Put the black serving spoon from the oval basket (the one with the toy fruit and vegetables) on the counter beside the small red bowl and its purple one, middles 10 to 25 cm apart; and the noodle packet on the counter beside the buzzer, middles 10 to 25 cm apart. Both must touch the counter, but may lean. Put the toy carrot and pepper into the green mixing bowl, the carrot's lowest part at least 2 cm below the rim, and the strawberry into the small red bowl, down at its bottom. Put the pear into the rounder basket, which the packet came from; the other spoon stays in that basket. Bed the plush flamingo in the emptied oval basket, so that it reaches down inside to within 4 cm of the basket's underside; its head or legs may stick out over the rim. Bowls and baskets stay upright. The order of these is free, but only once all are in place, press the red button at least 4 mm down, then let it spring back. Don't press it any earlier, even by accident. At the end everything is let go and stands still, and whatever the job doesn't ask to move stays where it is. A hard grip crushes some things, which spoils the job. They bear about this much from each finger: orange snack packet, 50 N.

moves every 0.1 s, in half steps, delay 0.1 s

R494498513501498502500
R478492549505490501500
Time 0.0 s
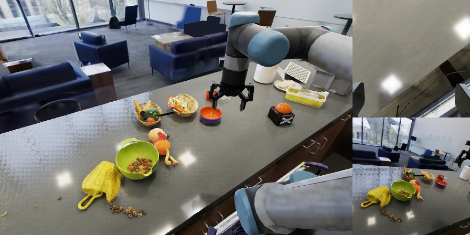C537 R548600389501600500599499489085

R451484600509478504500
R416482661516464507500
R377486720524450509500
R394492687519458507500
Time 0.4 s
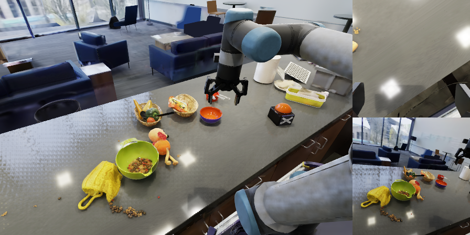C537 R544598400500600504600500496085

R363504717524450509500
R334524739527444509500
R360524693523454507500
R330544714526448508500
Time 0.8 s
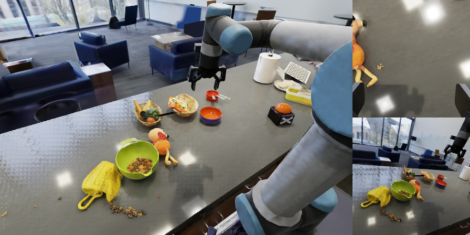C537 R528598426494599513598503517085

R371540654519462505500
R345558672522456505500
R326578676525452506500
R357568639519462505500
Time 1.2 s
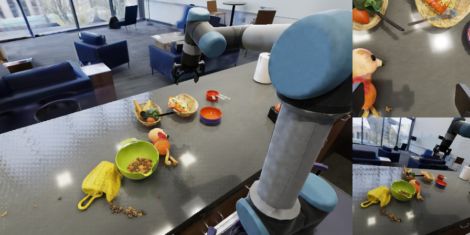C537 R510602448489597521593503535085

R351578636522460505500
R363578614519464505500
R385568591516470504500
R418552562511478503500
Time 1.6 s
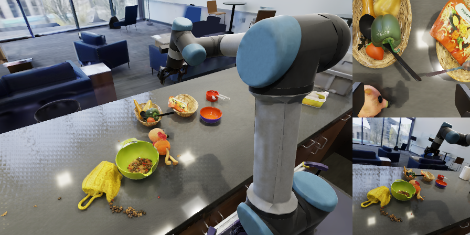C537 R493611465483595527586501551085

R449534536505486501500
R471522518503492501500
R485512507
R492508502
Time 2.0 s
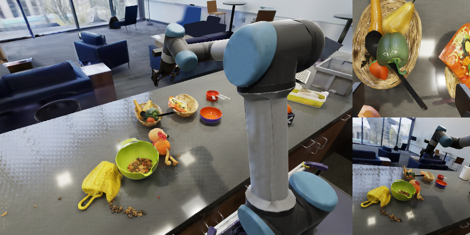C537 R485615471480593530582500557085

R496506500
R497504499
hold
hold
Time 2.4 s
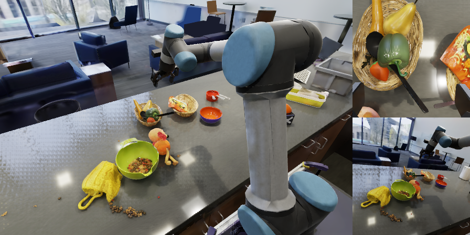C537 R484616471479593529582500557085

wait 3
R502506499501498497500
R501522497504488491500
R500546493508474479500
R500572488512458467500
R500598481515442456500
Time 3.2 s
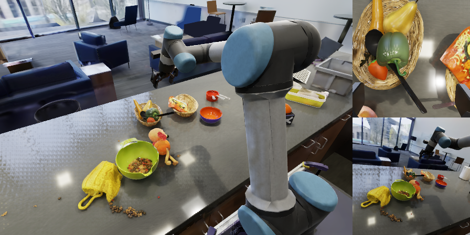C537 R484618471481594530579496561085

R503616475518430445500
R505626469516422438500
R507630465516418434500
R508624463514418435500
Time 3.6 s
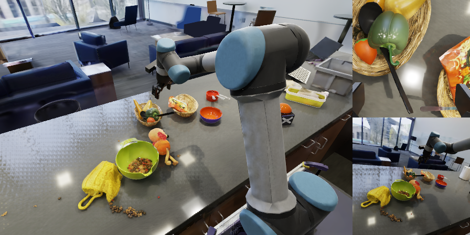C537 R484630469492594533557477579085

R510612463512424439500
R510594466509436445500
R509570473506452459500
R507546481504468472500
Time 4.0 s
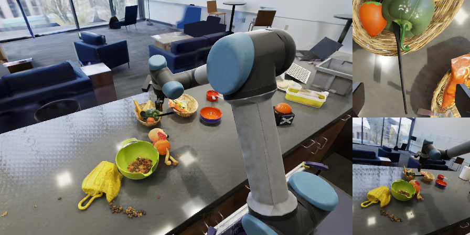C537 R484644465505592538522462590085

R506528487501482483500
R505516492499490491500
R504510495500496496500
R502508496
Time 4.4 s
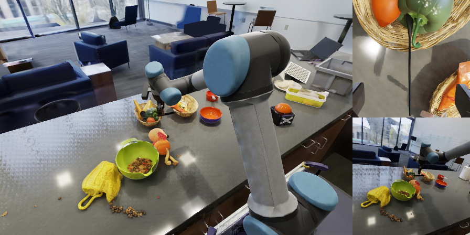C537 R485647463509591540510460591085

R503506498
R503506498
R502504499
hold
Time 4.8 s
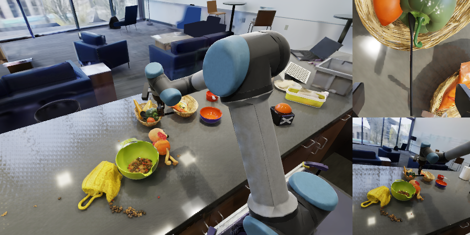C537 R485648463509591540509460591085

hold
hold
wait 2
R499504503500500500486
R501510506500500500486
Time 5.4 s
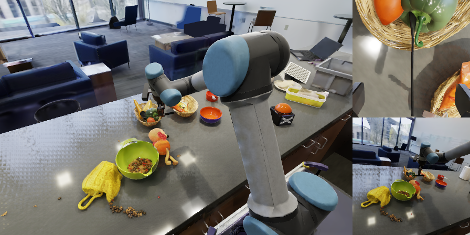C537 R485649463509591539509460591085

R502518511500500500468
R502526515500500500469
R504532518500500500465
R506536522500500500467
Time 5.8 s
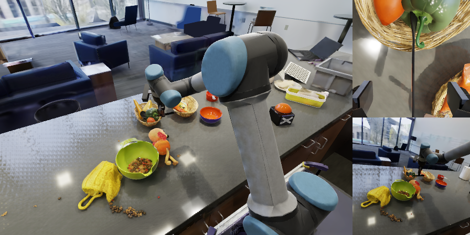C537 R485651463510591539509460591062

R505532520500500500482
R504534521501500502480
R505536523501500502494
R503538524501500502495
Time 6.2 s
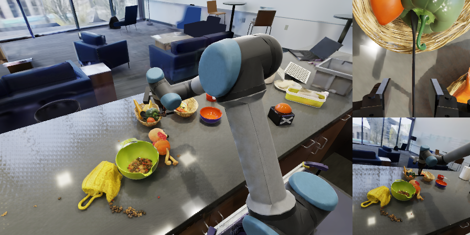C537 R486655465510591539509460591036

R503530520501500502495
R503524517
R502520515
R501516513
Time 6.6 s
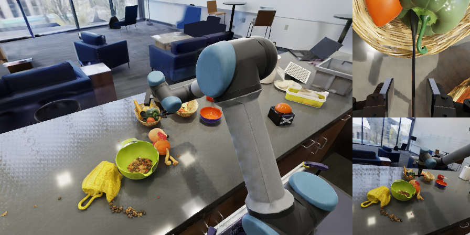C537 R486659467509591539509460591032

R503514512
R502508511500500500468
R501504509500500500468
R500500507500500500468
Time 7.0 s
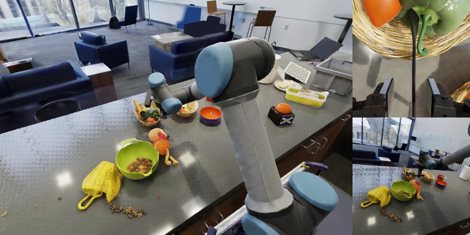C537 R487662468509591539509460591031

R500500507500500500469
R500498504500500500485
R500498504
hold
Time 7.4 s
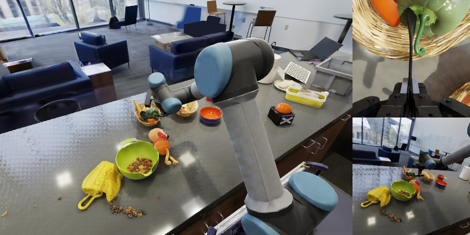C537 R487662469509591539509460591001

hold
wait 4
R499488498
R500476500
R500464500
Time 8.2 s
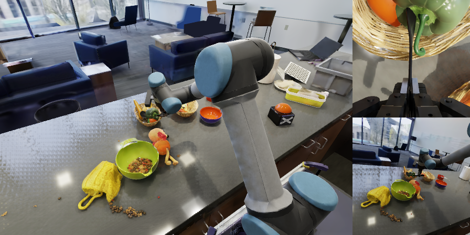C537 R487661469510591539509460591001

R500454500
R500448500
R500444500
R500442500
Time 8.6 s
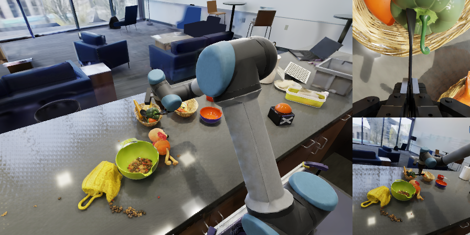C537 R487658469510592539509460591002

R498442501
R498440501
R498440501
R498440501
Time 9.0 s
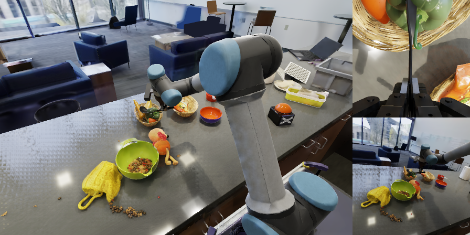C537 R487652469510592539509460591002

R498442501
R500442500
R500442500
R500440500
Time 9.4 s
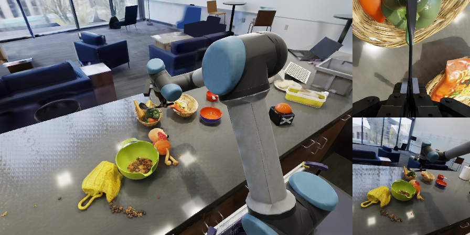C537 R487646469510592539509460591002

R500452500
R498464501
R498476501
R498484501
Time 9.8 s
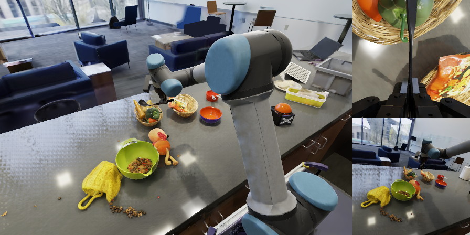C537 R487641469510592539509460591002

R500488500
R500490500
R500492500
R500494500
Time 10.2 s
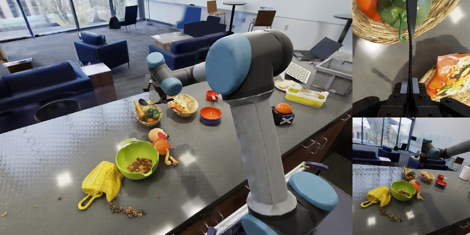C537 R487640469510592539509460591002

hold
hold
hold
hold
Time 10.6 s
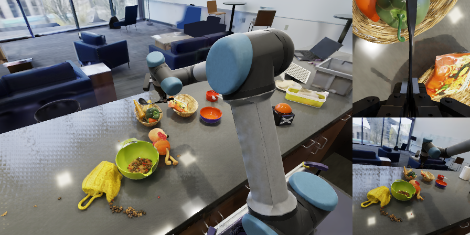C537 R487639469509591539509460591002

hold
R511502498
R537504496498498504498
R581508491497498507498
R626512480496496512498
R667516463496494516498
R697518443496492521498
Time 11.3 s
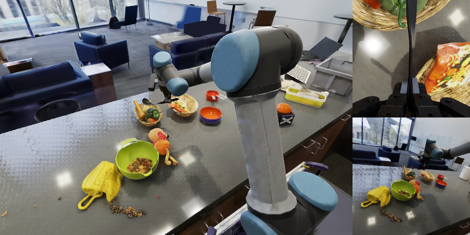C537 R495639468507592539509461592002

R711522423500490523498
R710524402503490524498
R694524389505490523498
R669524385507490519498
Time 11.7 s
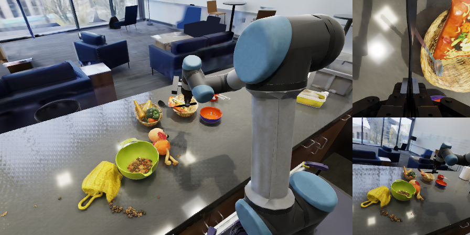C537 R519642461497592538509462592002

R636522393508492516498
R598518415507494512498
R561514442505496509498
R534510463503496505498
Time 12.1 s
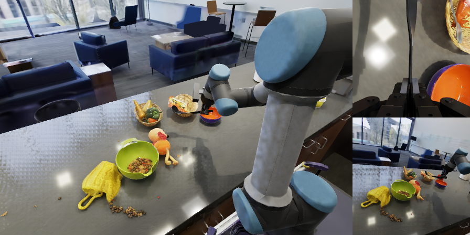C537 R537644448489591541509460591002

R516506481
R507504489
R503504493
R502502496
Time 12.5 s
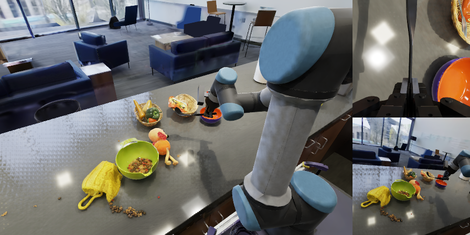C537 R540644445487590542509459591002

hold
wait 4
R500512500
R500524500
R500536500
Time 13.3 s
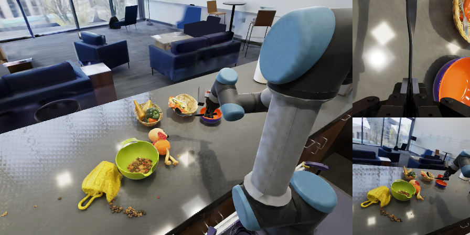C537 R540645445486590541508459591002

R500538500
R500542500
R500546500
R500548500
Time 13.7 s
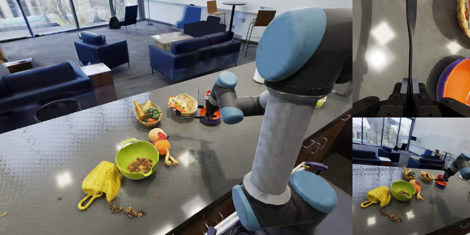C537 R540649445486590542508459591002

R500544500
R500544500
R500546500
R500548500
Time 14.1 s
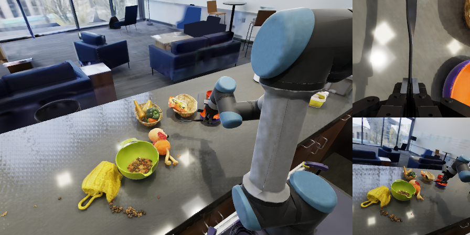C537 R540654445486590542508459591002

R500544500
R500544500
R499546498
R499548498
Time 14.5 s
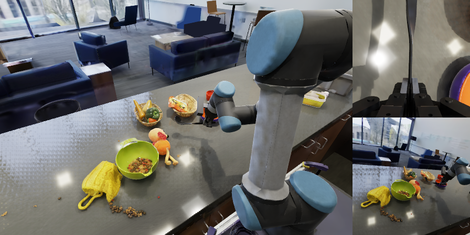C537 R540659445486590542508459591002

R499544498
R500546500
R500546500
R500548500
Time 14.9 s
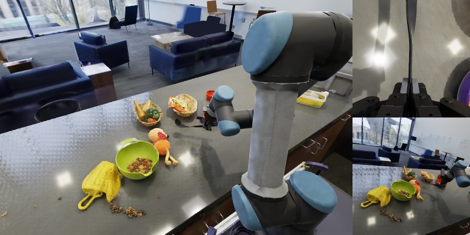C537 R540664445486590542508459591002

R499544498
R499544498
R499546498
R499548498
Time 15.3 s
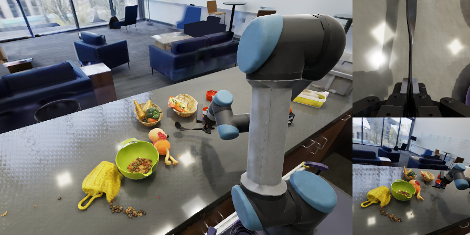C537 R540669445486590542508459591002

R499544498
R499538498
R499534498
R499528498
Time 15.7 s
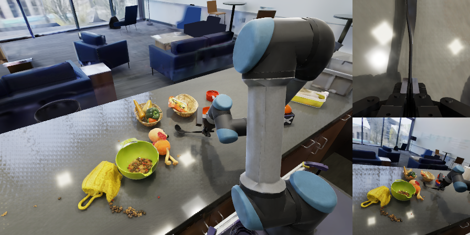C537 R540674445486590542508459591002

R499524498
R499518498500502500530
R499512498500502500530
R499508498500500500530
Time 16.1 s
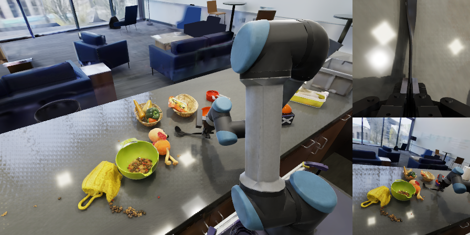C537 R540676445487590542509459591002

R499506498499500498530
R499506498499500498515
R499504498
hold
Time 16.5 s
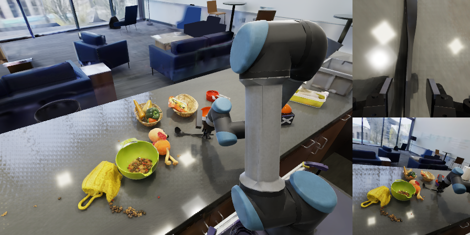C537 R540677445487590542509459591032

hold
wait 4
R501488502
R501476502
R501464502
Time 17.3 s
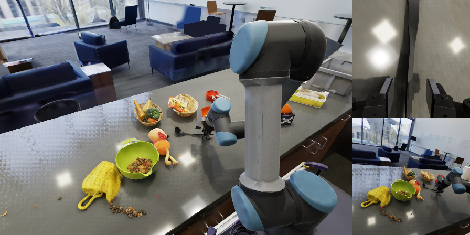C537 R540677445487590541508460591032

R501460502
R501456502
R501452502
R501450502
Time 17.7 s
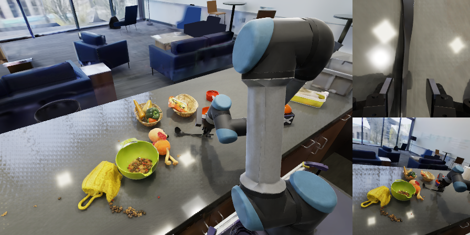C537 R540673445487590541508460591032

R501454502
R501452502
R501452502
R501450502
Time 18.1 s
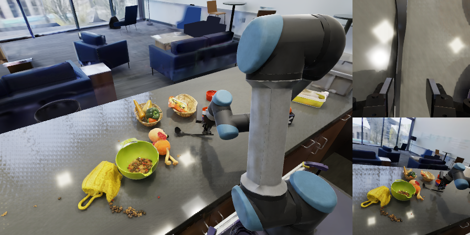C537 R540668445487590541508460591032

R501454502
R501452502
R500452500
R500450500
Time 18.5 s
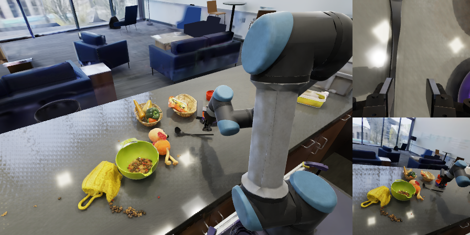C537 R540663445487590541508460591032

R500454500
R501452502501500502505
R501452502501500502505
R501450502501500502505
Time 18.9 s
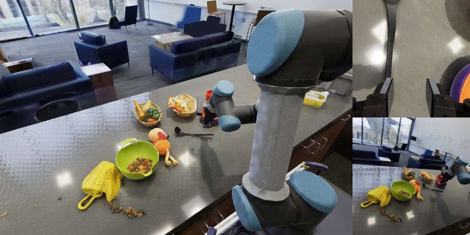C537 R540657445487590541509460591032

R501454502501500502505
R501466502
R501476502
R500484500
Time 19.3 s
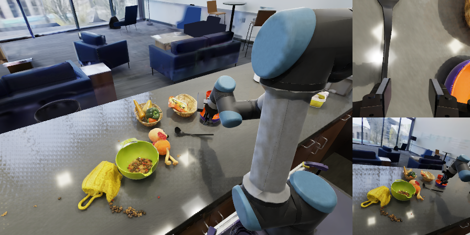C537 R540652445487590541509460591037

R500490500
R500494500
R501494502
R501496502
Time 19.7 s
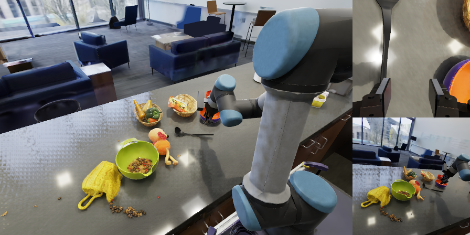C537 R540651445487590541509460591037

hold
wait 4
R498500504
R486498516498504501500
R470494535497510507500
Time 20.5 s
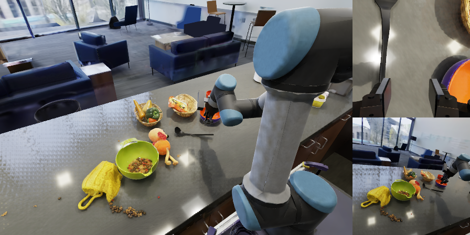C537 R540651445486590542509459591037

R450490556496518509500
R426488578495524515500
R402484597493532519500
R377484613490538522500
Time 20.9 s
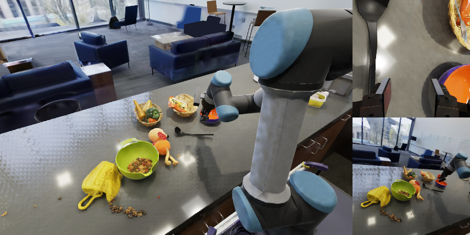C537 R535649451486590541516461591037

R354482622490542525500
R331484626488546526500
R311486624487550529500
R295490618485552530500
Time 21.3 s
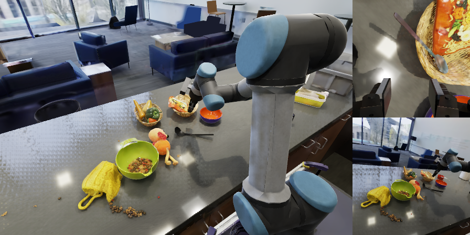C537 R519646466483590541535467588037

R282494607484554531500
R274498594484554531500
R270502577483554529500
R273506561483552529500
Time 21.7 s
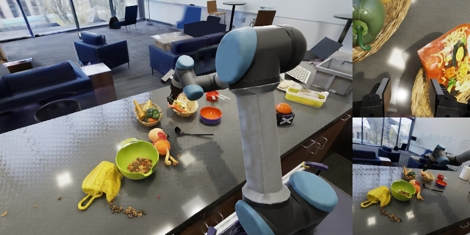C537 R494644480480590539557478579037

R281510544483548527500
R295514529485546525500
R315516515486540523500
R340516506488534519500
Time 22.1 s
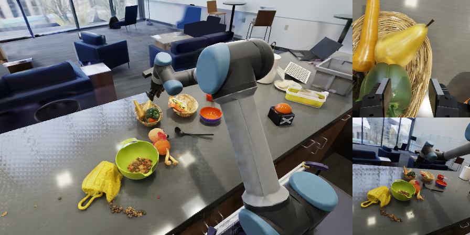C537 R467644486478590538574490567037

R371516499491528515500
R405514497492520510500
R439514495494514506500
R464512494497508502500
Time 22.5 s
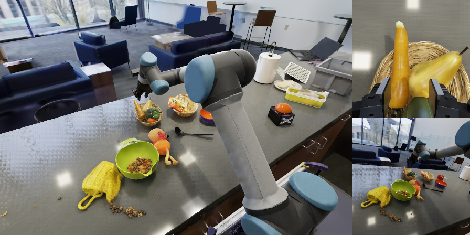C537 R451645487476590537582498557037

R481512495
R491510496
R495510496
R496510498
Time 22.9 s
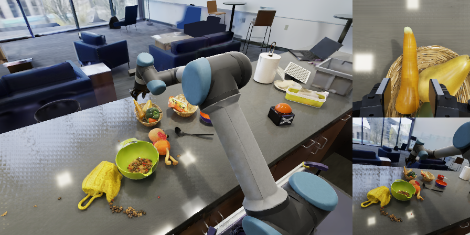C537 R448645487476590537583500555037

R498510497
R499508498
R499504498
hold
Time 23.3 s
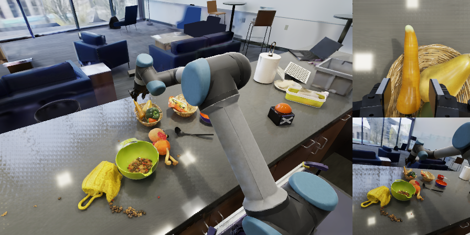C537 R448646487476590537583500555037

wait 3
R498506508500498507500
R494514518501498513500
R491524524503496520500
R495524522501496518500
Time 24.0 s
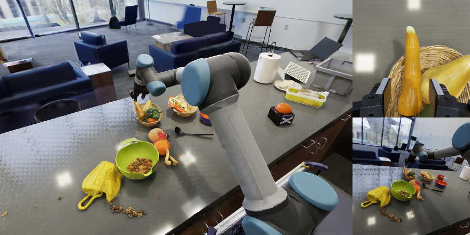C537 R447647487474589537583501555037

R494528525503496520500
R494532525503496520500
R491536527501496521500
R492534526501496518500
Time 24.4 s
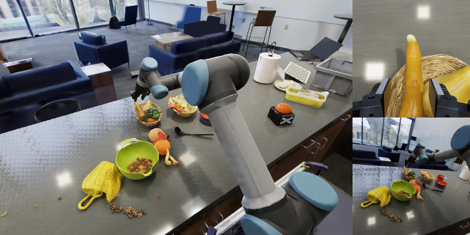C537 R446650490466586537582507557037

R491536524500496516500
R490538525501496513500
R487538524501496513500
R487534522502498511500
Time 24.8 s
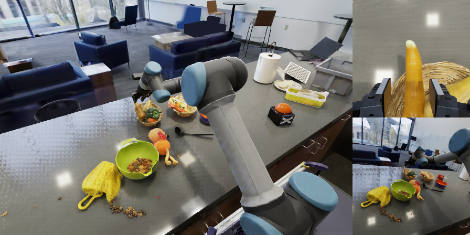C537 R444654493460584537580513558037

R486534523501498509500
R485536521501498506500
R483538522
R484534519
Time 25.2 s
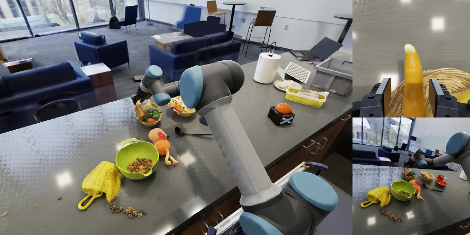C537 R442658495456582537579516559037

R487530517
R488524514
R490520511
R491516508
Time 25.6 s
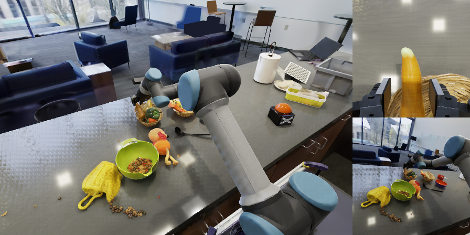C537 R441662498456582537579516559037

R493512507500500500463
R495506503500500500463
R497504502500500500463
R498502501500500500464
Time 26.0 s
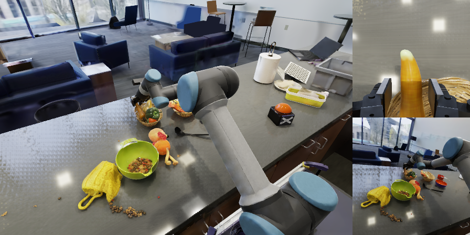C537 R440664498456582537579516559028

R498502501500500500479
R500502500500500500482
R500502500498500501482
R500502500498500501482
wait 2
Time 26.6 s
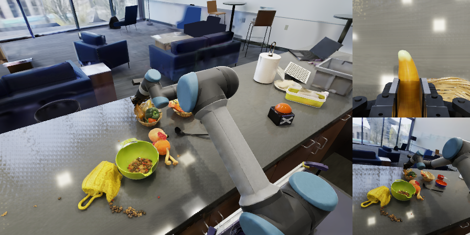C537 R440664499456582537579516559018

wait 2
R503488498
R505476497
R506464494
R506460494
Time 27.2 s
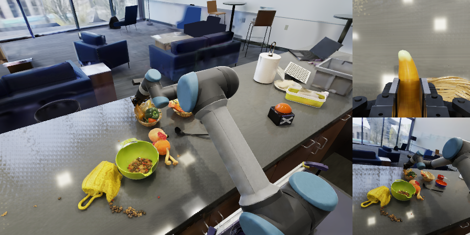C537 R440664498455582536579517559018

R506454494
R507450493
R507446493
R507450493
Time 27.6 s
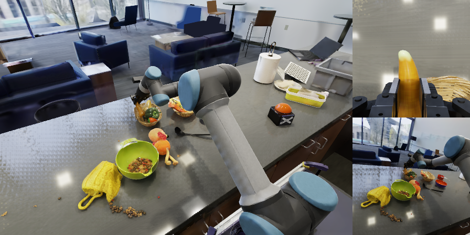C537 R440660498455582536579517559018

R507448493
R507446493
R507444493
R507448493
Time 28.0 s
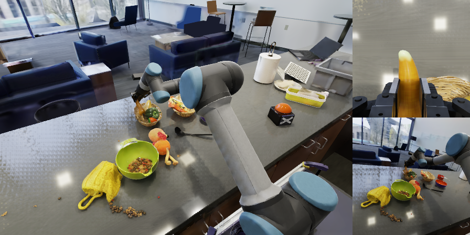C537 R441655497455582536579517559018

R507446493
R507446493
R506444491
R507448493
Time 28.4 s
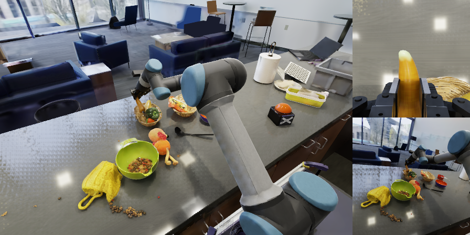C537 R442650496455582536579517559018

R507448493
R507446493
R507444493
R507450493
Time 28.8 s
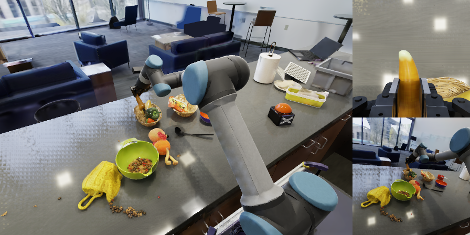C537 R443645495455582536579517559018

R506460494
R504470495
R502478496
R502484499
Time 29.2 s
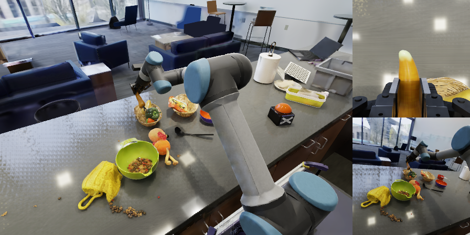C537 R443641495455582536579517559018

R502488499
R502492499
hold
hold
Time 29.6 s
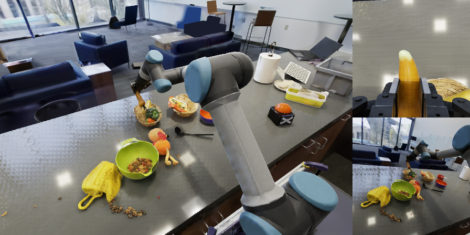C537 R443639494455582536579517559018

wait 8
R498502492
R493498469
R487492433503500501490
R483482388
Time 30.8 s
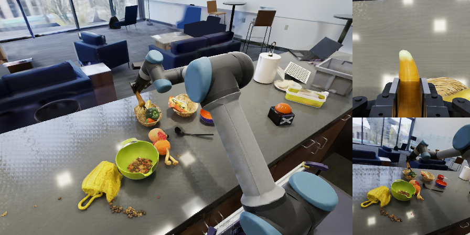C537 R443639493455582537579517559018

R481474343505500501490
R484468301507500503490
R493466265507500503490
R507466238508498505490
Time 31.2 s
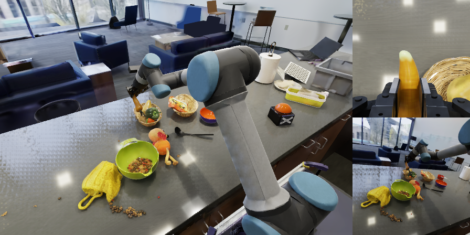C537 R441637477455581538579516559018

R508472291507498503490
R524474282507498503490
R536478279506500506490
R551482265506500506490
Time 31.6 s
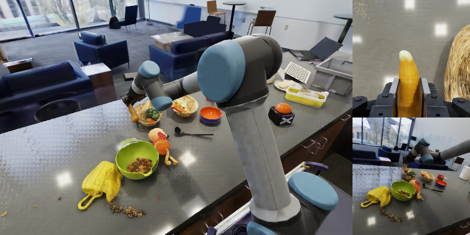C537 R442634450454579540578515560017

R562486263506500506490
R567490279506500506490
R563492312505498504490
R550494359
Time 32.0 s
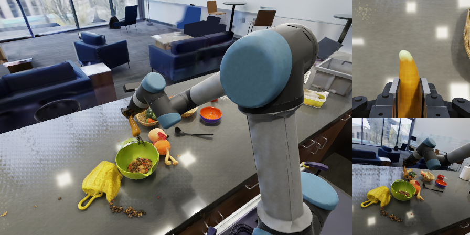C537 R449633423452577542578515560017

R535496408
R521496445
R510496470
R504496484
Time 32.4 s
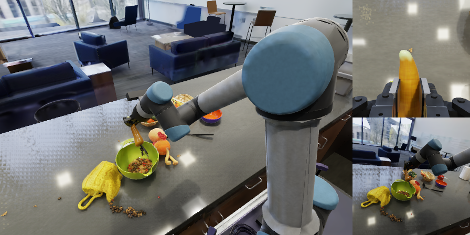C537 R454632410452577542578515561017

R502496492
R500496496
hold
hold
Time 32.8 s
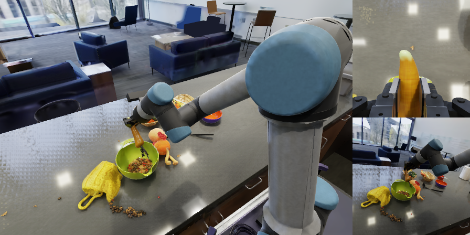C537 R454632408451576542578515561017

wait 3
R499512503
R499524503
R499536503
R500538500
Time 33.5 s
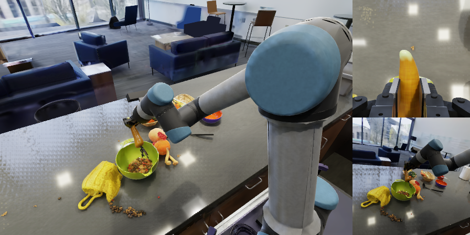C537 R454633408451576542577516561017

R502544499
R502548499
R502552499
R502546499
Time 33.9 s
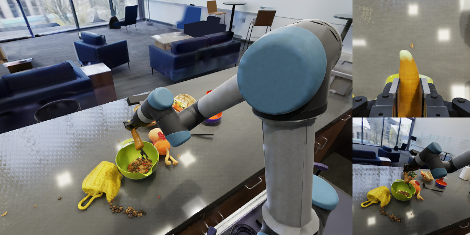C537 R454637408451576543577516561017

R502548499
R502550499
R502552499
R502548499
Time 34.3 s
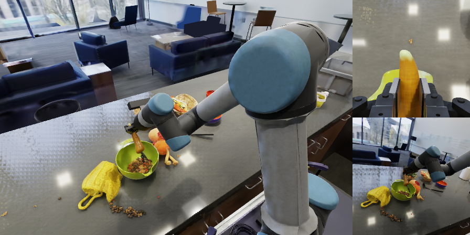C537 R454642408451576543577516561017

R502548499
R502550499
R502552499
R502548499
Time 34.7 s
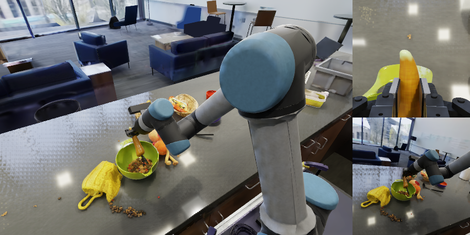C537 R454647408451576543577516561017

R503542498
R503536498
R503532498
R502528499
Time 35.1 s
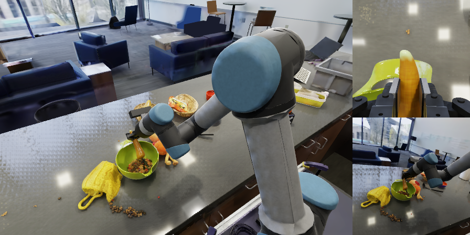C537 R454651408451576543577516561017

R502522499500500500520
R502516499500500500520
R502512499498500501520
R503510498498500501520
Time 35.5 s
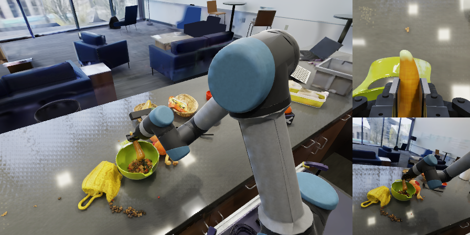C537 R454653408451576543577516561022

R503508498498500501511
R503508498
R502506499
hold
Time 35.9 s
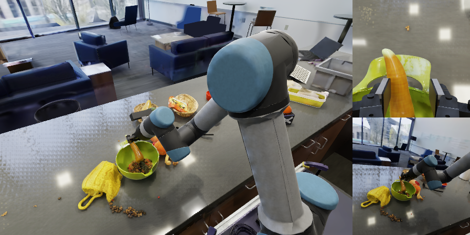C537 R454654408450576542577516561037

hold
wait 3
R501486502
R501474502
R501462502
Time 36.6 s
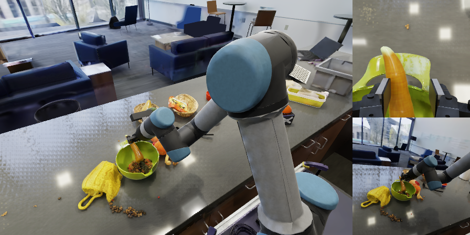C537 R454655408450576542577517561037

R498464501
R498458501
R497454502
R497450502
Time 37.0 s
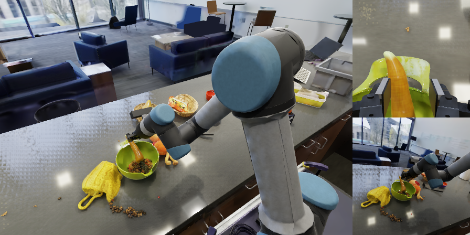C537 R455651408451576542577516561037

R497446502502500499518
R497444502502500499518
R497454502502500499518
R498454501503500501535
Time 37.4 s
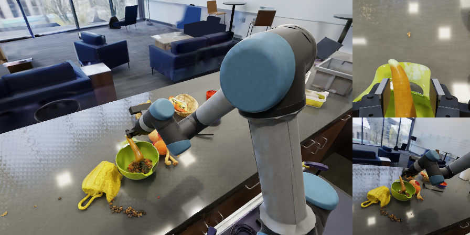C537 R455646408451577542578516561045

R498456501501500502520
R497456499501500502530
R497458499501500502529
R496466500501500502514
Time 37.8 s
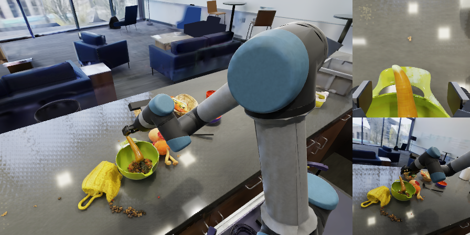C537 R455642408451576542578516561072

R497474502501500502511
R497482502
R497486502
R498488501
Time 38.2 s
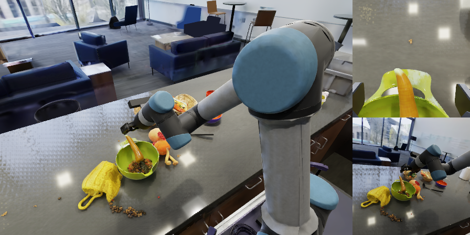C537 R455640408451576542578516561085

R498490501
R498490501
R498494501
R498496501
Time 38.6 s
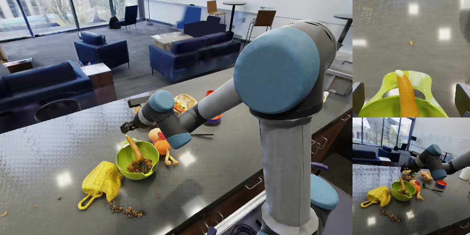C537 R454639408451576542578516561085

hold
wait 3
R499504505501500497500
R493510527499498491500
R487518559500496484500
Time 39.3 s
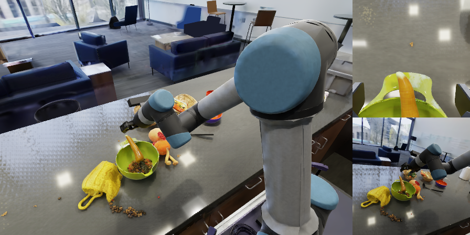C537 R454638408451576543578516561085

R482528600498494473500
R481538638497492464500
R483546672494488455500
R490552696490486450500
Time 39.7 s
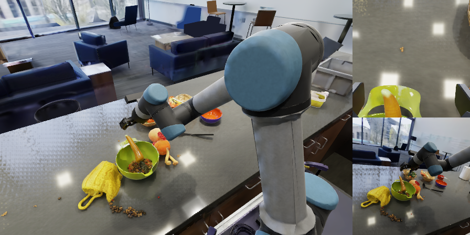C537 R452640419457580541577509563085

R503556712487482445500
R516558718483480442500
R532558714481478441500
R545554704478476445500
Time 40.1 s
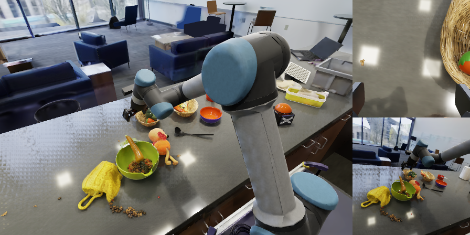C537 R451646443473590535574496568085

R558550687476476449500
R563544665476476454500
R564538639476478461500
R559532609480482468500
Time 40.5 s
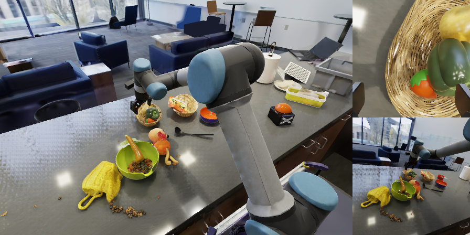C537 R457651466490596525565487575085

R548526579484486477500
R533520550488492484500
R522516529492496491500
R511512514497498495500
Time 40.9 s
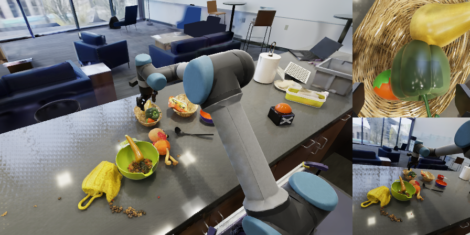C537 R462653477499598518558486580085

R507510507
R505508504
R504508502
R503508501
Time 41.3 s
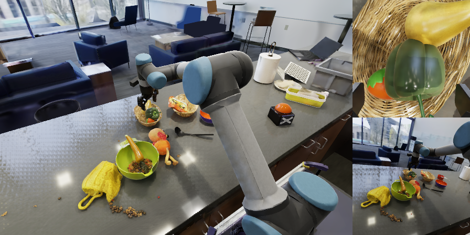C537 R463654478501599517558486580085

R503506501
R500504500
hold
hold
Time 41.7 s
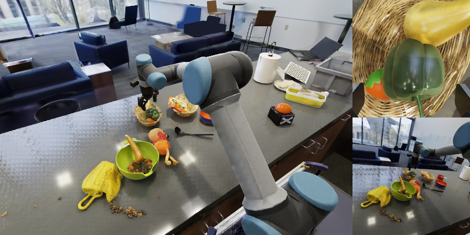C537 R463655478501599517558486580085

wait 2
R498512501501504497500
R498524504502506496500
R497534507504510495500
R497530507505508497500
R496532509505508497500
R496534509505508497500
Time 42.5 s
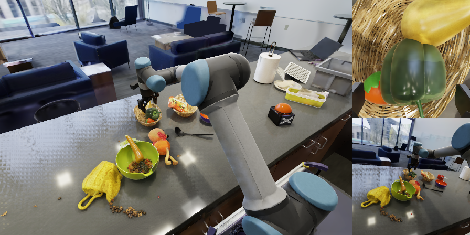C537 R464658479503598518560484578085

R496540509505508497500
R495532508505508497500
R496534509505506497500
R496534509503506498500
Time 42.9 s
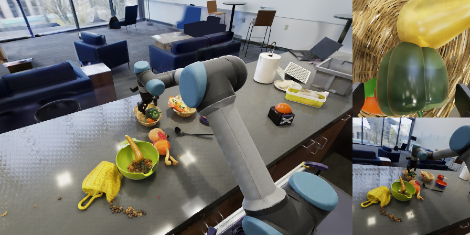C537 R464663480505598520562481576085

R496538509503504498500
R496530509
R498532508
R498534508
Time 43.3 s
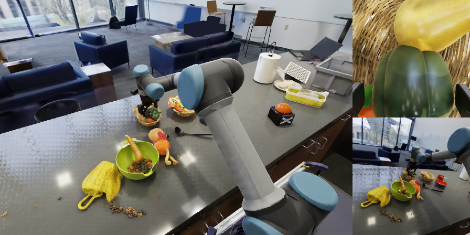C537 R464667481507598521563480575085

R499538510
R498532508
R500528507
R500524507
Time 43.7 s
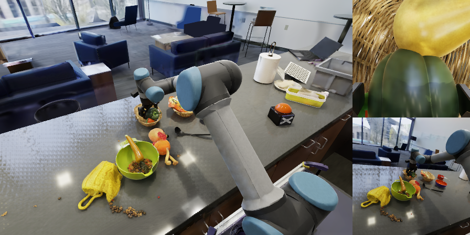C537 R464672482507598521563480575085

R500518507
R500516507
R501510506500502500460
R500506504500502500460
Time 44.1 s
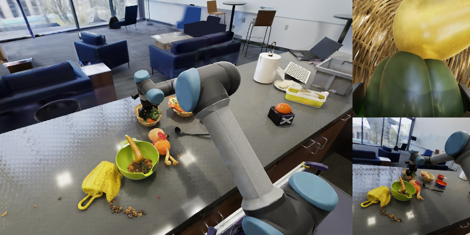C537 R464675482507598521564480575085

R500502504502500499460
R500498504502500499460
R499498503500500500460
R499496503500500500460
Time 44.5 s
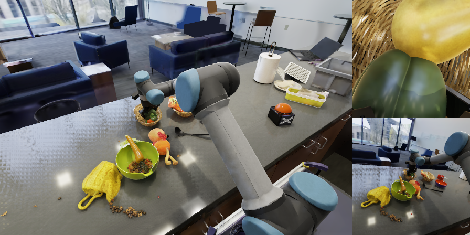C537 R464675482507598521564479574054

R499498503500500500460
R500492500500500500460
R500492500500500500460
R500492500500500500460
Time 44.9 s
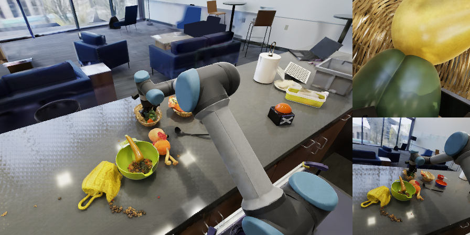C537 R464675483507597521564479574047

R500494500500500500460
R500494500500500500460
R500494500500500500460
R500494500500500500460
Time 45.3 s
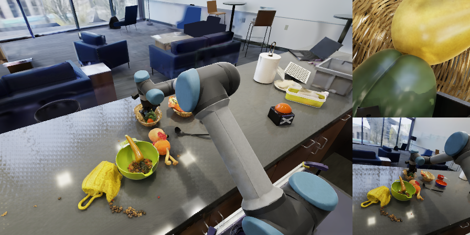C537 R464675483507598521564479574042

R498494501
R498496501
R498496501
R498496501
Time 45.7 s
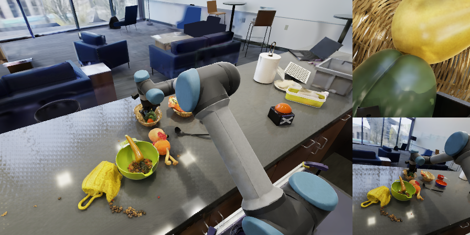C537 R464674482507598521564479574042

R498486501
R498474501
R498464501
R500462500
R500458500
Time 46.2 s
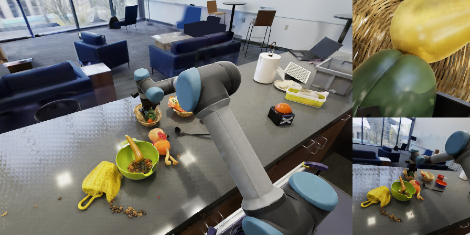C537 R464672483507598521564479574042

R500456500
R500454500
R500458500
R500456500
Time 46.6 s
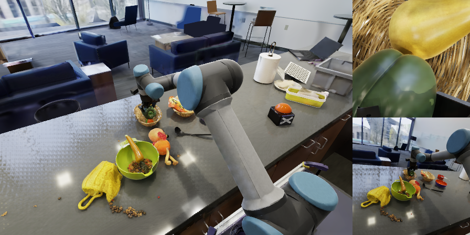C537 R464666483507598521564479574042

R500456500
R500454500
R500458500
R500456500
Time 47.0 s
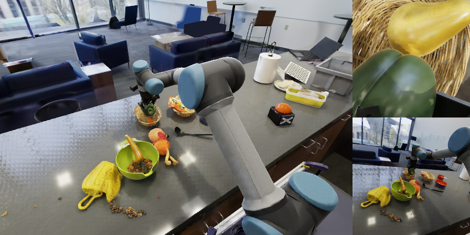C537 R463661483507598521564479574042

R500456500
R500454500
R500458500
R500458500
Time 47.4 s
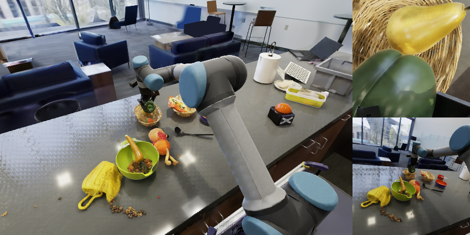C537 R463656483507598521564479574042

R501456497
R501454497
R502458499
R500456500
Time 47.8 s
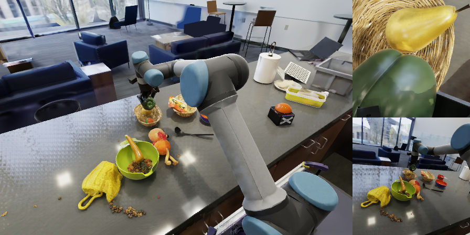C537 R464650483507598521564479574042

R500456500
R500454500
R500458500
R500468500
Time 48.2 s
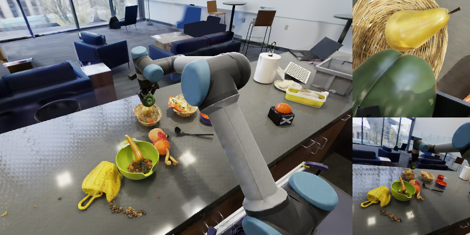C537 R464645483507598521564479574042

R500480500
R500490500
R500496500
hold
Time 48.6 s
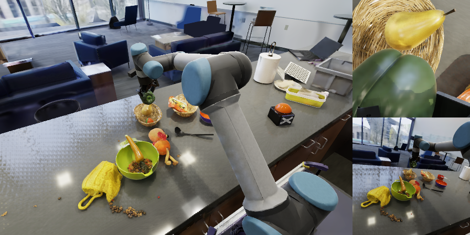C537 R464642483507597521564479574042

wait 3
R493496485500496500490
R476484445496482498490
R454464383491460496490
R433446309485436495490
R420430237480412494490
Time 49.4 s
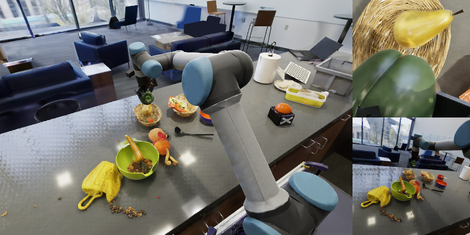C537 R461639477506598520558480579042

R435442275482424494490
R441438234481412495490
R462456299485434495490
R468450255484422496490
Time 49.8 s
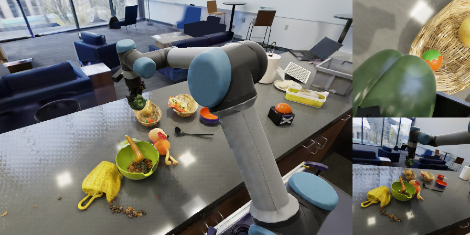C537 R452631449503599515529485595042

R481448219481410495490
R488460266484426496490
R502460246482418497490
R516464249482420497490
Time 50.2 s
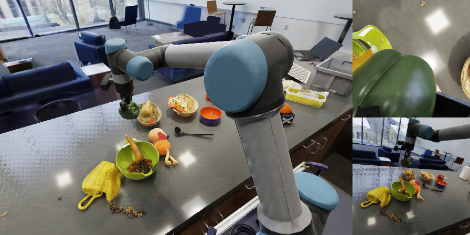C537 R449624420501600509496491600042

R524470263482422497490
R526478304486436497490
R522488363490456499490
R515496416495474499490
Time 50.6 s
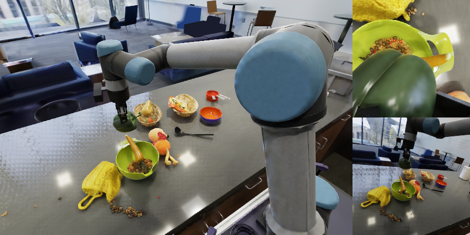C537 R451620393500600502466498594042

R510500454497486499490
R504504476497492499490
R503504486
R502506492
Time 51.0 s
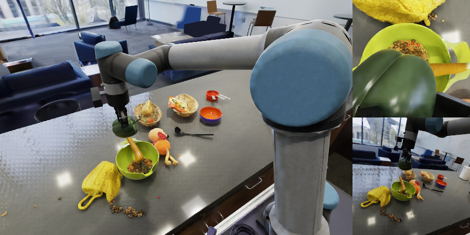C537 R452619386500600501459499591042

R501506495
R501504497
hold
hold
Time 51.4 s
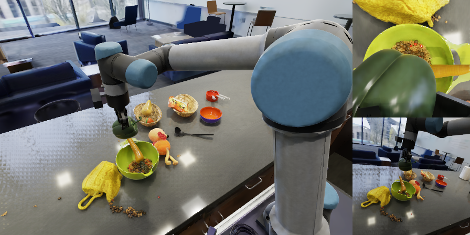C537 R453620385500600500457500591042

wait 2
R498512501
R498524501
R498536501
R498542501
R500546500
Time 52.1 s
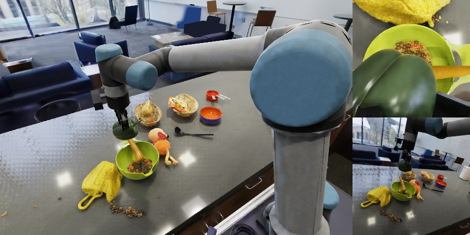C537 R452622385500600500457500591042

R500548500
R500550500
R498548501
R498550501
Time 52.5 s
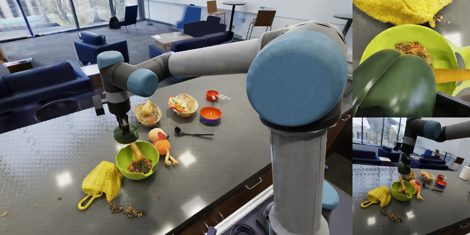C537 R452627385500600500457500591042

R498550501
R498552501
R498548501
R499550498
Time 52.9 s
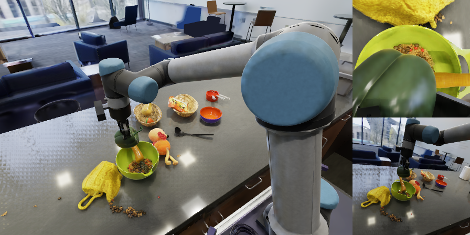C537 R452632385500600500457500591042

R499550498
R499552498
R498548501
R498548501
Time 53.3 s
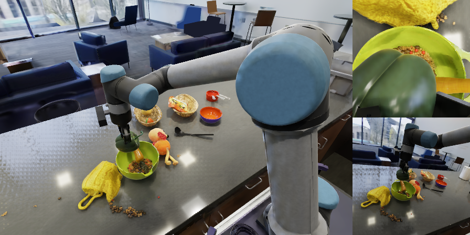C537 R452638385500600500457500591042

R498550501
R498552501
R500548500
R500550500
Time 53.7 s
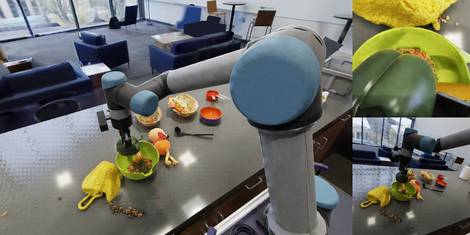C537 R452643385500600500457500591042

R500550500
R500552500
R500548500
R500548500
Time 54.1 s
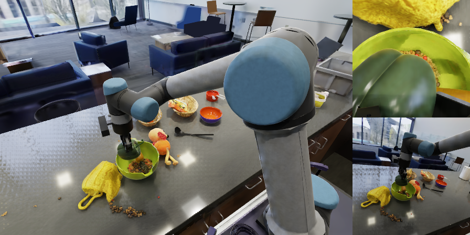C537 R452649385500600500457500591042

R498550501
R498552501
R497548499
R499550498
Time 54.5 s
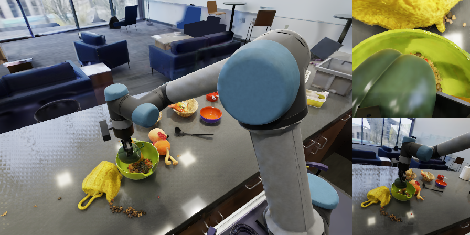C537 R452654385500600500457500591042

R500550500
R500552500
R500548500
R500542500
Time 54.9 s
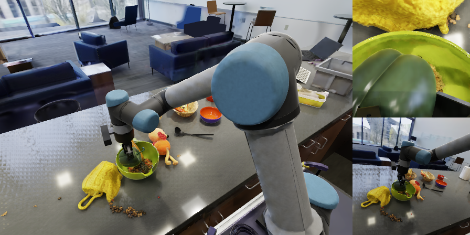C537 R452660385500600500457500591042

R500536500
R500530500
R500526500
R500520500500502500540
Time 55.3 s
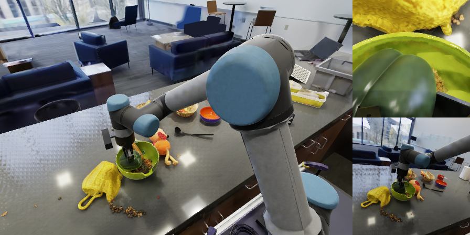C537 R452664385500600500457500591042

R500514500500502500540
R500510500500502500540
R500506500500500500540
R500504500500500500535
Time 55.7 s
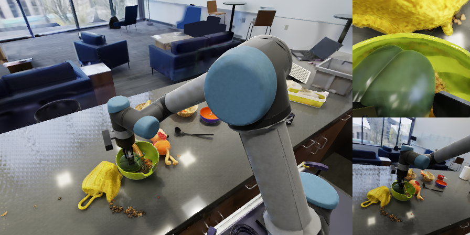C537 R452665385500600500458500591057

R500504500500500500520
hold
hold
hold
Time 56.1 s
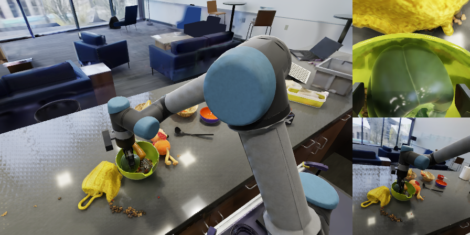C537 R452666385500600500458500591084

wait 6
R500486500
R500474500
R500462500
R498460501
R498454501
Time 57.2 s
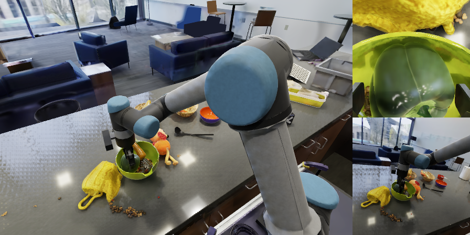C537 R452665385500600500458501591084

R497450502
R497446502
R497450502
R497448502
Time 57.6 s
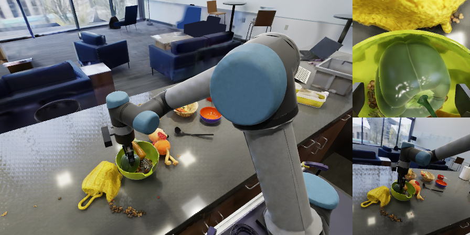C537 R452660385501600499458501591084

R497448502
R497446502
R497450502
R497448502
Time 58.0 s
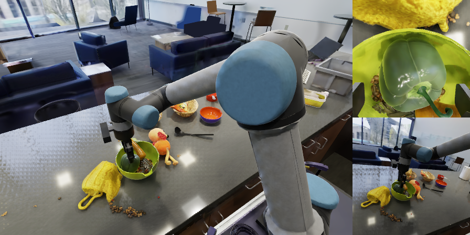C537 R452655384501600499458501591084

R495446503
R495444503
R495448503
R497448502501500502493
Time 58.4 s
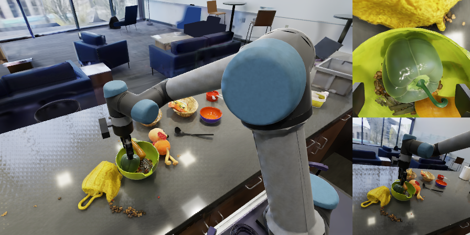C537 R452650385501600499458501591084

R497448502501500502493
R497444502501500502493
R497450502
R497448502501500502490
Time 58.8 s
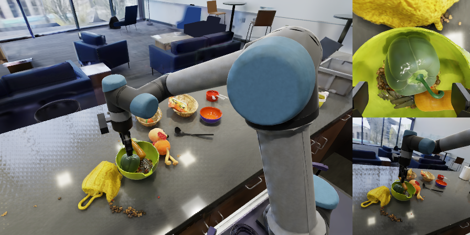C537 R452644385501600499458501591078

R497446502501500502490
R497444502501500502490
R497448502
R497448502501500502490
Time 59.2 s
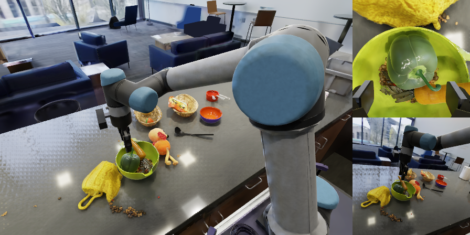C537 R452639385501600499458501591068

R497448502501500502490
R497444502501500502491
R498450501
R499460503
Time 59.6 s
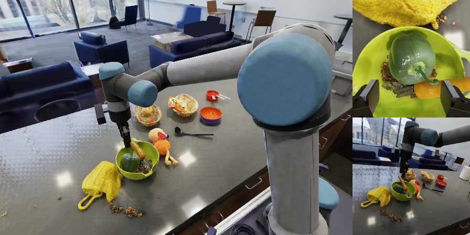C537 R452634385500600499458501591058

R499470503
R499480503
R497484502
R497488502
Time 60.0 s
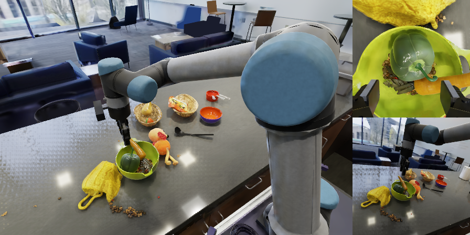C537 R452631385500600499458501591058

R497490502
R498490504
R499494503
R498496501
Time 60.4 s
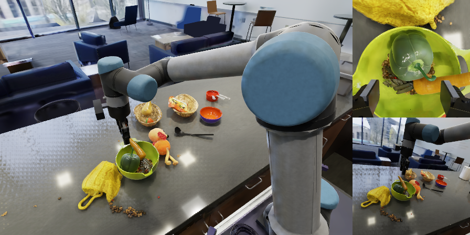C537 R452630385500600500458500591058

hold
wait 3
R500504504500504500500
R498506520500512500500
R495512545499526498500
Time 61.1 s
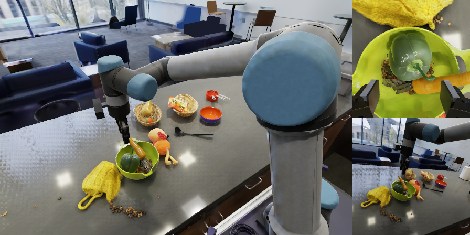C537 R452629385500600500458500591058

R492518575499542498500
R489526605499558498500
R489536636499574498500
R493544661500588500500
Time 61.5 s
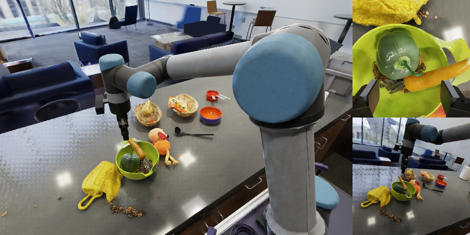C537 R451631393500600500472500596058

R498552684500600500500
R505560701500610500500
R515566713499616498500
R527572720499620498500
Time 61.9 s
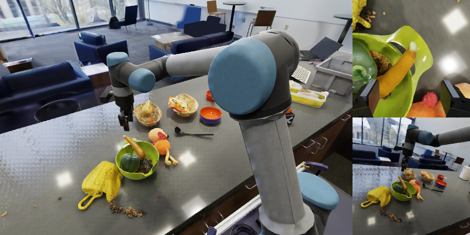C537 R450636413499600500512500599058

R537576721499620498500
R545580716499620498500
R553580706499614498500
R558578692499608498500
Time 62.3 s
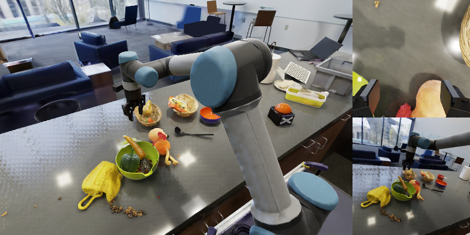C537 R453644440500600500558500582058

R560574672499596498500
R557566648499584498500
R551558619500568500500
R540544585500550500500
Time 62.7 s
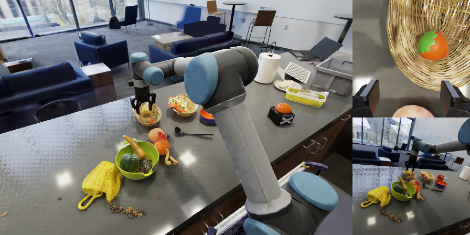C537 R460651461500600500586500552058

R527532556500532500500
R517522532499520498500
R509516515499510498500
R505512509
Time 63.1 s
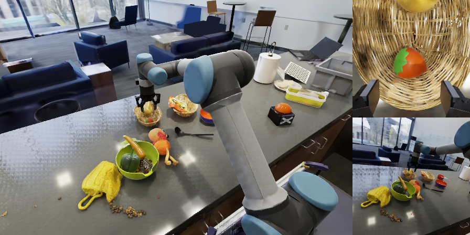C537 R463655469500600500593500537058

R504510502
R504510502
R503508501
R503506501
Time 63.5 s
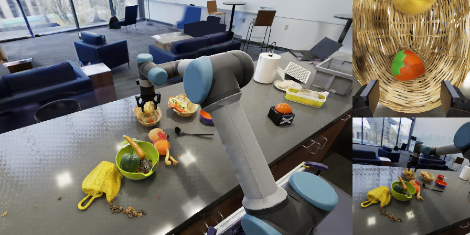C537 R464656469500600500594500535058

R500504500
hold
hold
hold
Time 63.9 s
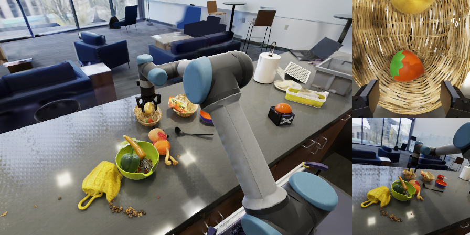C537 R464656470500600500594500535058

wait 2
R497510499500506500500
R497522499500514500500
R496530500500518500500
R495538499500520500500
R496546498500520500500
R495550496500520500500
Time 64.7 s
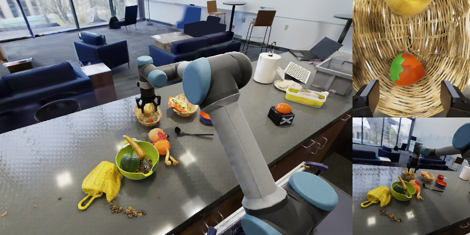C537 R464659470500600500596500529058

R495542496500516500500
R497542495500514500500
R498544497500512500500
R498548497500510500500
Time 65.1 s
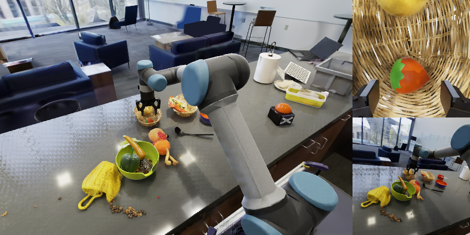C537 R463664470500600500598500522058

R498540497500508500500
R500542496
R500544496
R500548496
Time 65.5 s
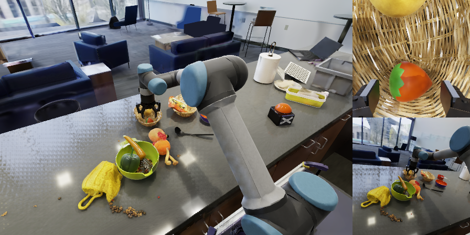C537 R463668470500600500598500518058

R500540496
R500536496
R500532496
R500528496
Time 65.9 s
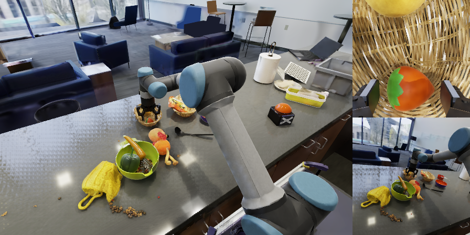C537 R463673470500600500598500518058

R500524496
R501518495499500498460
R501514495499500498460
R501510495499500498460
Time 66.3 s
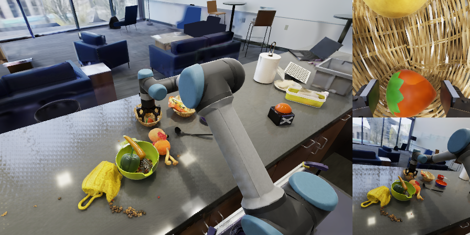C537 R463675470500600500598500518057

R500508496498500501460
R500506496498500501460
R500506496498500501460
R501506497500500500460
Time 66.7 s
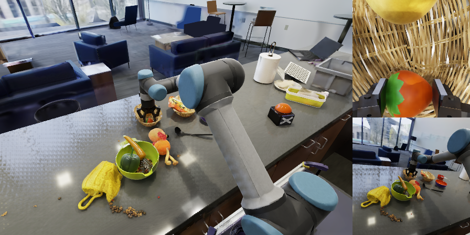C537 R463675470500600500598500518041

R502506496500500500460
R502506496
R502504496
R502504496
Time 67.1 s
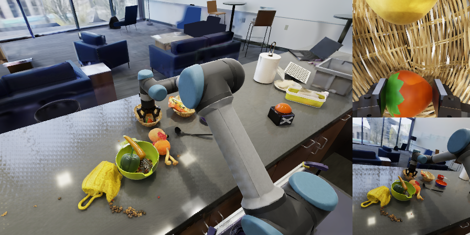C537 R463676470500600501598500518041

R502504496
R502492496
R502480496
R502468496
R501462497
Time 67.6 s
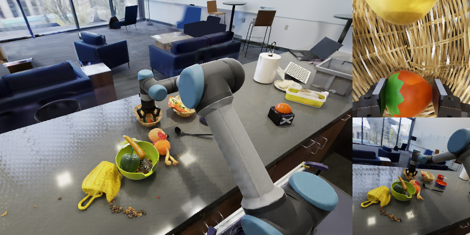C537 R463675470500600500598500518041

R500452500
R498446501
R499442503
R498442504
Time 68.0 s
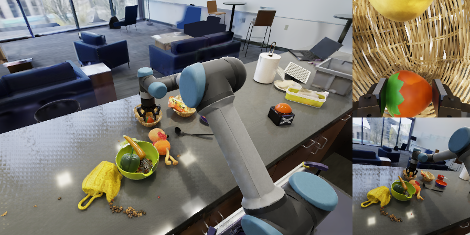C537 R463672469500600500598500518041

R498440504
R498440504
R498438504
R498442504
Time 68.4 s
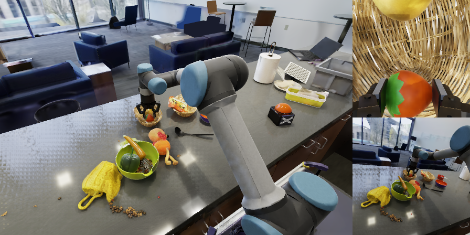C537 R463667469500600499598500518041

R498440504
R498440504
R498438504
R498440504
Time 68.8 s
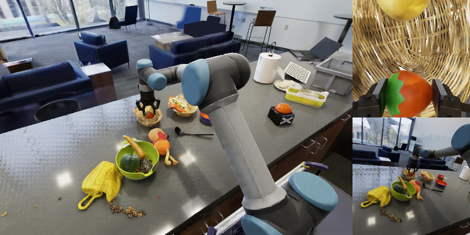C537 R463661469500600499598500518041

R498440504
R498438504
R498438504
R499440503
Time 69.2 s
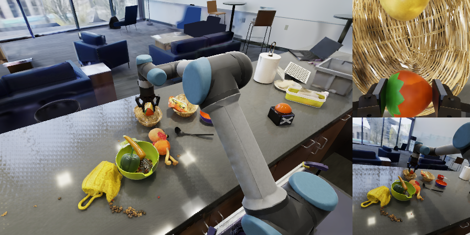C537 R463656469500600499598500518041

R498440501
R498438501
R499436503
R498440504
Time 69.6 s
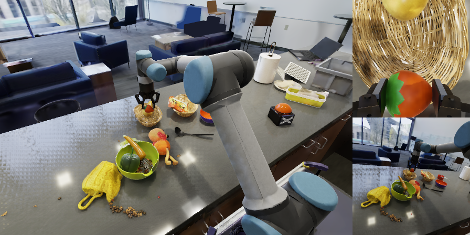C537 R463651469500600499598500518041

R498452504
R498464504
R498474501
R498478501
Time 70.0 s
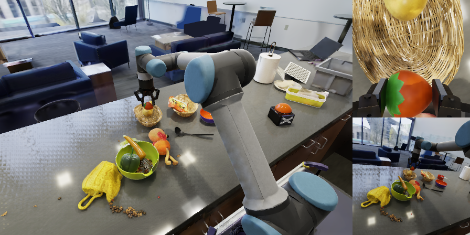C537 R463646469500600499598500518041

R498484501
R498488501
R498494501
hold
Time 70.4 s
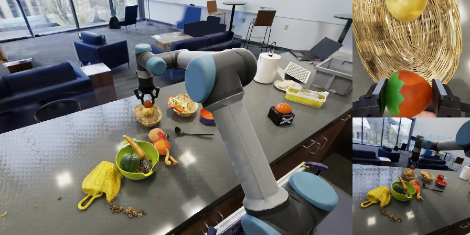C537 R463644470500600500598500518041

hold
R500504500
R502504499
R502504499
R500504500
R502504499
R502504499
R502504499
R526508512499504498490
R593516544499514498490
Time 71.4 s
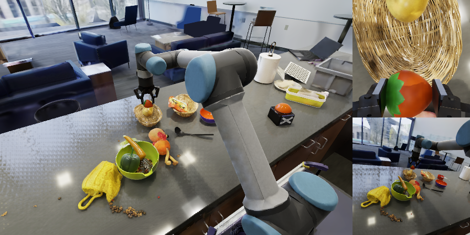C537 R463643470500600500598500518041

R689526584499530498490
R797538611500548500490
R764532595500542500490
R702522566500532500490
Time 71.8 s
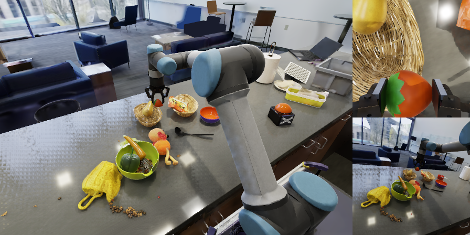C537 R481647478501600500600500508041

R747528556500540500490
R805536543500548500490
R764532533501542502490
R702524520501532502490
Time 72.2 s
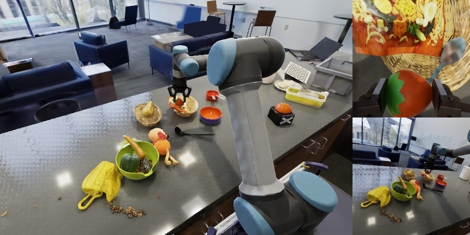C537 R511651486501600500600499491041

R717526503501536502490
R722528491500538500490
R709526485500536500490
R658518486500526500490
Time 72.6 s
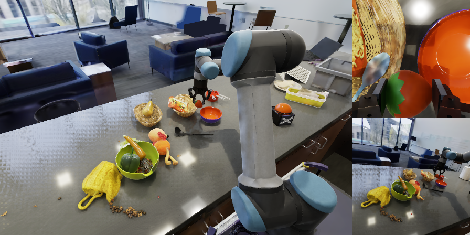C537 R539654487500600500597500476041

R601510490500518500490
R555504494500510500490
R527500498
R513498499
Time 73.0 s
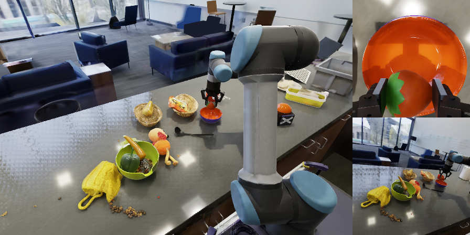C537 R554656486500600500594500467041

R507498500
R503498501
hold
hold
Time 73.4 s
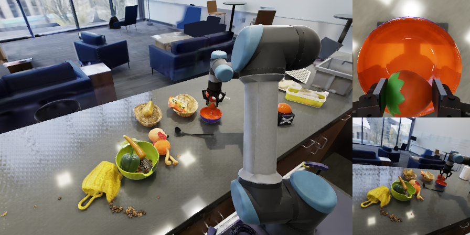C537 R555656485500600500594500466041

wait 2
R498512501
R498524501
R498536501
R499538498
R499546498
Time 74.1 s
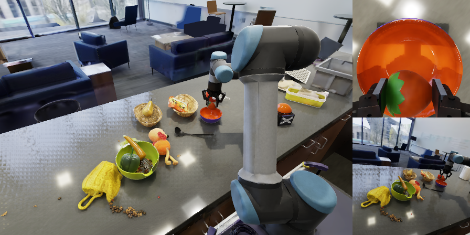C537 R555658486500600500594500466041

R499548498
R499554498
R498548497
R498550497
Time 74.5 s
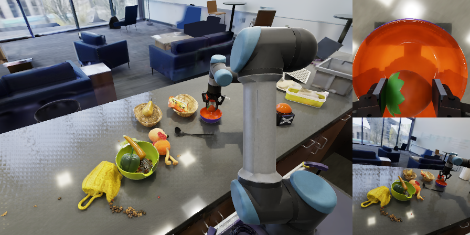C537 R555662486500600500594500466041

R498552497
R498554497
R498550497
R498544497
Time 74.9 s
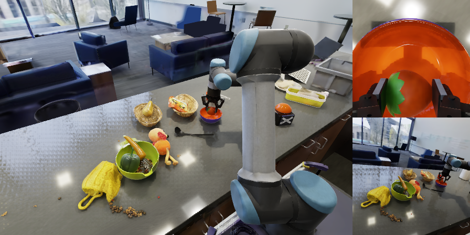C537 R555667486500600500594500466041

R498540497
R498534497
R498530497
R498524497498498501515
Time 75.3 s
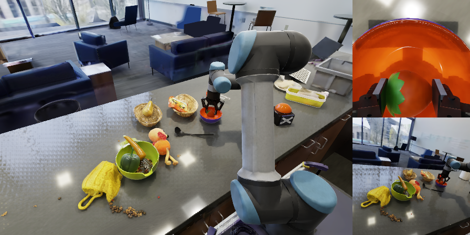C537 R555671486500600500594500466041

R498518497498498501515
R498514497498498501515
R498512497498500501515
R498510497500500500510
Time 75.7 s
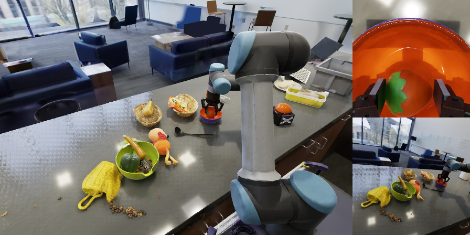C537 R555672486500600500594500466050

R498508497
R499506498
hold
hold
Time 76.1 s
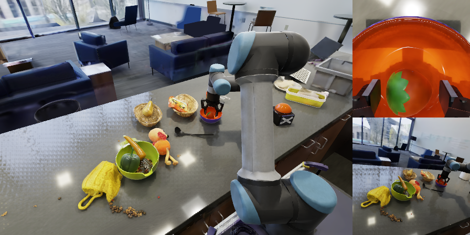C537 R555674486500600500594500466055

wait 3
R500486500
R500474500
R500462500
R501462502
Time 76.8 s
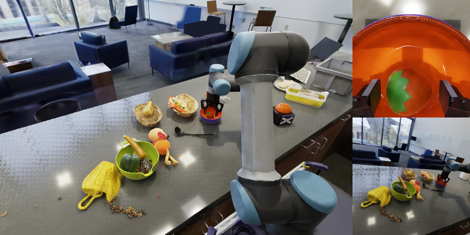C537 R555673485500600500594500466055

R502456503
R500452504
R500448504
R500454504
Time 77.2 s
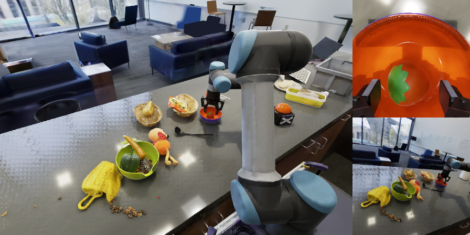C537 R555670485500600500594500466055

R500452504
R501450506
R501446506
R501452506
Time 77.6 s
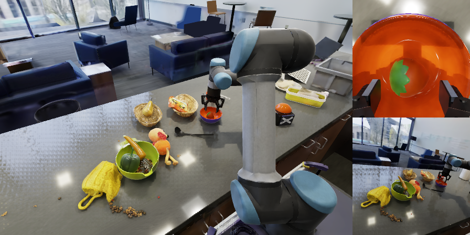C537 R555665485500600499594500466055

R500450504500500500488
R500448504500500500488
R500444504500500500488
R500452504
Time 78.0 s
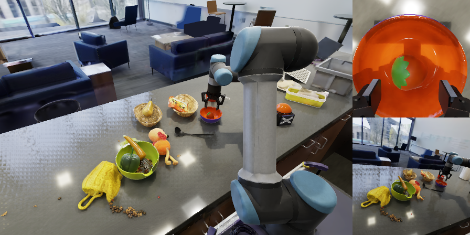C537 R555660485500600499594500466049

R500462504
R500474504
R500482504
R500486504
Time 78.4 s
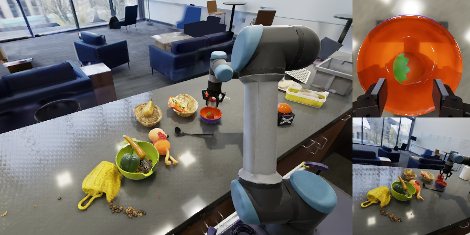C537 R555656485500600499594500466044

R500492504
R501496502
hold
hold
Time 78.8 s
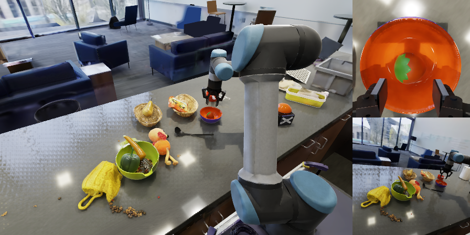C537 R555654486500600499594500466044

R502504499
R502506499
R502506499
R502506499
R501506497
R501504497
R501504497
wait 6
R496500505
R487496517501498497500
R471492537499498494500
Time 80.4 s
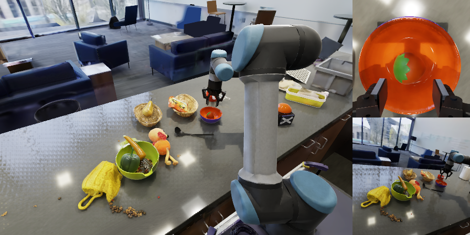C537 R555655485500600499594500466044

R451486558499498491500
R429482579499496487500
R406478592499496482500
R384476601499494479500
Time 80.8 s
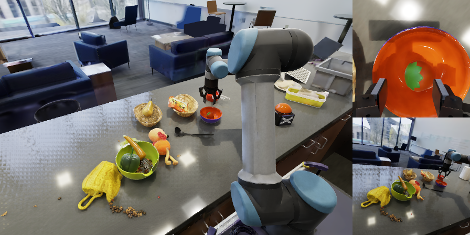C537 R550654491503600498594496467044

R365476601500494477500
R348474597501492474500
R335476587502492473500
R327478573504492472500
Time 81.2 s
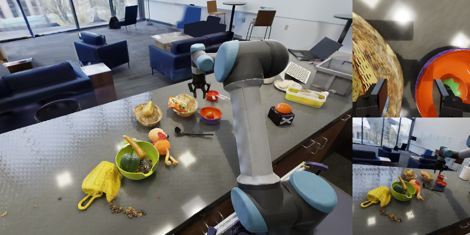C537 R535652503513599498594487470044

R323480556505492474500
R326482538507490473500
R336484523508490474500
R350486507507492477500
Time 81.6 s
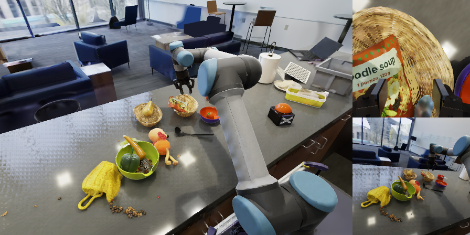C537 R515650511524597500593477473044

R370488497507492481500
R394490492508494486500
R421492490505496490500
R448494492505498492500
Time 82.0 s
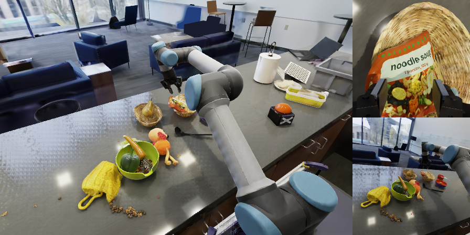C537 R499649511532595503592469475044

R469496495
R482496497
R490496499
R493496500
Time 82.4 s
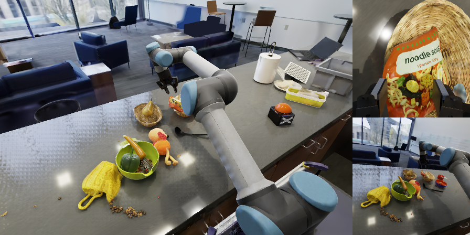C537 R495649511535594504591467476044

R496498500
hold
hold
hold
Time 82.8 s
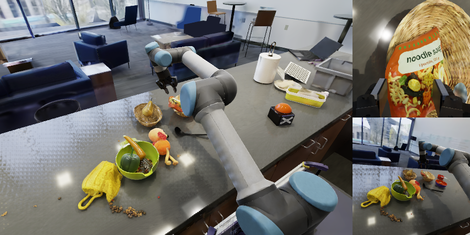C537 R494648511535594505591467475044

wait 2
R502510496503498493500
R502522492505498485500
R502524492508498483500
R504528491509498480500
R506532491509498480500
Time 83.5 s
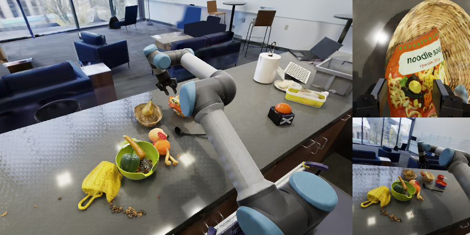C537 R494651510539592507590464475044

R508534490509498480500
R507526493507498484500
R510526497506498487500
R513528499505498490500
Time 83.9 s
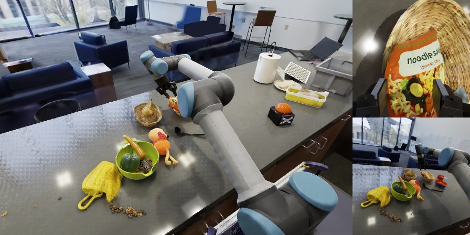C537 R495656509546588510587457475044

R516532500505498492500
R514526501
R513520502
R513514502
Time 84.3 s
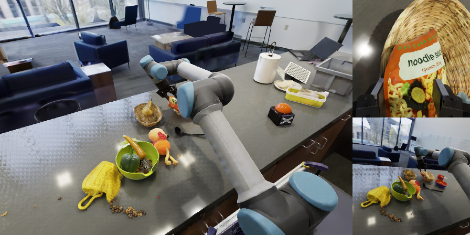C537 R497660509549586512586455475044

R511510503
R511508503
R508502502500500500460
R507498503500500500460
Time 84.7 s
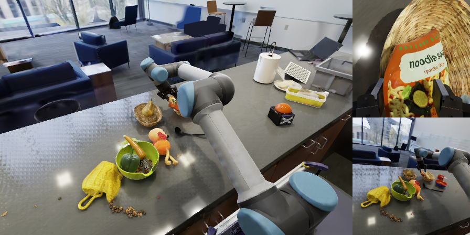C537 R498663509550586512585454475044

R505496501500500500460
R505494501500500500460
R505494501500500500473
R505496501500500500482
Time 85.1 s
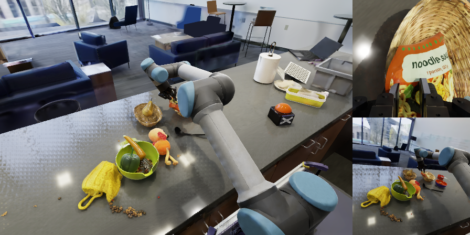C537 R498663509550586512585454475017

R503496501500500500483
R501498502500500500484
hold
hold
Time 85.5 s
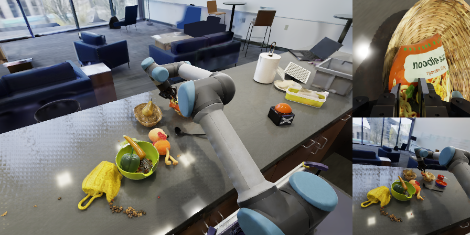C537 R499662509550586512585454475015

hold
hold
R503490498
R510482497
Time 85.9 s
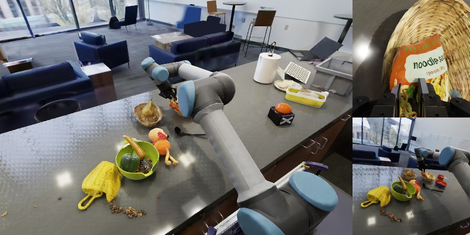C537 R499662509550586512585454475015

R515472493
R517470494
R519464493500500500487
R519460493500500500488
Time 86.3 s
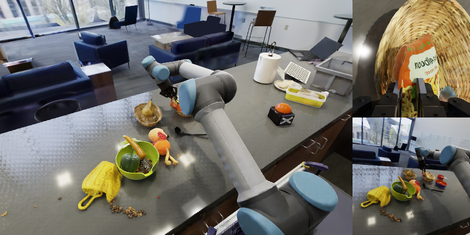C537 R500659509550586512585454475011

R518456491500500500489
R516460492500500500490
R512458493500500500490
R509456492
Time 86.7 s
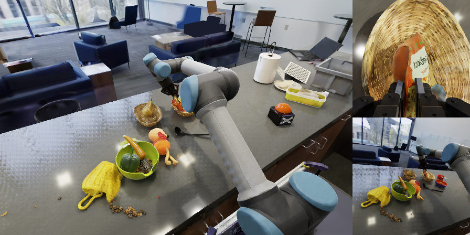C537 R502655508550586512585454475009

R506452491
R505456492
R505454492
R503454493
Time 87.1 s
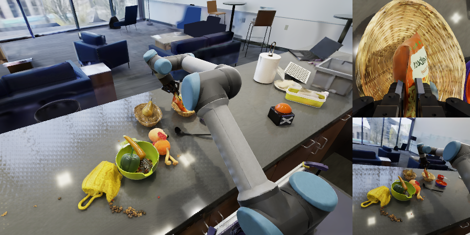C537 R503650507550586512585454475009

R503450493
R502452496
R502450496
R502448496
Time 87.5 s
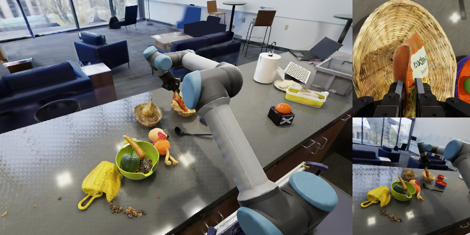C537 R504646507550586512585454475009

R503446493
R503450493
R503450493
R501448495
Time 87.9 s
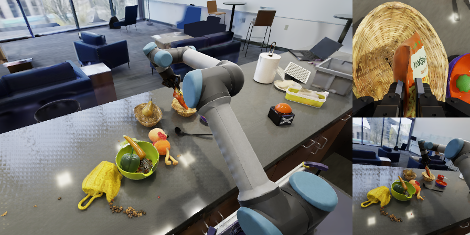C537 R504641506550586512585454475009

R501446495
R502450496
R501460497
R501472497
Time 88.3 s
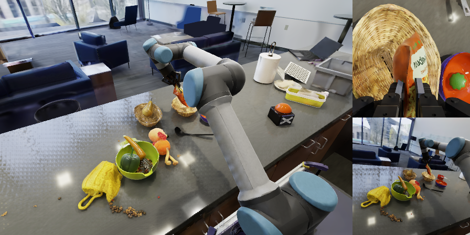C537 R504636505550586512585454475009

R500480500
R500486500
R500490500
R500490500
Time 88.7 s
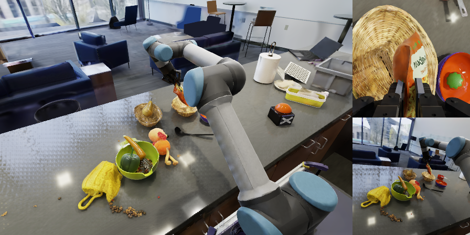C537 R504634505550586512585454475009

R500492500
R500494500
hold
hold
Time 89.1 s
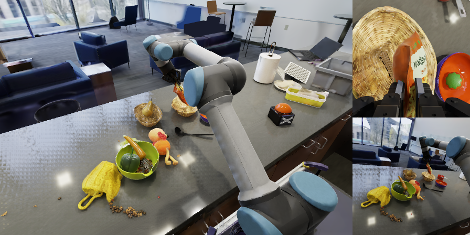C537 R504632505550586512585454475009

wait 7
R515506505
R555512521499498494491
R617522539497494488491
R691532552495492480491
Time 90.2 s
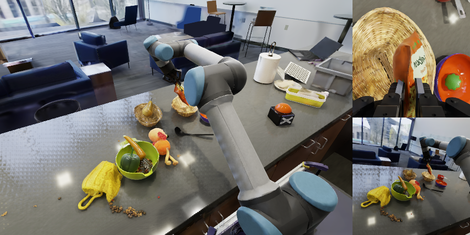C537 R507633506550586512585454475009

R764542557492490472491
R725534543493492476491
R771538529488490470491
R703528514491494477491
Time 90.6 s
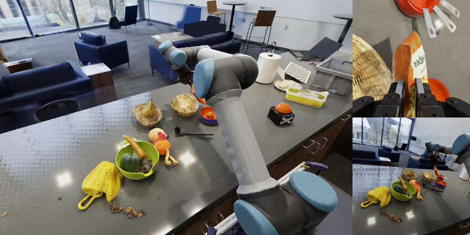C537 R532638512558581512581445480009

R751532497485492472491
R791534470480494468491
R740528471483494473491
R765528444480496470491
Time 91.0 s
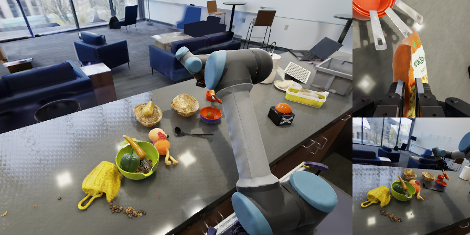C537 R561642513566574510575435486009

R768526421477496470491
R710518430481498476491
R707516416478498476491
R679512414480500479491
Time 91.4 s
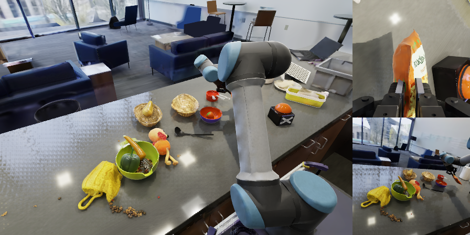C537 R592646506575566505567426493009

R645508426482500483491
R602504445488500488491
R561500465493500493491
R533498482
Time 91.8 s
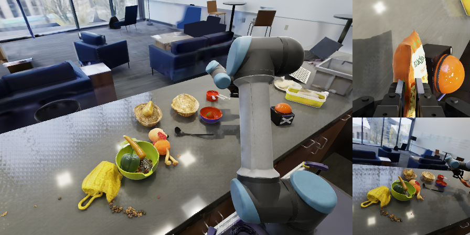C537 R610647497579561500561421499009

R515498491
R507498496
R503498498
hold
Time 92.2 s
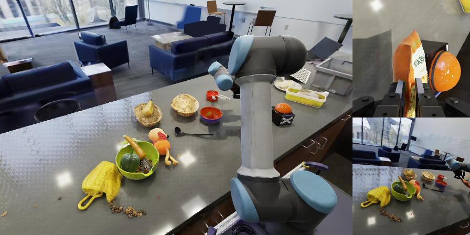C537 R613647495580560500560420500009

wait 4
R498512501
R498524501
R498536501
R500538500
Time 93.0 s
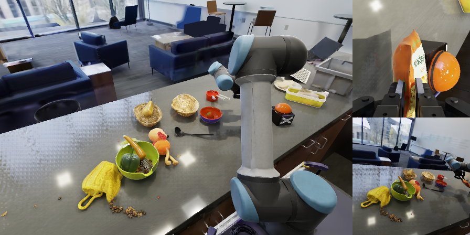C537 R613647495580560500560420499009

R500544500
R500548500
R500552500
R499546498
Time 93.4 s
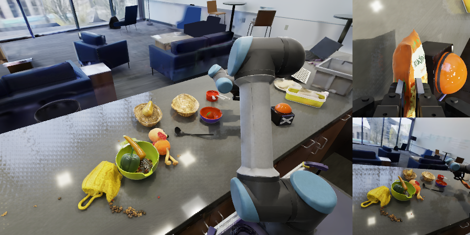C537 R613651495580560500560420499009

R499550498
R499550498
R499554498
R499548498
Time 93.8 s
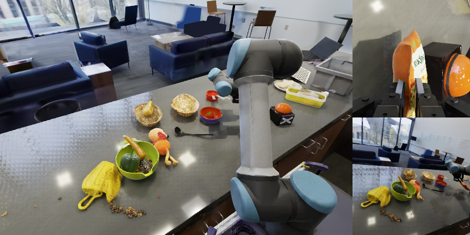C537 R613656495580560500560420499009

R499550498
R499552498
R499554498
R499548498
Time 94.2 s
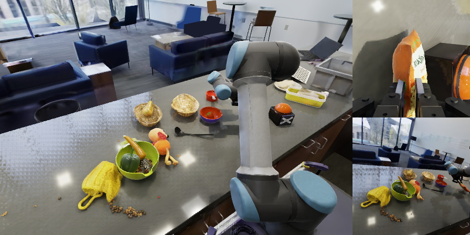C537 R613661495580560500560420499009

R499544498
R499538498
R499534498
R499530498
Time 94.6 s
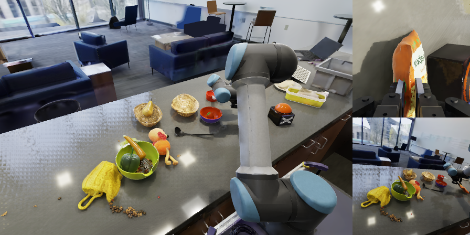C537 R613665496580560500560420499009

R500526496498500501519
R500522496498500501519
R500518496498500501519
R500516496497500502519
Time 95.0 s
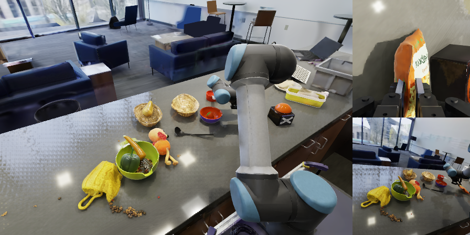C537 R613667496580560500560420499014

R498514497497500502508
R499512498
R499508498
R500504500
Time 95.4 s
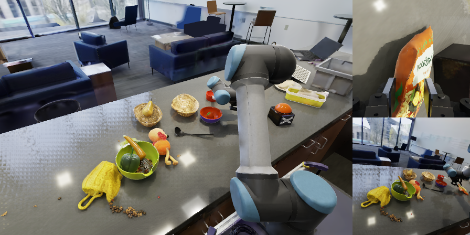C537 R613668495580560499560420500027

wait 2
R499496503
R499496503
R489488502
R480482503
R472476501
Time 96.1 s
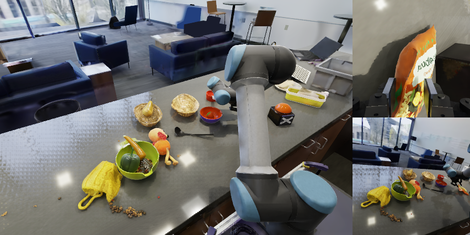C537 R613669495580561499561420500027

R472474501
R471468502
R471464502
R469460503
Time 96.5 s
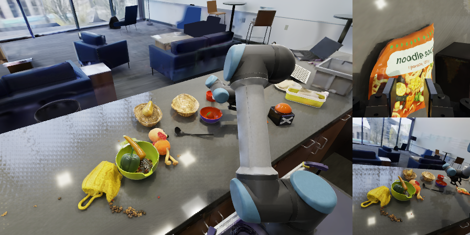C537 R610667495580561499561420501027

R473464502
R479460501
R485456502
R489450502
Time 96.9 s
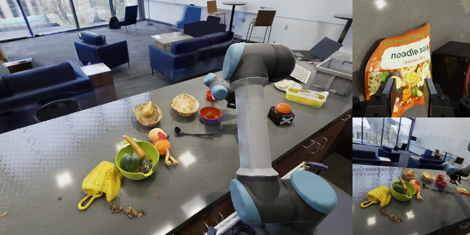C537 R607663495580560499561420501027

R494456501
R494454501
R496452500
R496448500
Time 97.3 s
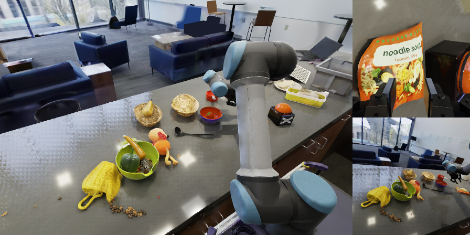C537 R606659495580560499560420501027

R496454500
R497452502502500499512
R497452502502500499512
R497450502502500499512
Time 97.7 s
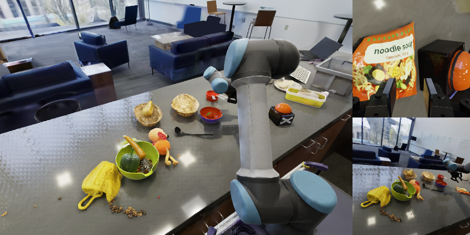C537 R606654495580560499560420501028

R497448502502500499531
R498446501502500499520
R498450501502500499519
R497450499503500501532
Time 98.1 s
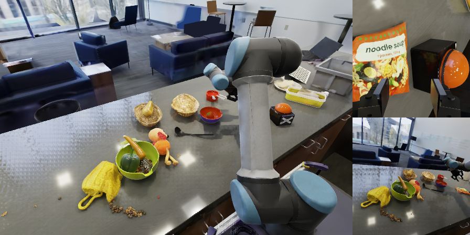C537 R606649495580560499560420501048

R497450499503500501517
R497460499503500501513
R498470501502500499512
R498480501
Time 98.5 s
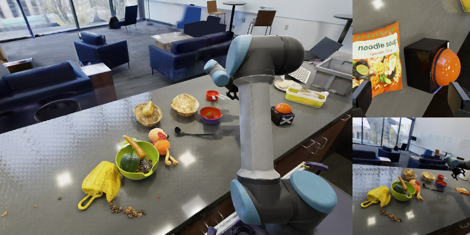C537 R606644495580560499560420500072

R498486501
R498490501
R498490501
R497492499
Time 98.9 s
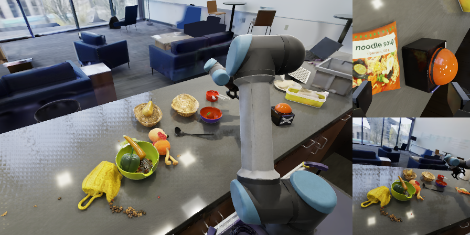C537 R606643495580560499560420500071

R497494499
R498496501
hold
hold
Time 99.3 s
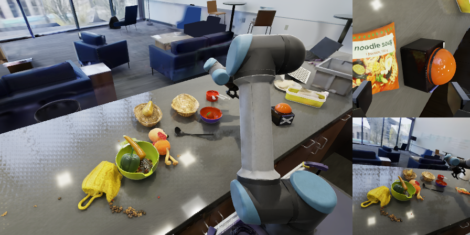C537 R606642495580560499560420500071

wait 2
R481506507503500505500
R423518528513498513500
R336534553525496529500
R229550574535496546500
R258546563530496542500
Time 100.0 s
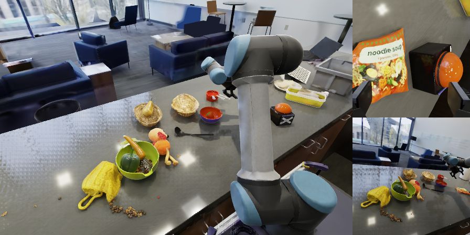C537 R598643498577564503564423496071

R173554563536496555500
R247542542526496543500
R159548532528496558500
R232538518521496546500
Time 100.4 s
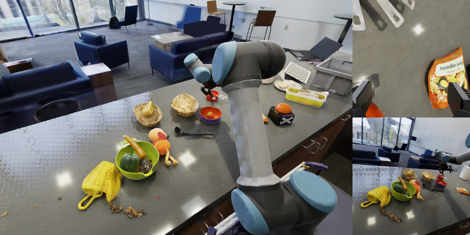C537 R564648506563577514578439487071

R298530511515498536500
R219530493516496549500
R279524492510498539500
R175526466511496557500
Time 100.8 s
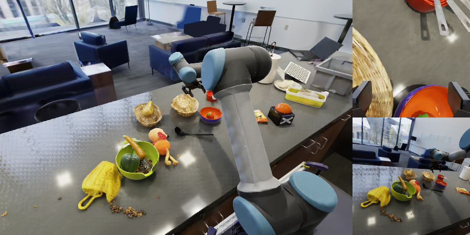C537 R533651508547585522588455484071

R239522467506498545500
R171520436506496555500
R246516444503498543500
R210512419500496549500
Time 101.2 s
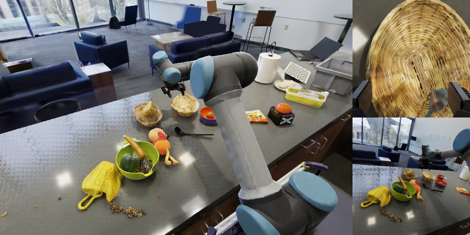C537 R498653504528592526596475484071

R284510435499498536500
R279508422497498537500
R316508429495498531500
R366508446495498522500
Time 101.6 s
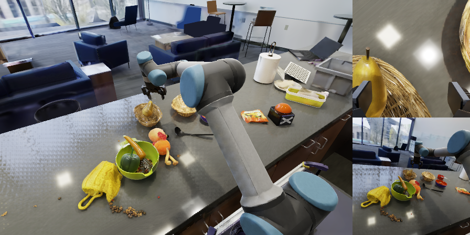C537 R469653496512596527599492485071

R414508463497498514500
R453510480498498508500
R477510489
R490510495
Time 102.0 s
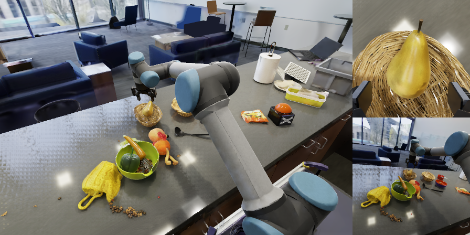C537 R456653491504596526599499485071

R493510497
R498512497
R499510498
R502508499
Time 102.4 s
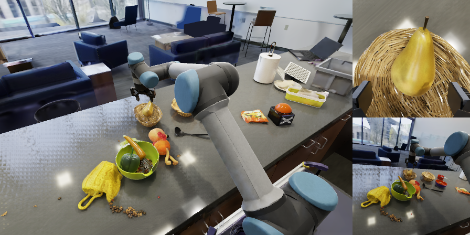C537 R455653491503596526599500486071

R502504499
hold
hold
hold
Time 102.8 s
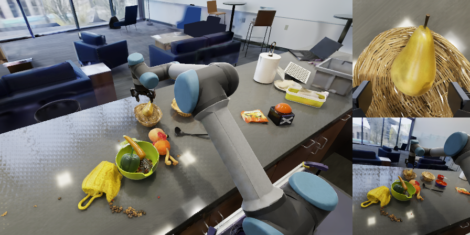C537 R455654490503597526599500486071

hold
R503510501499508498500
R504522502499516498500
R502526503500520500500
R501532506500522500500
R501536506500522500500
R502540508500522500500
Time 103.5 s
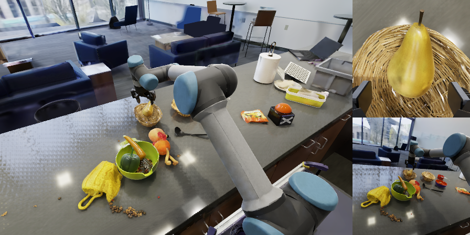C537 R456657490506597525598500479071

R501532506500518500500
R501534509500516500500
R501534509501514502500
R502538511501512502500
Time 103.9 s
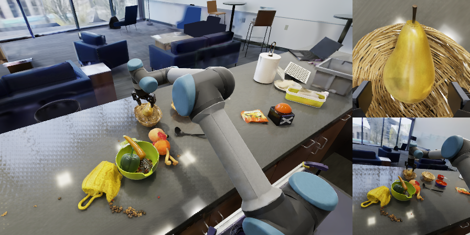C537 R456662491508597524596499471071

R501530509503510501500
R502532511503506501500
R503534512
R504538514
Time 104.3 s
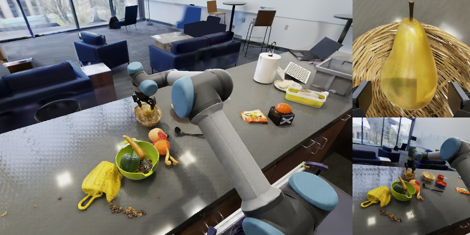C537 R456666492508597524594500467071

R503532512
R505530511
R503526510
R503520510
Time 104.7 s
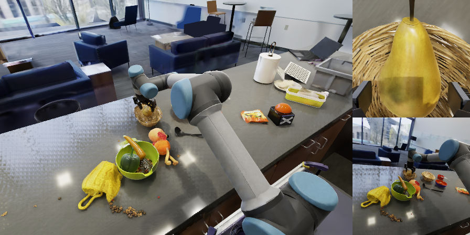C537 R456671493509597524594500467071

R503518510
R502512508500500500460
R501506506500500500460
R501502506500500500460
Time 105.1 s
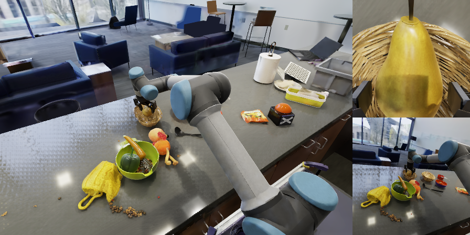C537 R457673493509597524594500466071

R501498506500500500460
R500498504500500500460
R500498504500500500460
R500498504500500500460
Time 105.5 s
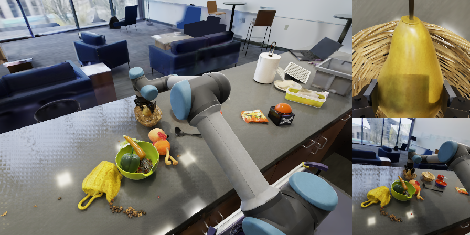C537 R457673493509597524594500466054

R501498502500500500460
R501498502
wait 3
R501488497
R502476496
R503464493
R503466493
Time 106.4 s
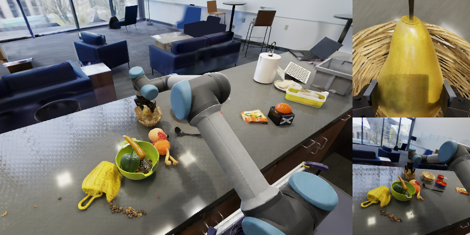C537 R457673494509597524594500466054

R505460492
R505456492
R506452491
R505458492
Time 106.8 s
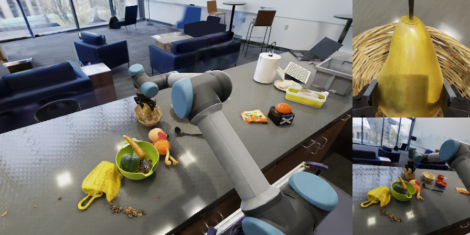C537 R457669493509597524594500466054

R505456492
R506456491
R506452491
R505458492
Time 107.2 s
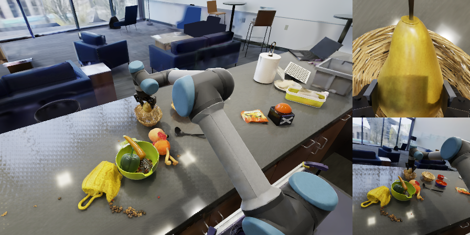C537 R458664492509597524594500466054

R506456491
R506454491
R506452491
R505458492
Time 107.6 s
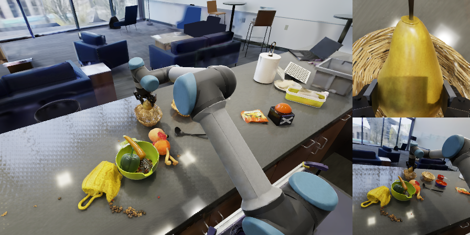C537 R459660492509597524594500466053

R506458491
R506456491
R506452491
R505458492
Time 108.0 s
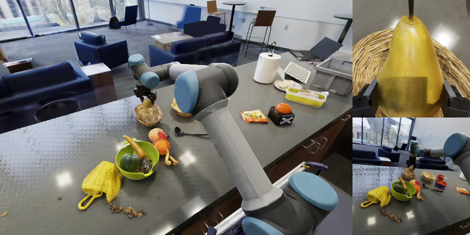C537 R459655491509597524594500466053

R504468495
R502478496
R502484496
R501488497
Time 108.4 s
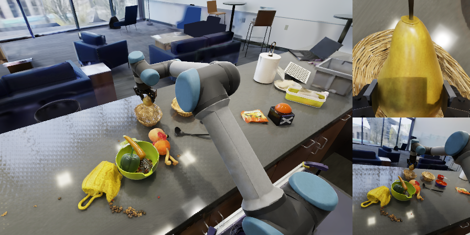C537 R460652490509597524594499466053

R502490499
R502494499
hold
hold
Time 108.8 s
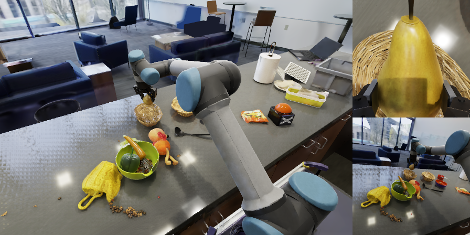C537 R460650490509597524594500466053

hold
R500504500
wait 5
R511504507
R545504524495492499490
R594506550490484499490
R651504574486474499490
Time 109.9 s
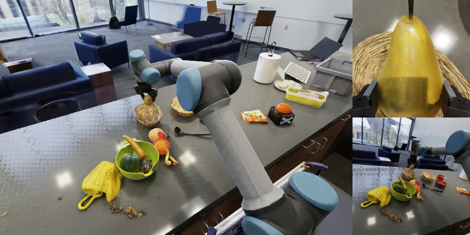C537 R462651491509597524594500467053

R702500593481466500490
R736498600480460503490
R692496577485468502490
R698496571486468504490
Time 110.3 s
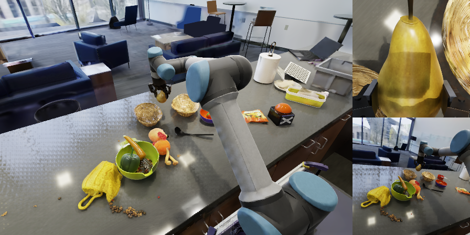C537 R483652501506598517598497479053

R695494562487468506490
R685494554488470507490
R653494540491474505490
R607494526493482504490
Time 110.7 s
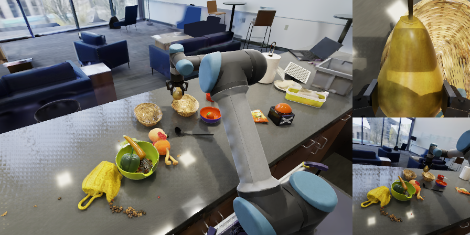C537 R506652509502599512600498493053

R565494514497490502490
R533494508
R515494502
R507494500
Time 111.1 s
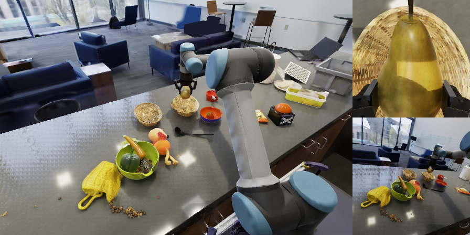C537 R516652512501599510600500498053

R502494499
R502494499
R500496500
hold
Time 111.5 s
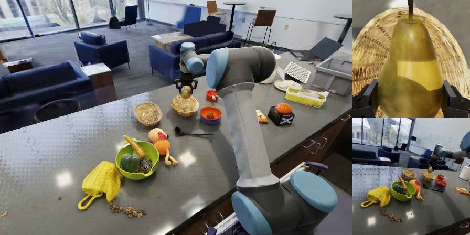C537 R517651512501599510600500499053

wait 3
R500512500
R500524500
R500536500
R500546500500502500490
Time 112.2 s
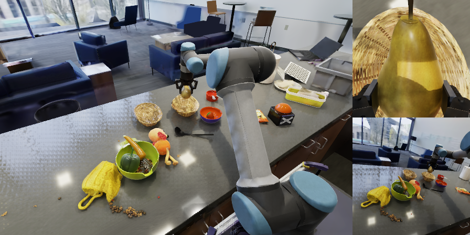C537 R517652512500599510600500499053

R501554497
R501558497
R501560497500504500490
R501560497
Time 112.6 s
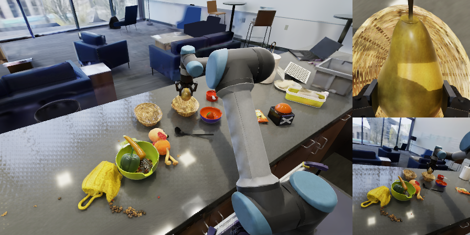C537 R517656512500599511600500498053

R502560499
R501562497
R501562497
R501562497
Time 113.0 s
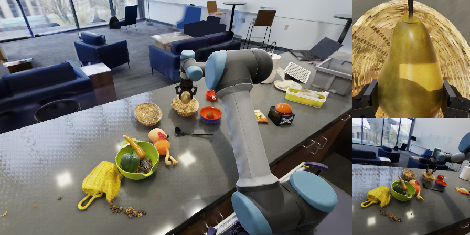C537 R517662512500599511600500497053

R501556497
R502548499
R502542499
R502536499
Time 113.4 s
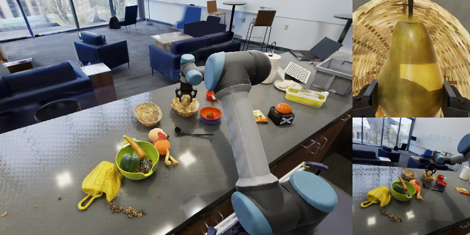C537 R517667512500599511600500497053

R501528497497502499516
R501522497497502499516
R502518496497502499516
R501514497497500499516
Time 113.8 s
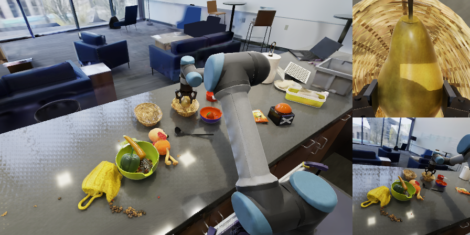C537 R517669512500599511600500496056

R502512499500500500512
R502510499
R500506500
R500504500
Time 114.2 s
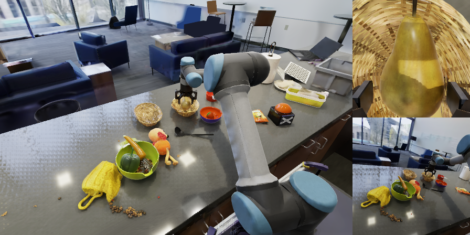C537 R517671512500599511600500496069

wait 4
R501488497
R502476496
R503464493
R503458493
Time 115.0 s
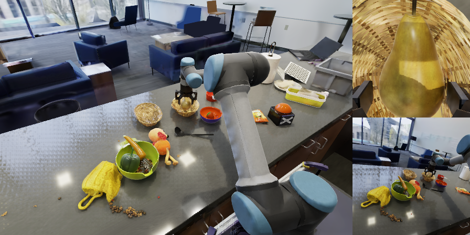C537 R517671511500599511600500496069

R503450493
R505448492
R505444492
R505446492
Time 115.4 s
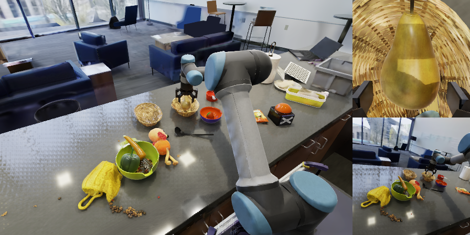C537 R518667510500599510600500496069

R503446493
R503444493
R503444493
R503446493
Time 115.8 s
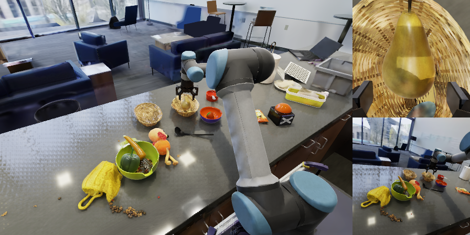C537 R518661509501599510600500496069

R503444493500500500510
R503444493500500500510
R503440493500500500510
R503444493500500500510
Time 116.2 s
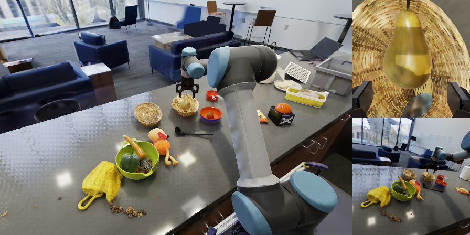C537 R518656508501600510600500496075

R502454496
R502464499
R501472502
R499478503
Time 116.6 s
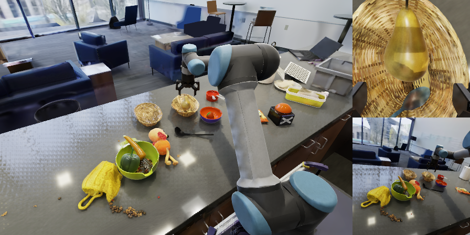C537 R519652507501600509600500496080

R499484503
R499488503
R499494503
hold
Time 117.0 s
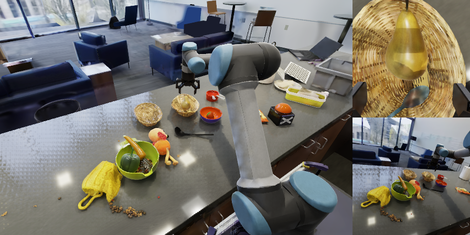C537 R519650507501600510600500496080

hold
R500506500
R500506500
R500506500
R500506500
R499506498
R501506497
R501506497
R495506491
R476504472501496502500
R450502441504492502500
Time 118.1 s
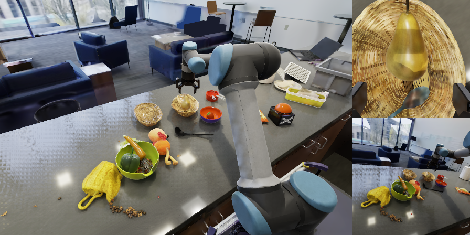C537 R519650508501599510600500496080

R422500402508488505500
R394496361510484508500
R378494319512480509500
R369496282514476512500
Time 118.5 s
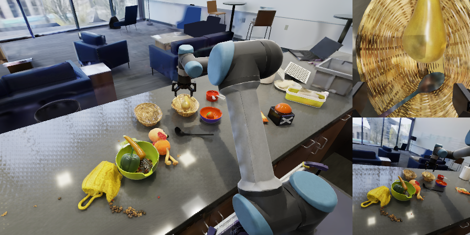C537 R511651498499599512600501501080

R398494321511480510500
R403496299512478512500
R410500279512476512500
R416502251512474512500
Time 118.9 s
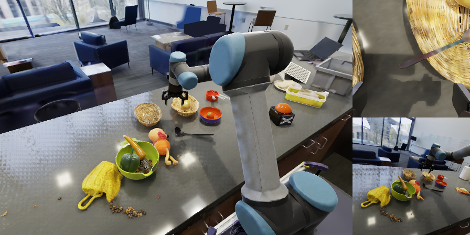C537 R497651475493598516599505510080

R435500298509480511500
R447502291509480511500
R461504294509480511500
R469506296509480511500
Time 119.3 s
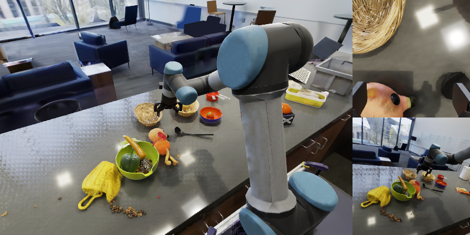C537 R489652448487597519598509520080

R478504314508482509500
R486502354505486509500
R492500402503492505500
R497498441502496503500
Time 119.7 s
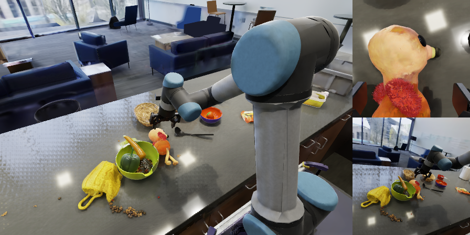C537 R486653427482596521596512527080

R497496469
R500496484
R499494491
R500494496
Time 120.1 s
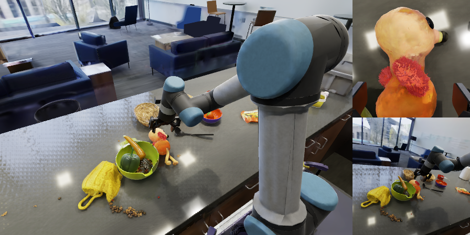C537 R486653422481596521595513528080

R498494497
R499496498
hold
hold
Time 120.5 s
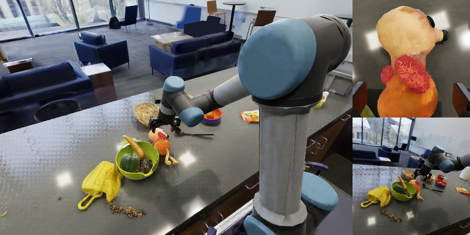C537 R485653421480596522595513528080

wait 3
R498512504
R494524506
R491536508500502500500
R491534508
R491538508500504500500
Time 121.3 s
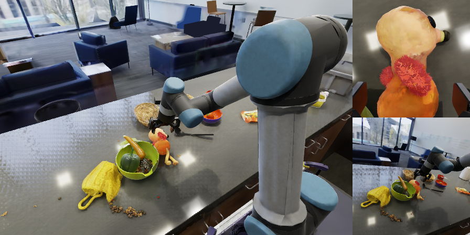C537 R485655421480596522595513528080

R490540511
R488544512
R490536511500504500500
R490538511
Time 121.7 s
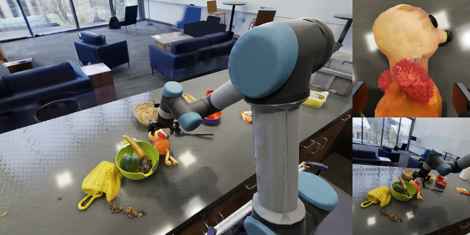C537 R484659422481596522595513527080

R490540511
R488542512
R490536511
R490538511
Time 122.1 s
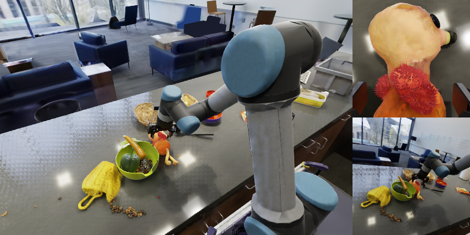C537 R483664423481596522596513526080

R490540511
R490544511
R492538510
R492532510
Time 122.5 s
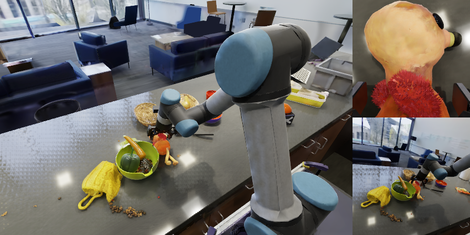C537 R482668424481596522596513526080

R494528509
R494524509
R495520508
R496516505500502500460
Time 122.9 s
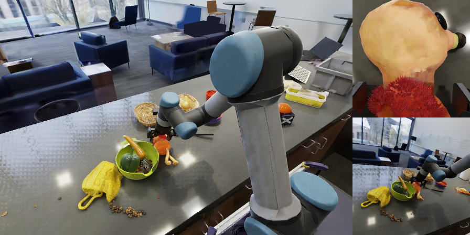C537 R481672425481596522596513526080

R496510505500502500460
R498506504500502500460
R498504504500500500460
R499504503500500500460
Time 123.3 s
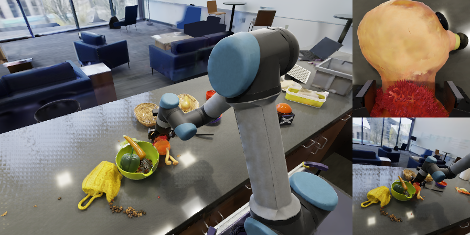C537 R481673425481596522596513525056

R499502503500500500460
R499502503500500500460
R500502500500500500462
R500500500500500500468
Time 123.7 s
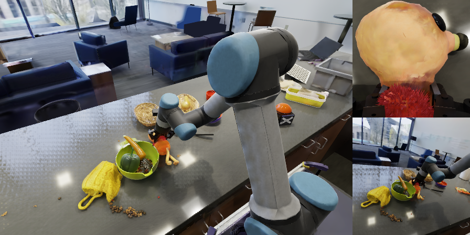C537 R481673426481596522596513525032

R500500500500500500468
R500500500500500500468
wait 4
R507490503
R511480507
R516470511
R515470509
R513464506
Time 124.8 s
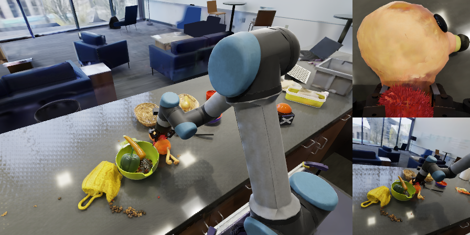C537 R482672426481596522596513525031

R511458503
R509452499
R506454499
R505452497
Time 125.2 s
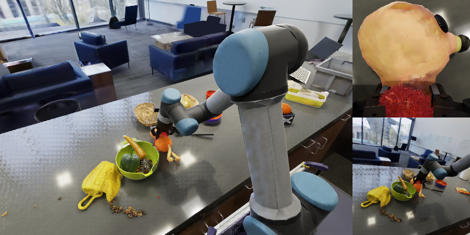C537 R483668427481596522596513525031

R504450495
R504448495
R503450498
R503450498
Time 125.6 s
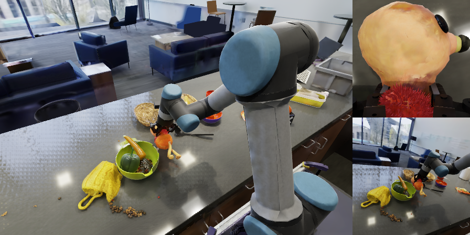C537 R484663426481596522596513525031

R503448498
R503446498
R503450498
R503460498
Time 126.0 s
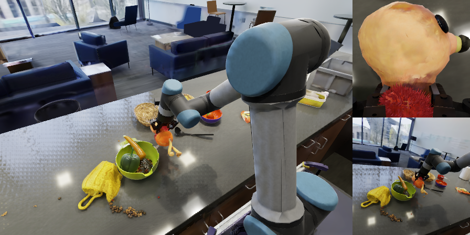C537 R484657426481596522596513525030

R502472499
R500480500
R500486500
R498490501
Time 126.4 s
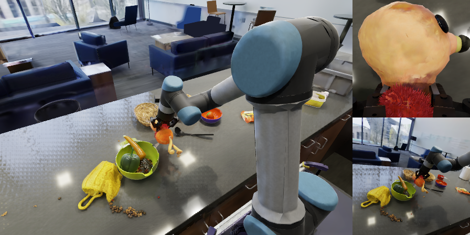C537 R485654425481596522596513525030

R499492503
R499492503
R501494502
hold
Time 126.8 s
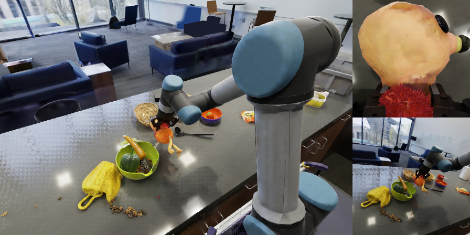C537 R484653426481596522596513525030

hold
hold
hold
hold
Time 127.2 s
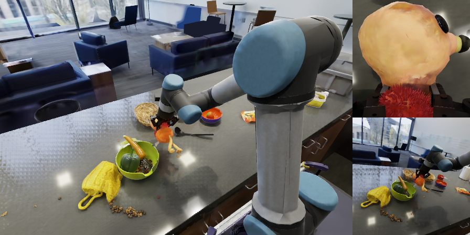C537 R485653426481596522596513525030

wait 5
R498502504
R490500518498500497490
R477496540497498495490
R462492568496496493490
R448488595493494493490
R436484618491494489490
R428482635488492488490
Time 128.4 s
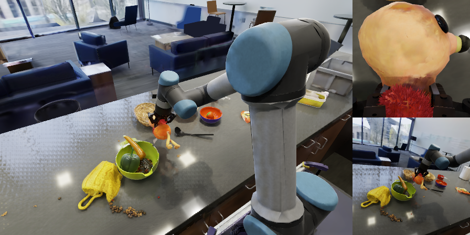C537 R481652433483596520596512526030

R425480649487492487490
R423480655486490485490
R427480657486490485490
R431480652485490483490
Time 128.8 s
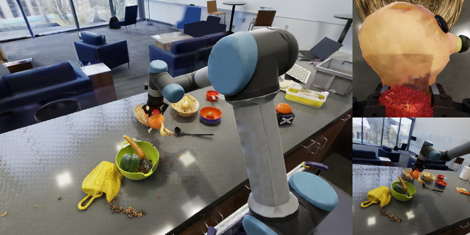C537 R472650449487598515595508529030

R436482645485490483490
R445484632484490486490
R454486620484490486490
R462490603486490488490
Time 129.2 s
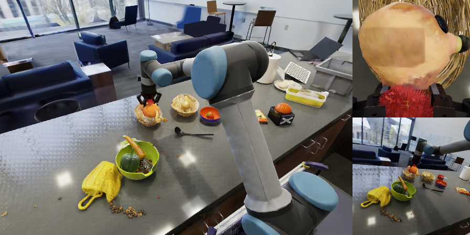C537 R464648467493599508595504532030

R471492588487492489490
R479494569489492490490
R486496553490494492490
R491498538493496493490
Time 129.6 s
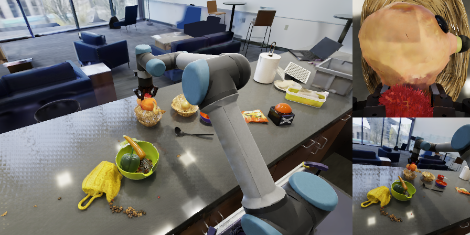C537 R460646478498600502593501536030

R494500525495496496490
R498500515
R498502508
R500502504
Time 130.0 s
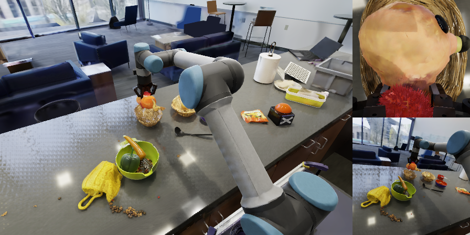C537 R459646481500600500593500537030

hold
hold
hold
hold
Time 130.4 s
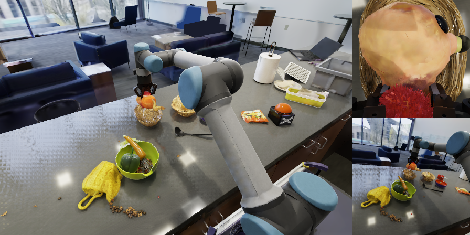C537 R459646482500600500593500538030

hold
R500512500
R501524502
R501534502
R501544502
R501548502
R501552502
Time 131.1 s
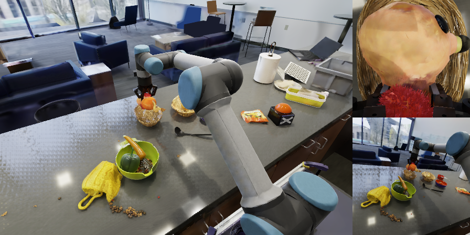C537 R459649482500600500593500538030

R501552502
R503554501
R503554501
R502554499
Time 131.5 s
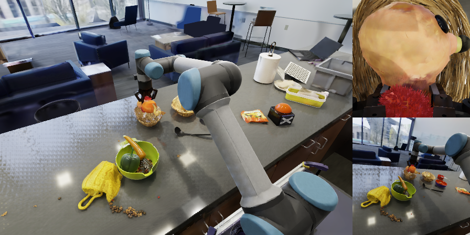C537 R459655483500600500593500538030

R502554499
R502552499
R502546499
R501540497
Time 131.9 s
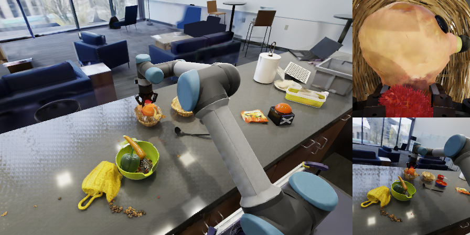C537 R459661483500600500593500538030

R501532497
R501528497
R501520497500500500540
R501514497500500500540
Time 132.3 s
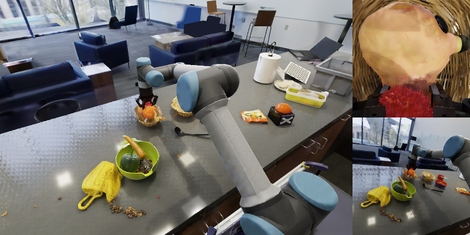C537 R459665483500600500593500538030

R501510497500500500540
R501506497499500498540
R501506497499500498532
R501504497499500498517
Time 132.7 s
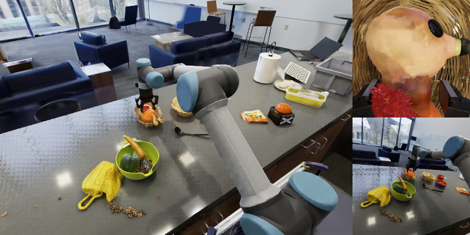C537 R459666483500600500593500538062

hold
hold
hold
hold
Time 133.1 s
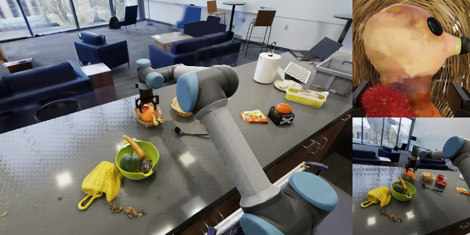C537 R459666483500600499593500538072

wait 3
R502488499
R504476495
R506466494
R506464494
R506458494
R506456494
R507450493
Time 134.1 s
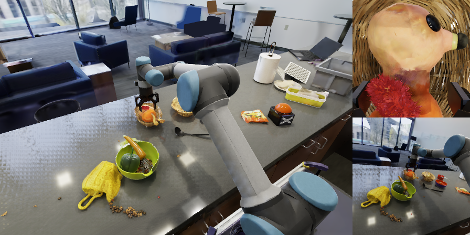C537 R460663482501600500593500538072

R506456494
R507454493
R509452495
R509448495
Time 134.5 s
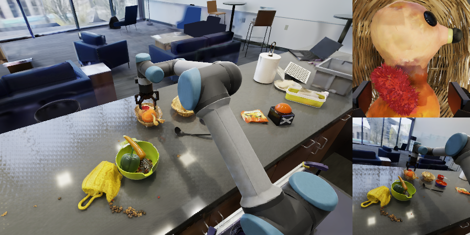C537 R460658481501600499593500538072

R507456496
R509454495
R509452495
R509448495
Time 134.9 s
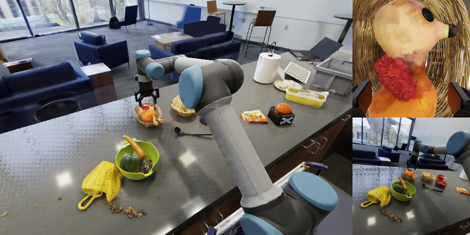C537 R461654480501600499593500538072

R508452498
R508450498
R508450498
R508446498
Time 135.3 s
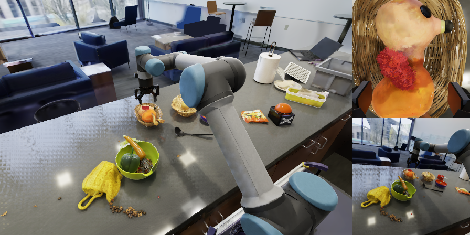C537 R461649479501600499593500538072

R508452498
R506462499
R505472501
R504480502
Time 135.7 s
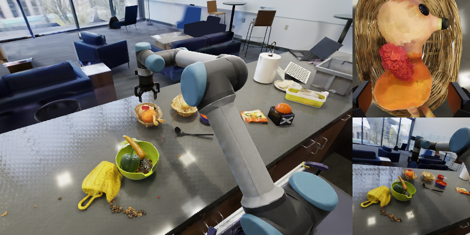C537 R462645479501600499593500538072

R504486502
R504488502
R504488502
R504490502
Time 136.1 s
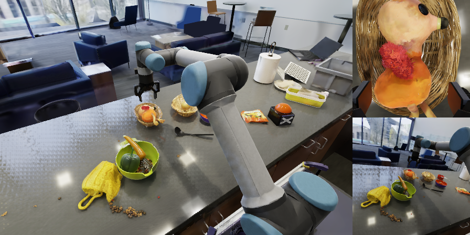C537 R462644479501600499593500538072

R504494502
hold
hold
hold
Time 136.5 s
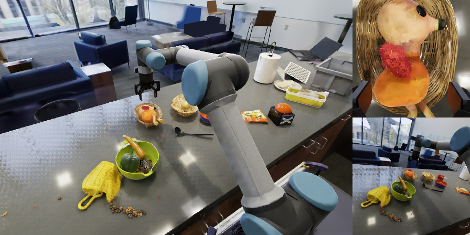C537 R462642479500600500593500538072

R499504498
R499504498
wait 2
R511502507
R550498533500504500500
R613496570500508500500
R690490609500514500500
R775486639500520500500
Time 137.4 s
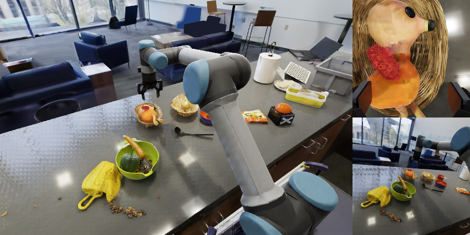C537 R468643483500600500593500537072

R737486616500518500500
R797484621501522502500
R725486585501516502500
R797484591501520502500
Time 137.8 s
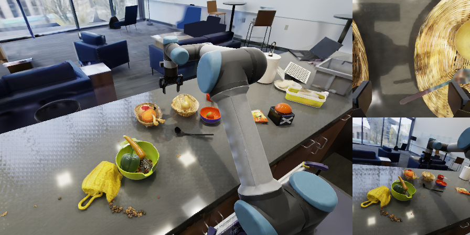C537 R498641498500600500596500529072

R730488566500516500500
R812486565500522500500
R744488546500516500500
R824486536500522500500
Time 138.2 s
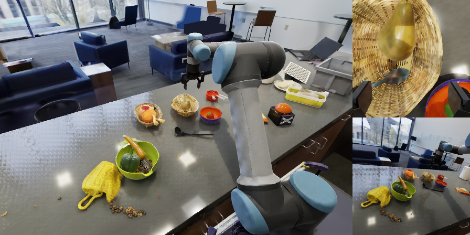C537 R530640507500600500598500522072

R753490524500518500500
R827488507500522500500
R755490499500518500500
R820488476500522500500
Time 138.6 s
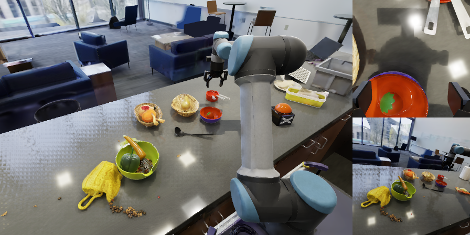C537 R564639511500600499599500513072

R746490474502518499500
R804490448502522499500
R731492455502516499500
R777492427500520500500
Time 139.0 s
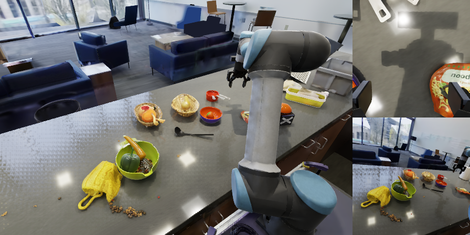C537 R598638508500600500600500505072

R708494439500516500500
R742494413500518500500
R754494394500520500500
R703494411500516500500
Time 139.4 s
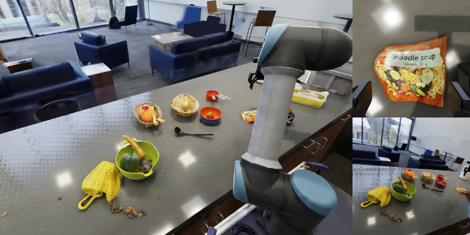C537 R627637500500600500600500498072

R700496402500516500500
R670496406500514500500
R637496421500512500500
R594496443500508500500
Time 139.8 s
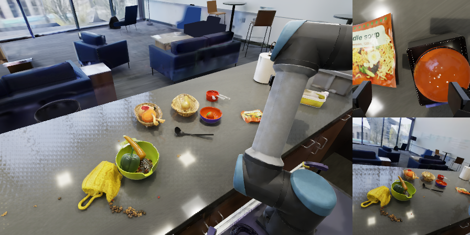C537 R651637489500600500600500491072

R558498465
R531498481
R515498491
R507498496
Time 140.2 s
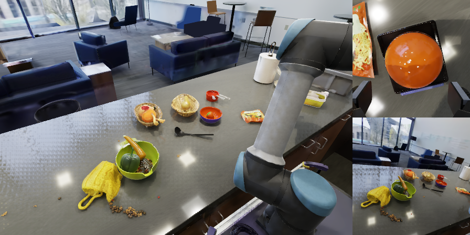C537 R660637483500600500599500488072

R503498498
hold
hold
hold
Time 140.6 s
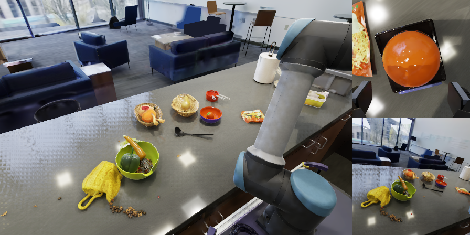C537 R661637483500600500599500488072

hold
R498510501500500500485
R499520503500500500485
R499532503500500500464
R499540503500500500465
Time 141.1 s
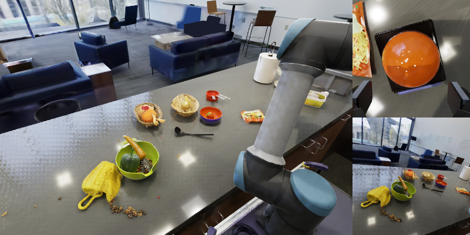C537 R661637483500600500599500488064

R499544503500500500479
R499544503500500500460
R499544503500500500474
R499542503498500501479
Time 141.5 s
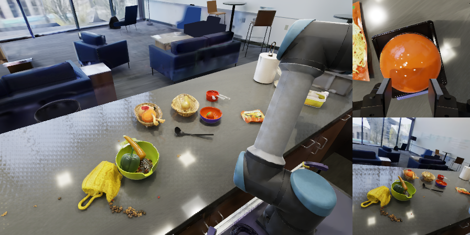C537 R661641483500600500599500488035

R499538503498500501480
R499532503498500501495
R498530501498500501485
R498528501498500501485
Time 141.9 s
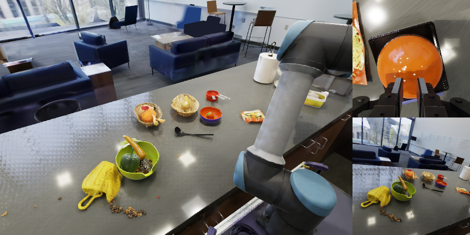C537 R661644483500600500599500488015

R498528501498500501485
R498528501498500501486
R498524501
R498524501
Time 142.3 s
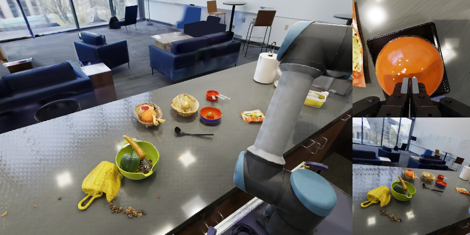C537 R661647484500600500599500488001

R498522501
R497522499
R497520499
R497520499
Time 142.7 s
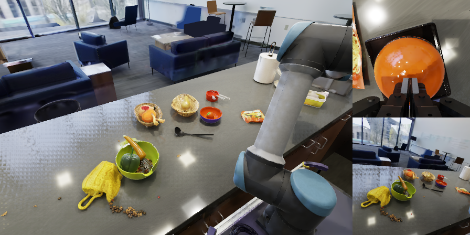C537 R661648484500600500599500488001

R497518499
R497518499
R497518499
R498518501
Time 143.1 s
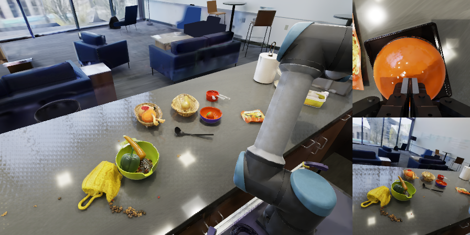C537 R661649484500600500599500488001

R498518501
R498516501
R497516499
R497516499
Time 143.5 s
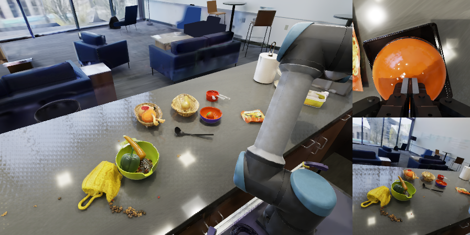C537 R662650484500600500599500488001

R497516499
R497518499
R497518499
R497516499
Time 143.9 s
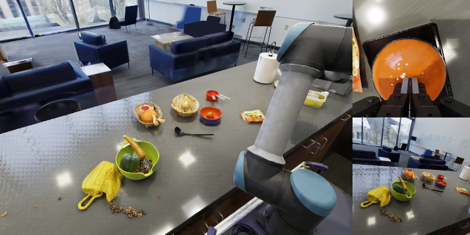C537 R662651484500600500599500488001

R497514499
R497512499
R497512499
R497510499
R497510499
R497510499
R497510499
R497510499
R497510499
R497510499
R497510499
R497510499
R497498499498500501514
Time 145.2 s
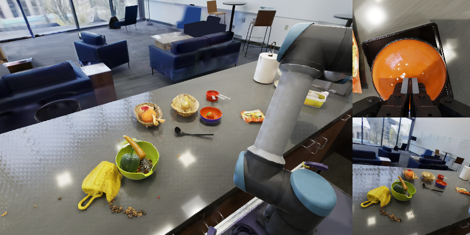C537 R662652484500600500599500488001

R497486499498500501505
R497474499498500501505
R497468499500500500505
R498458501500500500512
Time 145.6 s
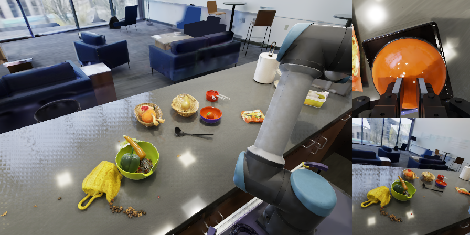C537 R661651483500600500599500488010

R498454501500500500519
R499448503500500500520
R499456503500500500519
R499454503502500499526
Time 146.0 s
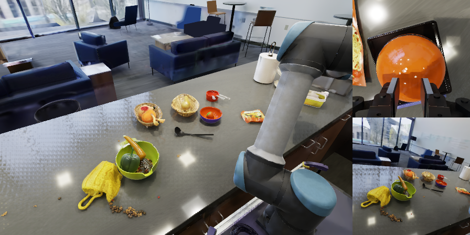C537 R661646483500600499599500488023

R499452503502500499522
R500452504502500499522
R500448504502500499540
R500446504502500499528
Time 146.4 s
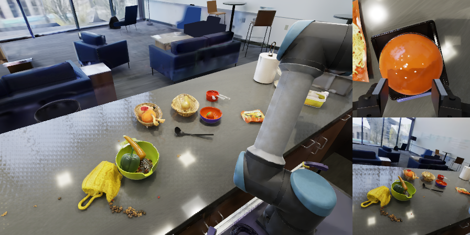C537 R661642483500600499599500488044

R499448503502500499522
R499446503500500500536
R499446503500500500521
R499456503500500500515
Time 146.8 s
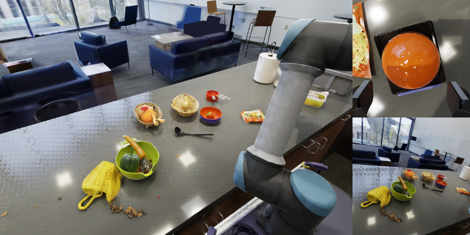C537 R661636483500600500599500488070

R499468503502500499515
R499478503
R499486503
R499488503
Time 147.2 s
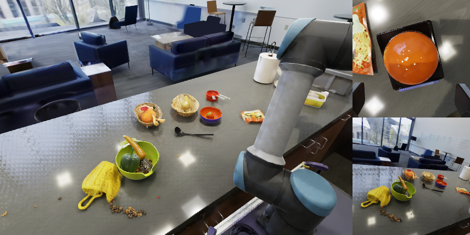C537 R661633483500600499599500488084

R499490503
R499492503
R499494503
hold
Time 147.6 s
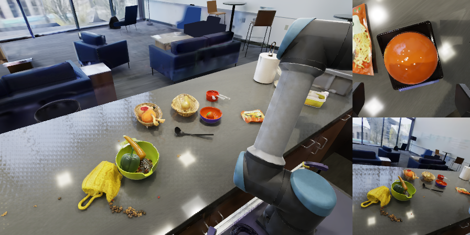C537 R661632483500600500599500488085

hold
hold
hold
hold
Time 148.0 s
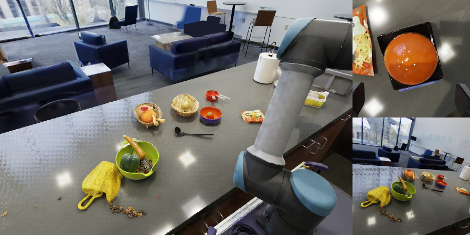C537 R661631484500600500599500488085

hold
hold
hold
hold
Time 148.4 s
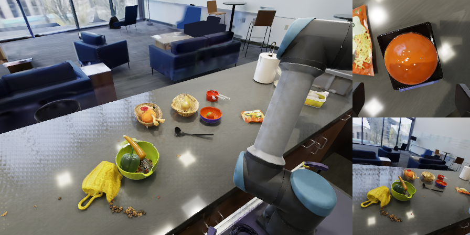C537 R661631484500600500599500488085

hold
hold
hold
hold
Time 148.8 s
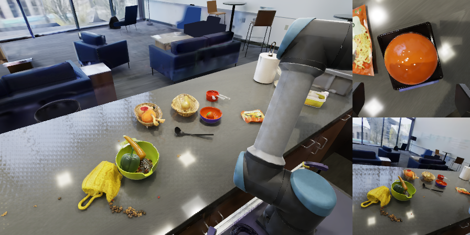C537 R661631484500600500599500488085

hold
hold
hold
hold
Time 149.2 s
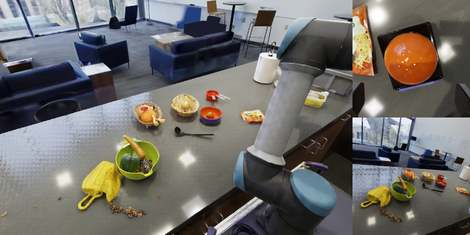C537 R661631484500600500599500488085

done
